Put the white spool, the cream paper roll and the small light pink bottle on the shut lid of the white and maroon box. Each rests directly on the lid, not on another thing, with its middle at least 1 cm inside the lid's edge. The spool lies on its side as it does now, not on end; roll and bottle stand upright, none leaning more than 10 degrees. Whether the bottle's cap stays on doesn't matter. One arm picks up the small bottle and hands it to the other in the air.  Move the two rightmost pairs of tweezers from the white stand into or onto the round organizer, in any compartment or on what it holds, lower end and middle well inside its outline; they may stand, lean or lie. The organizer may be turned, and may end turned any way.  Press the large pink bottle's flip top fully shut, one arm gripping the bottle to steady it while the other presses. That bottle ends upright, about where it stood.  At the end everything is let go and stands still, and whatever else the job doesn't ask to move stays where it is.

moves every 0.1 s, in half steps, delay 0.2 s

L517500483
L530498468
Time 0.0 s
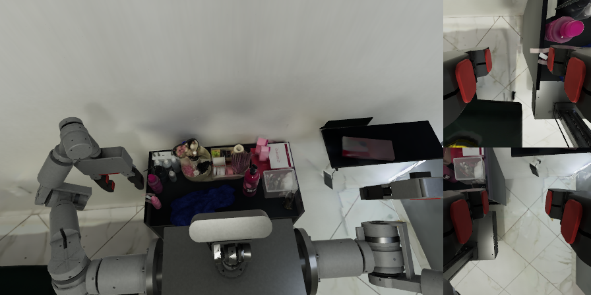C559 R625711328500595530600499503106e646642241 L391775362503600499600497502106e354712329

L555500459496500502500e505474512
L573502459492500503500e517460523
L580506479496502506500
L580510503501502508500
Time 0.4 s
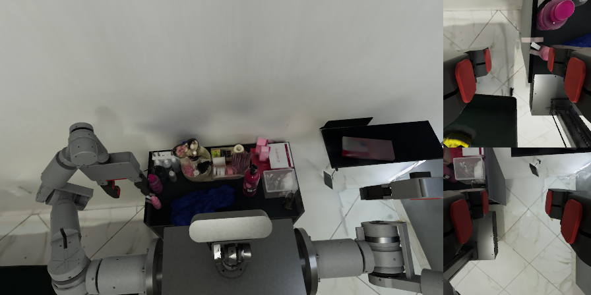C559 R625711328500595530600499503106e646642241 L401776354502600496600498504106e356711331

L565508510502502506500
L546504509500502504500e541482523
L520500505e515484509
L502498504
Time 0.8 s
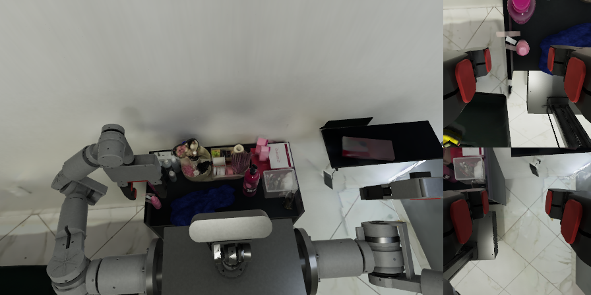C559 R625711328500595530600499503106e646642241 L417778353498600495600502501106e368708339

L496498502
L496498502
L496498502
L496500502
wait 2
R474506506494508504500 L500518504
R449512511490516505500 L497538508
R423516517483522509500e466442558 L498550504502500500484
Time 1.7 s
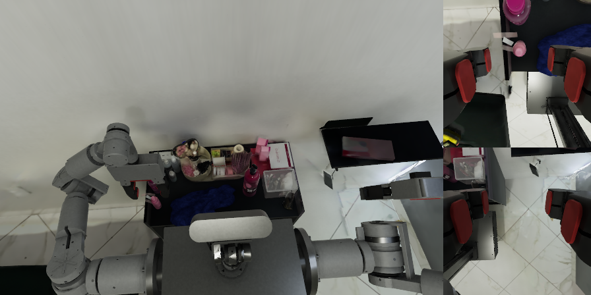C559 R624711328500596529600500502106e645641243 L418778355497600495600503502106e369707339

R406520522479526511500e459434578 L498554500502500500484
R398522521477528513500 L498550498500500500491
R398524521477530513500 L498544498500500500488
R400524522477530511500 L500530500500500500481
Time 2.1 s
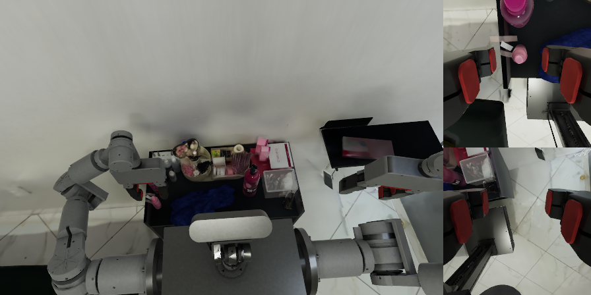C559 R607715332497599517598506484106e637629254 L418788355497600496600503502087e367713337

R400524522477528511500e461468602 L500522500500500500488
R400522522477528513500e475480605 L500512500500500500490e504518496
R398524521477528513500 L498506500500500500473e506514498
R398524521477528511500 L496504500500500500463
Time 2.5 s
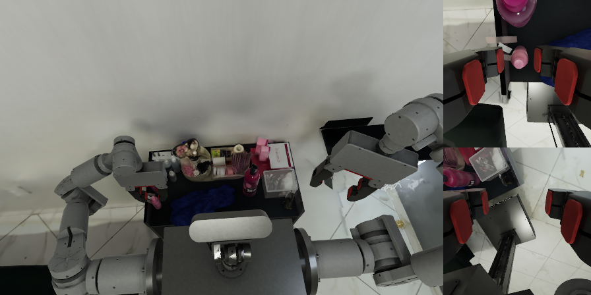C559 R585719337490600502592510461106e625620273 L417794355497600497600503502053e366717336

R398524521477530511500e470500594 L498504498500500500467
R398524521477530513500e484510597 L500504500500500500493
R400522522477528513500 L500506500
R400522522477528513500 L500510500
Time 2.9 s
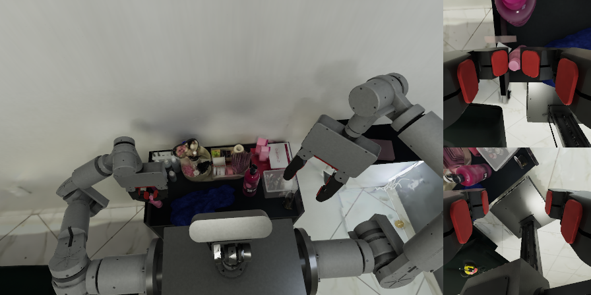C559 R564724342481597489580509440106e617619293 L418795355498600497600502502002e367719335

R401524520477528513500 L498512500
R400524522479528511500 L498510500
R400524522479528511500 L500510500
R401528518483528511500e496530558 L504478498
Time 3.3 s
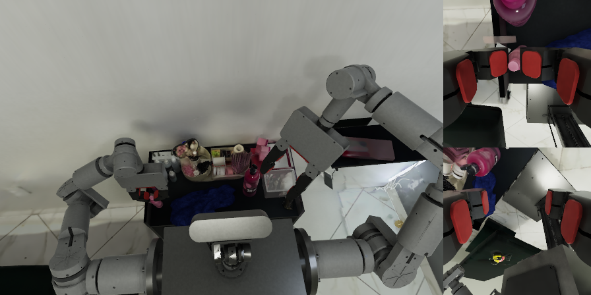C559 R543729347469593479564504423106e613623311 L418797355498600497600502502002e367720335

R401530514489526511500 L508446497
R401534512493522510500 L516426495500506500498
R401536510495522508500 L524418496502510500498
R401536508497522508500 L534432498504524496498
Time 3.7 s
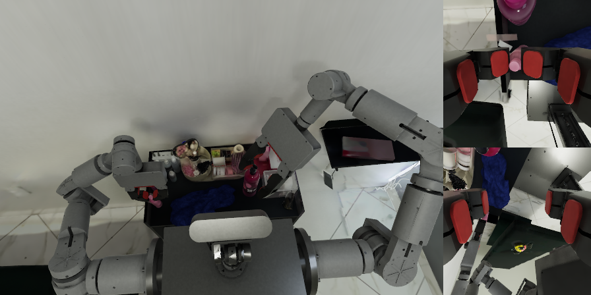C559 R521736351457587477547500412106e611629322 L418791354497600496600503501002e368717337

R401536510497522508500 L540448499506538494498
R401536510497522508500e474516524 L542462499504542494498
R403534510497520510500e470516524 L542472499502542494498
R405536508497520510500 L542474499504542494498
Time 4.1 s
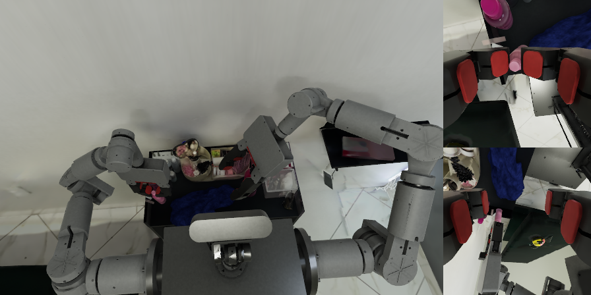C559 R500743352448584483531500405106e605631326 L426778354500600499598500481002e374708341

R407534510497520508500 L540474499504540494498
R428526505498516506500 L540474499505540492498
R450520503498512504500 L540474499505542492498
R476510502e499516518 L540476499505542492498
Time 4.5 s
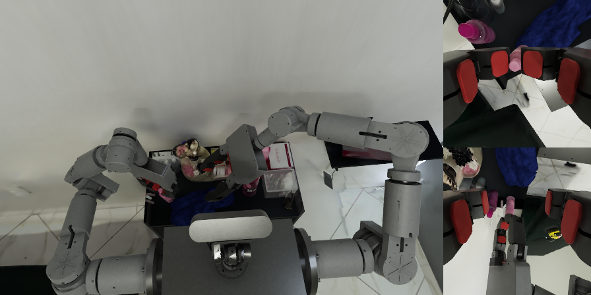C559 R480750354441580489518500402106e598634330 L435772354505600501588497452002e379705343

R494502502e515516521 L542476499507540492498
L540474499507540492498
L540474499507540492498
L540476499509540493498
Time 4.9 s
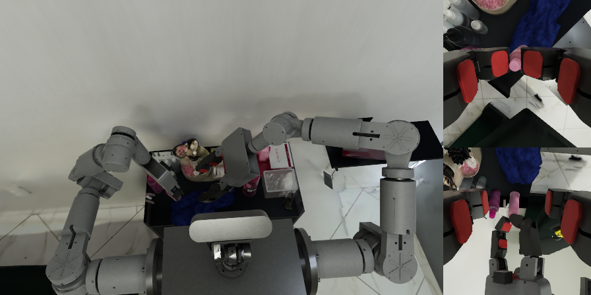C559 R476753354440579491513499401106e596636333 L443766353511599503568495427002e382704344

Re515514517 L540476499509540493498
Re517518519 L540474499509540493498
L540474499511540491498
L540476499509540493498
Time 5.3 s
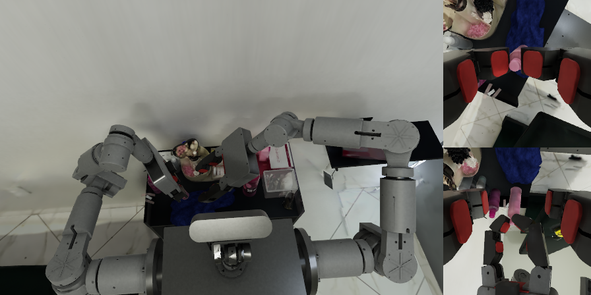C559 R476753354440579491513499401106e598637334 L452761353518598505543496410002e386702345

L538476498506538494498
L530482500504528494498
L520488499502520496498
Re507510510 L510494499502510498498
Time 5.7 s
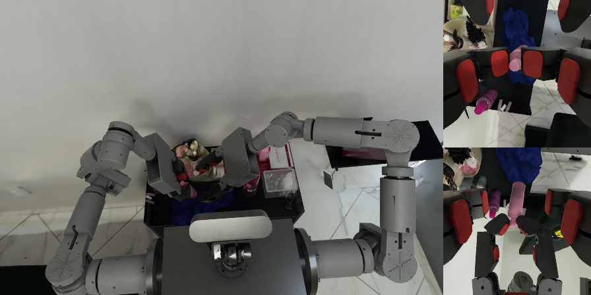C559 R476753354440579491513499401106e598638335 L460756353525597504516500401002e389701345

Re507508509
hold
hold
hold
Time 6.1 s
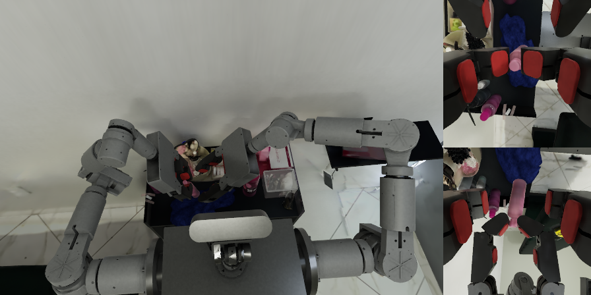C559 R476753354440579491513499401106e599639336 L462754352526596503509501400002e390701346

hold
hold
hold
R482510503496500500500
R462520506490500499500
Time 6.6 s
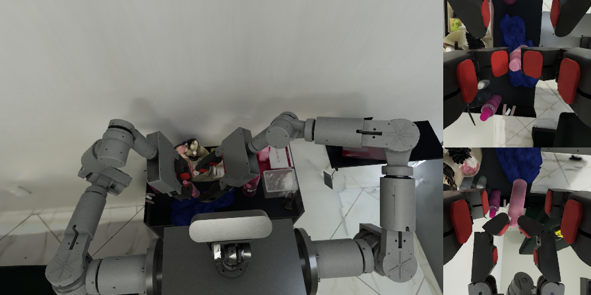C559 R476753354440579491513499401106e598640337 L462754352527596503509501400002e390701346

R464530498486498497486
R473536488484498497486
R475534488486500497486
R479530491490500499483
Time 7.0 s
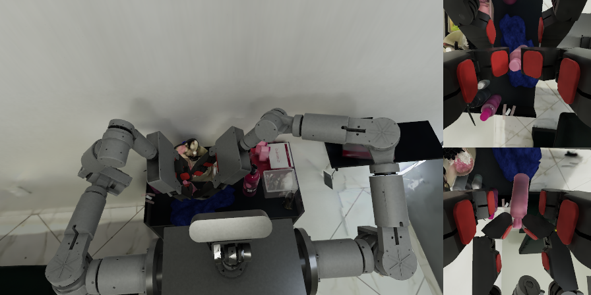C559 R469757355440579485513492401091e593646342 L462754352527596503509501400002e390701346

R485524491496498500476
R488516493498500500481
R492510495500500500484
R496508500500500500480
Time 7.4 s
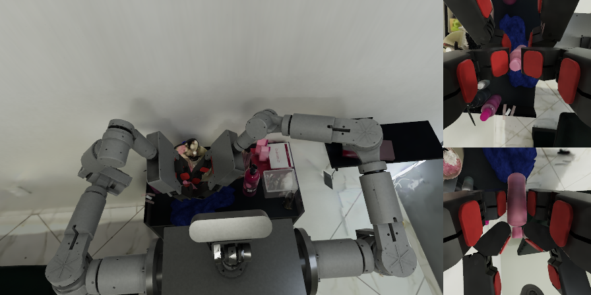C559 R465763353441578480514486402049e588652345 L462754352527596503509501400002e390701346

R494508500500500500480
R492510497500500500487
R490512497500500500485
R490512497500500500490
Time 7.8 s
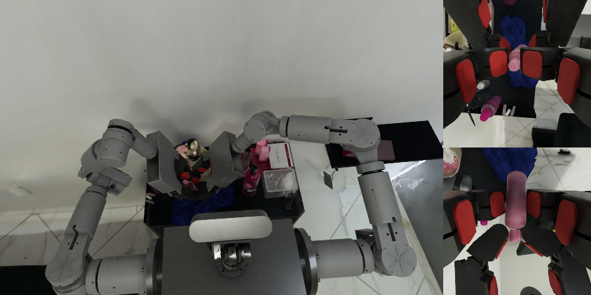C559 R464764352441578480514486402021e586653346 L462754353527596504509501400002e390701346

R494506500500500500495
hold
L500498500500500500540
L498496500500500500540
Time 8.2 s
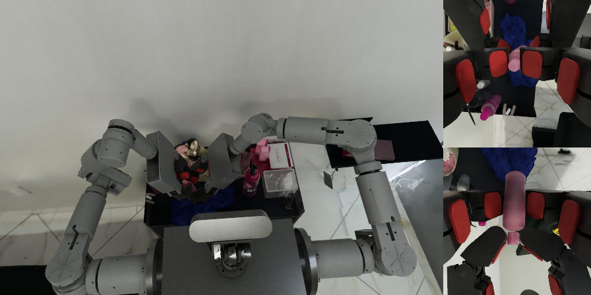C559 R462766351441578480515486402008e585654346 L462754353526596504509501400002e390701346

L496492502500500500540
L496488500500500500540
R524492504 L494482498500500500540
R550484507 L494480498500502500535
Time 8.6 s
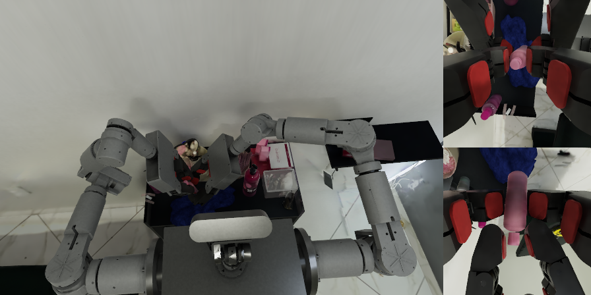C559 R463767351442579480515486402004e586654346 L462753353527596504510501401060e390699346

R573470519502502504497 L490470497500502502519e508478501
R589460524503502508497 L486458499
R588450530503504514497 L492474499
R582442537505506518497 L498496498
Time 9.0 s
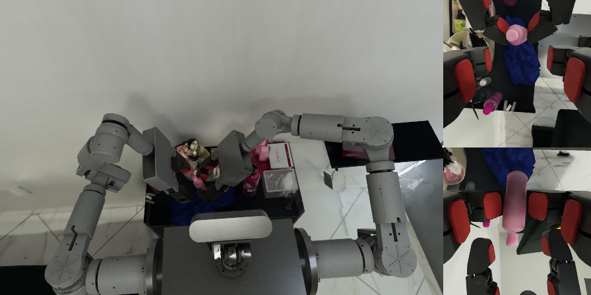C559 R474762354440577481514487402003e597651345 L460747352526596503509501400106e391696346

R580440537507504520497
R580438535507504520497
R582444537507506518497
R586450538507506518497
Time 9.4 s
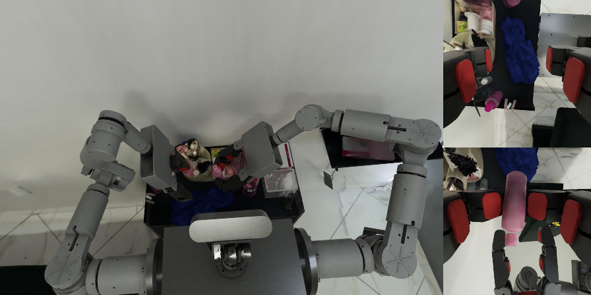C559 R494748362428568487512494401003e627651340 L460745352527596504509501400105e394696346

R590458538505506514497
R593466542503508512497e573512451
R594476540501508508497e557508454
R594482540502508506497
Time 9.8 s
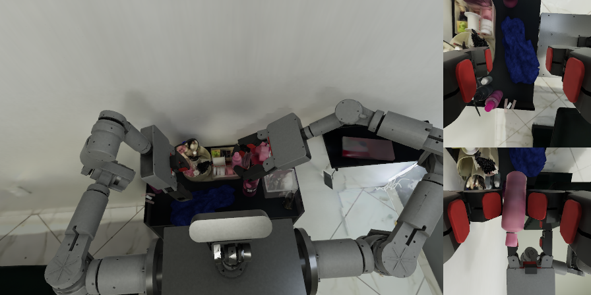C559 R510739369421560492509499400003e645655333 L460745352526596504509501400106e394696346

R595494542502508504497 L520508505501500492500
R595500544500510502497 L537518512501498484500
R593506542500512500497e526502468 L545522513499498480500e472546494
R593510542500512500497e520498469 L549522513501498480500e472550492
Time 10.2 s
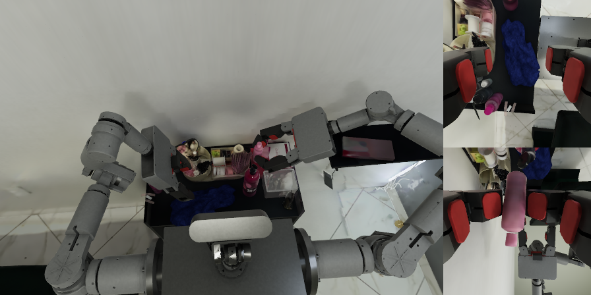C559 R530737378418557497503500400003e656658324 L463746353530595504509501400106e394698346

R589522544500514500497 L549524513501498480500
R585536546500516500497 L547524513499500480500
R577552545500518500497 L547524513497500482500
R567564544500520500497 L549524513497500482500
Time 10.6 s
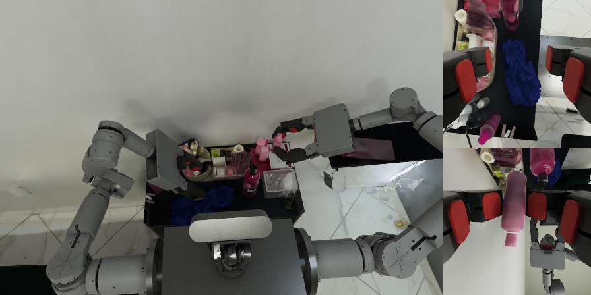C559 R549739388418557506493501400003e662660318 L473751355544590505510500401106e390710344

R555576544498520500497 L549524513497500480500
R549582543498522500497 L547524513499500480500
R545584541500522500497 L547524513499500482500
R545586541500522500497 L549524513499500482500
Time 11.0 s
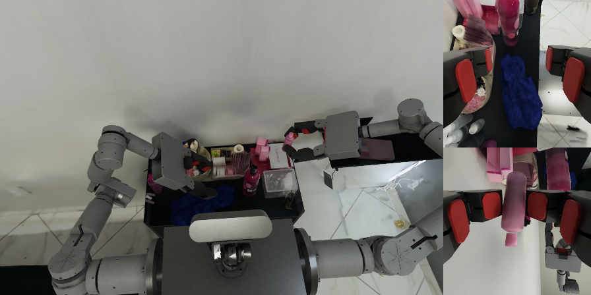C559 R563754398420557518478500402003e666665316 L484756358556583503510497401106e389723340

R536588530500518500497 L549522513499500480500
R525592520500512500497 L547522513499500478500
R511574509 L547524513501498478500
R502556498 L547524513501496478500
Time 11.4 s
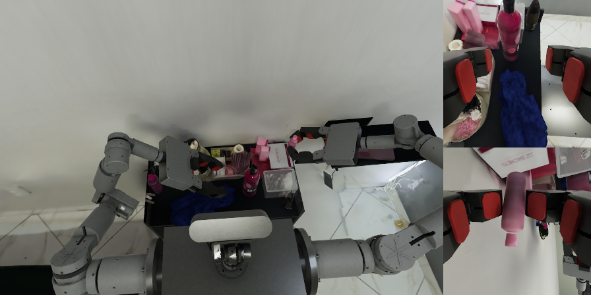C559 R571773405423557530464500407003e668672316 L494760361568573503509496401106e389736334

R498526500 L549524513503496480500
R498504500 L549524513503496480500
L543522513503494482500
L537520510503494484500
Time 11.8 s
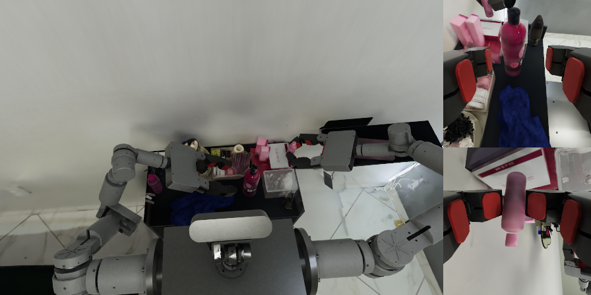C559 R572783406424557530463499407003e668676319 L504766365578562506511496401106e390750324

L520510505503496490500
Re504508496 L504504500
Re504508496
hold
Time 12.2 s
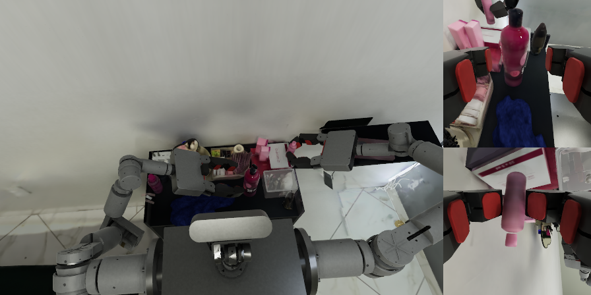C559 R572782406424557530463500407003e669677319 L510770366583555510514496401106e392759315

hold
hold
hold
hold
hold
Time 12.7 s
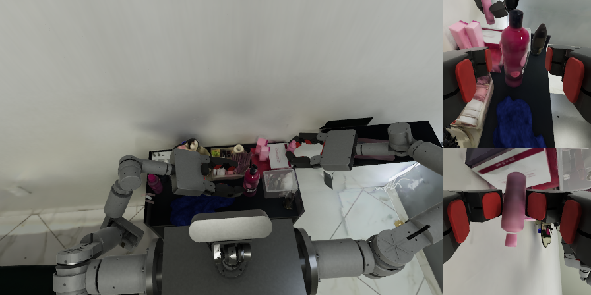C559 R572782406424557530463500407003e669677319 L510769366583554510514496401106e392759315

hold
R502516500506500496497 L516504505502498502500
R504530498512500495497 L531510510
R504530498508500497497 L535518512504496502500
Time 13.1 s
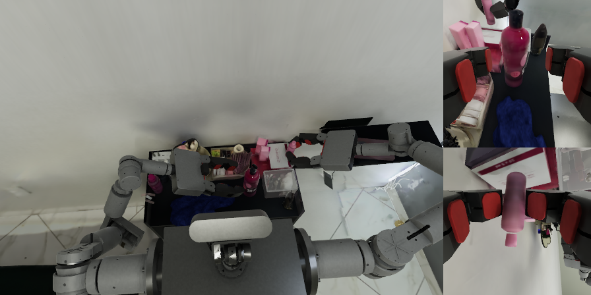C559 R572782406424557531463501407003e669678319 L510770366583555511515497401106e392759314

R502524498504500498497 L535524512504492500500
R500518500 L537526510504492500500
R500514500 L537526510504492502500e509510489
R502510498 L533520510506492502496e503508492
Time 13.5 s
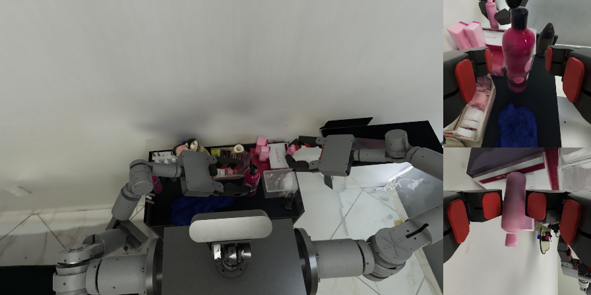C559 R572788405425557534463507407003e670680318 L518773369582555515518500402106e397761313

L532516508506494500500
R502498500500500500540 L524516506502496500486
R502496500500500500540 L516514505502496500489
R506496496500500500540 L510506503500498500487
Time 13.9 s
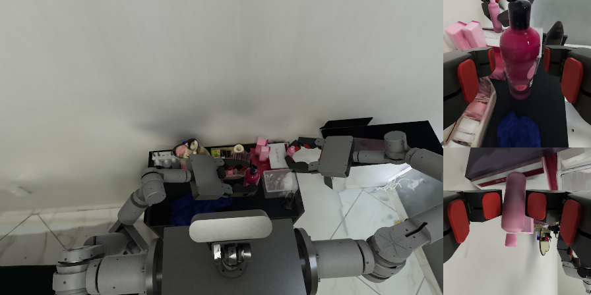C559 R572790405425557534463507407029e670681318 L525778371580556521523504403077e400763310

R510492495500500500540 L504504502500500500482e485494509
R514490493500500500540 L504502500500500500482e483494511
R516488493500500500523 L504502500500500500476
R525480490500500500508 L504504502500500500472
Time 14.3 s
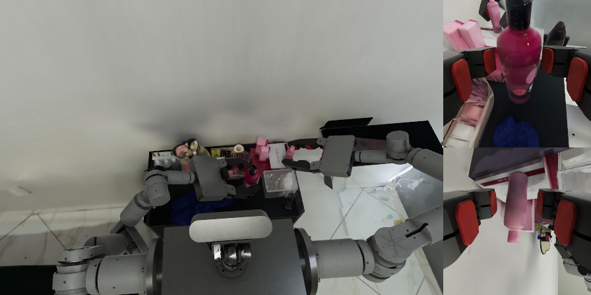C559 R574788405425557534463507407090e671680316 L527779371580555522524504403063e400764310

R531474484 L506504502500500500481
R529458486 L506504500500500500465
R523444489 L506502502500500500466
R517422487502496494493 L504502502500500500467
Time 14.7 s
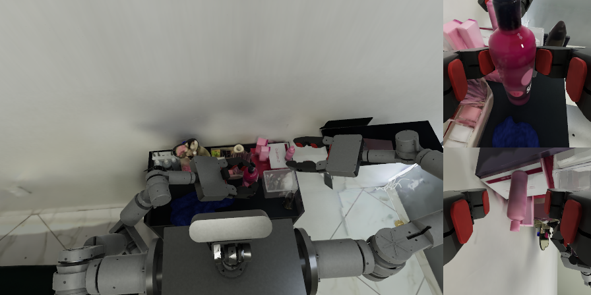C559 R579783403425557534463507407106e673677311 L528780371580555522524503403044e400763310

R511406481503490488493 L500502500500500500468
R485426483507482480483e487452485 L500500500500500500469
R461454483510474473482e473446516 L500502500500500500469
R449462483510472471479 Le492496505
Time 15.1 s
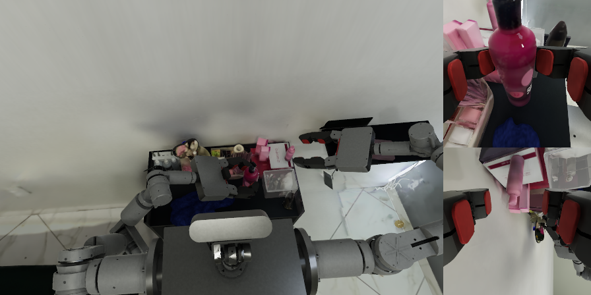C559 R581767399427561531468511406093e673671304 L529780371580555522524504403042e400763310

R449468483510472471485 Le492496505
R451472483510472471495
R449472483510472471479
R449474481508472470487
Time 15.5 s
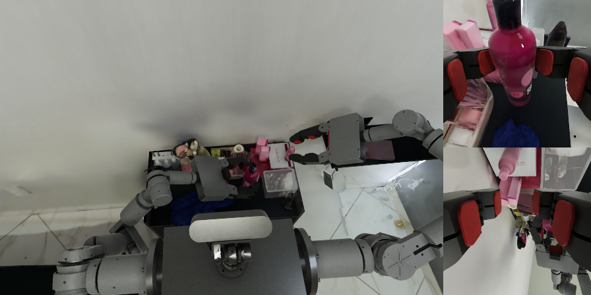C559 R571759396436573522491521403053e666659309 L529780371581555522524504403041e399763310

R447472483510472471486e419430537
R449480481510472469492e412432534
R447482481508472470483
R451490481508472470492
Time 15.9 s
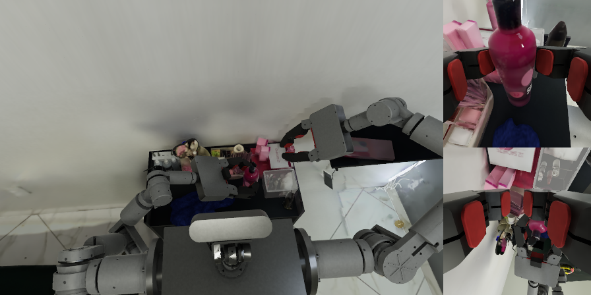C559 R560754391449585515517527405024e652647317 L529780371581555522524504403041e399763310

R453496479508472470491
R455504477508472470496
R455508479510472471500e391460511
R455514477510472471500e383464506
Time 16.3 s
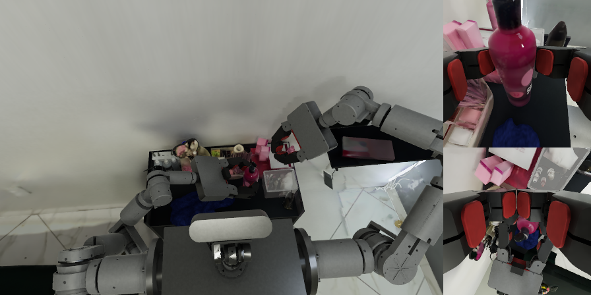C559 R550753387467594512542525413003e632637324 L529780371581555522524504403041e399763311

R455518477508472470499
R459522477508474470499
R461520477508474472499
R469514484505480480499
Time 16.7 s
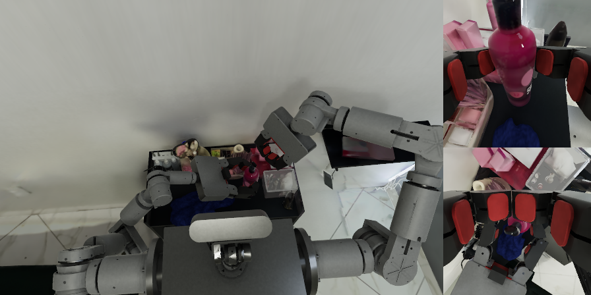C559 R540756382488598514566518427001e608631326 L529780371581555522524504403041e399763311

R479508489505488486499
R490504495503494492499e463494488
Re485496491
hold
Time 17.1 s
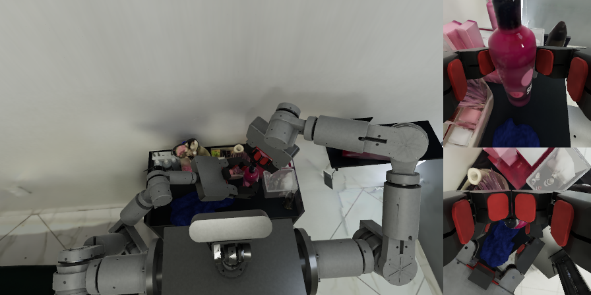C559 R534758379496599516575514435001e595631326 L529780371581555522524504403041e399763311

hold
hold
R494500504
R486498507
R480498495
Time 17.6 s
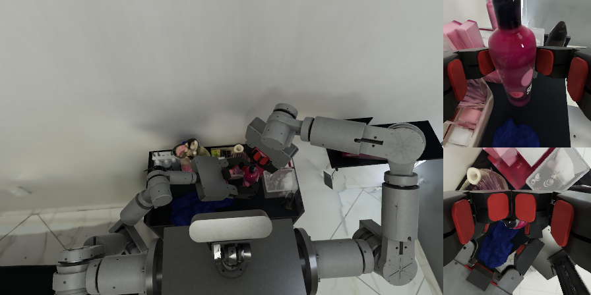C559 R534758380497599516575513435001e592630325 L529780371581555522524504403041e399763311

R479500481
R479502477
R479502477e477492480
R483504481e479492481
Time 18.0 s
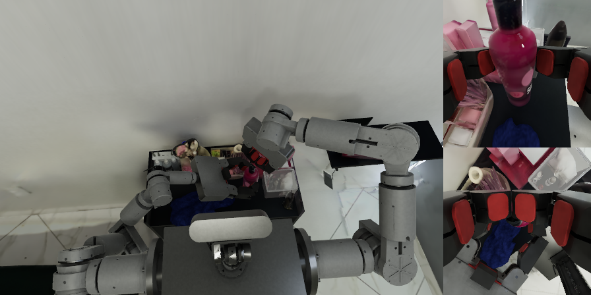C559 R531758378498599517574513434001e589630324 L529780371581555522524504403040e399763311

R489506487
R492508493
R496508496
R498504498
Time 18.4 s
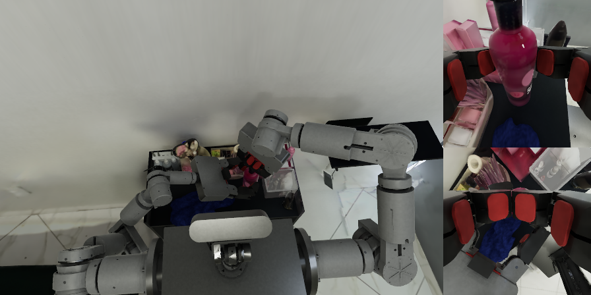C559 R527759375497599516575513435001e586629322 L529780371581555522524504403039e399763311

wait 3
R500502500
R500504500
R498504500
R498504500
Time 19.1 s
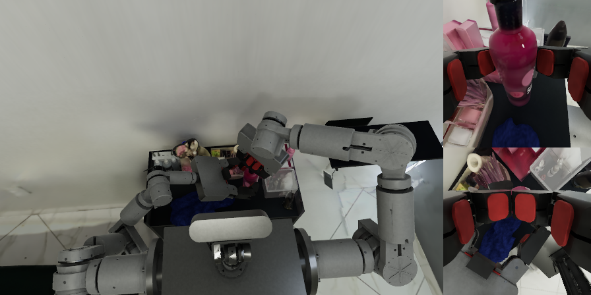C559 R527759374497599516575513435001e586629321 L529780371581555522524504403039e399763311

R500506498
R500506498
R500504498
R498504500
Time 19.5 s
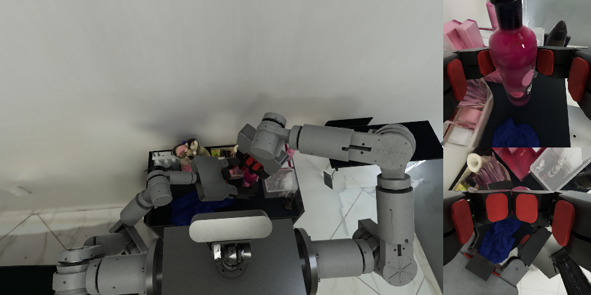C559 R527760374497599516575513435001e585630322 L529780371581555522524504403039e399763311

R498506500
R500506498
R500506498
R500506500
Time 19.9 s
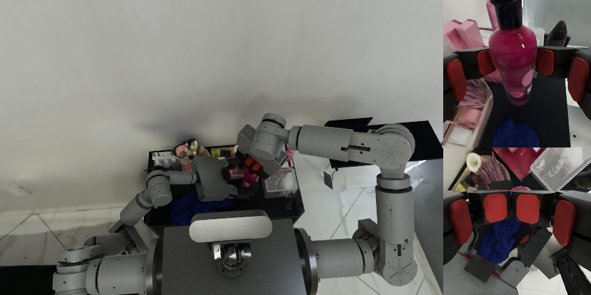C559 R526761374497599517575513435000e585630322 L529780371580555522524504403039e399763311

R500506500
R498506498
R498506498
R500506498
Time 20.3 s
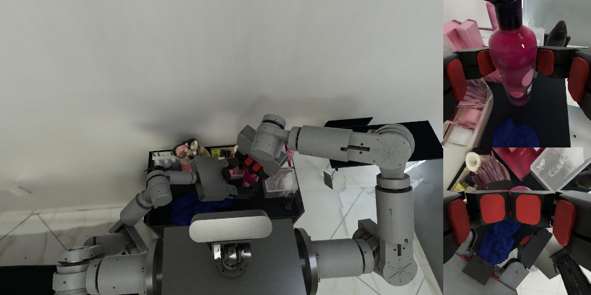C559 R526762374497599517575513435000e585630322 L529780371581555522524504403039e399763311

R500504498
R500500500
hold
R502500498
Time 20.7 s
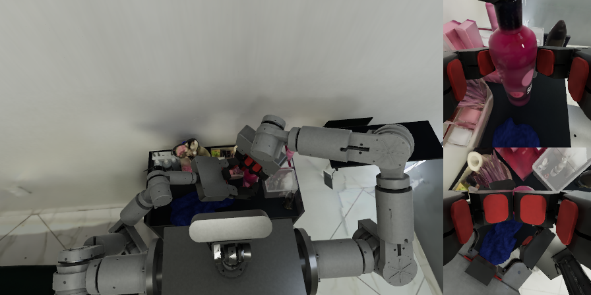C559 R525762375496598517575514435000e585630322 L529780371580555522524504403039e399763311

R502498498
R500498498
hold
R502476498
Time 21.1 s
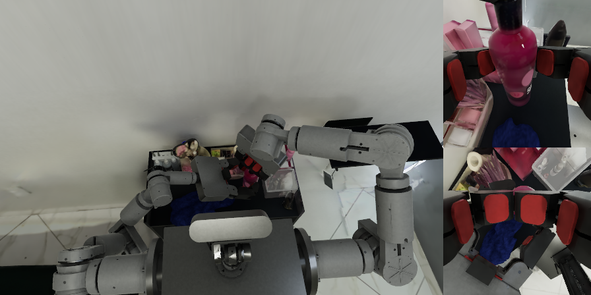C559 R526762375496599517575514435000e585630322 L529780371581555522524504403039e399763311

R502450498
R504448498
R500452498
R500474500
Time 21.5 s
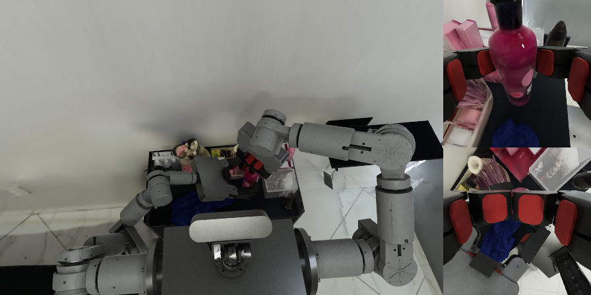C559 R527756375497599516575513435000e585629321 L529780371581555522524504403039e399763311

R500494500e497494490
Re497496490
hold
hold
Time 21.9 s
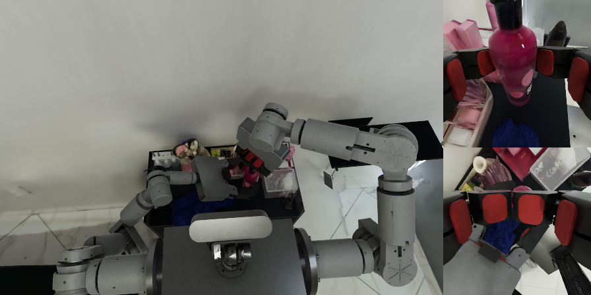C559 R526751374497599516575513435000e586628319 L529780371581555522524504403039e399763311

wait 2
R499494510 L498498500500500500540
R501486518 L496496500500500500540
R498484524502502502514 L492496497500500500540
R496486526502504502506 L490494497500500500534
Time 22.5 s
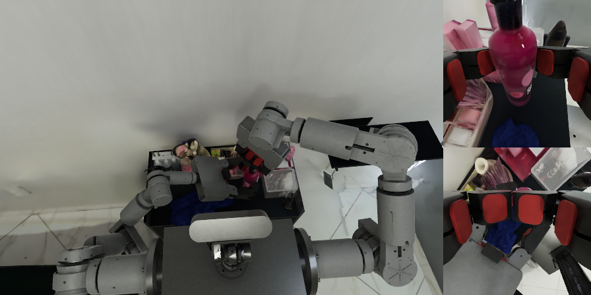C559 R526750376497599516575513435000e585628320 L529780371581555522524504403056e399763311

R484496531500512504517 L486490497500500500540
R472506536501518508510 L482486495500500500511
R466510536501522510534e472512504 L472482492498504500500
R464512536501524510522e470514506 L465478490496508500500
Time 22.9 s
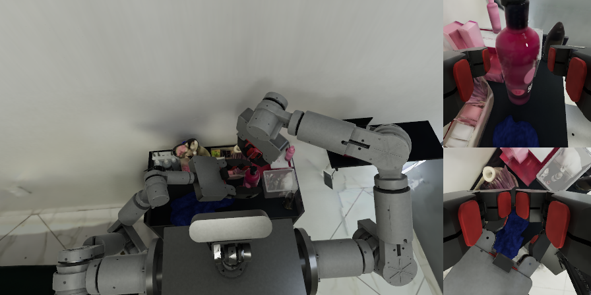C559 R524748382495598517570516431014e583630322 L527778370581555522524504403104e397762311

R461516538501526512523 L455470487494510500500
R457518537501528512521 L449464487492510499500
R452530537501530512524 L443468488485502509485
R448542535501530514522 L441474488477496521485
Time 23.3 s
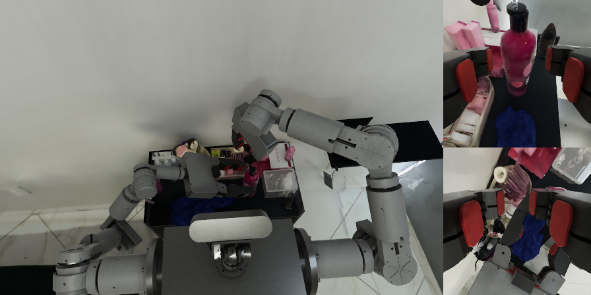C559 R516751390490598520555522419058e578633324 L518773368582555515519499402106e391758316

R442560524501530514518 L450482493476488527483e503412580
R439574516501530512512 L460486495480484531488e517410575
R441580510501526510512 L462490496484480529495
R444584504499524510508e461542516 L462488498488478529480
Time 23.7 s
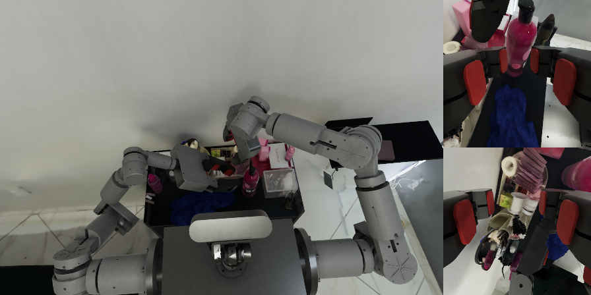C559 R503763397485596525529528409093e569640327 L505770366568573509529484406076e390742331

R456566501499520508507e475536518 L462488498488474527487
R468548500500514506505 L462486498492472526485
R484524499500506504500 L456488497494470524480
R496506498 L450486497495468522480e525434522
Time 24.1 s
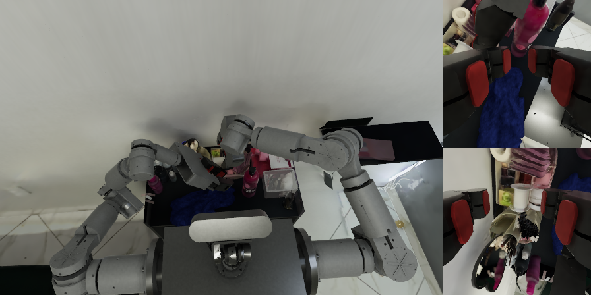C559 R495776399484595527515529406105e562647329 L498768365552584512547484413039e397728340

L430488503493466520496e507442516
L411490506493466518493
Re511506515 L401492512493470514500
Re515506517 L393496515493474514500
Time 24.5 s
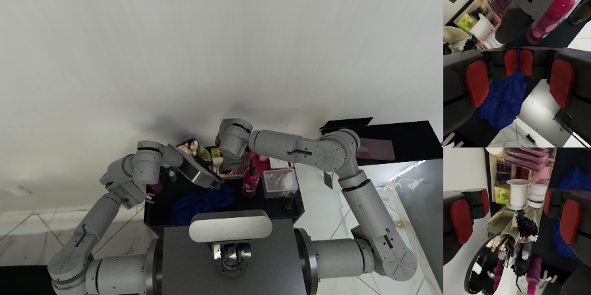C559 R493779397484595526513529405106e561648329 L486765365535592518568488428002e402715344

R502498506 L391496517493474512500
L393496519493474510500
L393496519495474510500e438474498
L393496517495474510500e432470496
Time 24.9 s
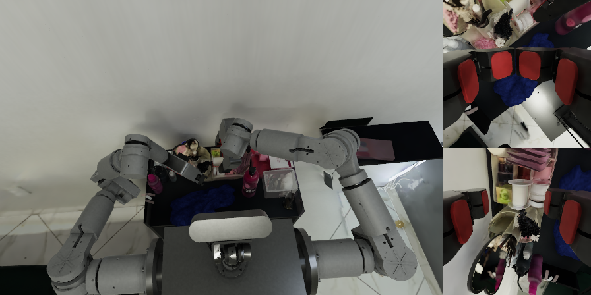C559 R493779398483595527513529405106e563648331 L463764368522596519582492444001e395711345

Re515508519 L389496517495474510500
Re515508519 L393496517497476508500
L395496517499476508500
L397496517499476508500e431476481
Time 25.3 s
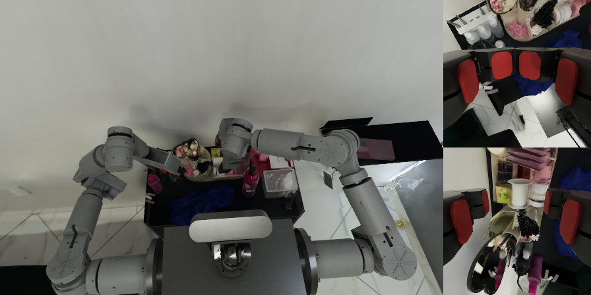C559 R493779398483595527513529405106e564649332 L440763372512597519592496461001e382706344

L421496513500482506500e437474482
L443498510502486504500
Re511508515 L474500504502492502500
Re511508513 L492500499
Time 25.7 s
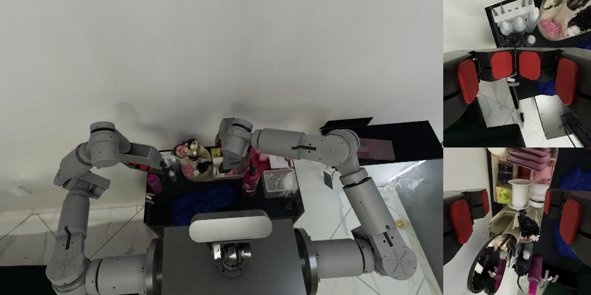C559 R493779398483595527513529405106e564649333 L421763376504598520597501476001e371703340

hold
hold
hold
R493520508502506502495
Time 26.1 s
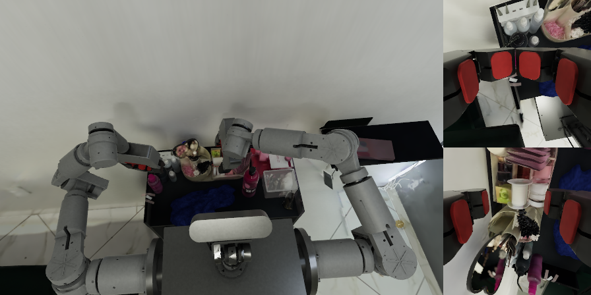C559 R493779398483595527513529405106e565650334 L419763376503598521598502478001e370703340

R491540515504512502495
R489548515502508502495
R489552513500502500495
R489548513500500500495
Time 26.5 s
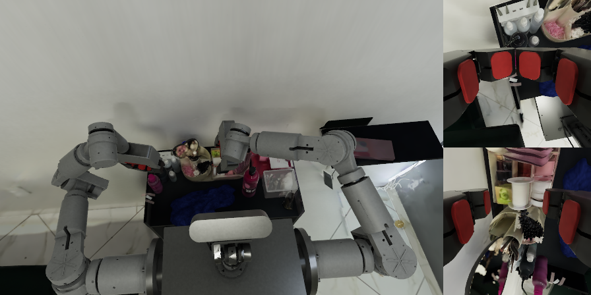C559 R491784399483594529508530405100e563653335 L419763376503598521598502478001e370703340

R491544511500500500495e500538526
R493532508500500500495e506532524
R499524508500500500495
R496514504500500500495
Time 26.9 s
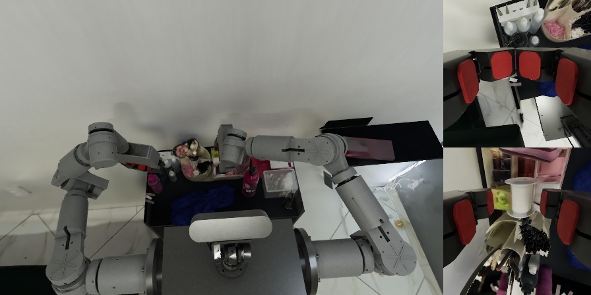C559 R490794403484594529508531405087e561660338 L419763376503598521598502478001e370703340

R498508502500500500495
R500504500
R498502500500500500495e509506509
R498502500500500500495e507506509
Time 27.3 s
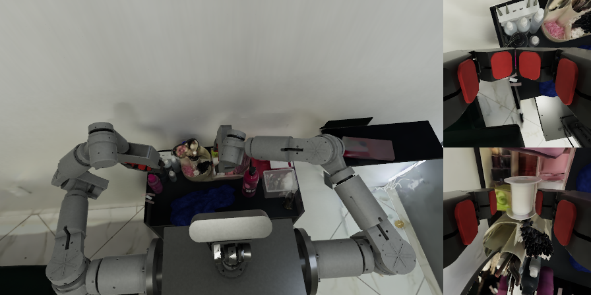C559 R489796404483594529508531405080e561663340 L419763376503598521598502478001e370703340

R500502500500500500495
R500500500500500500495
R500500498500500500495
R500500500500500500495
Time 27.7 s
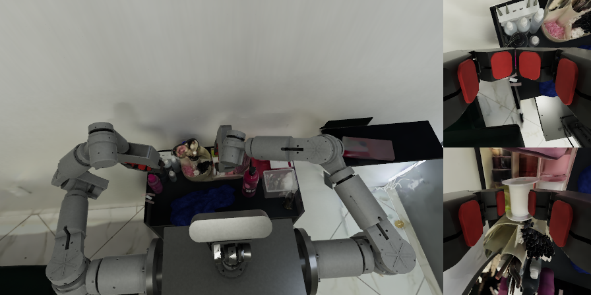C559 R490796404484594530507531405060e561663341 L419763376503598521598502478001e370703340

R500500500500500500495
R500500500500500500495
R500500500500500500495
R500500500500500500495
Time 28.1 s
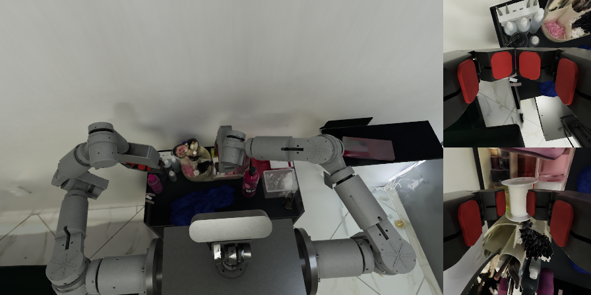C559 R490796403484594529507531405048e561664341 L419763376503598521598502478001e370703340

R500500500500500500495
R500500500500500500495
R500500500500500500495
R500500500500500500495
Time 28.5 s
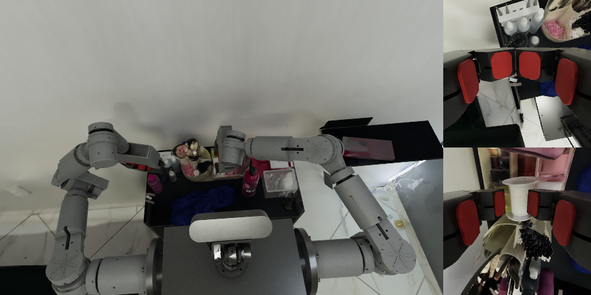C559 R490796403484594529507531405030e561664341 L419763376503598521598502478001e370703340

R500500500500500500495
R500500500500500500495
R500500500500500500495
R500500500500500500495
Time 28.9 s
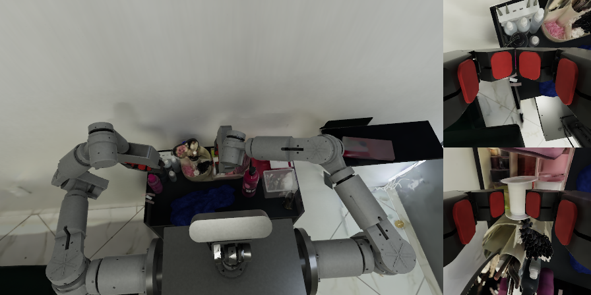C559 R490796404484594529507531405019e561663341 L419763376503598521598502478001e370703340

R500500500500500500495
R500500500500500500508
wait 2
R500474496
R500448494
R505430492
R509422491
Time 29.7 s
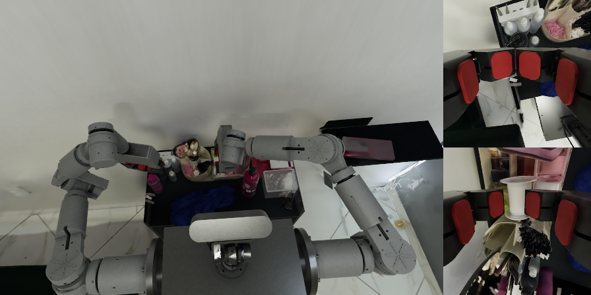C559 R490793403484594529508531405018e562661340 L419763376503598521598502478001e370703340

R521410489
R533400486
R545400487
R555404490
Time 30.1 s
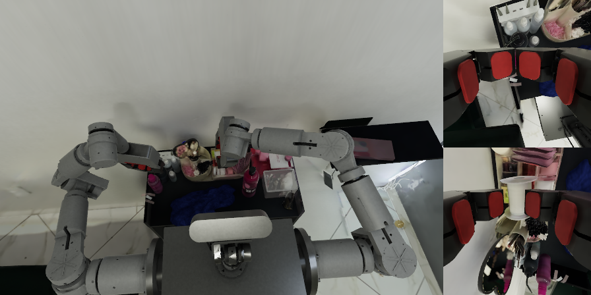C559 R493775401484594529507531405017e568651337 L419763376503598521598502478001e370703340

R578430497498500500500
R596454504496500500500
R608476511494502502500
R609492513494500502500e575474487
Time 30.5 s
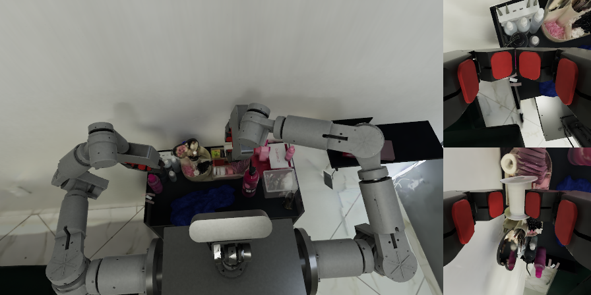C559 R506758399483595528508530405017e581640333 L419763376503598521598502478001e370703340

R609498515494500500500e567478484
R610498511494502500500
R610508511494502500500
R606520511
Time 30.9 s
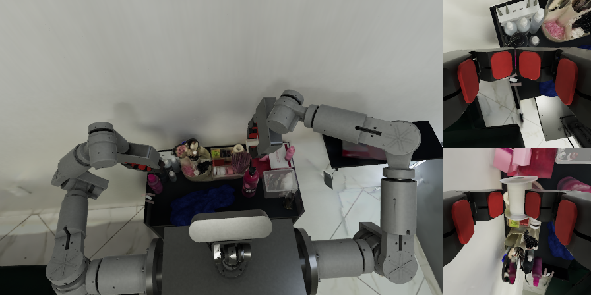C559 R530756401484596524508525404017e598636332 L419763376503598521598502478001e370703340

R600542508
R592558506
R566574502
R542588503e511516513
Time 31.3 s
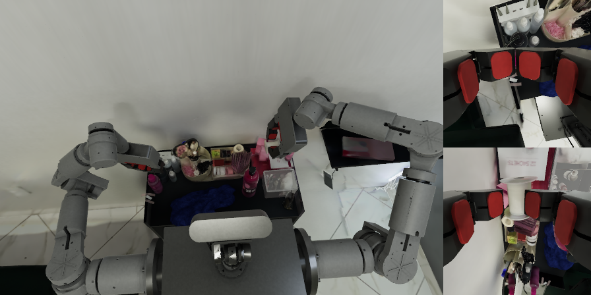C559 R551763403484596522508523403017e614637332 L419763376503598521598502478001e370703340

R520576501e491514515
R502554502
R498528500
R498506500
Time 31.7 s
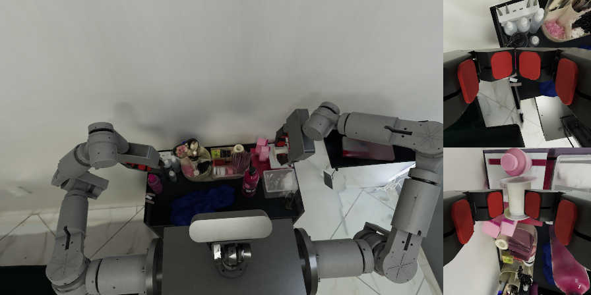C559 R561779403485596521507523403017e618640334 L419763376503598521598502478001e370703340

hold
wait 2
R496512506498500500490
R491524509
R494524506
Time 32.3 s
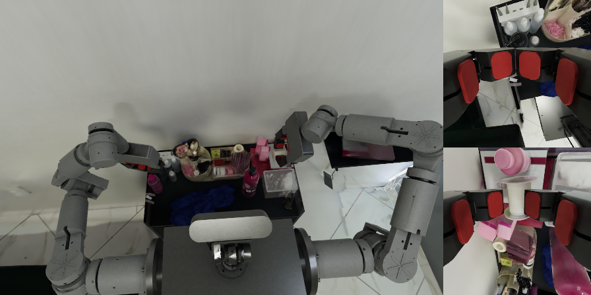C559 R560782403484597521507522403016e617641335 L419763376503598521598502478001e370703340

R498520502
R500518500
R500514500
R500504498498500502540
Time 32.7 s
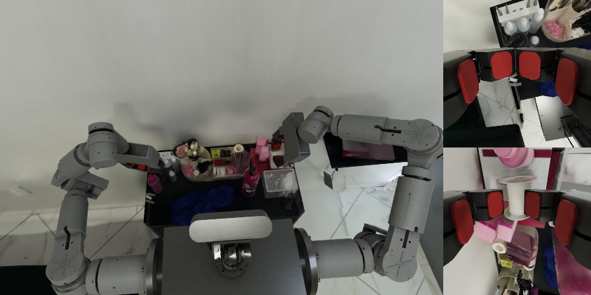C559 R558786404484596521508522403016e615643338 L419763376503598521598502478001e370703340

R502496500498500502540
R504488498500500500540
R502482496500500500516
R502474494500500500506
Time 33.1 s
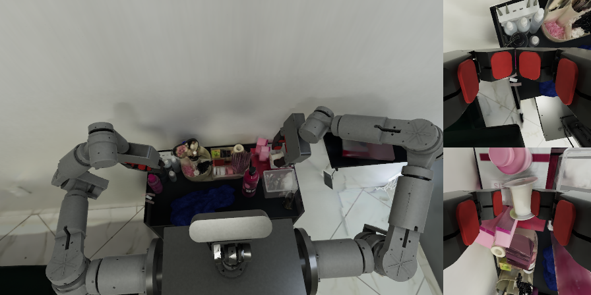C559 R559787404484597520507521403057e616644338 L419763376503598521598502478001e370703340

R505470492
R507458492
R509450489
R505440488500500500511
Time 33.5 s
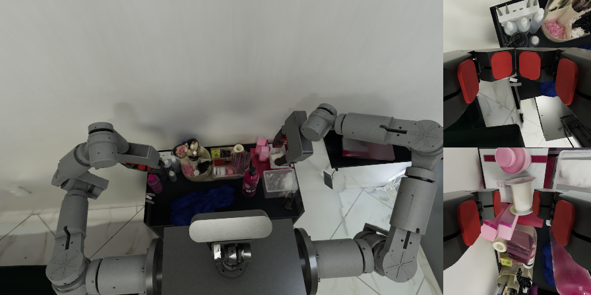C559 R560781403484597520507521403065e617642336 L419763376503598521598502478001e370703340

R499434488500500500508
R487424487502490498511
R475416488502480494514
R466448494503470492500e472488496
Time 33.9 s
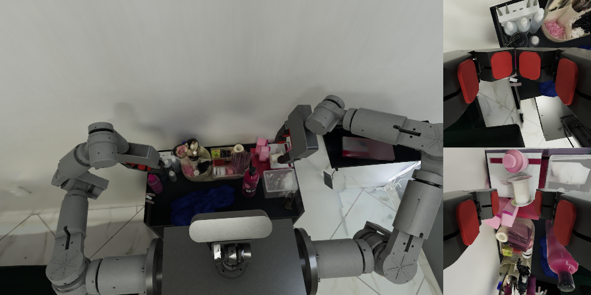C559 R560768400484597520509521403079e619637331 L419763376503598521598502478001e370703340

R460484499505460490500
R458496503507458490504
R458500503505460490506
R458500505505460490500
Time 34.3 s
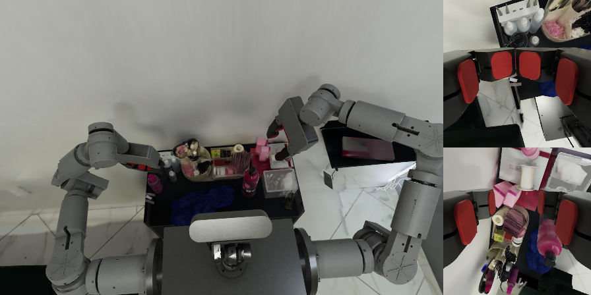C559 R552758400485597519533523409088e615636330 L419763376503598521598502478001e370703340

R458500505505460490505
R460500503505460490505e455504509
R458498505505460490500e452500505
R458498503505460490500
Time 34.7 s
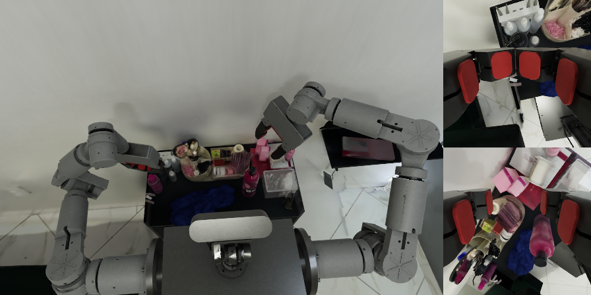C559 R543758401486597518561523424095e608638335 L419763376503598521598502478001e370703340

R458500503507460490500
R458500503507460490505
R458500505505458490505e448506503
R458498505505458490500e442504498
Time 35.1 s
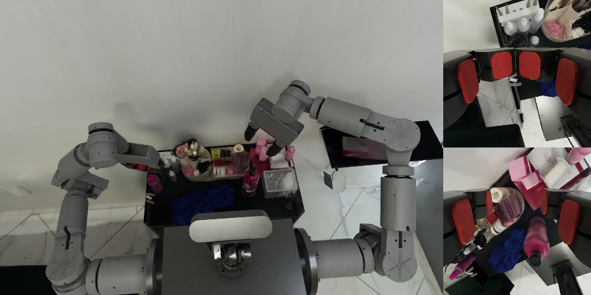C559 R534758403487597518582521447098e599640337 L419763376503598521598502478001e370703340

R456500501505460490500
R458504505505460490504
R459510507505460490505
R467538516505462490500e451524507
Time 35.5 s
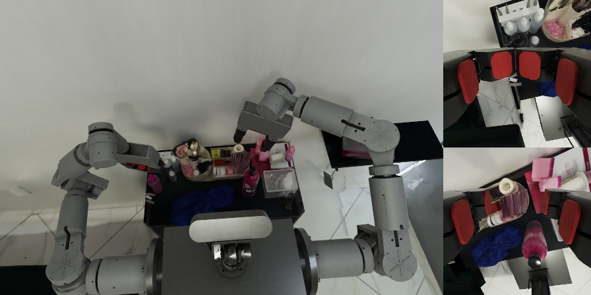C559 R525757404489598518596516475102e589642338 L419763376503598521598502478001e370703340

R473566522505464490500e453532511
R481562521504474494500
R489552517502484496500
R495528510500492498500
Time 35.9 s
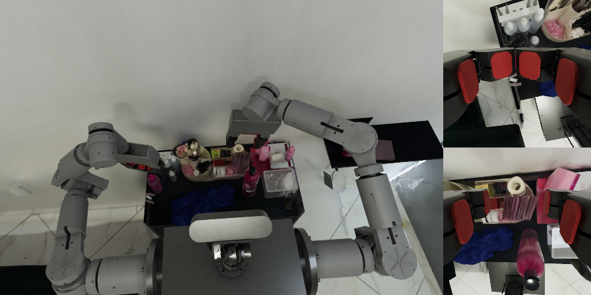C559 R517766407490598518599510503105e580648340 L419763376503598521598502478001e370703340

R500508502
hold
hold
hold
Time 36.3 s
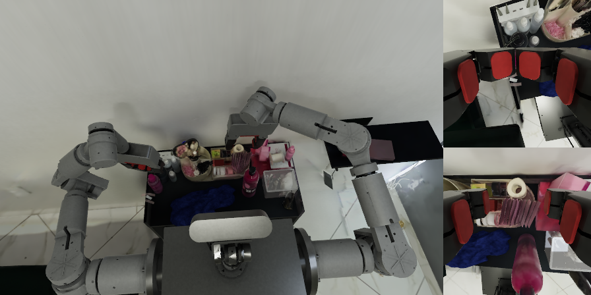C559 R517772410490598519599508508106e578652343 L419763376503598521598502478001e370703340

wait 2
R497514518506500502488
R494530536510500505486
R492544532506500502495
R493556520
R491562513
R491562513500500502495
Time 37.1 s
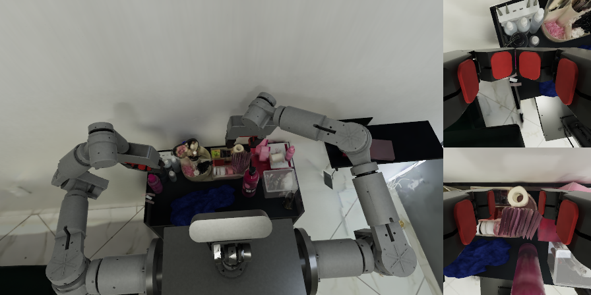C559 R515778415488597523599510509088e579655344 L419763376503598521598502478001e370703340

R493552512
R495542510
R497530508502500500494
R496520506
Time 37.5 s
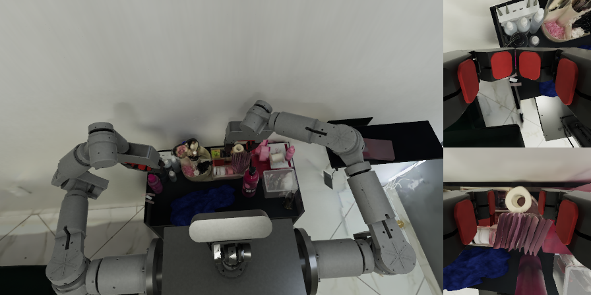C559 R514790417487597523599511509085e577662348 L419763376503598521598502478001e370703340

R498512504
R498504502
R500502500500500500475
R500502500500500500477
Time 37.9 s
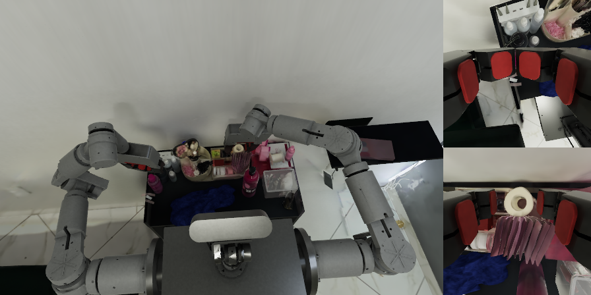C559 R513794418487596523599511509079e576664348 L419763376503598521598502478001e370703340

R500502502500500500460
R500504502500500500460
R498508502500500500464
R498508502500500500486e509510509
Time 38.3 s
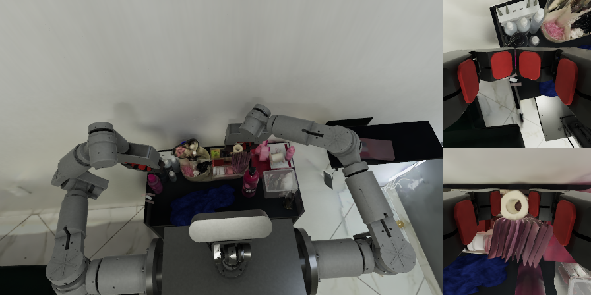C559 R514795419488596524599510509033e576665349 L419763376503598521598502478001e370703340

R498508502500500500492e511510509
R500508502502500500492
R500480502502500502492
R498450502
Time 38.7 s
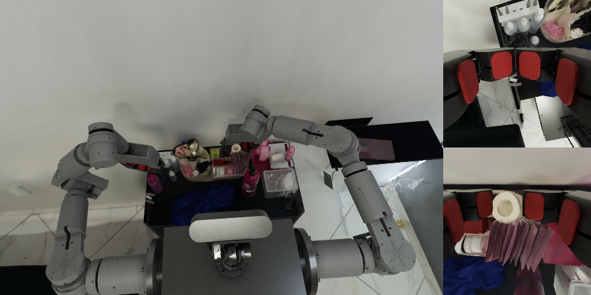C559 R514796420488596524599510510016e577666349 L419763376503598521598502478001e370703340

R498434502
R500430502502500500492
R504422500504500502492
R508414499
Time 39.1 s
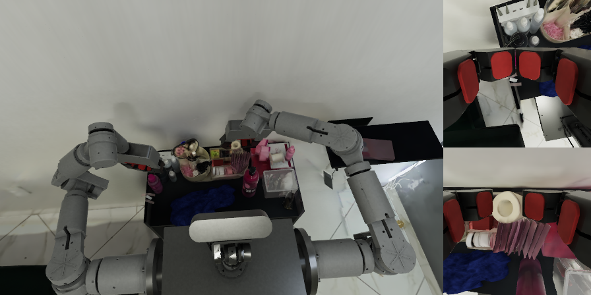C559 R514786419487596525599511510016e578661348 L419763376503598521598502478001e370703340

R512404495504500502492
R514400493e512442463
R536404498e518446463
R552414497
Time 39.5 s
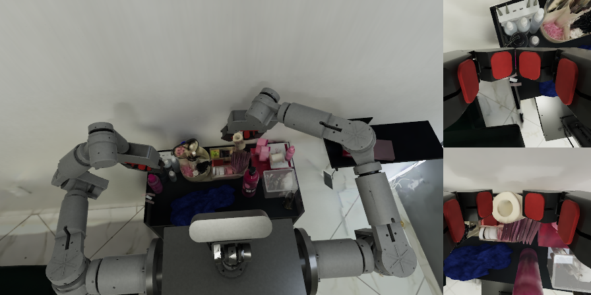C559 R516767419485595527599512510016e583651343 L419763376503598521598502478001e370703340

R580446503498500498492
R596476506494500496492
R604492509494502498492e549486493
R604498511e557484490
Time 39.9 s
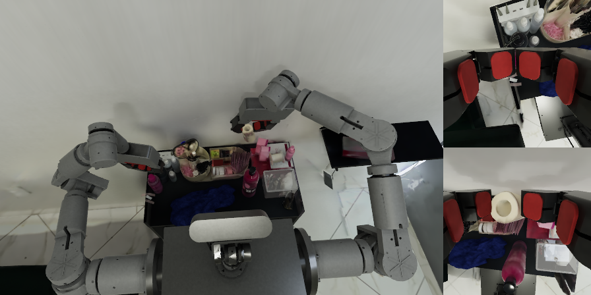C559 R528752419486595526599512510017e591643338 L419763376503598521598502478001e370703340

R604498511
R604500511
R599518512
R593534512
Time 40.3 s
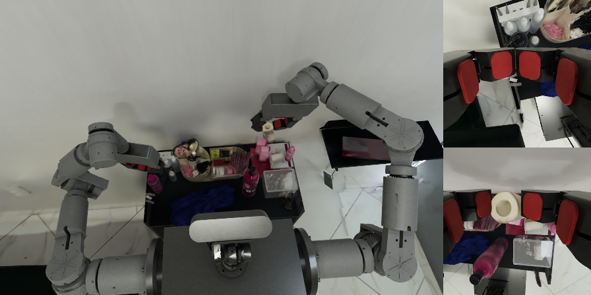C559 R550752421487596524599512509017e604640337 L419763376503598521598502478001e370703340

R561562510
R531586510
R512574505
R508554503
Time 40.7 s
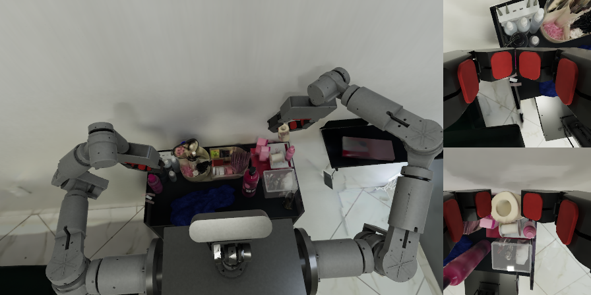C559 R566762423487596525599511509017e616642337 L419763376503598521598502478001e370703340

R504526502
R500506500
hold
hold
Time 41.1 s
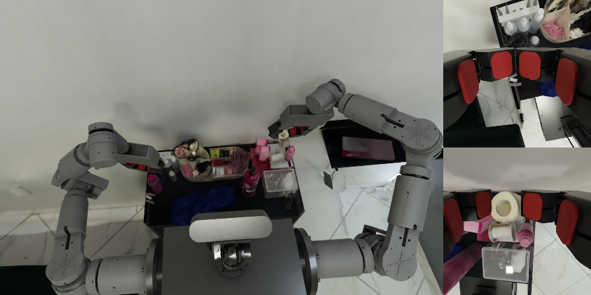C559 R568772423487596524599511509017e617646340 L419763376503598521598502478001e370703340

hold
R506512502499500508492
R512524505499500516492
R516532505500500524492
R520538503500500526492
R516532503499500520492
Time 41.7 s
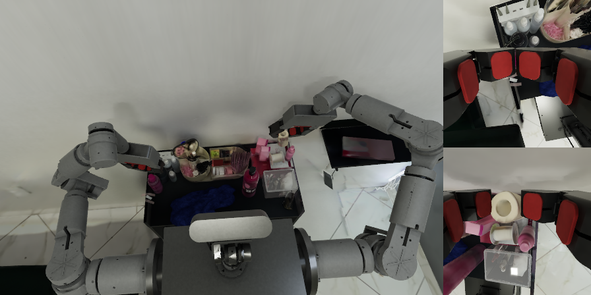C559 R569774424479595524598520510017e624649340 L419763376503598521598502478001e370703340

R510526503499502512492e554546501
R502520500500502506492e536534502
R504518500
R502510498500500500540
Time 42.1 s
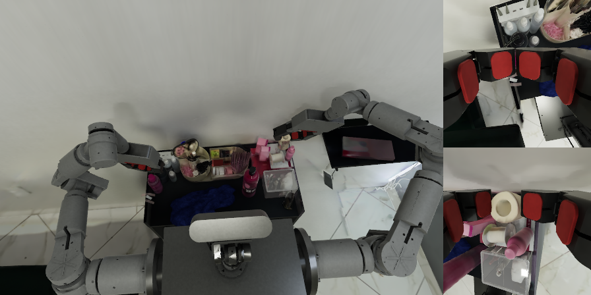C559 R572781424467591524594531509017e637657340 L419763376503598521598502478001e370703340

R500500500500500500540
R498492502500500500540
R496488500500498500540
R498482496500498500539
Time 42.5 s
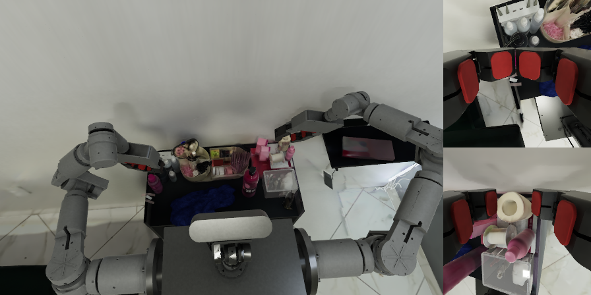C559 R571781425466591524594533509058e639659340 L419763376503598521598502478001e370703340

R496474498500500500514
R494456500
R494438500
R494434494500500500495
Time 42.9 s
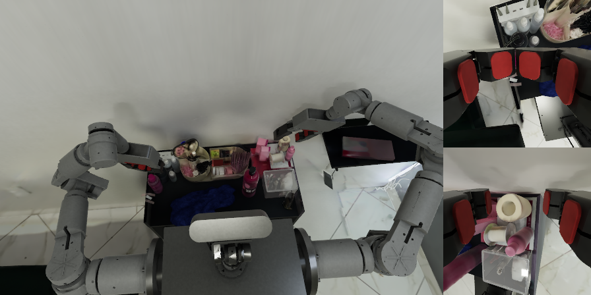C559 R572778424467591524594532509101e639657339 L419763376503598521598502478001e370703340

R493436490
R475436480496510502489
R460434473492520505486
R450458473490530507485
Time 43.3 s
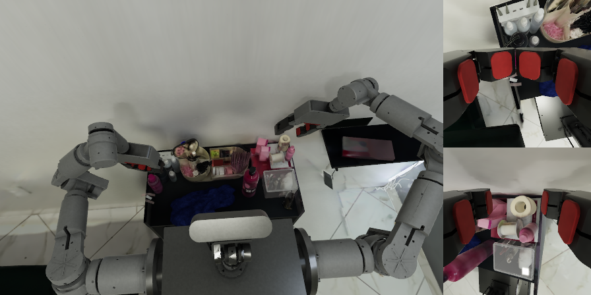C559 R570764423467591524595532507090e637651336 L419763376503598521598502478001e370703340

R444488474488534507489
R442498474485536509500
R441498476485536509484e448468493
R439498476485536509474e444468492
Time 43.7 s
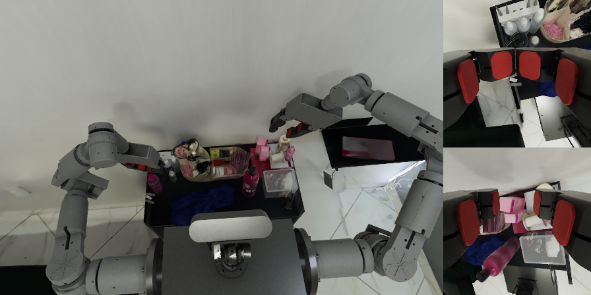C559 R558756418467592524591537483067e630644333 L419763376503598521598502478001e370703340

R440498474485536509500
R439500476488536507496
R439504476486536507484
R437504478485536509496
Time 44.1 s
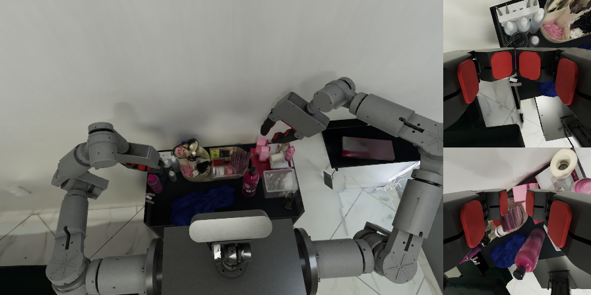C559 R546756412468592523580539455030e620638332 L419763376503598521598502478001e370703340

R437508478487536509500
R435512482487536509494
R431516481485534509491
R429522485485534509500
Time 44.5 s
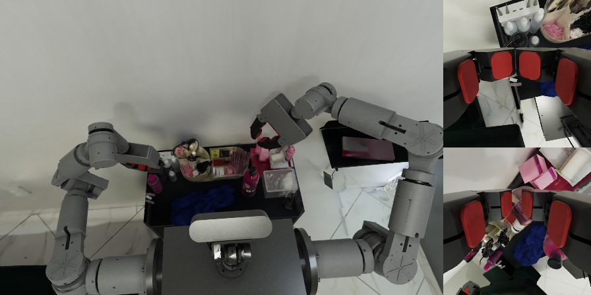C559 R533757408468592522561538431015e608635331 L419763376503598521598502478001e370703340

R429528487486536507500
R427534489486536507496
R422540491485536509500
R422544495485536509500
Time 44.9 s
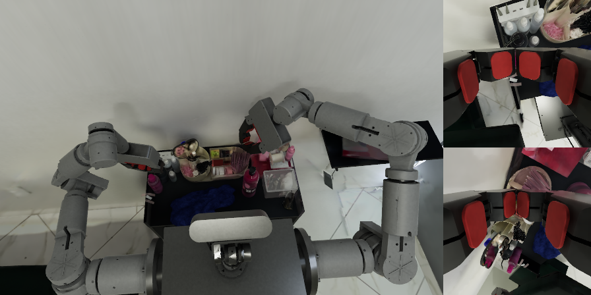C559 R518762405468592521538533413003e594636332 L419763376503598521598502478001e370703340

R420546495485536509500
R420546495487536509500e445544520
R418548495488534507499e448548523
R424550497486534507499
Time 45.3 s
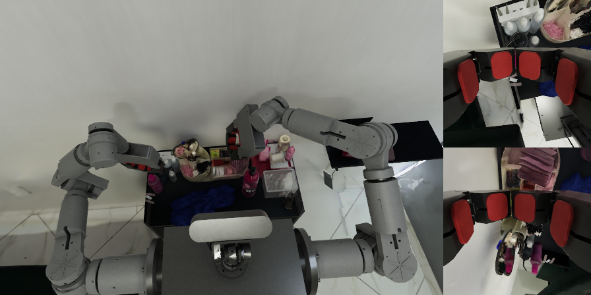C559 R502772404468592520510524403001e578643334 L419763376503598521598502478001e370703340

R424550493485532509499
R442550494492522505499
R460548497496512502499
R476542500e489532515
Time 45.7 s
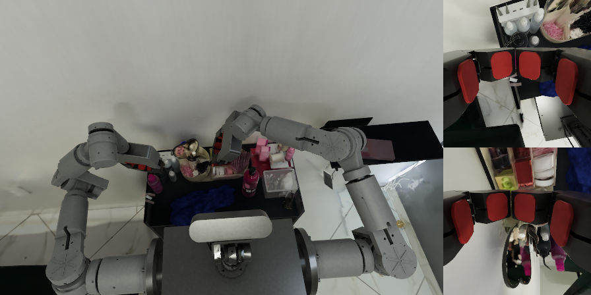C559 R485781403466592519485515402001e567653338 L419763376503598521598502478001e370703340

R484536499502500502499e501524516
R488534503
R486532503
R492518501
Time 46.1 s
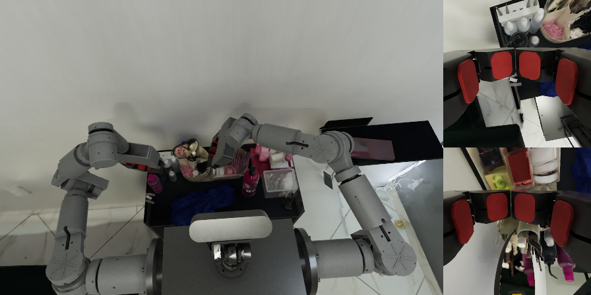C559 R481790404466592520481515403001e563660340 L419763376503598521598502478001e370703340

R500504500
hold
hold
hold
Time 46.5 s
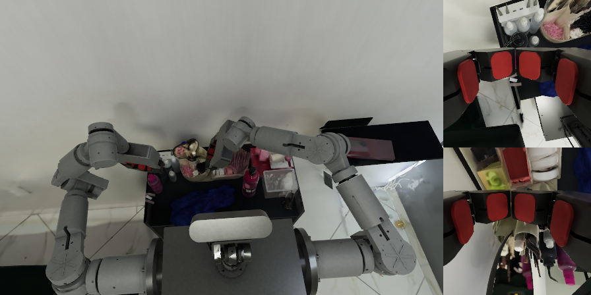C559 R479793403466592520481514403001e562662340 L419763376503598521598502478001e370703340

hold
hold
R500502500
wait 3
R500506500
R500508500
R500506500
hold
R500504500
hold
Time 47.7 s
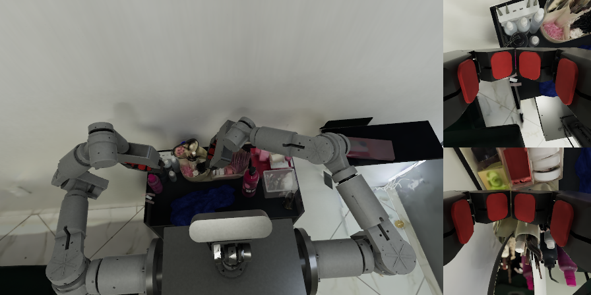C559 R479794404466592520481514403001e562663340 L419763376503598521598502478001e370703340

R500504500
hold
R500504496496506502499
R499504492494510502499
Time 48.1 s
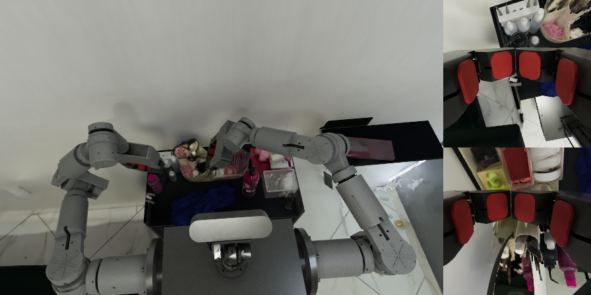C559 R479795404466592520481514403001e562663340 L419763376503598521598502478001e370703340

R499502488492514503499
R499502482490518505499
R497502478488524507499
R496502476488526507499
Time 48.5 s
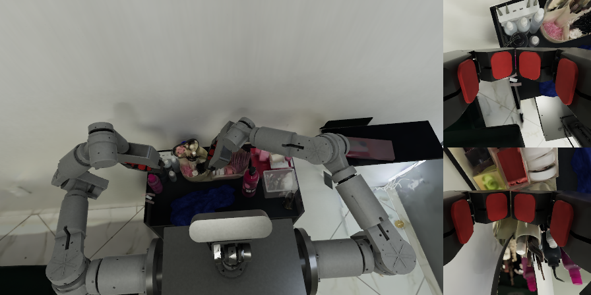C559 R479795402465592519471508405001e562663340 L419763376503598521598502478001e370703340

R494502474488528507500e510492503
R492504473487528509500e512494505
R492504475488526507500
R489502477486526507500
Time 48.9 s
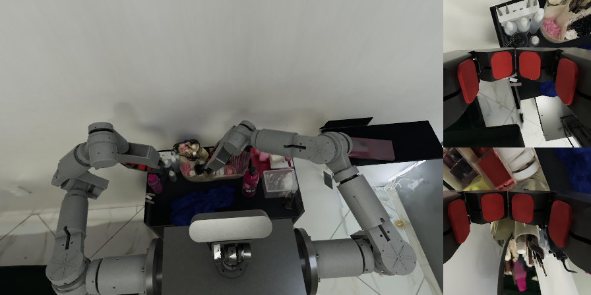C559 R478796397464592518453499412001e562661340 L419763376503598521598502478001e370703340

R485502477486526507500
R485502477486528507500
R483502477486528507500e504502504
R483500479486526507500e507504509
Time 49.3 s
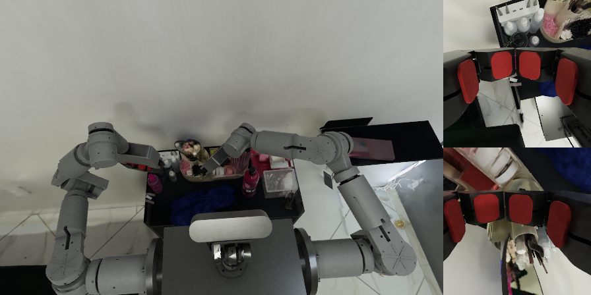C559 R475796393462591516437487423000e562660339 L419763376503598521598502478001e370703340

R483500483486526507500
R481502483486526507500
R481502483486524505500
R481502485488522505500
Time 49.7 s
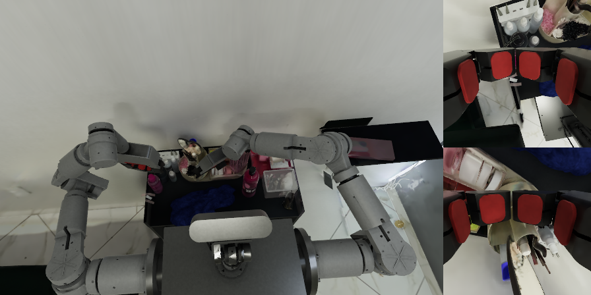C559 R472796389461591514423476440000e562660339 L419763376503598521598502478001e370703340

R481506485488520503500e499512508
R486502493490516503500e503514510
R500500500500500500500
R500500500500500500500
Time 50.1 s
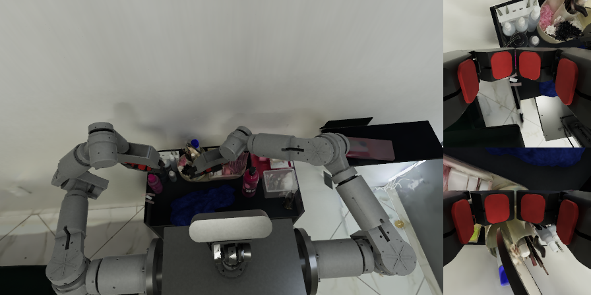C559 R468796385459591512417469454000e561661339 L419763376503598521598502478001e370703340

R504498506
R506500504
hold
hold
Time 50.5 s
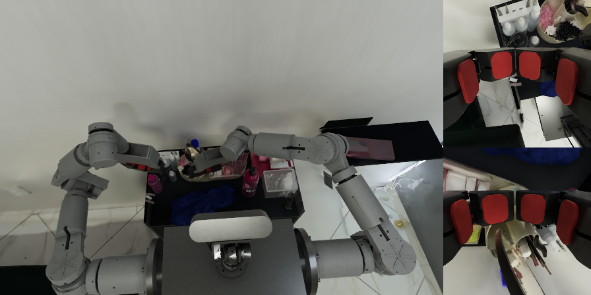C559 R468796386459591512416468455000e562662340 L419763376503598521598502478001e370703340

hold
hold
hold
hold
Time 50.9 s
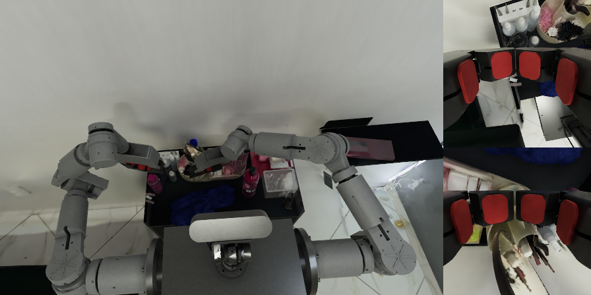C559 R469796386459591512416468455000e562661340 L419763376503598521598502478001e370703340

R508480497
R518458495502498500500
R518466503510484497500
R513476515516472493500
R511486515519468491500
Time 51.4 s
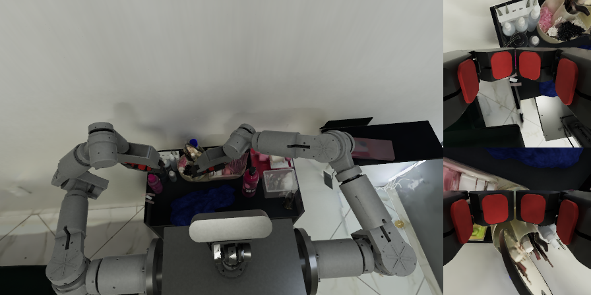C559 R472792386460591512417470452000e564658339 L419763376503598521598502478001e370703340

R509490517519468491500
R509494523518466493500e515508515
R507498520516466493500e521514521
R506502526516466493500
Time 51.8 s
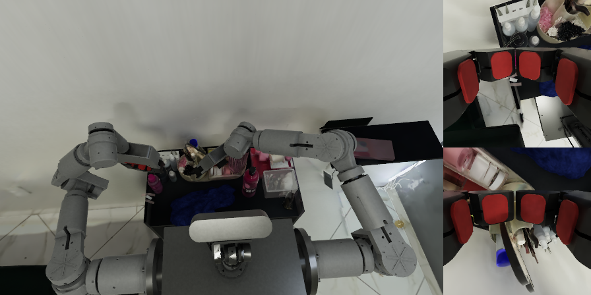C559 R474789389462591515430482431000e566656339 L419763376503598521598502478001e370703340

R506506526514464493500
R503508522512468495500
R503512520512472497500
R495520516506484498500
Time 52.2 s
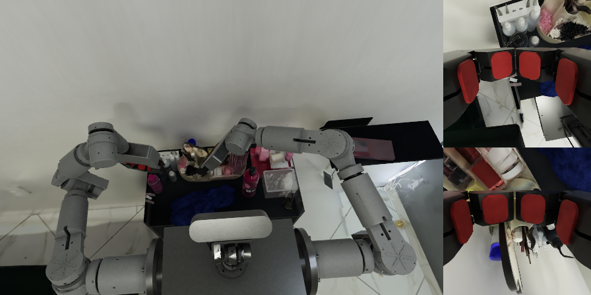C559 R475789394463591515450494413000e569661343 L419763376503598521598502478001e370703340

R489528509
R494520504
R498506502
hold
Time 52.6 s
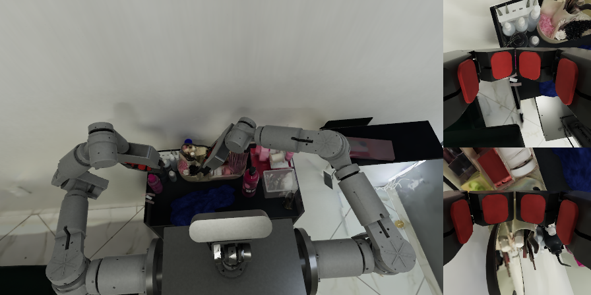C559 R474793397462591515459498409000e568665346 L419763376503598521598502478001e370703340

hold
hold
hold
hold
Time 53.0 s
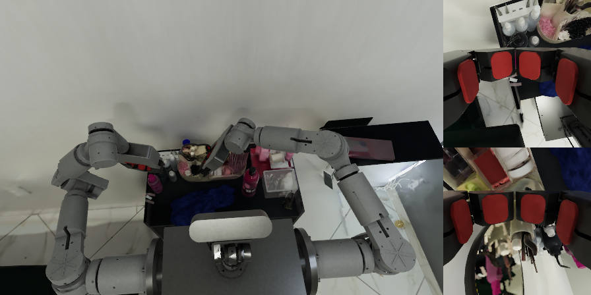C559 R474794396462591515459498409000e568666346 L419763376503598521598502478001e370703340

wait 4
R500506500
R500508500
R500504500
R500504500
R500504496500504500500
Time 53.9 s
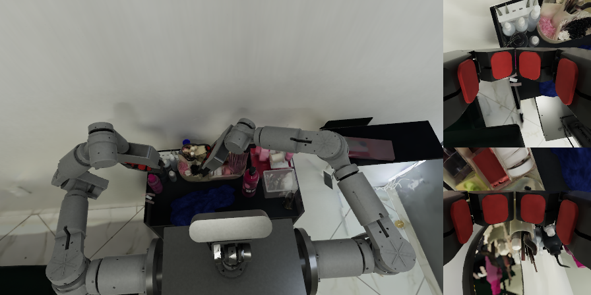C559 R474794396461591515459497409000e568666346 L419763376503598521598502478001e370703340

R498502494500508500500
R497502490498516502500
R497502488496522504500
R495502486496528506500
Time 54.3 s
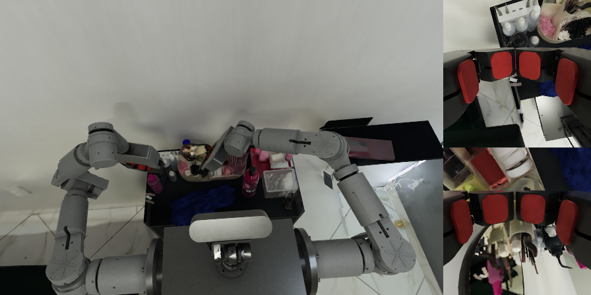C559 R473795395462591517453497412000e566664344 L419763376503598521598502478001e370703340

R493502484496532506500
R491502481494532506500
R489502483493532508500e478484474
R487502485493534508500e476486472
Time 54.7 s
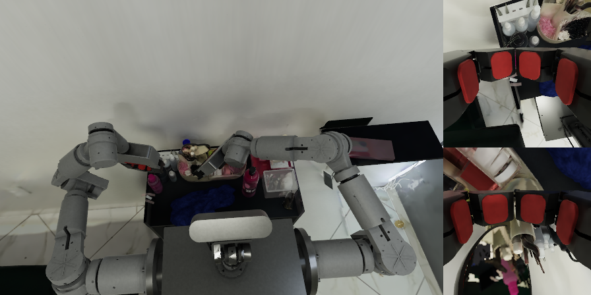C559 R472796392463590521437492423000e563660339 L419763376503598521598502478001e370703340

R489502485496534506500
R487502487495532508500
R487502489495528508500
R492502493498518504500
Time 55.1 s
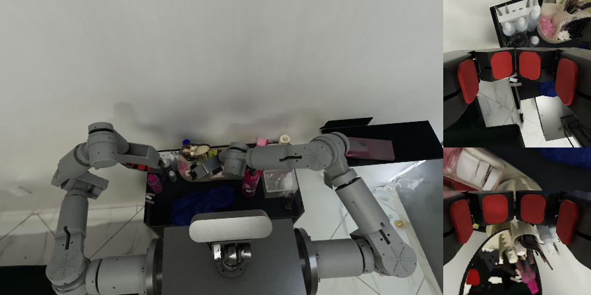C559 R469797388464589527418483445000e558657334 L419763376503598521598502478001e370703340

R492502495498516504500
R490502493498522504500
R490502493498522504500
R494504498498510502500
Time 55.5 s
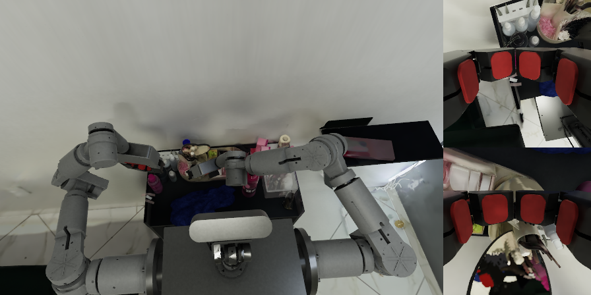C559 R468797387466589531411480459000e557658334 L419763376503598521598502478001e370703340

R496504500498510504500
R494502498498516504500
R490502495498514504500e505520516
R492502497500512504500
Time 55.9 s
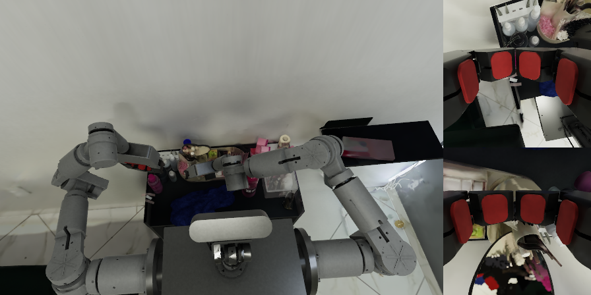C559 R466797386466588532408477468000e558660336 L419763376503598521598502478001e370703340

R496502498500508502500
R498500500500508502500
R496500500498510502500e505518514
R496500500498510502500e505522516
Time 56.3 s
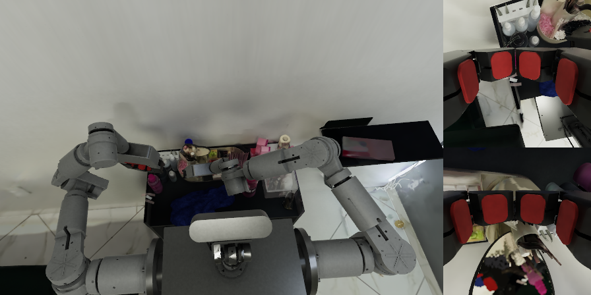C559 R464797386467588534407474475000e558663338 L419763376503598521598502478001e370703340

R496502498498510502500
R496502500500510502500
R496502498500510502500
hold
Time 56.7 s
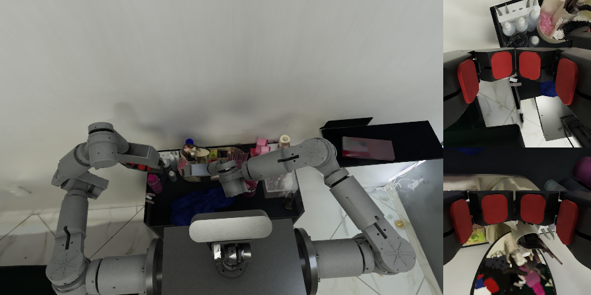C559 R463797385468588536406472483000e558667340 L419763376503598521598502478001e370703340

R498500500498504502500
R498500500498508502500
R496500500500510502500
R496502500500508502500
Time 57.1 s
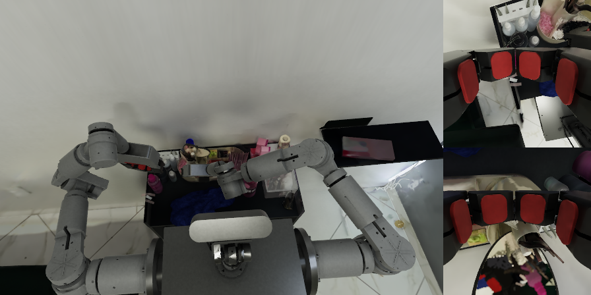C559 R462797385468587537405471487000e559670342 L419763376503598521598502478001e370703340

R496502500498508502500e502516506
R496500498498508504500
R496500498498508504500e502518506
hold
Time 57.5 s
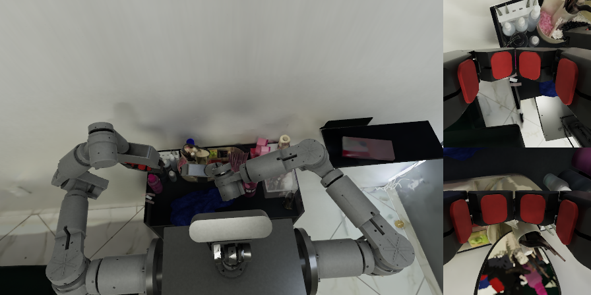C559 R461797386469587538405469493000e559676345 L419763376503598521598502478001e370703340

hold
hold
hold
hold
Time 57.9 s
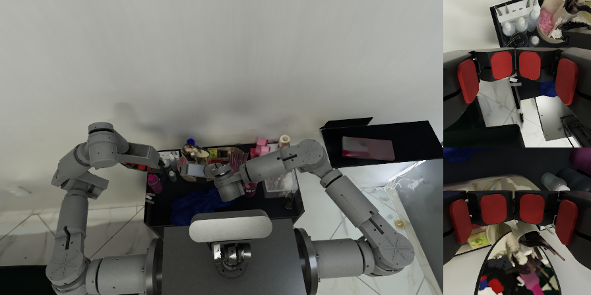C559 R461797385469587538405468496000e559677345 L419763376503598521598502478001e370703340

R500500500
hold
R502500498
R502498498
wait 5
R509478491
R515456481
R529438480504488496514
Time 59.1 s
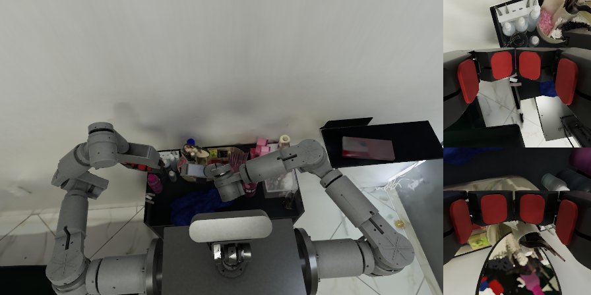C559 R461796384470587538405469496000e560676345 L419763376503598521598502478001e370703340

R539426481506476494510e551416493
R547442493510464493524e562422496
R544460505513454491511
R546470509513452489530
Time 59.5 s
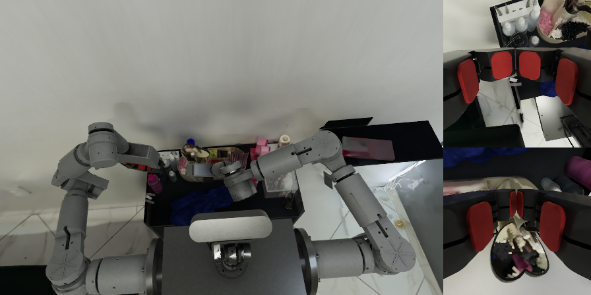C559 R468784380467587537406472483018e568664345 L419763376503598521598502478001e370703340

R544470507513452489522e566458498
R541474513513452489519e561460494
R539478517513452491516
R537490520511454491517
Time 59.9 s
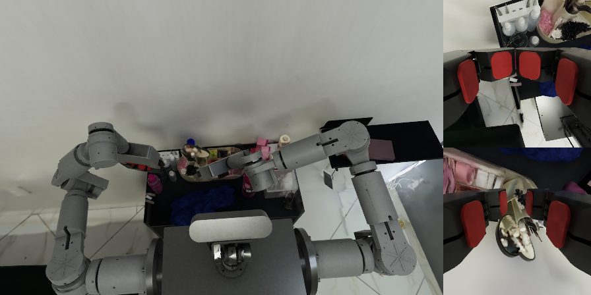C559 R478777381462587532417483448053e583656347 L419763376503598521598502478001e370703340

R534496526511454489517e544496505
R532504532513452489515e532498502
R526506532513452489513
R526506534511454489515
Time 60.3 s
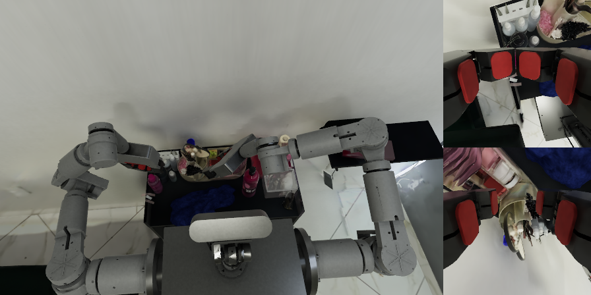C559 R486776386459588525440495420081e594656349 L419763376503598521598502478001e370703340

R528510530511456491512
R519506521509466493508e506500500
R515506515504476494505e491484491
R504500506502490498500
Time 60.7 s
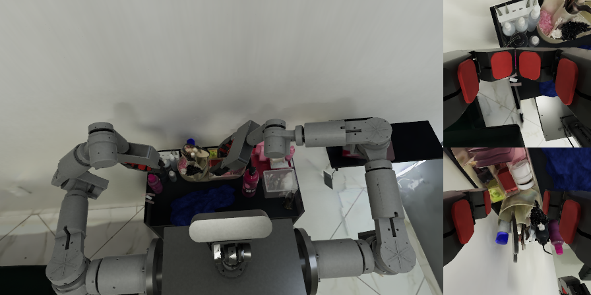C559 R491777393458589519470506405103e600661352 L419763376503598521598502478001e370703340

hold
hold
hold
hold
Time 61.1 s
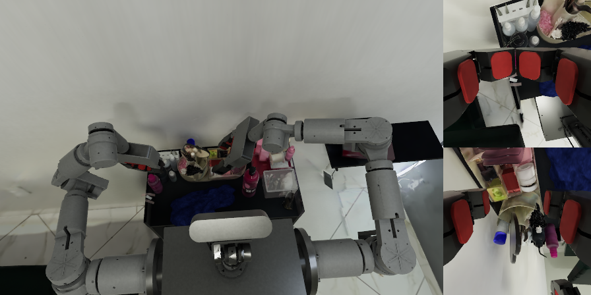C559 R492777395458589517477508403106e599659351 L419763376503598521598502478001e370703340

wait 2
R498500500
R498498498
R496498498
R494498500e481474485
R496498500e477470480
R494496498
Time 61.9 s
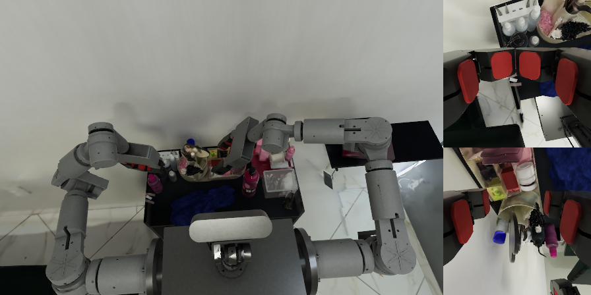C559 R491777394458589517478508403106e598658350 L419763376503598521598502478001e370703340

R494496498
R496498498
R496498500e485484489
R496498500e483482487
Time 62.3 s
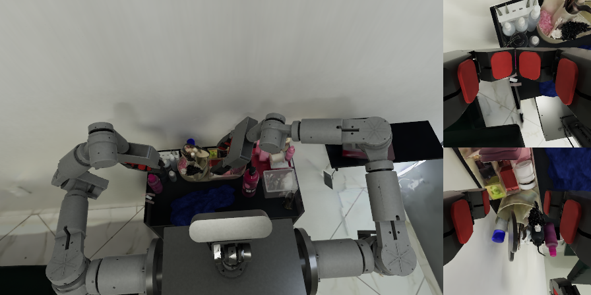C559 R490776394458589517478508403106e595655348 L419763376503598521598502478001e370703340

R494498498
R494498498
R496498498
R496498498
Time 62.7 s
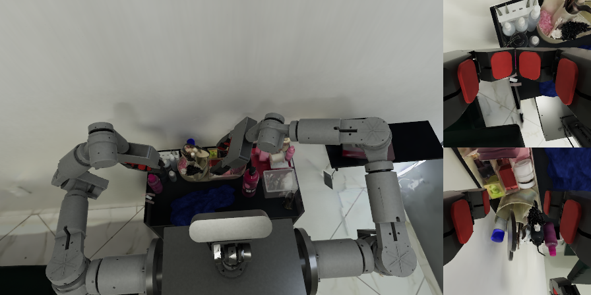C559 R489776393458589517477508403106e593652346 L419763376503598521598502478001e370703340

R494498500e485488489
R494498498e483486489
R496498498
R496500498
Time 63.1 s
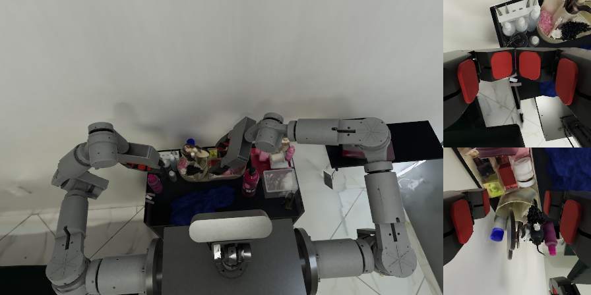C559 R488775393458589517477508403106e592652346 L419763376503598521598502478001e370703340

R496498500
R494498500
R496498498
R496498498e489490491
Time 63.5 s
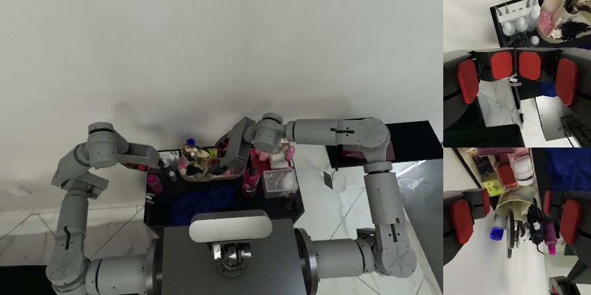C559 R488775393458589517477508403106e590651345 L419763376503598521598502478001e370703340

R496498500e487490489
R494500498
R496500498
R496500498
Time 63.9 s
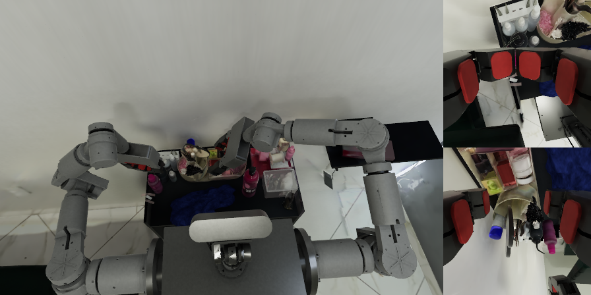C559 R487775393458589517477508403106e589650344 L419763376503598521598502478001e370703340

R496500498
R496500498
R494500498
R494500498
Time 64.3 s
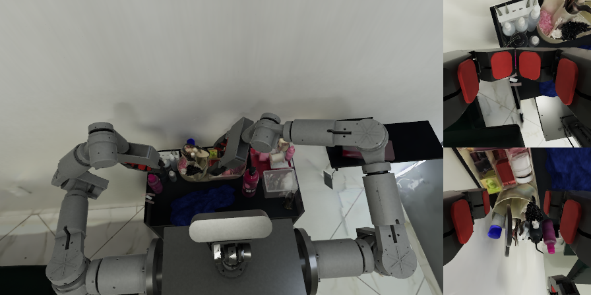C559 R486775392458589517478508403106e588649343 L419763376503598521598502478001e370703340

R496500498
R496500498
R496500498e489494491
R496500498e489492491
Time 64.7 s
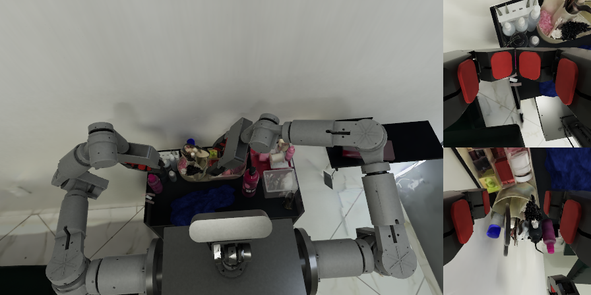C559 R485775392458589517478508403106e587649343 L419763376503598521598502478001e370703340

R494500498
R494500498
R494500498
R496500498
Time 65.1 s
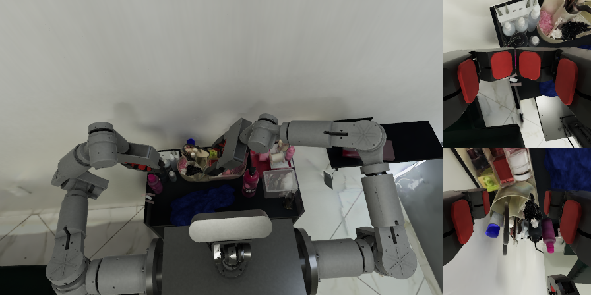C559 R484775391458589517477508403106e585648342 L419763376503598521598502478001e370703340

R496500498
R496500498
R494500498
R494500498
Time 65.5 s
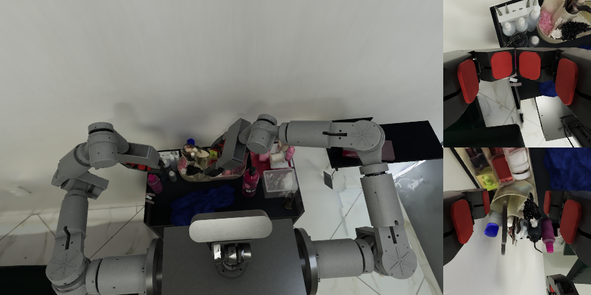C559 R483775391458589517478508403106e584648342 L419763376503598521598502478001e370703340

R496500498
R496500498
R496500498
R496500498
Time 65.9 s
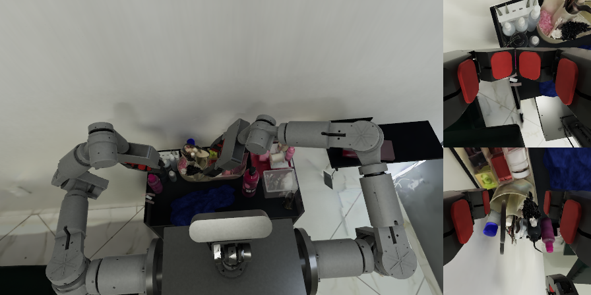C559 R482775391458589517478508403106e584649342 L419763376503598521598502478001e370703340

R494500498
R494502498
R496500498
R496500498
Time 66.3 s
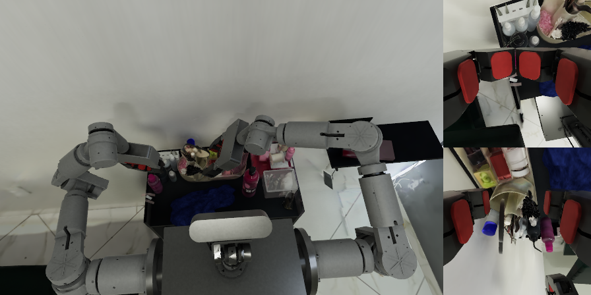C559 R481775390458589517478508403106e583649341 L419763376503598521598502478001e370703340

R496500498
R496500496
R496500496
R496500498
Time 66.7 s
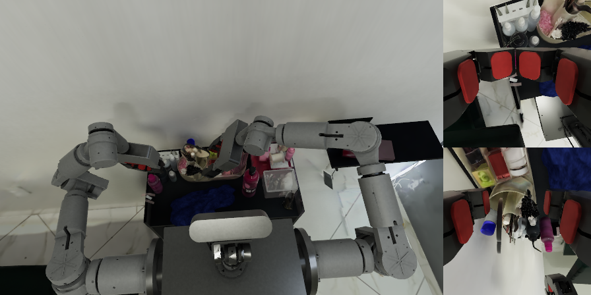C559 R481775390458589517478508403106e582649341 L419763376503598521598502478001e370703340

R496500498
R496502496
R496500496
R496500498
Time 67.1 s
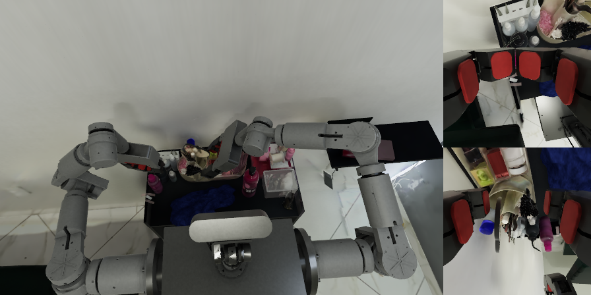C559 R480775389458589517478508403106e582648341 L419763376503598521598502478001e370703340

R496500498
R496500496
R494500496
R496500498
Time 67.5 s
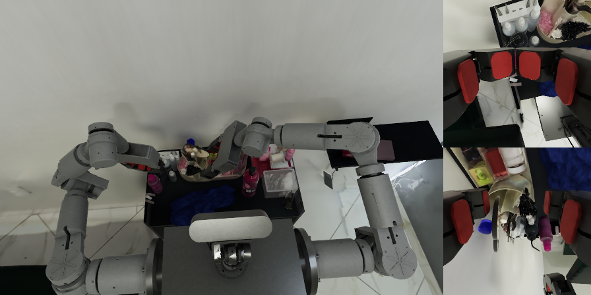C559 R479775388458589517478508403106e581648341 L419763376503598521598502478001e370703340

R498500498
R498500496
R498500496
R498500494
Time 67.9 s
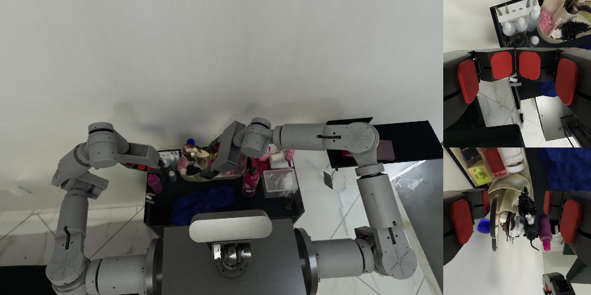C559 R479775388458589517478508403106e580648340 L419763376503598521598502478001e370703340

R498500494
R498500496
R498500496
R498500494
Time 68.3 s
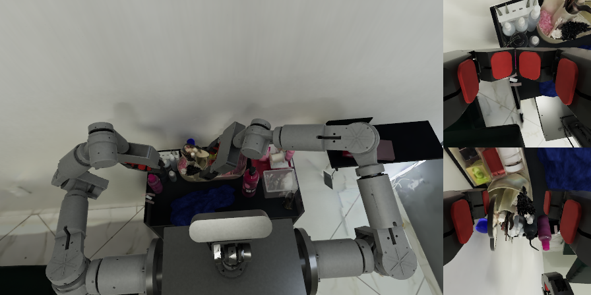C559 R478774387458589517478508403106e580648340 L419763376503598521598502478001e370703340

R498502494
R498502496
R498500496
R498500496
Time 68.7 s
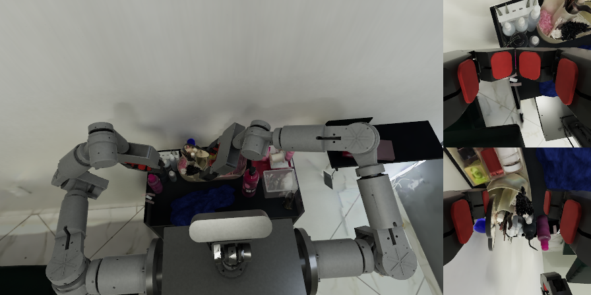C559 R478775386458589517478508403106e580647339 L419763376503598521598502478001e370703340

R498500494
R498500494
R500500496
R500500496
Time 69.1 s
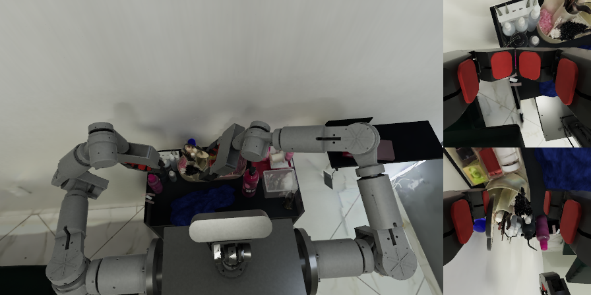C559 R478775385458589517478508403106e579647339 L419763376503598521598502478001e370703340

R498500496
R498500496
R498500496
R498500496
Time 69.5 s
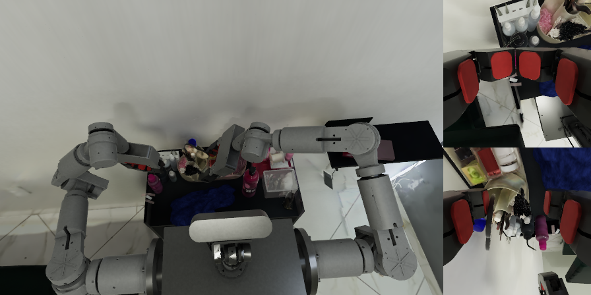C559 R478774384458589517478508403106e579646338 L419763376503598521598502478001e370703340

R498500496
R498500496
R496500496
R498500494
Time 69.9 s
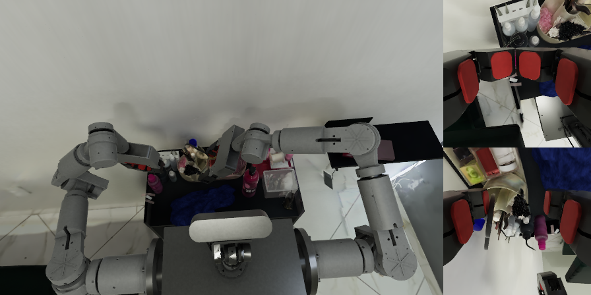C559 R477774383458589517478508403106e579646338 L419763376503598521598502478001e370703340

R498500494
R498500496
R498502496
R498502496
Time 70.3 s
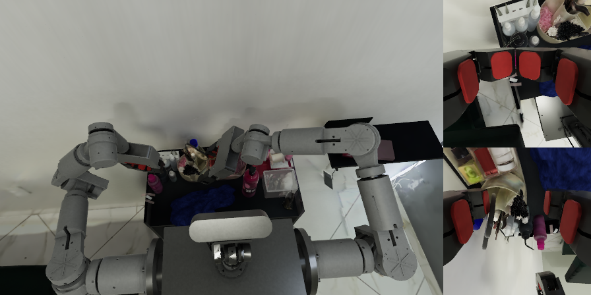C559 R477774382458589517478508403106e579645337 L419763376503598521598502478001e370703340

R498500494
R498500494e506504504
R498500496e506504506
R498500496
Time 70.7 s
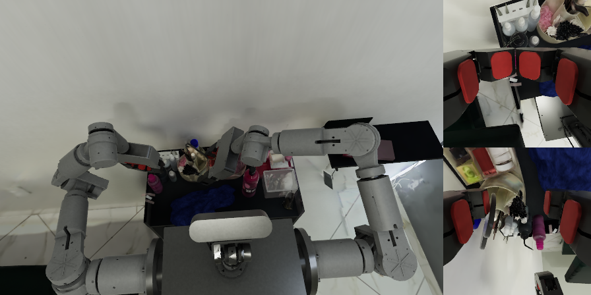C559 R477775381458589517477508403106e578645337 L419763376503598521598502478001e370703340

hold
R498500498
R498500498
R496500496
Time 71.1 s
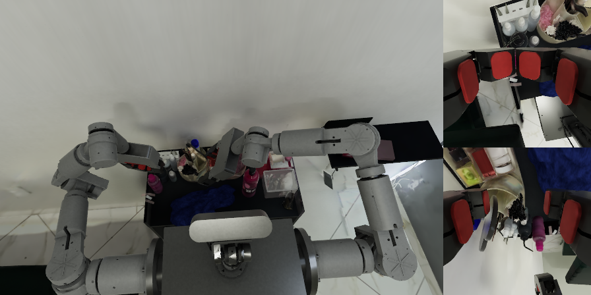C559 R477775381458589517477508403106e579645337 L419763376503598521598502478001e370703340

R496500496
R496500496
R498500496
R498500496
R496500496
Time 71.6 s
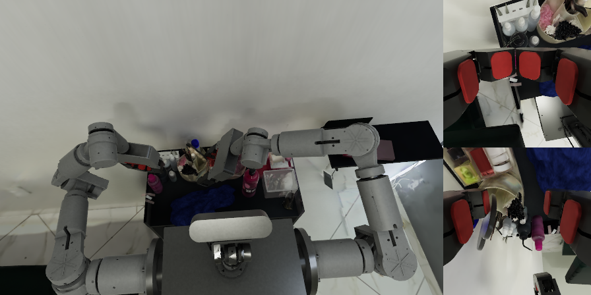C559 R476775380458589517477508403106e578645337 L419763376503598521598502478001e370703340

R496500496
R498500496
R498500496
R496500494
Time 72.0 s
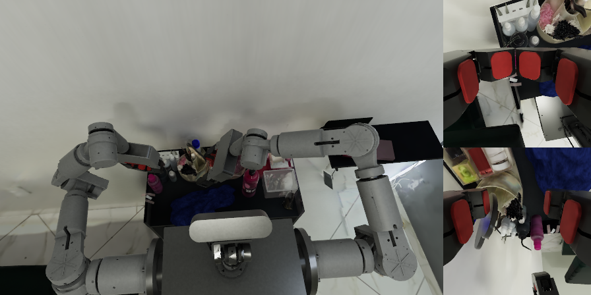C559 R475775379458589517477508403106e577645336 L419763376503598521598502478001e370703340

R496500496
R498502496e504504506
R498502496e504504506
R498500496
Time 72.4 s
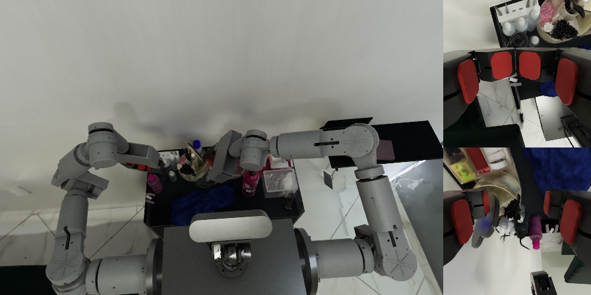C559 R475775378458589517477508403106e577645336 L419763376503598521598502478001e370703340

R498500496
R498500496
R496500498
R496500498
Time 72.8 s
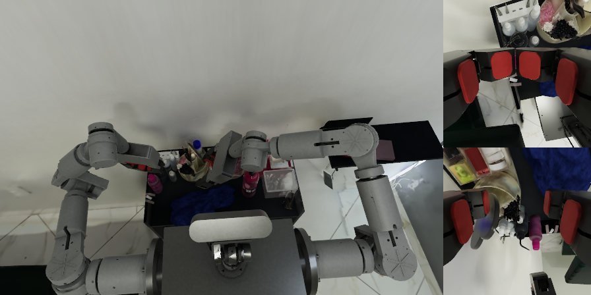C559 R475775378458589517477508403106e577645336 L419763376503598521598502478001e370703340

R496500496
R496500496
R496500496
R496500498
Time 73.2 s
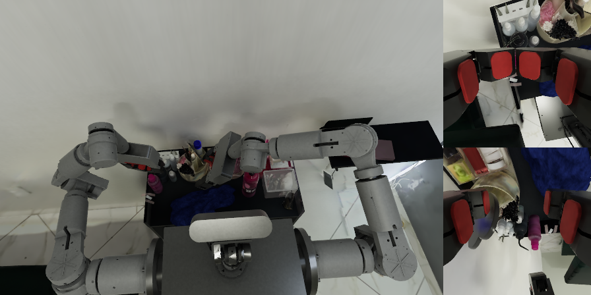C559 R474775377458589517477508403106e577645336 L419763376503598521598502478001e370703340

R496500498
R496500496
R496500496
R496500496
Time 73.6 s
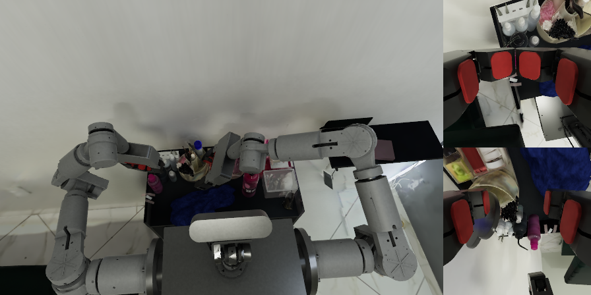C559 R474775376458589517477508403106e576645336 L419763376503598521598502478001e370703340

R496500498
R496500496e504506506
R496500496e504506506
R496500498
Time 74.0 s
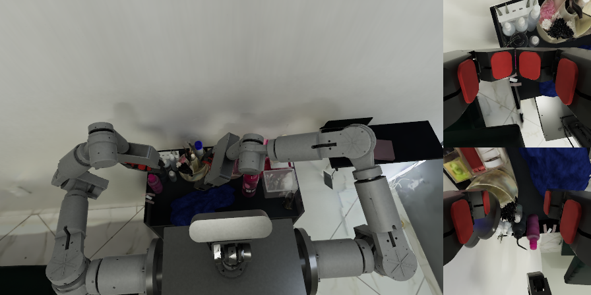C559 R472775375458589518477509403106e575645335 L419763376503598521598502478001e370703340

R498500498
R498502498
R496502498
R496500498
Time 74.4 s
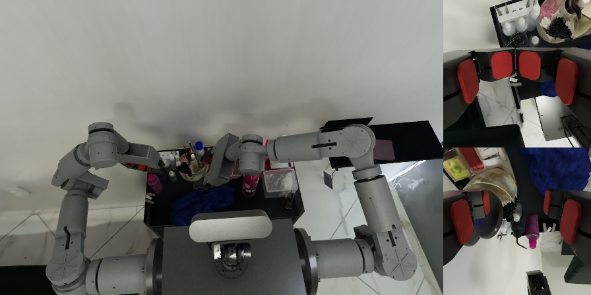C559 R472775375458589518477508403106e576645336 L419763376503598521598502478001e370703340

R496500498
R496500496
R496500496
R496500498
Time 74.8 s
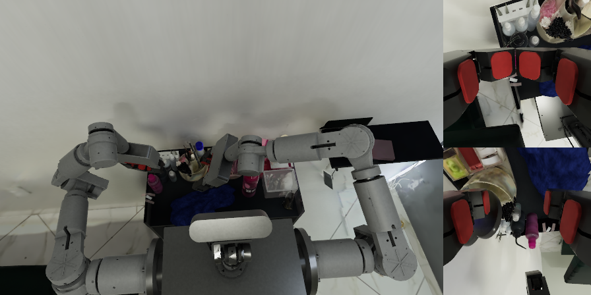C559 R471775374458589517477508403106e575645336 L419763376503598521598502478001e370703340

R496500498
R496500498
R494500498
R494500498
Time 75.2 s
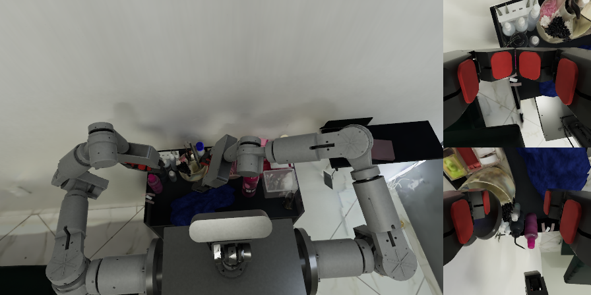C559 R471775374458589517477508403106e574645335 L419763376503598521598502478001e370703340

R496500498
R496500498
R496500498
R496500498
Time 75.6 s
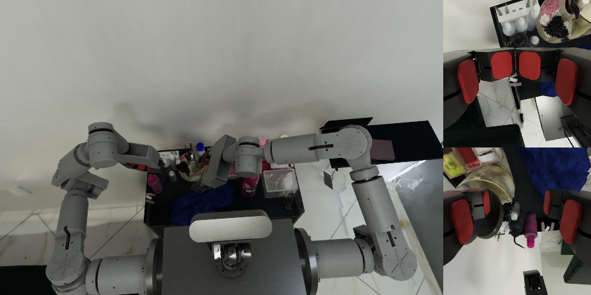C559 R470775373458589518478509403106e573645335 L419763376503598521598502478001e370703340

R496500498
hold
R498500498
R496500498
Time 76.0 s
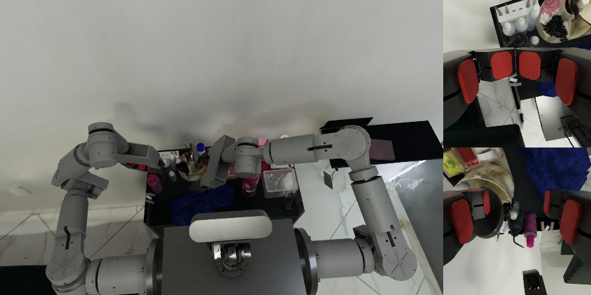C559 R469775373458589518478509403106e573646335 L419763376503598521598502478001e370703340

R496500498
R496500498
R494502498
R494500498e501508508
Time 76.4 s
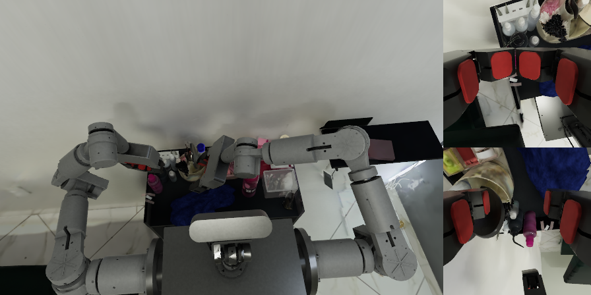C559 R468775373458589518478509403106e572646335 L419763376503598521598502478001e370703340

R496500498e501506508
R496500498
R496500498
R496500498
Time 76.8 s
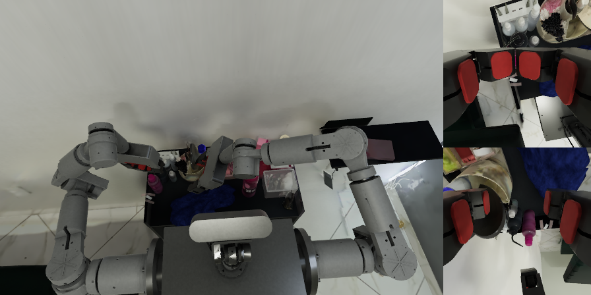C559 R467775372458589518477508403106e572647335 L419763376503598521598502478001e370703340

hold
hold
hold
hold
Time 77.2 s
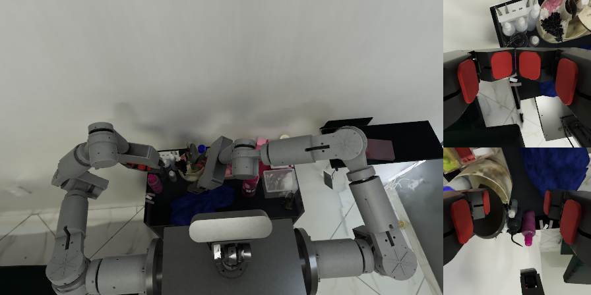C559 R466775372458589518478509403106e572646335 L419763376503598521598502478001e370702340

hold
R518480501
R536458502
R554438507 L507496520494494500540
R567424514 L514492539490488499540e527468514
R575426523 L519494547490486499540e539468515
R578432531e573466481 L521498549490484499532
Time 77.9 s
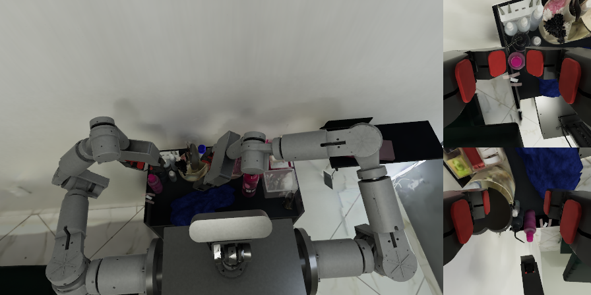C559 R475765373458589517477508403106e581641334 L419763378502598518598501482024e371701341

R582436537e568468476 L521508547490486499540
R582438537 L519518545492490499520
R584444536498506498500 L517522543494492502516e549504511
R588450532496510494500 L517524543496494502509e553508511
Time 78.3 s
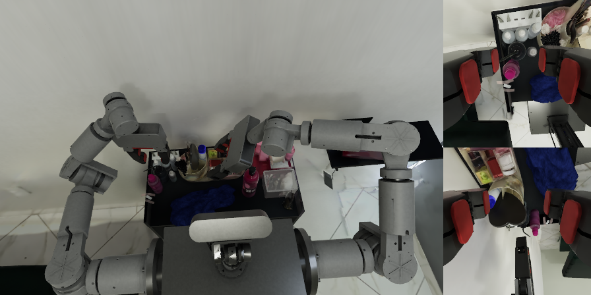C559 R494749380458589518478509403106e597634330 L423764390501600509600500493087e381696344

R593462522493522488500e499464452 L517526543496492500507
R593474512491530483500e470456440 L519526543494492500509
R580482503491532483500 L518526537494494500506
R572490499491532481500 L516520535496494500507
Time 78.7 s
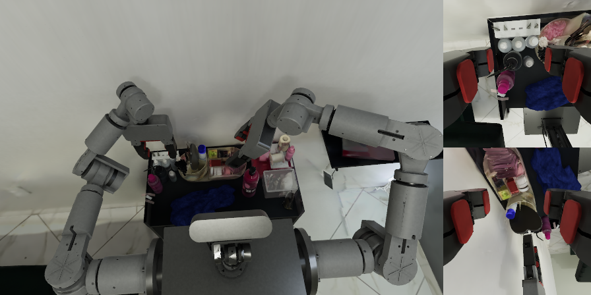C559 R511741385466592519467507406106e602631326 L426769398500600506600500498100e390695346

R554492501493524486500 L509512521
R538496498495516490500 L500502506
R520498499496508496500e481494487
R504500498e489494487
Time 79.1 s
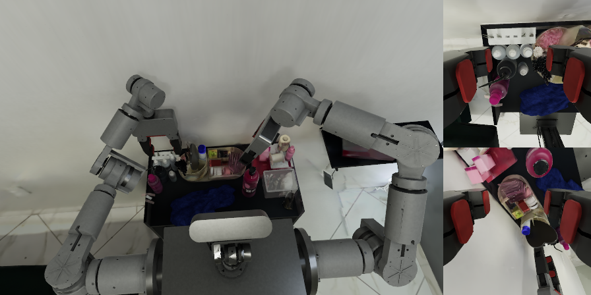C559 R525739385481596519449506414106e596627321 L430773403500600503600500501106e402695346

hold
hold
hold
hold
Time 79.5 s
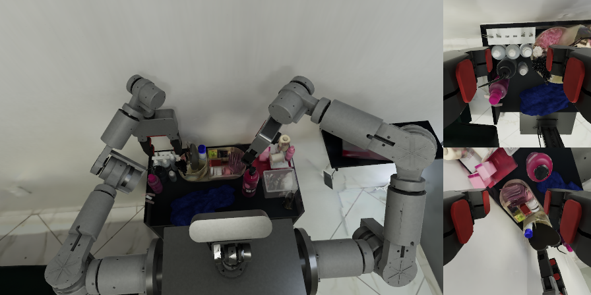C559 R526739385482597518447506415106e594627319 L430773403500600503600500501106e402696346

L496514498
L494528496498500502500
L494534496496500502500
L496534498
L498532498498500500500
L498530498
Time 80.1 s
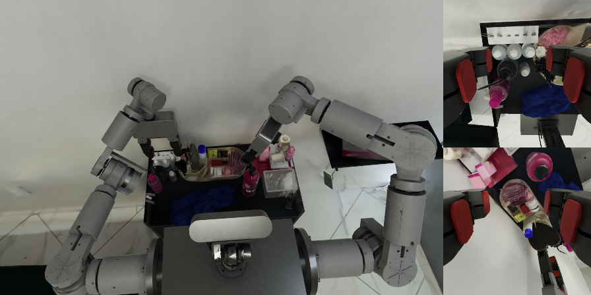C559 R526739385482597518447506415106e594627319 L429777403499600502600500501106e401698346

L500530498
L500530498
L506522500
L512514501
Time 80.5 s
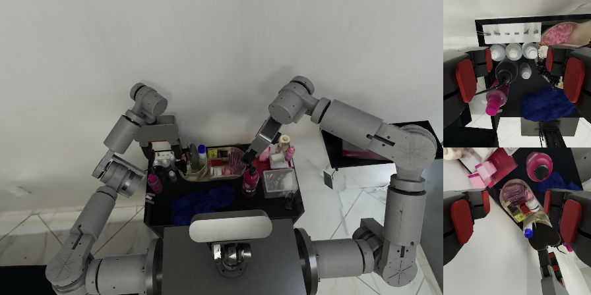C559 R526739385482597518447506415106e594627319 L428784402500600501600500501106e401703346

L514506501
L514502501
L516500503
L516500503
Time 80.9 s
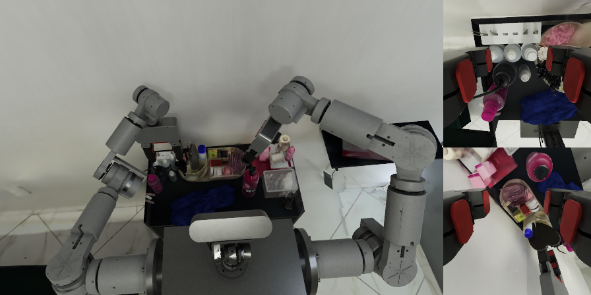C559 R526739385482597518447506415106e594627319 L430786402499600501600501501106e401704346

L514500503
L514500501
L514498501
L516500503
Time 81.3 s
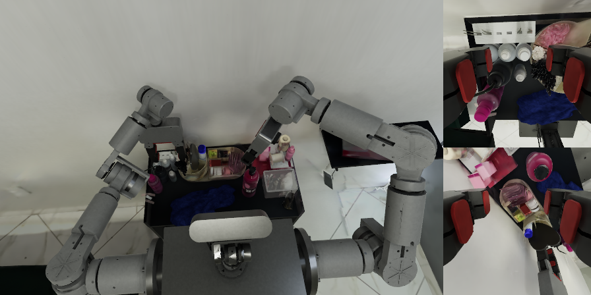C559 R526739385482597518447506415106e594627319 L433787403499600501600501501106e404703346

L510500503
L504500500
L502500500
hold
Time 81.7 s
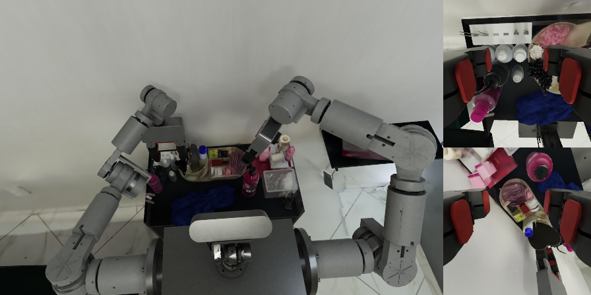C559 R526739385482597518447506415106e594627319 L434787403499600501600501501106e405702346

L506500500
L510500501
L512500501
L512500501
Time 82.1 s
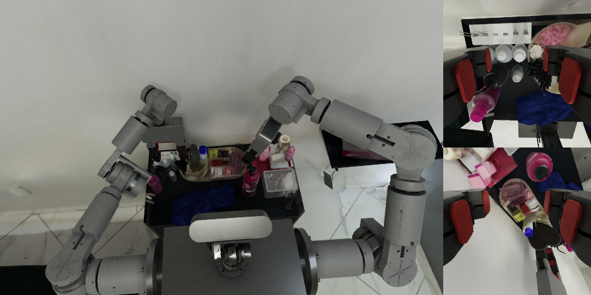C559 R526739385482597518447506415106e594627319 L435787403499600501600501501105e406702346

L512500501
L512500501
L508500501
hold
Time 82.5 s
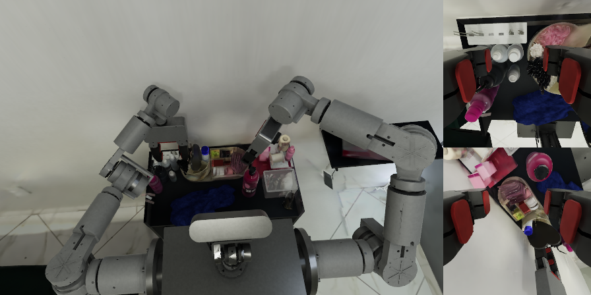C559 R526739385482597518447506415106e594627319 L437787403499600501600501501106e407701346

hold
hold
L492494503498500500500
L486488505
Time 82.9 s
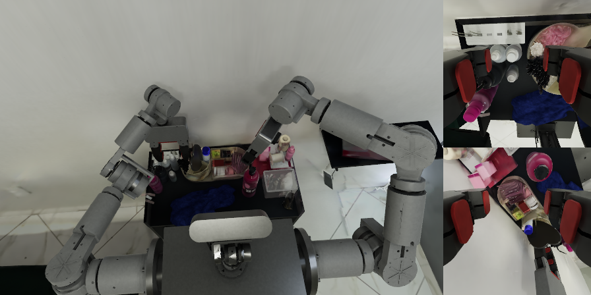C559 R526739385482597518447506415106e594627319 L438787403499600501600501501106e408700346

L486482505
L488482505
L488480503
L490478503
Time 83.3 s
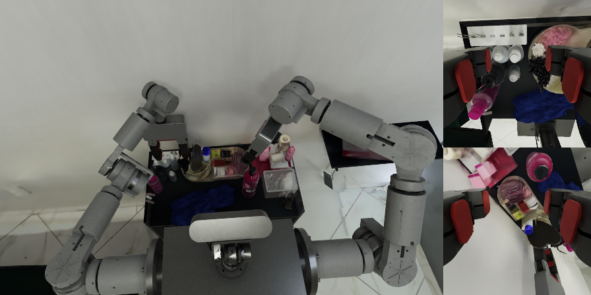C559 R526739385482597518447506415106e594627319 L436784404499600500600501501106e408697346

L494488502
L498496500
hold
hold
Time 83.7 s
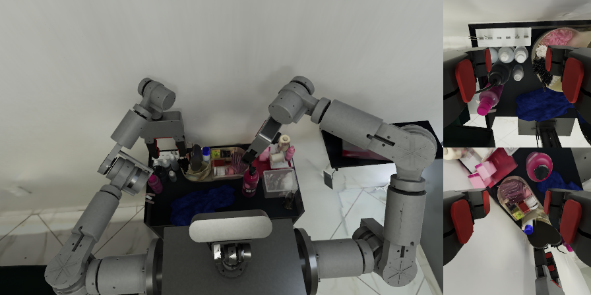C559 R526739385482597518447506415106e594627319 L434781405499600501600501502106e408695346

hold
hold
hold
L500508500500498498483
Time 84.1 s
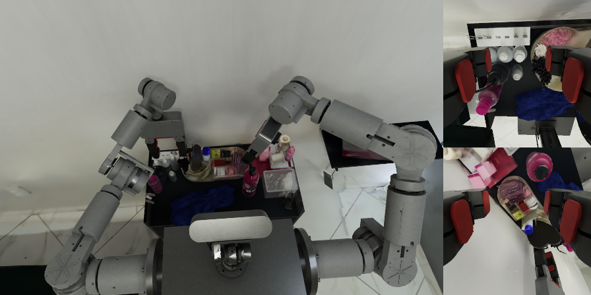C559 R526739385482597518447506415106e594627319 L434781405499600500600501502106e409696346

L502514498500498498483
L500522498500500500485
L498530500500500500491
L500526500
L500522500500498500483
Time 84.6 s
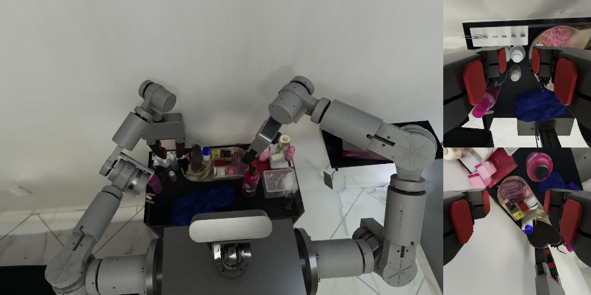C559 R526739385482597518447506415106e594627319 L436784404500600501600500501065e408698346

L500512500498500500465
L500504500500500500491e494492502
L500502500500500500481
L500504500500500500462
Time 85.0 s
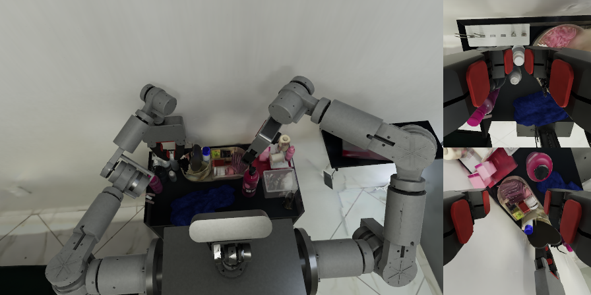C559 R526739385482597518447506415106e594627319 L435788404500600500600500502035e408702346

L500504502
L500506500
L500510500
L500512500
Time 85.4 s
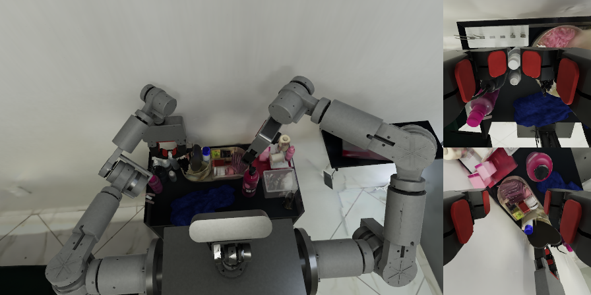C559 R526739385482597518447506415106e594627319 L436788405500600501600500501002e406701346

L498510500
L500510500
L500506500
Le496492502
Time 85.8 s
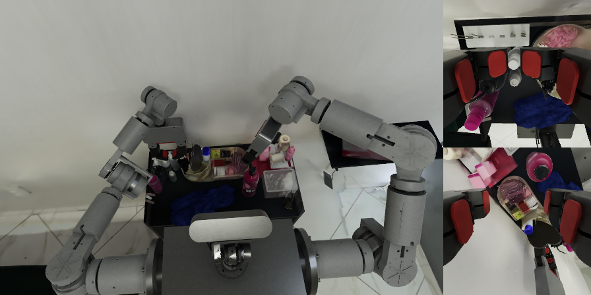C559 R526739385482597518447506415106e594627319 L435790404500600501600500501002e406703346

L500496502
L500494500
L502496494
L505494490
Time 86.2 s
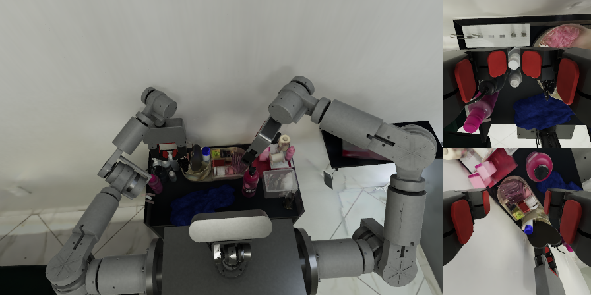C559 R526739385482597518447506415106e594627319 L435791404500600500600500502002e405703346

L505498486
L505500482
L505502482
L503502486
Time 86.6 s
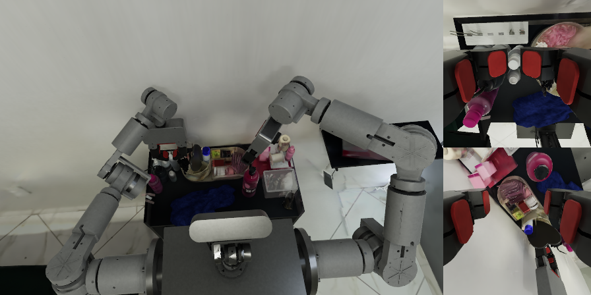C559 R526739385482597518447506415106e594627319 L436789403500600501600500501002e405704346

L502502494
hold
hold
hold
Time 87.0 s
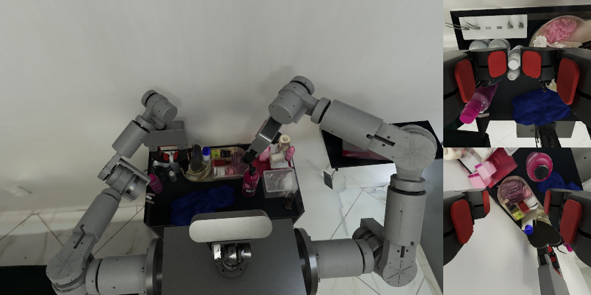C559 R526739385482597518447506415106e594627319 L437790400500600501600500501002e404707345

L500502498500500504498
L502508496498500506498
L504508496
L504506498500500504498
L502504500
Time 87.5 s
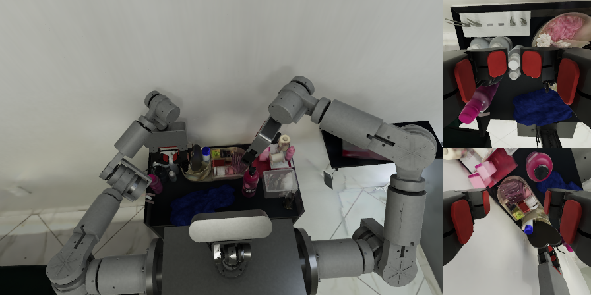C559 R526739385482597518447506415106e594627319 L436792399498600499600502502002e406706345

hold
L500498500500500500540
L498494500500500500540
L496488500500500500530
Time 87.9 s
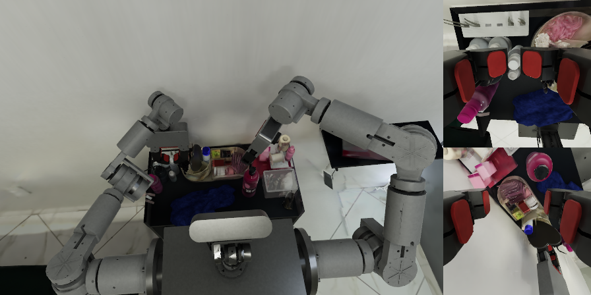C559 R526739385482597518447506415106e594627319 L437792400496600500600504502011e407705345

L496486498500500498510
L496480498
L496474498
L496464500
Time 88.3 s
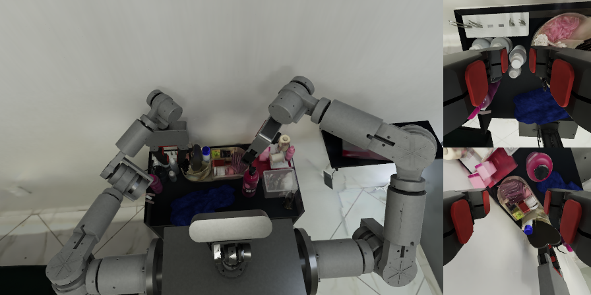C559 R526739385482597518447506415106e594627319 L437789399496600500600504501054e407704346

L498456502
L495458508504498498479
L491462513506494496474
L489478517508492497477
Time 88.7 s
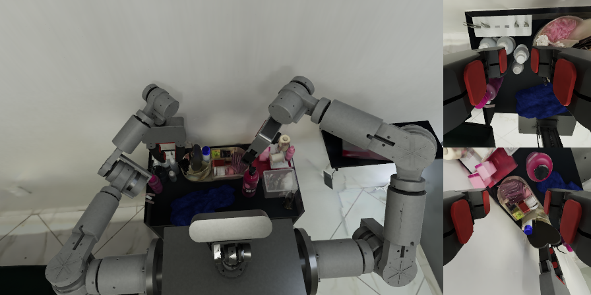C559 R526739385482597518447506415106e594627319 L435782399497600500600503502043e406700346

L486490523508494495476
L491508521506496496500e472516500
L493522518506496496500
L495526516504496496500
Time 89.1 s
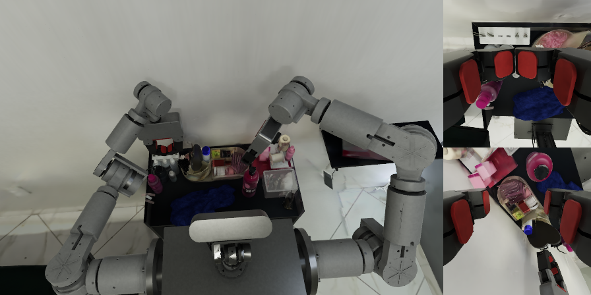C559 R526739385482597518447506415106e594627319 L433777404500600506600500506001e402700346

L493526516504496498500
L495514510
L500504502
hold
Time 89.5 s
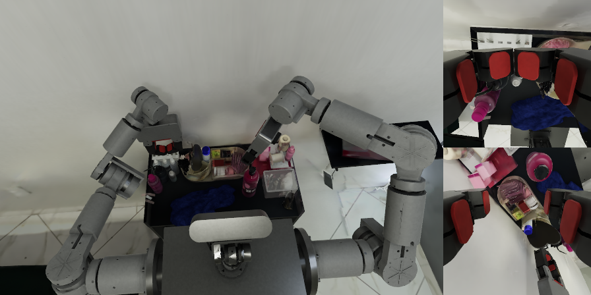C559 R526739385482597518447506415106e594627319 L433782407502600509600497509001e399705346

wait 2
L495504512
L491508521
L490518523
L491522521
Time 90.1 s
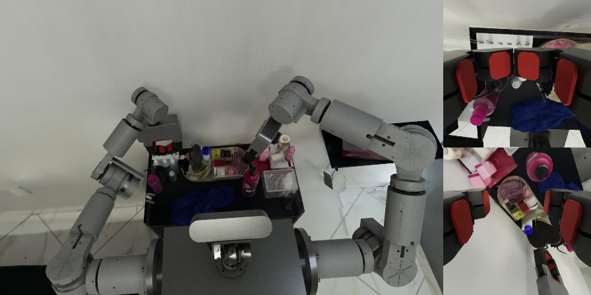C559 R526739385482597518447506415106e594627319 L432784409502600509600497509001e398705346

L493530516
L497536510
L500532504
L498526500
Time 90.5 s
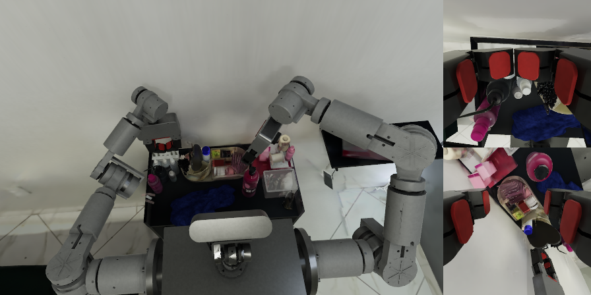C559 R526739385482597518447506415106e594627319 L431788413502599510600497509001e398705346

L498516500
L500508500
hold
hold
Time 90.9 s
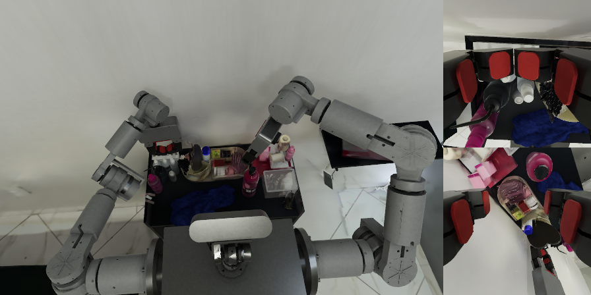C559 R526739385482597518447506415106e594627319 L430793412502600510600497509001e398708345

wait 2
L500498500
L502500500
L502502500
L500502500
L500504500
hold
L500502500
L500502500
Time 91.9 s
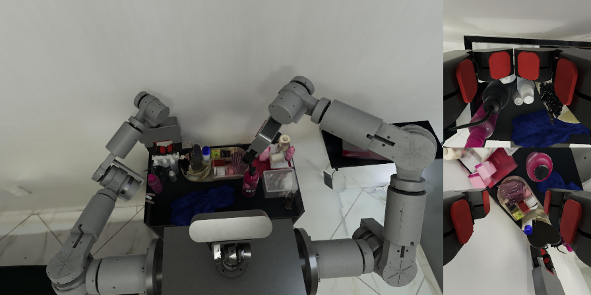C559 R526739385482597518447506415106e594627319 L430794412502600510600497509001e398709345

L500504500
L498504502
L496502502
L494502504
L496504504
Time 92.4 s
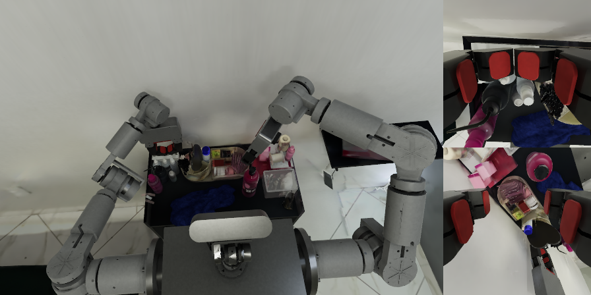C559 R526739385482597518447506415106e594627319 L430794413502599510600497509001e398709345

L496502502
L496500500
L496500502
L496500502
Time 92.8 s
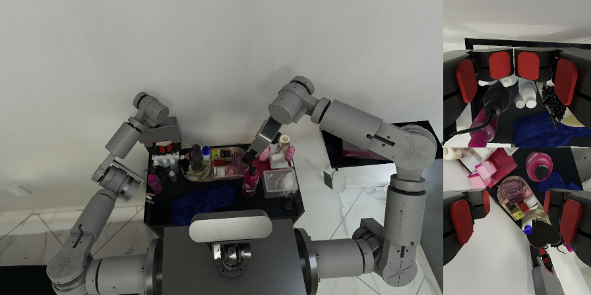C559 R526739385482597518447506415106e594627319 L429795414502599510600497509001e398709345

hold
L496500500
L496500502
L496500502
L494500502
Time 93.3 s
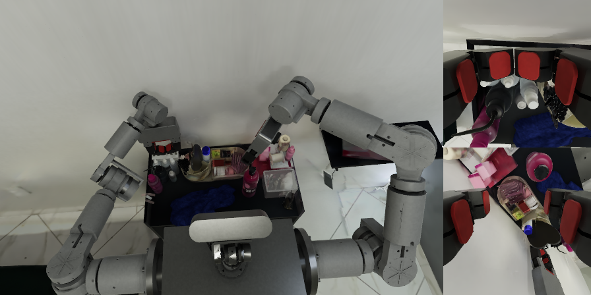C559 R526739385482597518447506415106e594627319 L428795414502599510600497509001e397709345

L494500502e500510498
L496500500e500510498
L496500500
L496500502
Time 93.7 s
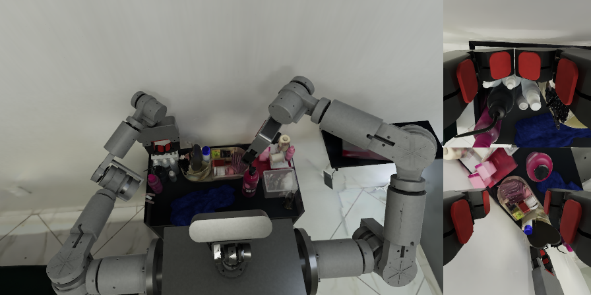C559 R526739385482597518447506415106e594627319 L427795414502599510600497509001e397709345

hold
hold
hold
hold
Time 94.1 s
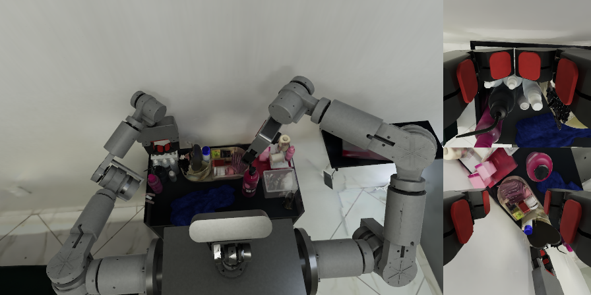C559 R526739385482597518447506415106e594627319 L427795414502599510600497509001e397709345

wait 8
L500486500
L498472498
L511466491
L527460490
L533460482
L540462477
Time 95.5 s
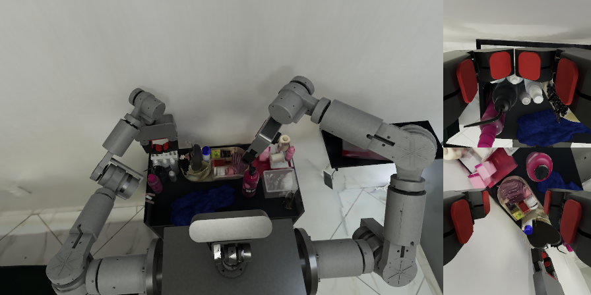C559 R526739385482597518447506415106e594627319 L427790413501600509600498509001e398706345

L533476478
L527488482
L515496489
L504498496
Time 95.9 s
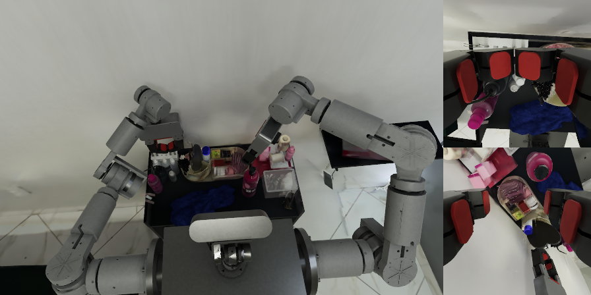C559 R526739385482597518447506415106e594627319 L434783409501600510600498510001e401704346

hold
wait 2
L502510500500498498500
L502520498
L502528498
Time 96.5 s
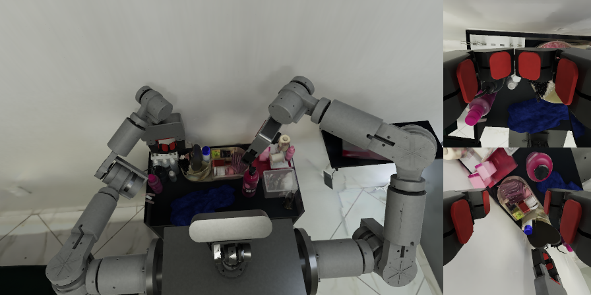C559 R526739385482597518447506415106e594627319 L436783408502599510600497509001e402705346

L502532498
L502532498
L502530498
L502522500
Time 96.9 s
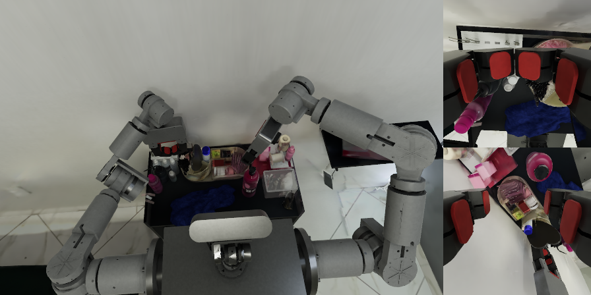C559 R526739385482597518447506415106e594627319 L437788408503599510599497510001e402709345

L500514500
L500506500
hold
hold
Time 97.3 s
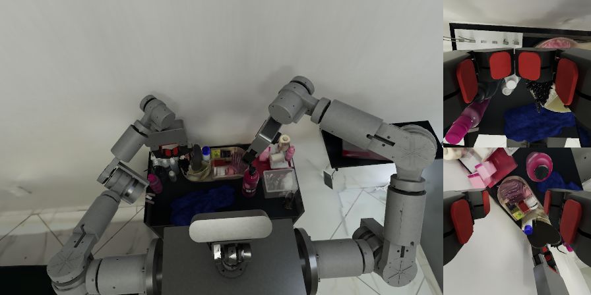C559 R526739385482597518447506415106e594627319 L437792408503599510599497510001e401712345

hold
L498500502500496502524
L498500502500492502524
L498502502500492500522
L496504502500490500500
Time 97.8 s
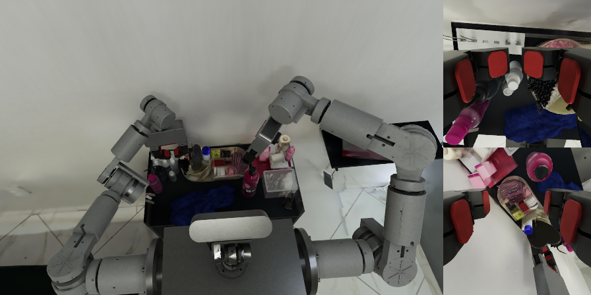C559 R526739385482597518447506415106e594627319 L436793408501600510599497512015e401712345

L496508502500492500500
L498510502500494500500
L500508506500496500510
L497508508500498502510
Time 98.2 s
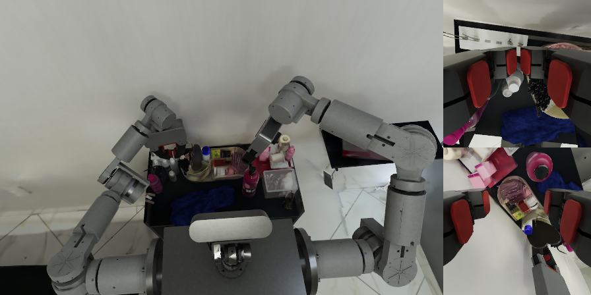C559 R526739385482597518447506415106e594627319 L436794408501599510598498517015e402712345

L497504508500502502500
L497502510500504500500
L497500512500506500500
L497500510500506500511
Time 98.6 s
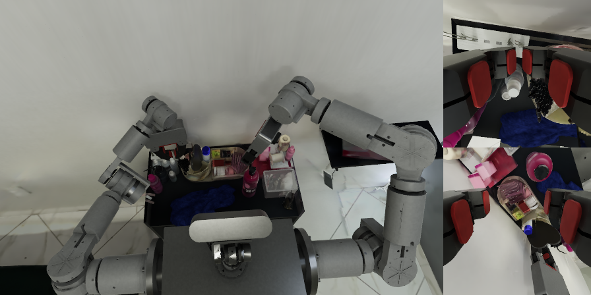C559 R526739385482597518447506415106e594627319 L435796409500600509598498518015e402712345

L498500506500506500489e490490501
L498500506500504500487
L500500502500502500486
L498500500500502500486
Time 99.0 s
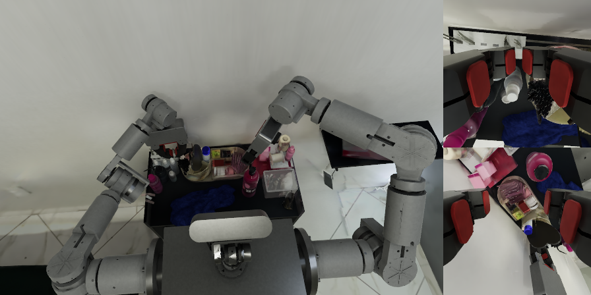C559 R526739385482597518447506415106e594627319 L436796411502600509599497512016e402710345

hold
hold
hold
hold
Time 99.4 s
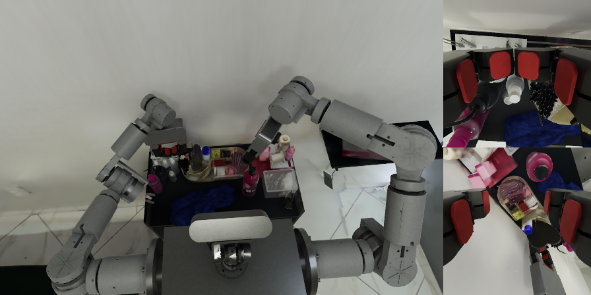C559 R526739385482597518447506415106e594627319 L435796411502600510599497511001e401710345

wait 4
L502500498
L500500494
L501500492
L503498492
L501498490
L501496490
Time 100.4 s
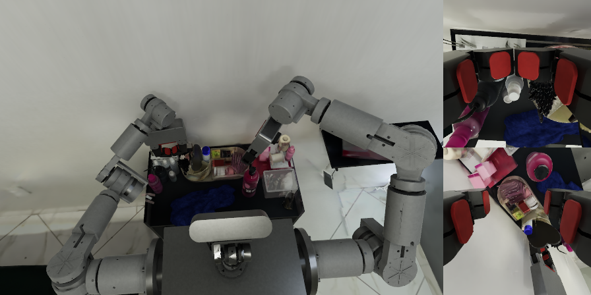C559 R526739385482597518447506415106e594627319 L436795411502599510599497511001e401710345

L502492494500498500500
L502486496500494500500
L502480498500486500500
L504478502500478500500
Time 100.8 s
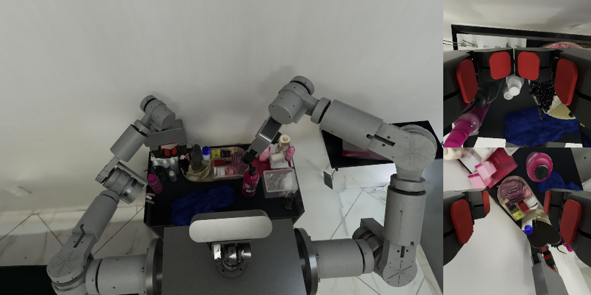C559 R526739385482597518447506415106e594627319 L436794409501600510599498513001e401711345

L504478506500472500500
L501480508502470500500
L502488506502474500500
L500496506500480500500
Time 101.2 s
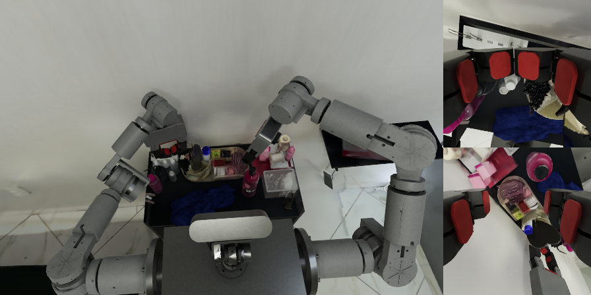C559 R526739385482597518447506415106e594627319 L436790410499600510595498530001e403708345

L500498504500490500500
hold
hold
hold
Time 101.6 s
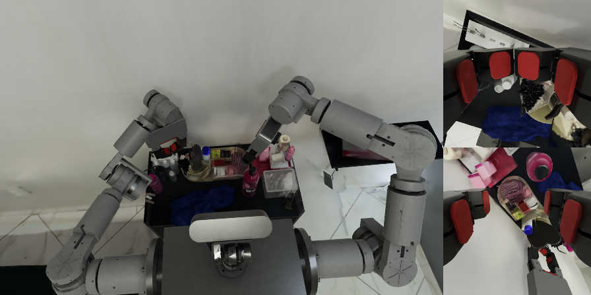C559 R526739385482597518447506415106e594627319 L435789410498600510591498541001e405706345

L502502498498500500524
L504502498498500500524
L504506500500500500522
L502510500
L500514500
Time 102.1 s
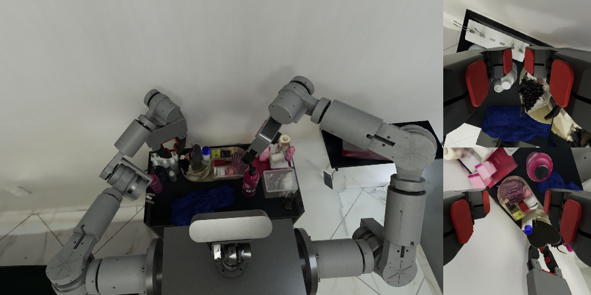C559 R526739385482597518447506415106e594627319 L436789410498600509591498542029e406706346

L500514500
L498514498500500500505
L498518500
L502516498
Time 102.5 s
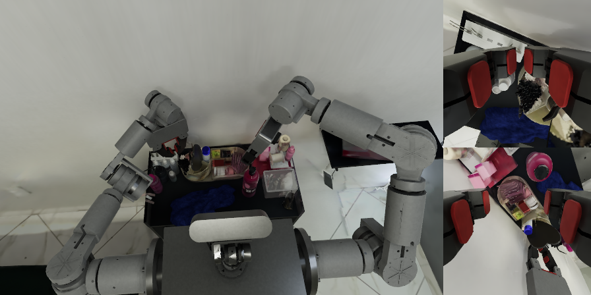C559 R526739385482597518447506415106e594627319 L436790411498599511591497541023e406706345

L492522497e486504501
L500500500
L500500500
L498502500
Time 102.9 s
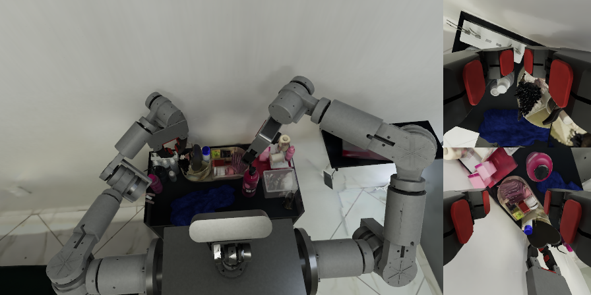C559 R526739385482597518447506415106e594627319 L437791412498599511591497541018e405707345

L500492498
L500482494
L500486496
L500496498
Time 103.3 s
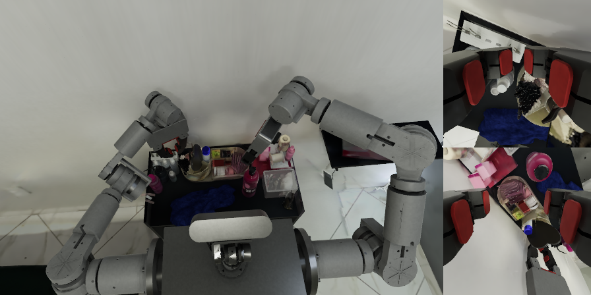C559 R526739385482597518447506415106e594627319 L437790411498599511591497541024e405706346

hold
L500500500502500500508
L500500500502500500514
hold
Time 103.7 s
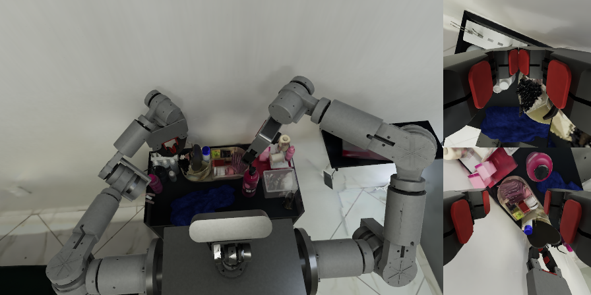C559 R526739385482597518447506415106e594627319 L437789411498599510591497541019e405705346

hold
hold
L500500500500500500509
L500500500500500500514
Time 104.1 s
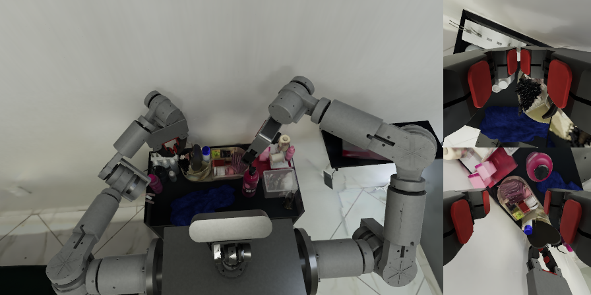C559 R526739385482597518447506415106e594627319 L437789411499599511591497541012e404706346

hold
hold
hold
L500500500500500500511
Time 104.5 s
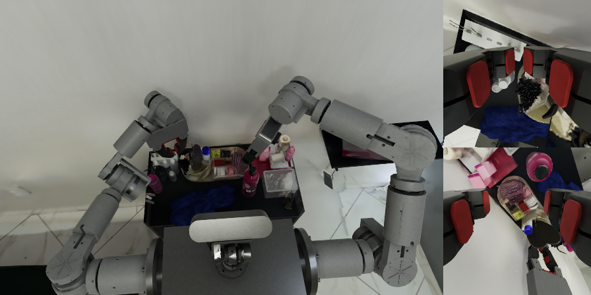C559 R526739385482597518447506415106e594627319 L437789411499599511591497541017e404706346

L500500500500500500508
hold
hold
L500500500500500500505
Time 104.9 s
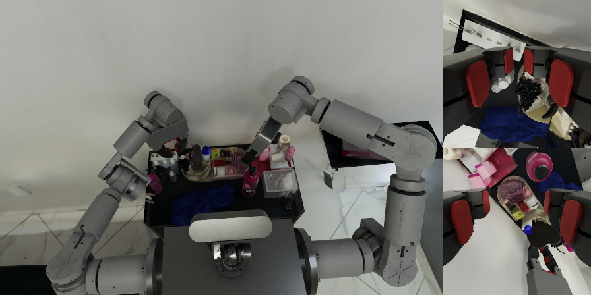C559 R526739385482597518447506415106e594627319 L437789411499599511591497541024e404706346

L500500500500500500510
L500500500500500500509
hold
hold
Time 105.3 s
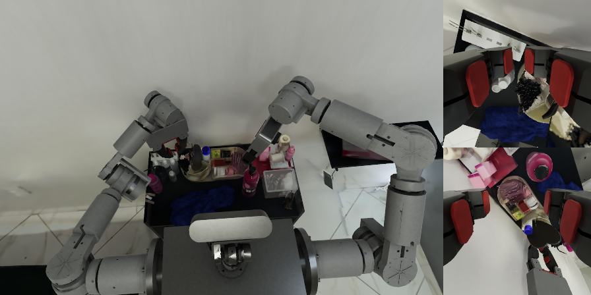C559 R526739385482597518447506415106e594627319 L437789411499599511591497541028e404706346

L500500500500500500507
L500500500500500500515
hold
hold
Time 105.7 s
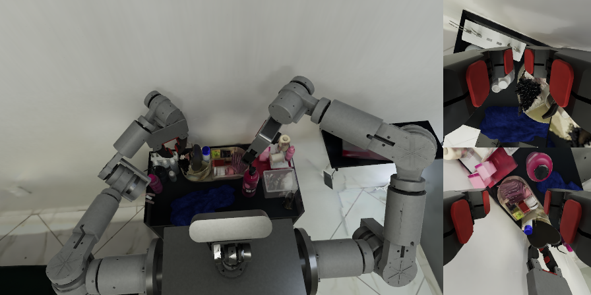C559 R526739385482597518447506415106e594627319 L437789411499599511591497540029e404706346

L500500500500500500505
L500500500500500500510
L500500500500500500508
hold
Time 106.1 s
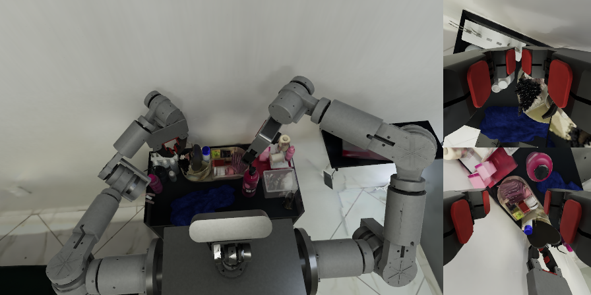C559 R526739385482597518447506415106e594627319 L437789411499599511591497540024e404706346

hold
L500500500500500500506
L500500500500500500510
L500500500500500500509
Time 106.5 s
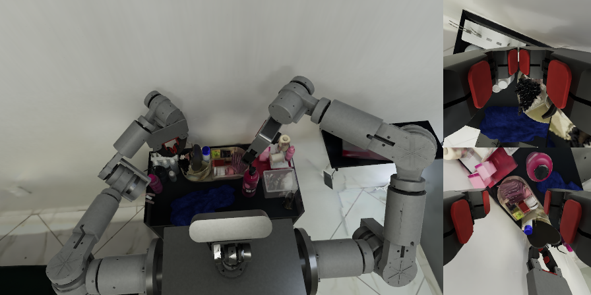C559 R526739385482597518447506415106e594627319 L437789411499599511591497540018e404706346

hold
hold
L500500500500500500509
L500500500500500500509
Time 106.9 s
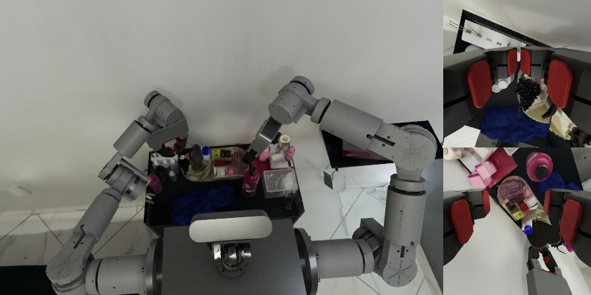C559 R526739385482597518447506415106e594627319 L437789411499599511591497540016e404706346

hold
hold
hold
L500500500500500500510
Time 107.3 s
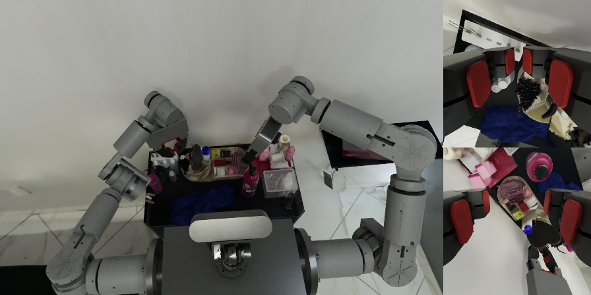C559 R526739385482597518447506415106e594627319 L437789411499599511591497540017e404706346

L500500500500500500507
hold
hold
L500500500500500500505
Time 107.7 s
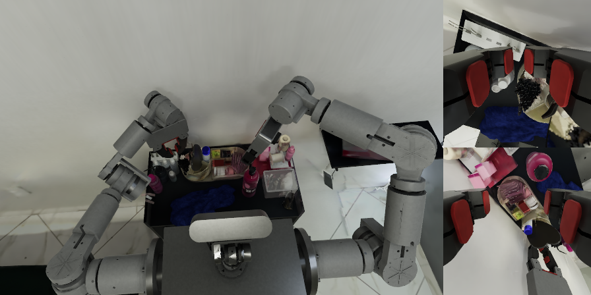C559 R526739385482597518447506415106e594627319 L437789411499599511591497540023e404706346

L500500500500500500512
L500500500500500500507
hold
hold
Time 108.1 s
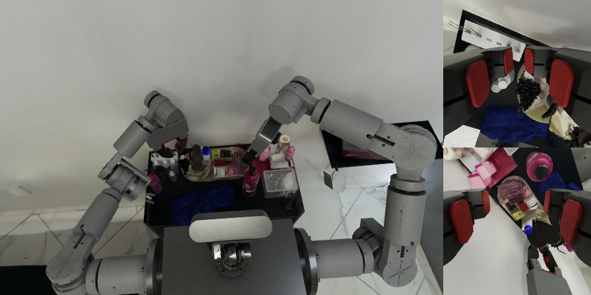C559 R526739385482597518447506415106e594627319 L437789411499599511591497540028e404706346

L500500500500500500508
L500500500500500500514
hold
hold
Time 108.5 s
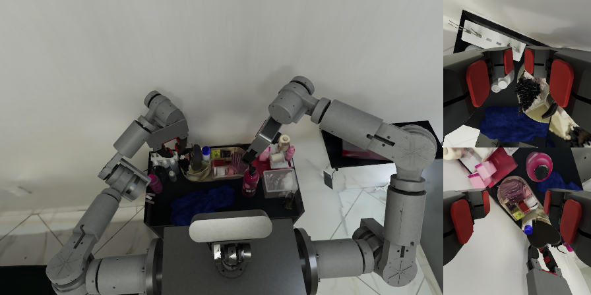C559 R526739385482597518447506415106e594627319 L437789411499599511591497540029e404706346

hold
L500500500500500500508
L500500500500500500513
hold
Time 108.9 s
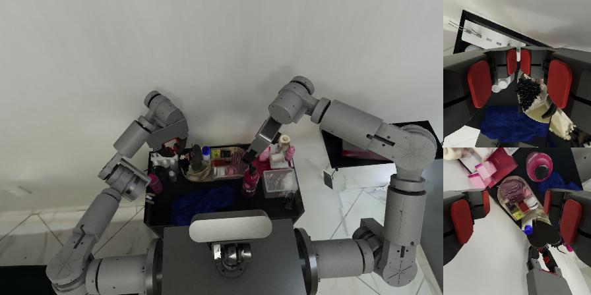C559 R526739385482597518447506415106e594627319 L437789411499599511591497540022e404706346

hold
L500500500500500500505
L500500500500500500514
L500500500500500500506
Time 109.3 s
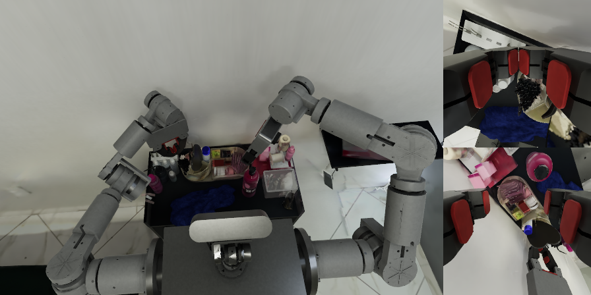C559 R526739385482597518447506415106e594627319 L437789411499599511591497540019e404706346

hold
hold
L500500500500500500508
L500500500500500500514
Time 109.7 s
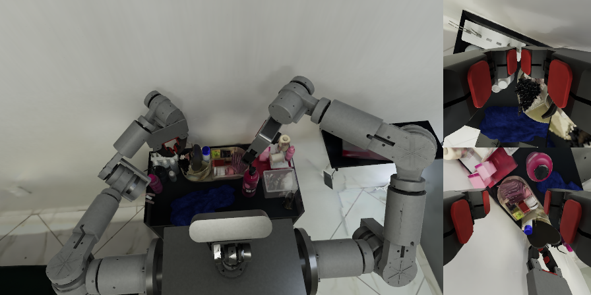C559 R526739385482597518447506415106e594627319 L437789411499599511591497540013e404706346

hold
hold
hold
L500500500500500500510
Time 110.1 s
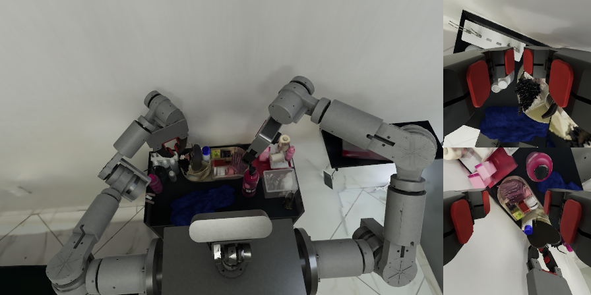C559 R526739385482597518447506415106e594627319 L437789411499599511591497540018e404706346

L500502500500500500509
L498500498498502500507
L496500496498504500508
L498500496
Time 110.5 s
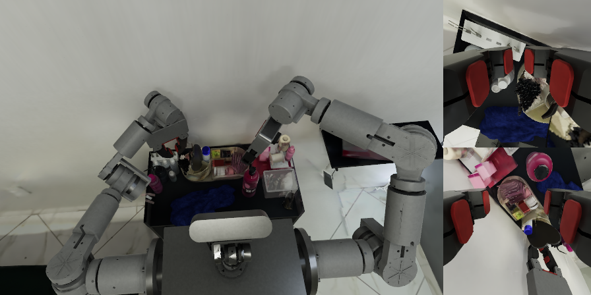C559 R526739385482597518447506415106e594627319 L437790410498599510591497540031e404706346

L498500498498502500505
L498500498498504498509
L498500498500506498500
L498502496
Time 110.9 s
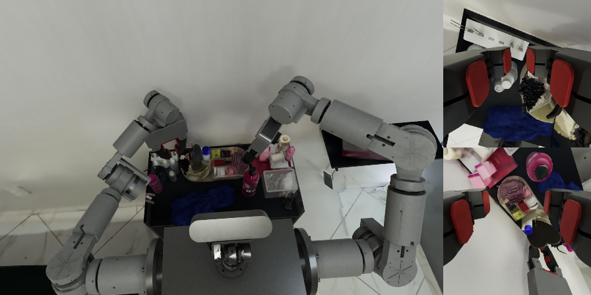C559 R526739385482597518447506415106e594627319 L436790410499600509592498539038e404706346

L498504498
L500506500500502500510
L500504500
L500504500
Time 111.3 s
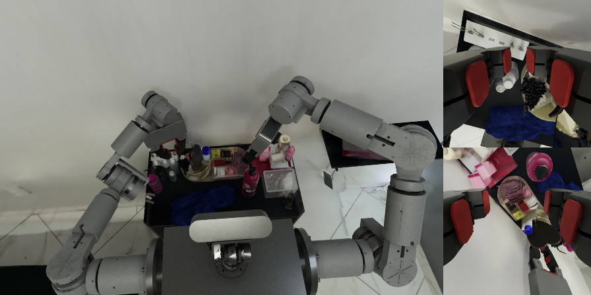C559 R526739385482597518447506415106e594627319 L436790409500600509593497536038e403707346

hold
L500504500500500500509
L500504500
L500504500
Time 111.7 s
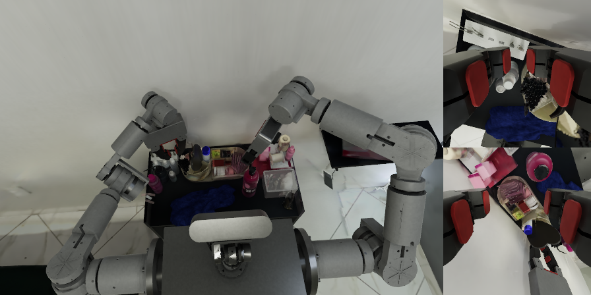C559 R526739385482597518447506415106e594627319 L436791409500600509593497536038e402707345

L500504502500500500508
L500504500500500500506
L500502500
L500504500
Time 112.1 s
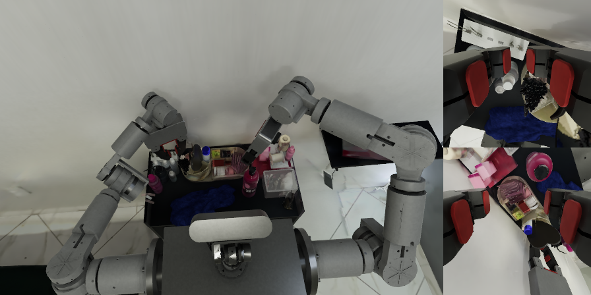C559 R526739385482597518447506415106e594627319 L436791409500600509593497536036e402708345

L500504500500500500511
L500506500
L500506502
L500504502500500500505
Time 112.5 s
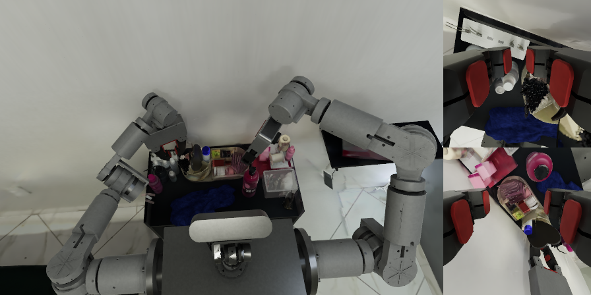C559 R526739385482597518447506415106e594627319 L436792409500600509593497536030e402708345

L502504500500500500507
L502504500
L500504502
L500504502500500500512
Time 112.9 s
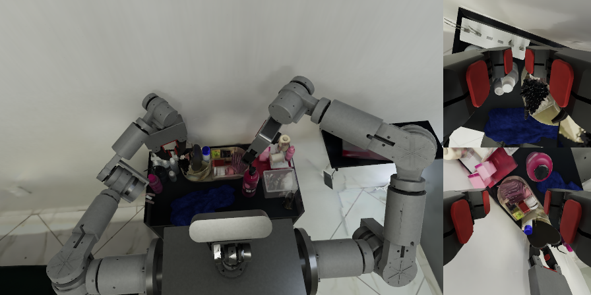C559 R526739385482597518447506415106e594627319 L436793409500600509593497536025e402709345

L502504500500500500508
L502504502500500500487
L502504502500500500495
L500504502500500500506
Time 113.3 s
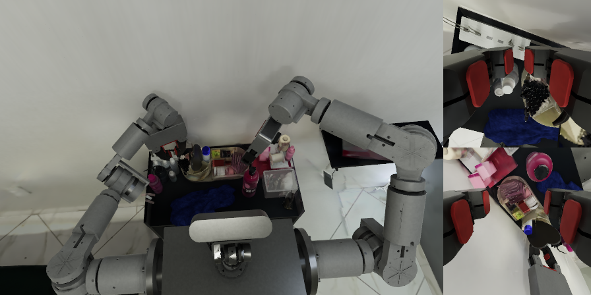C559 R526739385482597518447506415106e594627319 L435794410500600509593497536021e402709345

L500502502500500500508
L502502502500500500496
L502502502500500500495
L500500500500500500505
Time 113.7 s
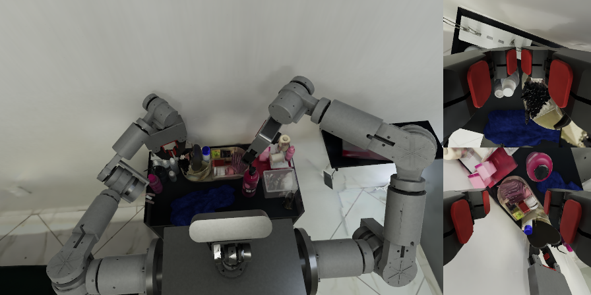C559 R526739385482597518447506415106e594627319 L435795410500600509593497537011e402709345

L500500500
L500500500500500500505
L500500500500500500505
L500500500500500500505
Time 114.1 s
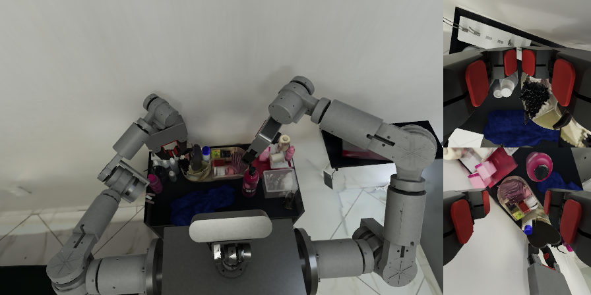C559 R526739385482597518447506415106e594627319 L436795410500600509593497536003e403709345

L500500500500500500505
L502500500500500500505
L500500500500500500505
L500500500500500500505
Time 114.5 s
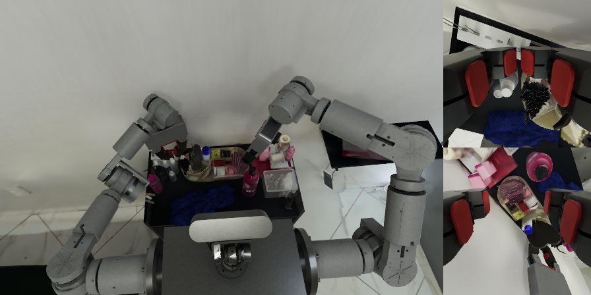C559 R526739385482597518447506415106e594627319 L436795410500600509593497536003e403709345

hold
L500500500500500500505
hold
L500500500500500500505
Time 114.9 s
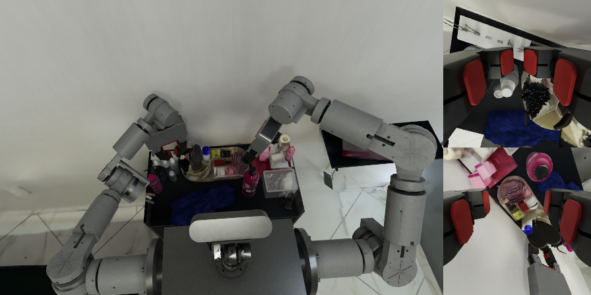C559 R526739385482597518447506415106e594627319 L435795410500600509593497536010e403709345

hold
hold
L500500500500500500505
L500500500500500500505
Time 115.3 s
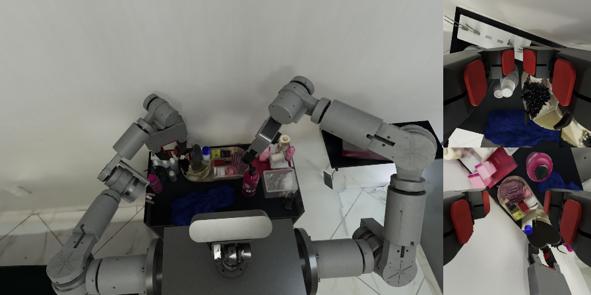C559 R526739385482597518447506415106e594627319 L435795410500600509593497536007e403709345

L500500500500500500505
L500500500500500500505
L500500500500500500505
L500500500500500500505
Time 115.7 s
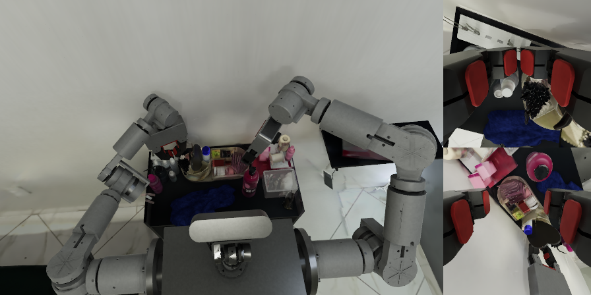C559 R526739385482597518447506415106e594627319 L435795410500600509593497536003e403709345

L500500500500500500505
L500500500500500500505
hold
L500500500500500500505
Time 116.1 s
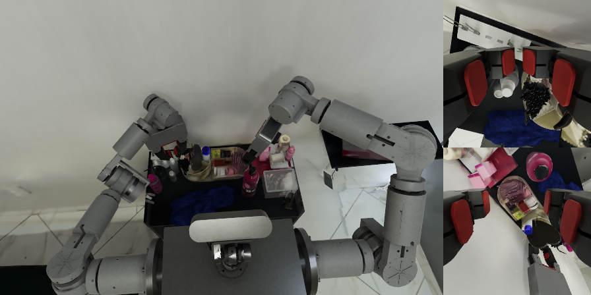C559 R526739385482597518447506415106e594627319 L435795410500600509593497536006e403709345

L500500500500500500505
L500500500500500500505
L500500500500500500505
L500500500500500500505
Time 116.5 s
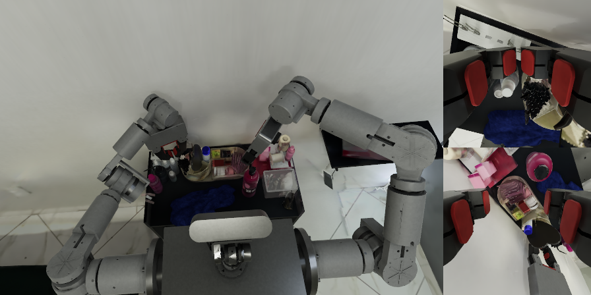C559 R526739385482597518447506415106e594627319 L435795410500600509593497536003e403709345

L500500500500500500505
L500500500500500500505
L500500500500500500505
L500500500500500500505
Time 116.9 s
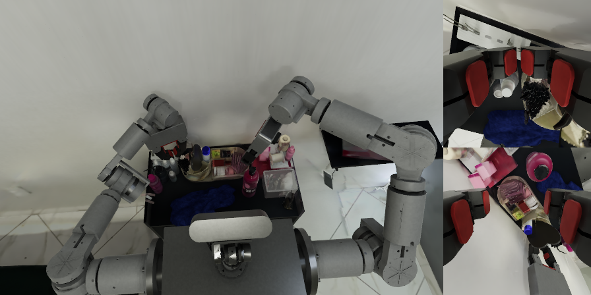C559 R526739385482597518447506415106e594627319 L436795410500600509593497536004e403709345

hold
L500500500500500500505
L500500500500500500505
L500500500500500500505
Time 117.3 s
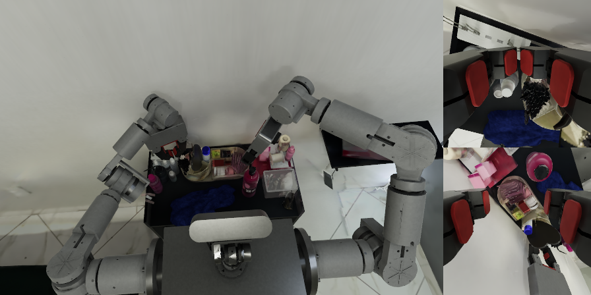C559 R526739385482597518447506415106e594627319 L436795410500600509593497536004e403709345

L500500500500500500506
L500500500500500500505
L500500500500500500505
L500500500500500500505
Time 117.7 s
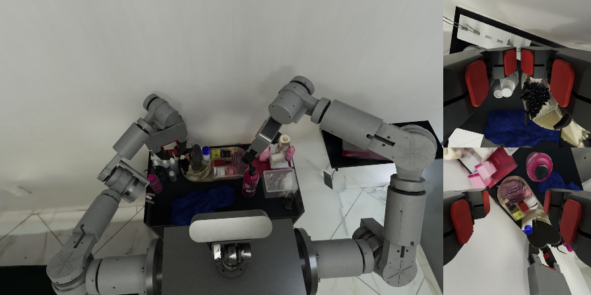C559 R526739385482597518447506415106e594627319 L436795410500600509593497536003e403709345

L500500500500500500505
hold
L500500500500500500505
L500500500500500500505
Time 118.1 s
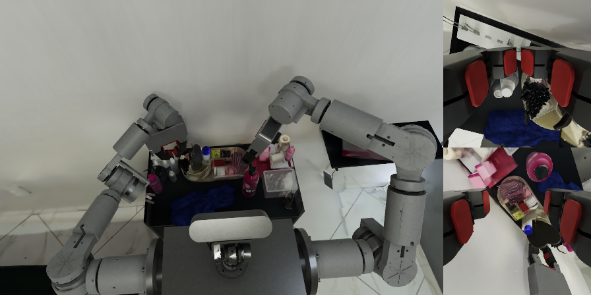C559 R526739385482597518447506415106e594627319 L436795410500600509593497536004e403709345

hold
L500500500500500500505
hold
L500500500500500500505
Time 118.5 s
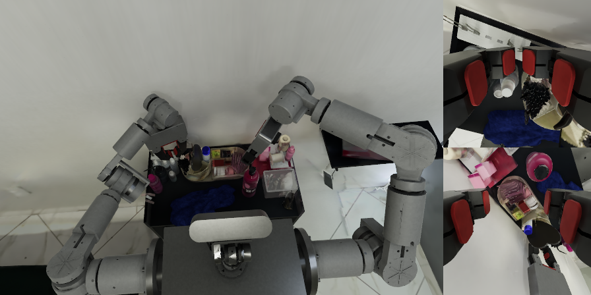C559 R526739385482597518447506415106e594627319 L435795410500600509593497536009e403709345

L500500500500500500505
L500500500500500500505
L500500500500500500505
L500500500500500500505
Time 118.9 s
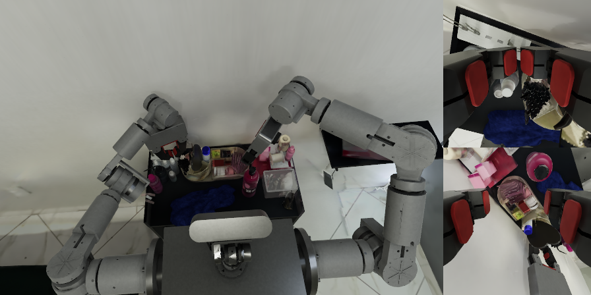C559 R526739385482597518447506415106e594627319 L435795410500600509593497536005e403709345

L500500500500500500505
L500500500500500500505
hold
L500500500500500500505
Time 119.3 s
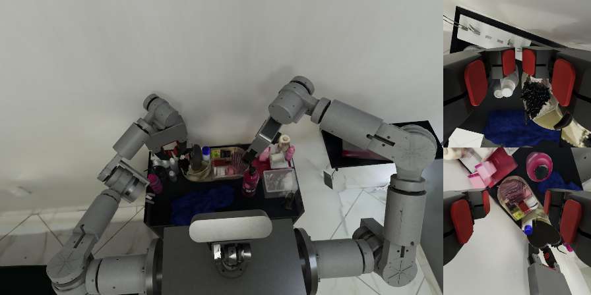C559 R526739385482597518447506415106e594627319 L435795410500600508593497536008e403709345

L500500500500500500505
L500500500500500500505
L500500500500500500505
L500500500500500500505
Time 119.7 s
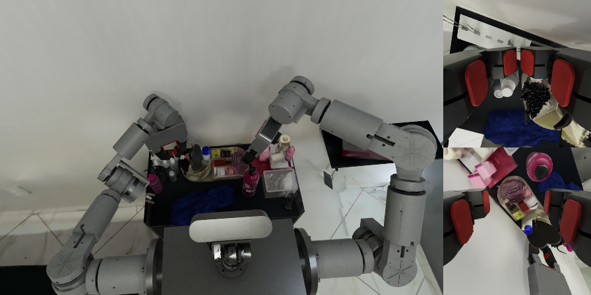C559 R526739385482597518447506415106e594627319 L435795410500600508593497536003e403709345

L500500500500500500505
L500500500500500500505
L500500500500500500505
L500500500500500500505
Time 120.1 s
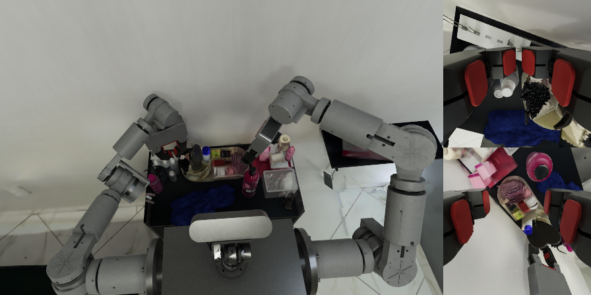C559 R526739385482597518447506415106e594627319 L435795410500600508593497536004e403709345

hold
hold
L500500500500500500505
L500500500500500500505
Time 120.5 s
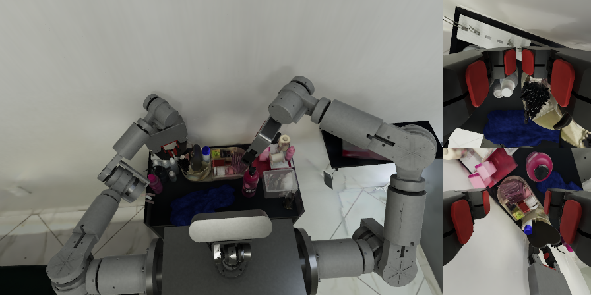C559 R526739385482597518447506415106e594627319 L436795410500600509593497536010e403709345

L500500500500500500505
hold
L500500500500500500505
L500500500500500500505
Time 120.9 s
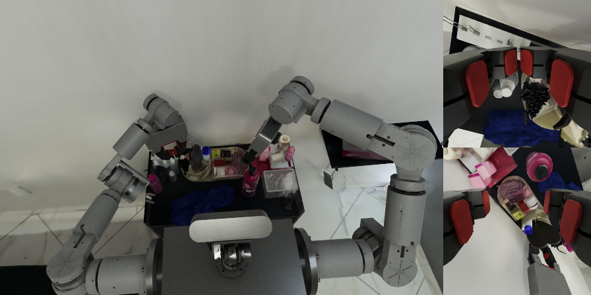C559 R526739385482597518447506415106e594627319 L436795410500600509593497536005e403709345

L500500500500500500505
L500500500500500500505
hold
L500500500500500500505
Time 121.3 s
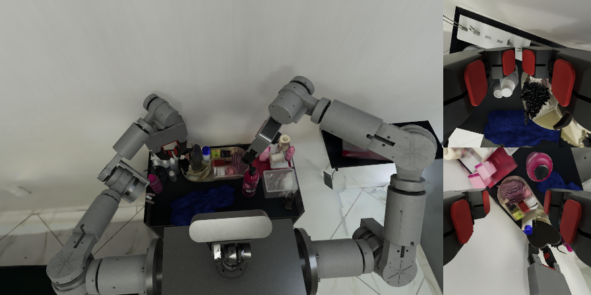C559 R526739385482597518447506415106e594627319 L436795410500600509593497536008e403709345

L500500500500500500505
L500500500500500500505
L500500500500500500505
L500500500500500500505
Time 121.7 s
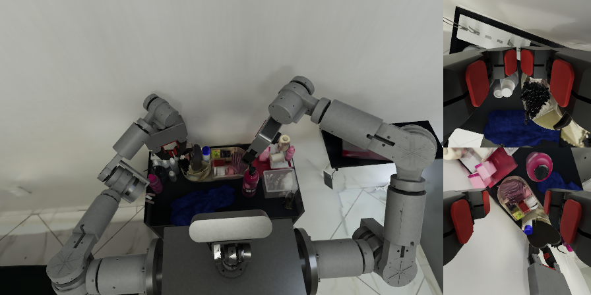C559 R526739385482597518447506415106e594627319 L436795410500600509593497536004e403709345

hold
L500500500500500500505
L500500500500500500505
hold
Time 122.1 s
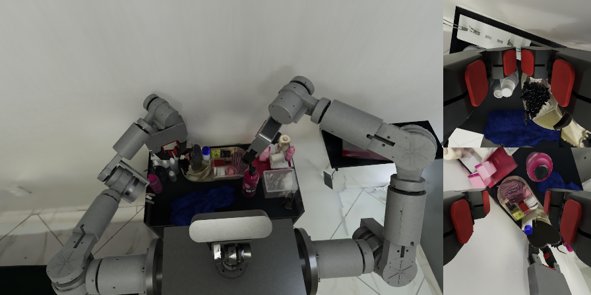C559 R526739385482597518447506415106e594627319 L436795410500600509593497536005e403709345

L500500500500500500505
L500500500500500500505
hold
hold
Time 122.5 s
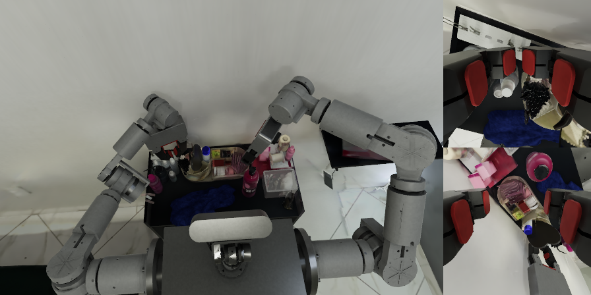C559 R526739385482597518447506415106e594627319 L436795410500600509593497536006e403709345

hold
L500500500500500500505
L500500500500500500505
L500500500500500500506
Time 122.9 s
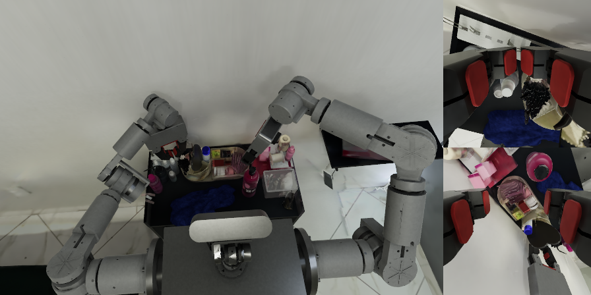C559 R526739385482597518447506415106e594627319 L435795410500600508593497536004e403709345

L500500500500500500505
L500500500500500500505
L500500500500500500505
L500500500500500500505
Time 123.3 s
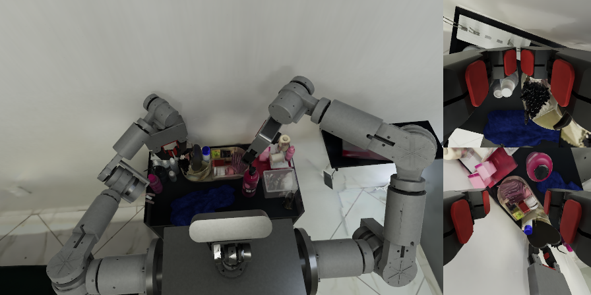C559 R526739385482597518447506415106e594627319 L436795410500600509593497536003e403709345

L500500500500500500505
hold
L500500500500500500505
L500500500500500500505
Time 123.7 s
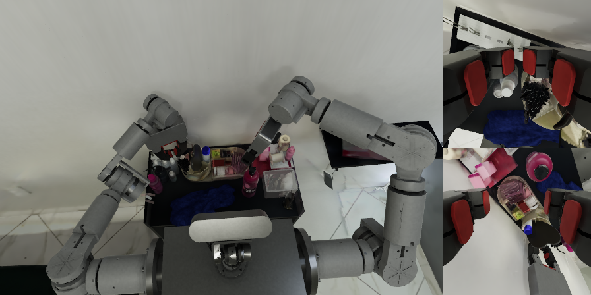C559 R526739385482597518447506415106e594627319 L436795410500600509593497536007e403709345

L500500500500500500505
hold
hold
L500500500500500500505
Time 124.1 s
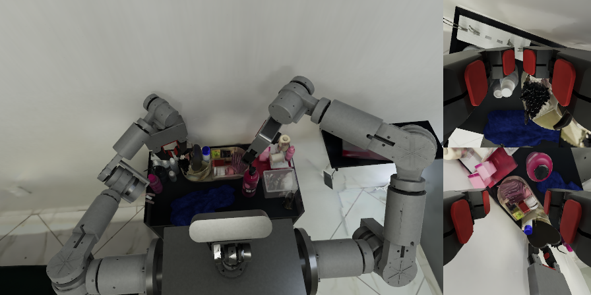C559 R526739385482597518447506415106e594627319 L436795410500600509593497536007e403709345

L500500500500500500505
hold
L500500500500500500505
L500500500500500500505
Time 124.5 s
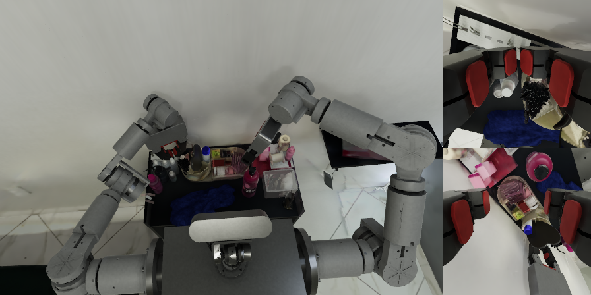C559 R526739385482597518447506415106e594627319 L436795410500600509593497536004e403709345

L500500500500500500505
hold
L500500500500500500516
L502502500500500500514
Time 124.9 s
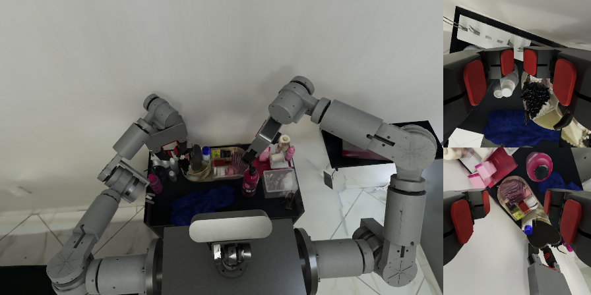C559 R526739385482597518447506415106e594627319 L436795410500600509593497536011e403709345

L502504500
L502506500500500500506
L502506500500500500505
L502506500500500500506
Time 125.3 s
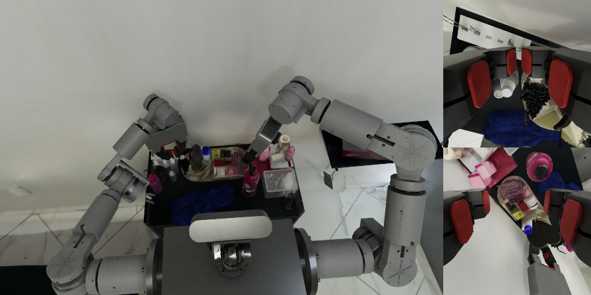C559 R526739385482597518447506415106e594627319 L435795410500600509593497536015e403709345

L502506500500502500495
L502504500500506500500
L502502500500514500496
L500500498500520500492
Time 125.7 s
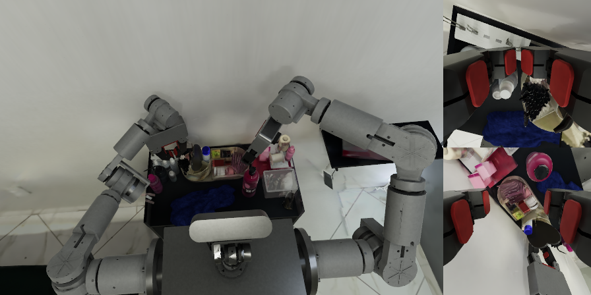C559 R526739385482597518447506415106e594627319 L436797410500600509593497535010e403710345

L498502496500524500500
L500502498500526500500
L500500498498520500500
L502500498500516500499
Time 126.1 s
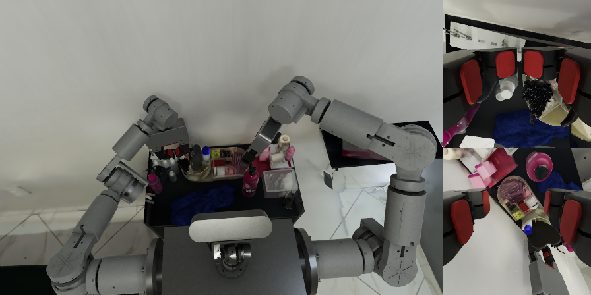C559 R526739385482597518447506415106e594627319 L437797410502600509598497520002e401710345

L502500498500508500499
hold
hold
hold
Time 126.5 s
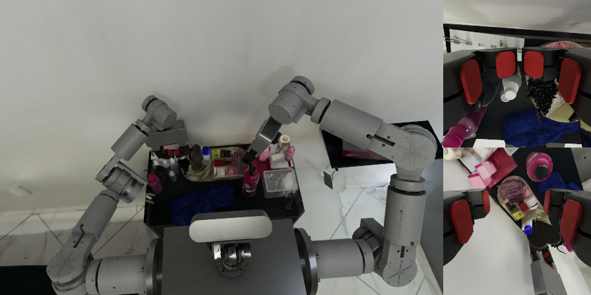C559 R526739385482597518447506415106e594627319 L437797409502600508599497511002e401710345

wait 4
L500496500500502500499
L500492500500504500499
L502486500500506500499
L502480500
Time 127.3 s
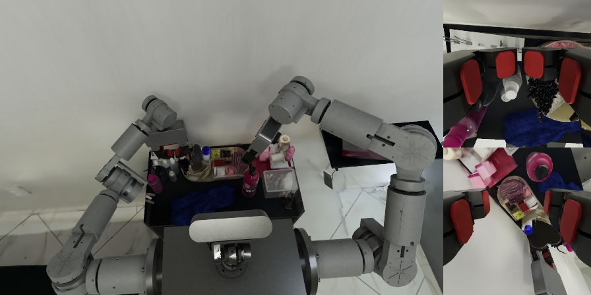C559 R526739385482597518447506415106e594627319 L437797409502600508600497510002e401709345

L500480500
L500480500
L500486500
L500492502
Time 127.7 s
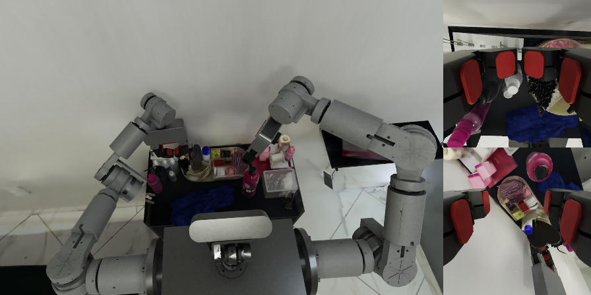C559 R526739385482597518447506415106e594627319 L437793409502600508600497508002e401707346

hold
hold
hold
hold
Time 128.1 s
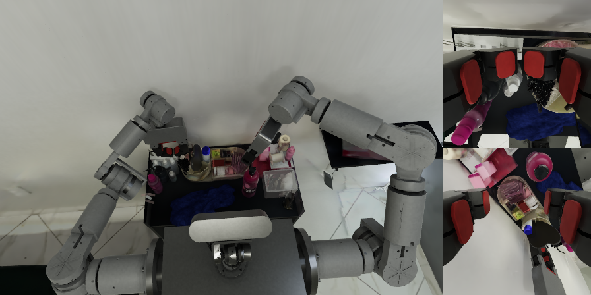C559 R526739385482597518447506415106e594627319 L437792409502600508600497508002e401706346

L500504498502502498499
L502508498
L504510500500502494499
L502512500501500490499
L502510502501500492499
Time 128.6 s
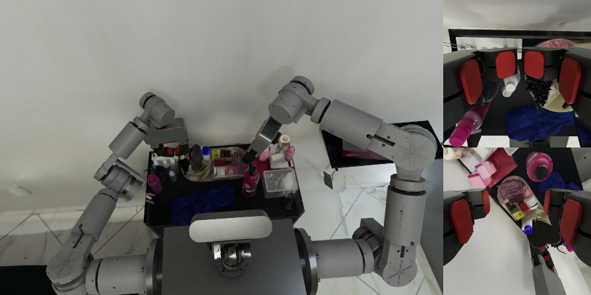C559 R526739385482597518447506415106e594627319 L438792409504600509600496506002e400708345

L502508500500500494499
L502504500500500494499
L502504498
hold
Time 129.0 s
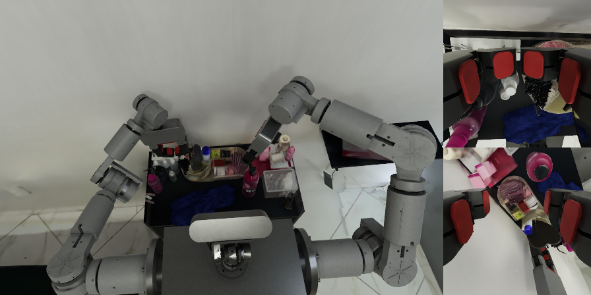C559 R526739385482597518447506415106e594627319 L439793410510599510599490506001e396711345

hold
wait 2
L502496500
L504492500
L504488498
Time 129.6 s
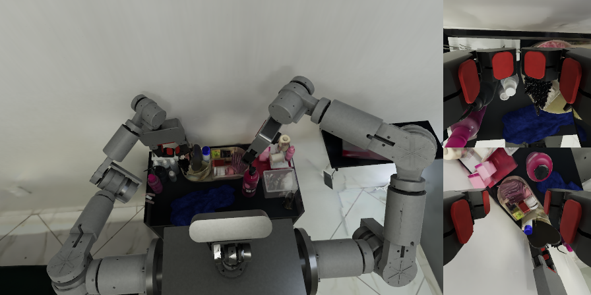C559 R526739385482597518447506415106e594627319 L439793410511599510599489506001e395712345

L504482498500502498499
L502478498
L502478500500502500499
L504480500
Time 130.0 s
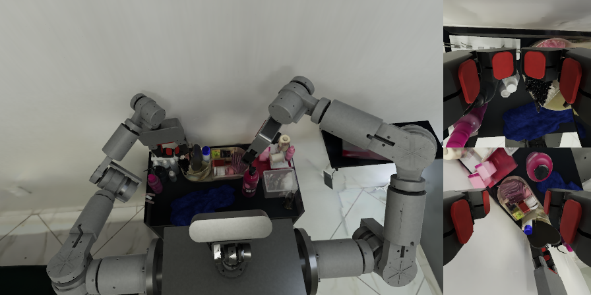C559 R526739385482597518447506415106e594627319 L438792409511599509599489506001e395711345

L502482500
L502488500
L502496500
hold
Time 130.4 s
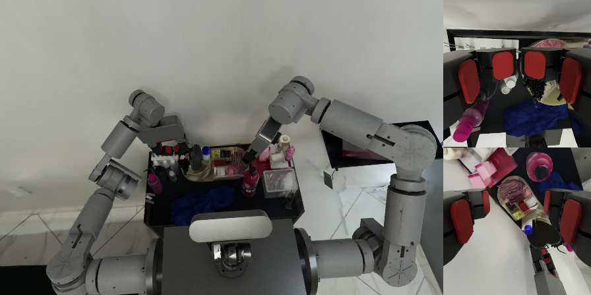C559 R526739385482597518447506415106e594627319 L439787409511599509599489505001e396708345

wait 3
L500478500
L500458500
L500448496504504500499
L501444490508508499499
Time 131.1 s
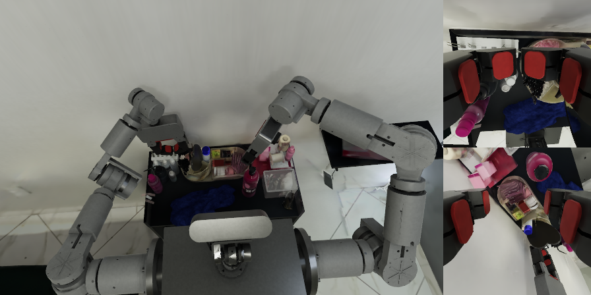C559 R526739385482597518447506415106e594627319 L439785409511599509599489506001e396706345

L498446474516516497499
L495446460524524498499
L499460454518532497499e469550488
L499478452510536497499e477536488
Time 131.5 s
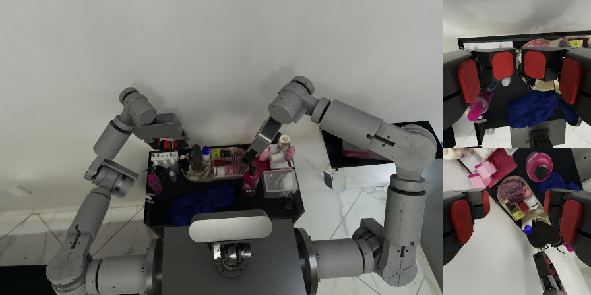C559 R526739385482597518447506415106e594627319 L440771406514597518599487494001e392706345

L505482452508538497499
L507484454506538496499
L509490456506538498499
L511494459508538501499
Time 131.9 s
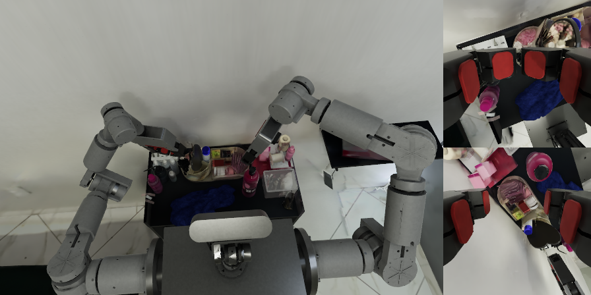C559 R526739385482597518447506415106e594627319 L441766396522595521593486467001e386714343

L515498461510538503499
L514504463510538505499e476502494
L516504463510536505499e474498494
L516504463510536507499
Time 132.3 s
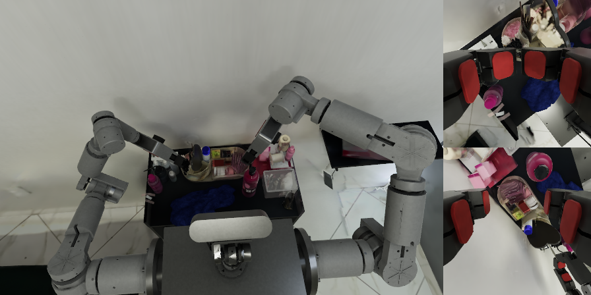C559 R526739385482597518447506415106e594627319 L443764387527594521580490441001e382716341

L522510465510538507499
L526514470510538507499
L534520474508536505499
L542526477506534504499
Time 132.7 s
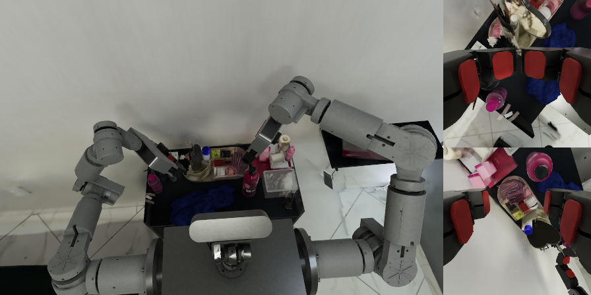C559 R526739385482597518447506415106e594627319 L447766379528594520561498421001e379717340

L535524484504526504499
L525516490504518502499e504502500
L512508495502508502499e498498500
hold
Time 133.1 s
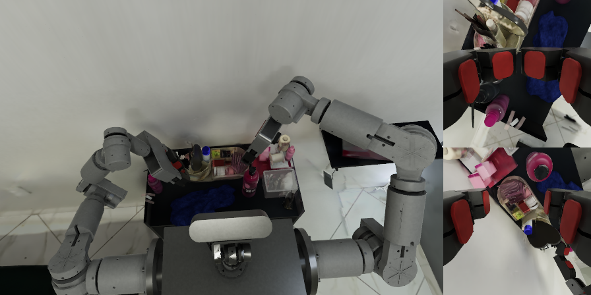C559 R526739385482597518447506415106e594627319 L454771375529594517542504409001e381719340

hold
hold
hold
L497504516504506494499
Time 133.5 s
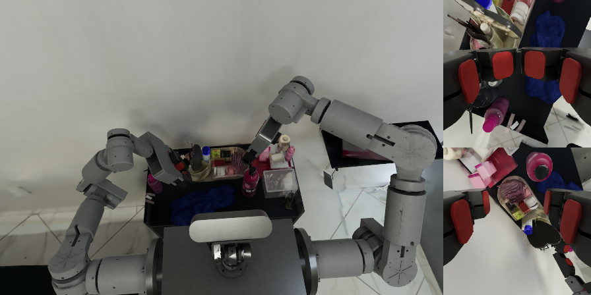C559 R526739385482597518447506415106e594627319 L456772374529594517539504408001e381720340

L496508530509512489499
L496524528507508492499
L501536520
L501542514
L503542510
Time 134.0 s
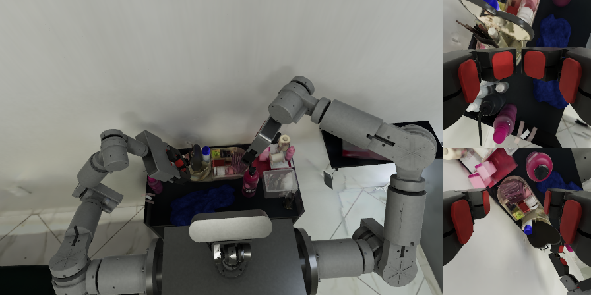C559 R526739385482597518447506415106e594627319 L456776380535592519534506406001e376725337

L505542510500498504499
L505544510500496506499
L505540510500496506499
L507536509500498506499
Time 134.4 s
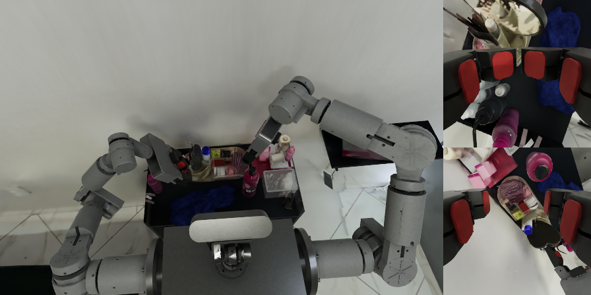C559 R526739385482597518447506415106e594627319 L455784382533592520535507407001e376729335

L504520504
L500504500
hold
hold
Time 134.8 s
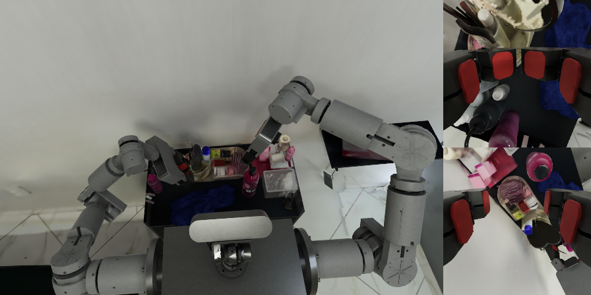C559 R526739385482597518447506415106e594627319 L456790383530594519536508407001e379731335

hold
L500500500500500502499
L498492500500500502525
L496484498500500500525
L492478493500500500523
L490474493
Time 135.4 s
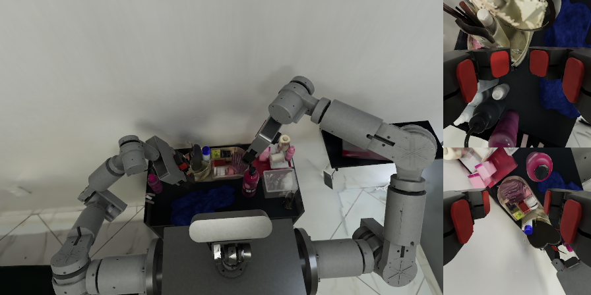C559 R526739385482597518447506415106e594627319 L456789383529594519536508407017e379731335

L489468491
L487464489
L479456489500498502494
L471452484498498502491
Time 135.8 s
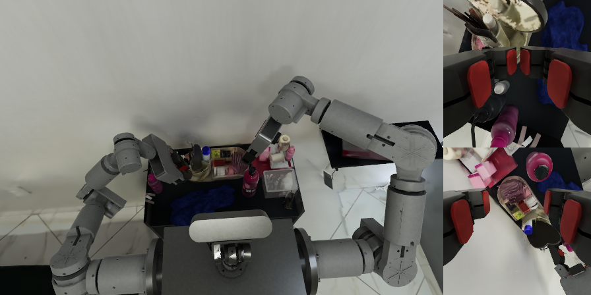C559 R526739385482597518447506415106e594627319 L455783381530594519536508407018e378727337

L468462494496484500496
L470476504492468499494
L475486510490464501500
L479492515490464501500
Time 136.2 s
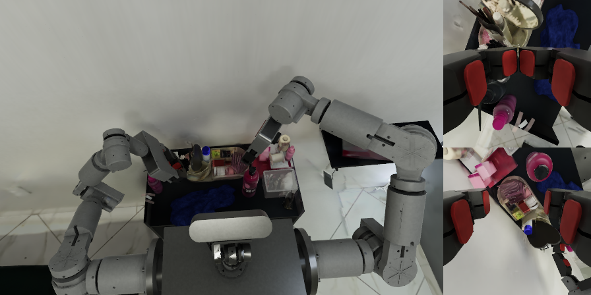C559 R526739385482597518447506415106e594627319 L449774379528594519545505411002e378722339

L481494515490464499500
L479496515490462499500
L479496515490462501500
L479494515488464501500e505474508
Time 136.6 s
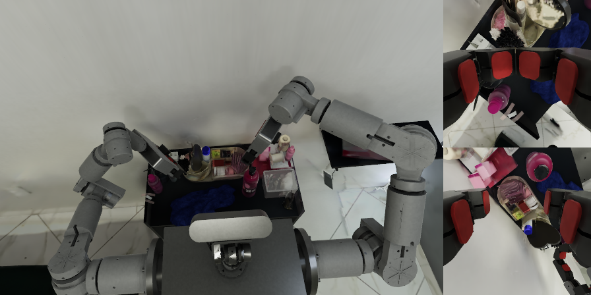C559 R526739385482597518447506415106e594627319 L444773382522596519568499426001e379718340

L481496517490464499500e503474508
L481496519490462501500
L482502523490462503500
L484506531492462503500
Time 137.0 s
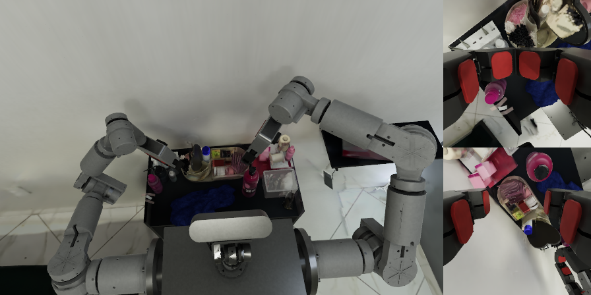C559 R526739385482597518447506415106e594627319 L439772386517597516586494449001e382714342

L486512537494464504500
L485516541494464504500
L485516543494462504500
L487516545494462506500
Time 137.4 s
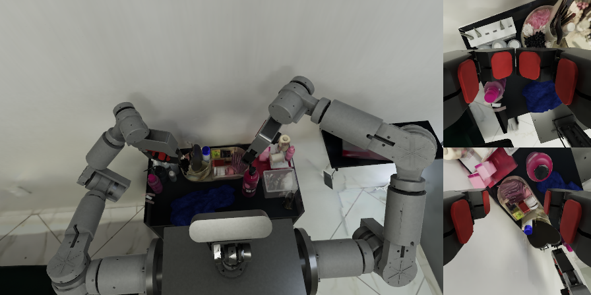C559 R526739385482597518447506415106e594627319 L435774393510599514597494475001e386710344

L489518543494464506500
L489518541494466504500e548480507
L492524534496480504500e536496502
L496530526500494502500
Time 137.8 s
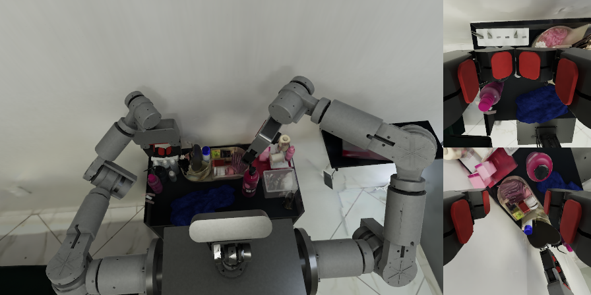C559 R526739385482597518447506415106e594627319 L432779402503599510600497503001e393706345

L499518512
L500504502
hold
hold
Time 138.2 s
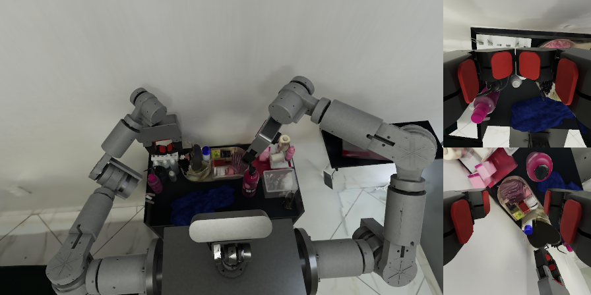C559 R526739385482597518447506415106e594627319 L432782407502599510599497510001e397705346

L497502510498504500500
L495504520496508502500
L495508520496510500520
L499506520500510500520
L499512512500506500538
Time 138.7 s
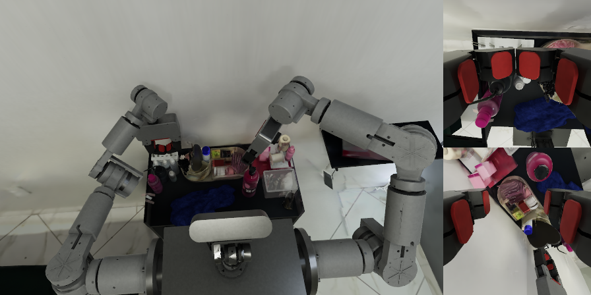C559 R526739385482597518447506415106e594627319 L431784409502600508600498506002e398703346

L498518506500504500516
L500522504
L500526502500502500508
L500528500
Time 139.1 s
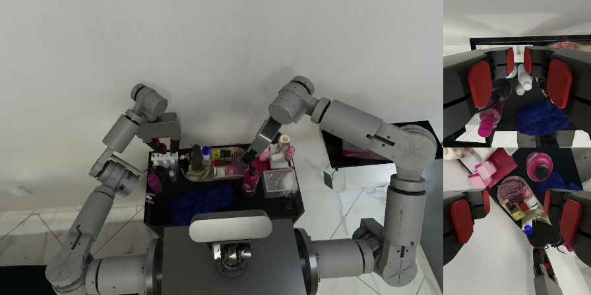C559 R526739385482597518447506415106e594627319 L431786411503600508600497501038e399701346

L500528500
L498526500
L498526500500500500505e504526496
L498522500500500500485e506522496
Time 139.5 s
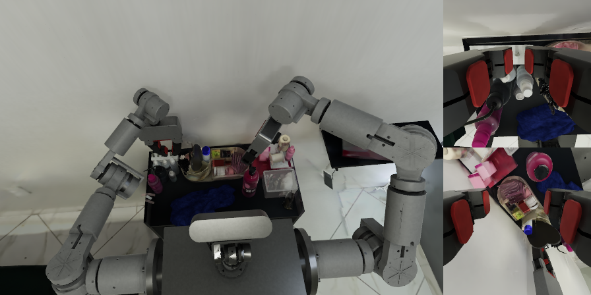C559 R526739385482597518447506415106e594627319 L432792411503600508600497500037e398705346

L498516498500500502483
L500508498500500500483
L502504500500500500486
L500502500500500500496
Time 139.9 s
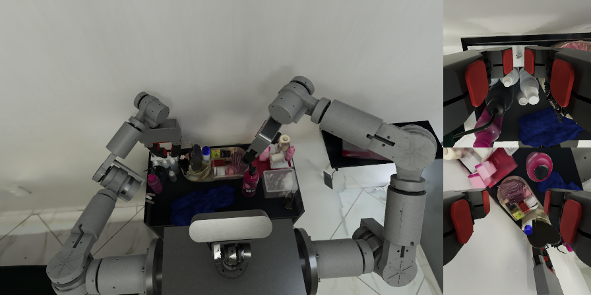C559 R526739385482597518447506415106e594627319 L430796411502600508600498500015e398709345

hold
hold
hold
hold
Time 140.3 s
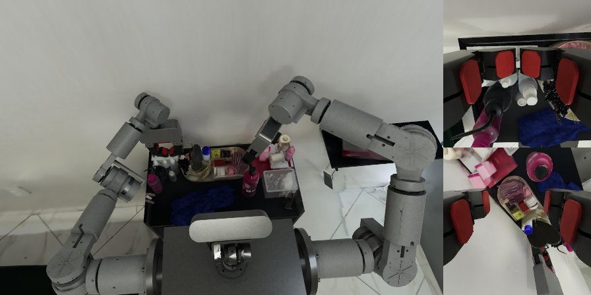C559 R526739385482597518447506415106e594627319 L431796412503600508600497500002e398710345

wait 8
L502496500
L502492500
L502484500
L500480500
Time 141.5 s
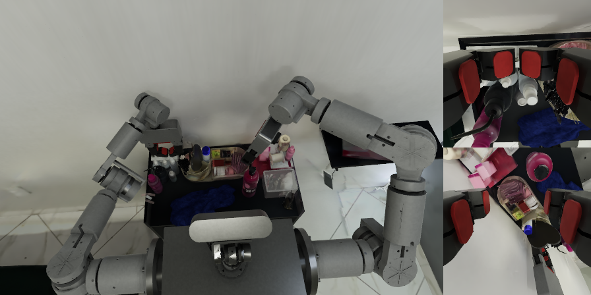C559 R526739385482597518447506415106e594627319 L431796411502600508600498500002e398709345

L502478500
L502476500
L500480498
L500484498
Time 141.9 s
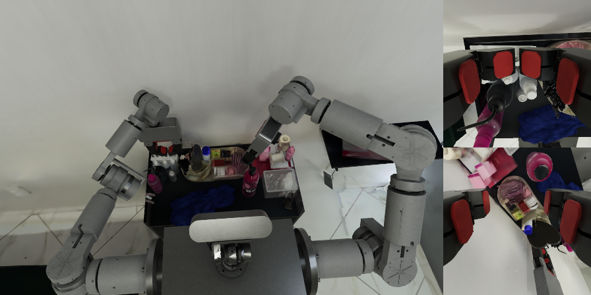C559 R526739385482597518447506415106e594627319 L430792411502600508600498500002e399707345

L500492500
L502496500
hold
hold
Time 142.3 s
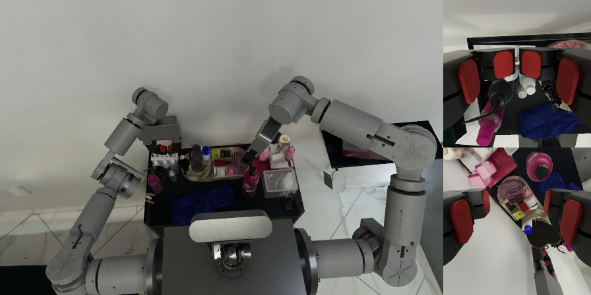C559 R526739385482597518447506415106e594627319 L430790411502600508600498500002e399705346

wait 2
L498478500
L498458500
L498450500
L498448498
L503436488510506497499
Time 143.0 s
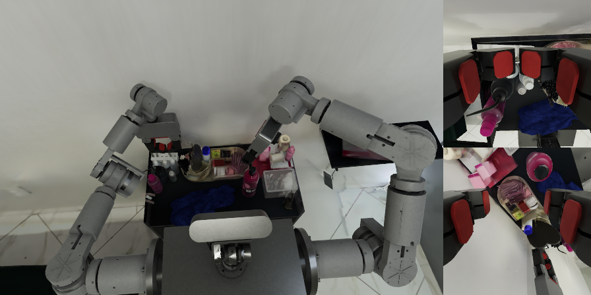C559 R526739385482597518447506415106e594627319 L430784411502600508600498501002e399702346

L510426477518512493499
L515434461519522491499
L513448449519530491499
L518464445514534493499
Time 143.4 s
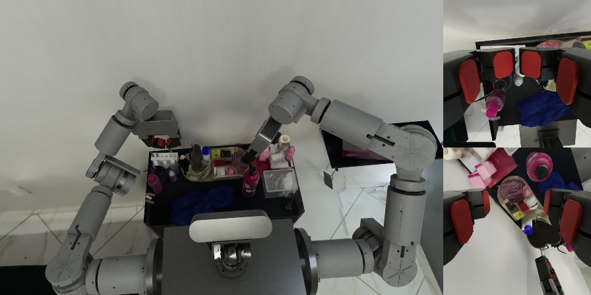C559 R526739385482597518447506415106e594627319 L433769408507598516600494493002e395702346

L518476445510536495499
L519484449508538497499
L519488455508538501499
L519496461510538503499
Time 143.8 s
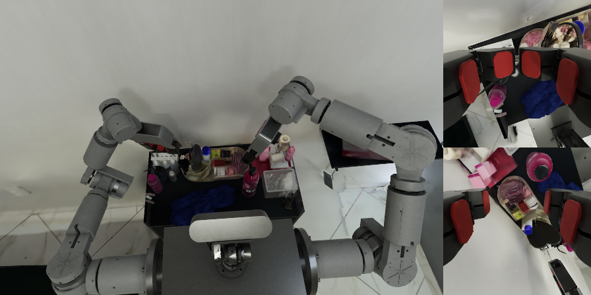C559 R526739385482597518447506415106e594627319 L437761396518596523594491467002e387710344

L518502467512538505499e468506492
L516506469510538507499e466500494
L518506469510538507499
L522508471510536505499
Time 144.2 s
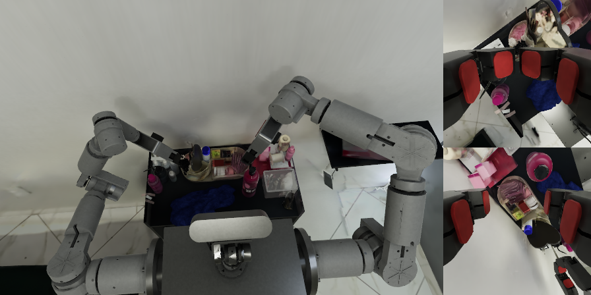C559 R526739385482597518447506415106e594627319 L442760388523594525579497438002e383713342

L526512474510536505499
L535518480508536507499e492504497
L545522487508534507499e498502500
L537516492506526502499
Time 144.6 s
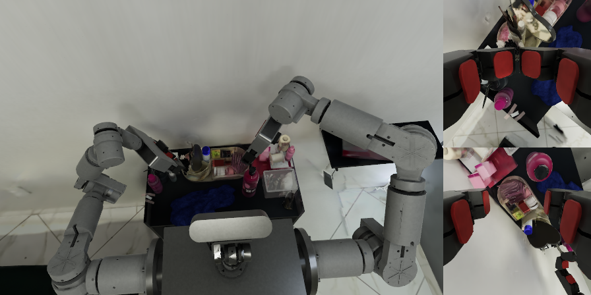C559 R526739385482597518447506415106e594627319 L447762383525593525562504421002e381714342

L526512496504518502499
L512506497502508502499
hold
hold
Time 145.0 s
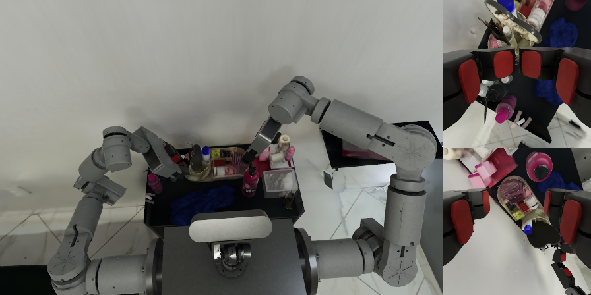C559 R526739385482597518447506415106e594627319 L452766381526593524547509412002e381715342

hold
L500502502502510498499
L500504504504518498499
L502504504506526496499
L500506506508534497499
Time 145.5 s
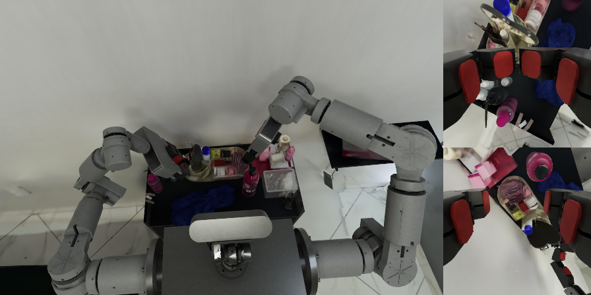C559 R526739385482597518447506415106e594627319 L453766381529593524541510409002e379717341

L498508506510534495499
L500506506512534493499
L498508506514534493499
L498508506516534493499
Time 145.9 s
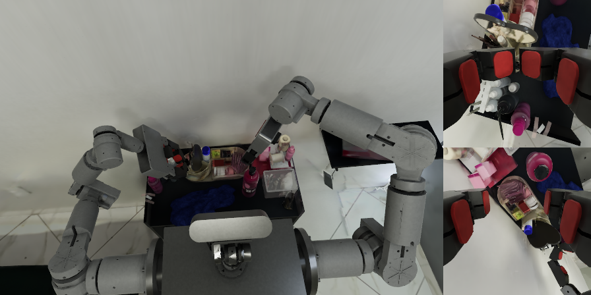C559 R526739385482597518447506415106e594627319 L453767382537590522520516403002e374720337

L500510504518532495499
L502512504518530495499
L504528502516526497499
L506542502514522497499
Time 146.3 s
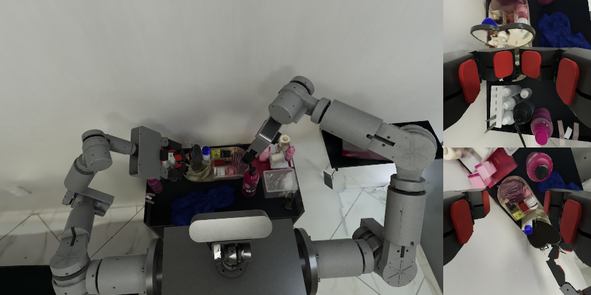C559 R526739385482597518447506415106e594627319 L453769383547585523496528404002e367728331

L508546503510518497499
L508544503508512499499
L510542501506508498499
L510540503504504498499
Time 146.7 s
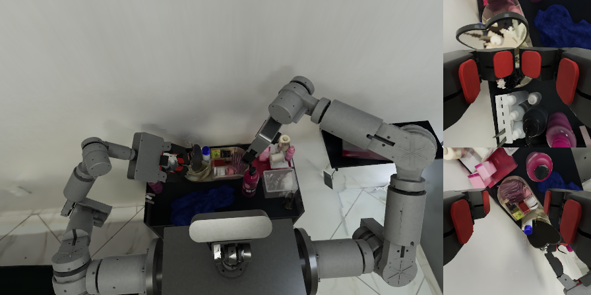C559 R526739385482597518447506415106e594627319 L455777384553582523483537409002e364736325

L512540503
L512536503502500500499
L506520500
L500506498
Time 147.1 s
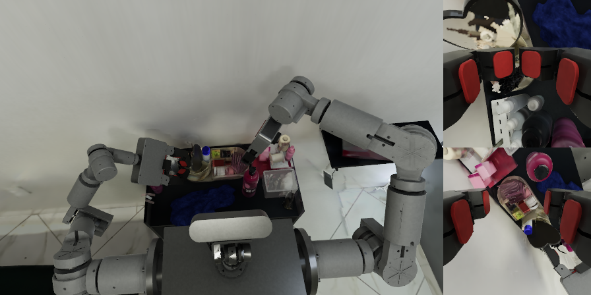C559 R526739385482597518447506415106e594627319 L456785385554581525481540410002e363742320

hold
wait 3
L498498500
L496492498500500500525
L492488497500500500525
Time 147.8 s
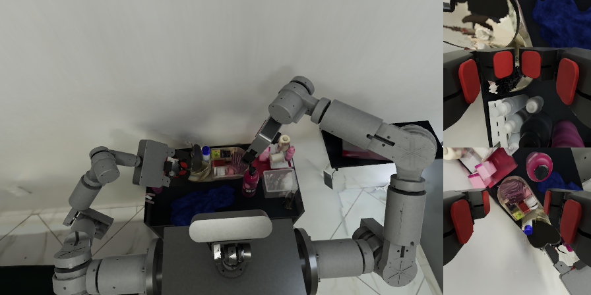C559 R526739385482597518447506415106e594627319 L456787384553581525481540411002e364744319

L488482493500500500523
L487476491
L483470489
L479466489
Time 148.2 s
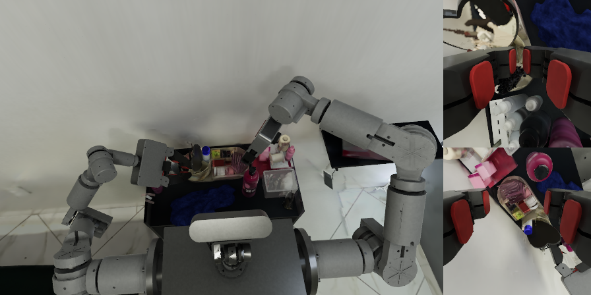C559 R526739385482597518447506415106e594627319 L456784383554581524480540411028e362742319

L479462485498502498525
L481462481496504498526e460452499
L482454475490498501525e471440514
L478448471486490505530
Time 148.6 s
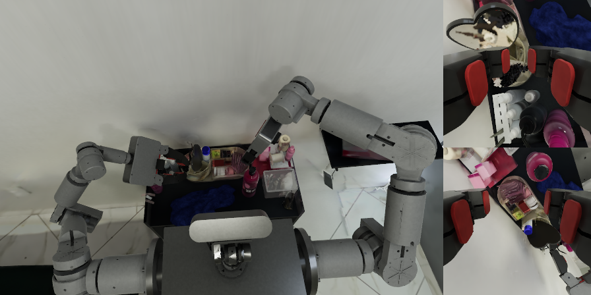C559 R526739385482597518447506415106e594627319 L451777380555581522479539410040e356733320

L484456473481482509517
L492466475477474511515
L494470476477470511514
L492468475479468513518
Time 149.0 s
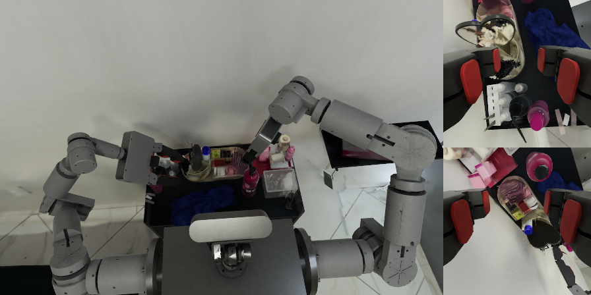C559 R526739385482597518447506415106e594627319 L447768375549585517488527404075e353721326

L492470475481468511519
L493470478483468509521
L495478484488476507500
L497482488494484504500e529488518
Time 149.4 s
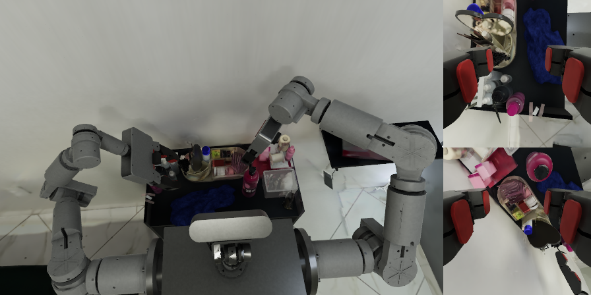C559 R526739385482597518447506415106e594627319 L445761370538591514510511401105e359709333

L499490492496492502500e521504511
hold
hold
hold
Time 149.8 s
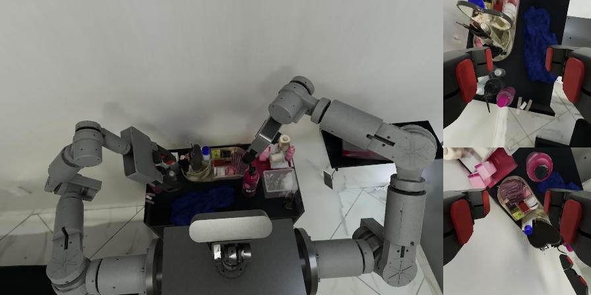C559 R526739385482597518447506415106e594627319 L445759368534593513520506402106e363705337

hold
hold
hold
hold
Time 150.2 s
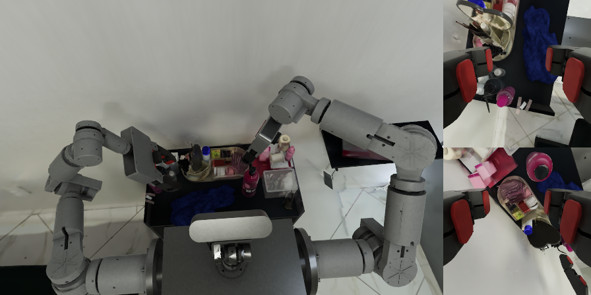C559 R526739385482597518447506415106e594627319 L445759367534593513520506402106e363705337

hold
hold
hold
hold
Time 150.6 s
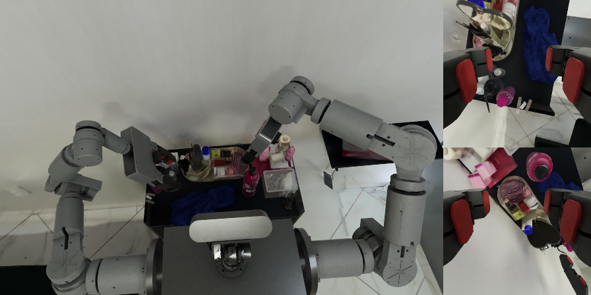C559 R526739385482597518447506415106e594627319 L445759367534593513520506402106e363705337

hold
hold
hold
hold
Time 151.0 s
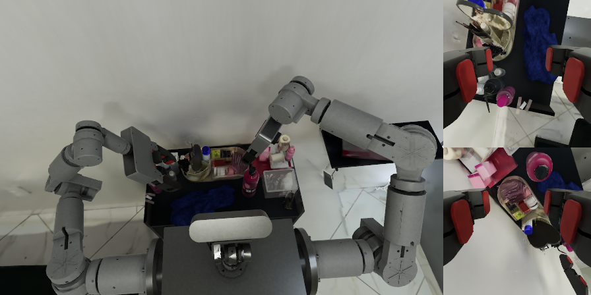C559 R526739385482597518447506415106e594627319 L445759367534593513520506402106e363705337

done
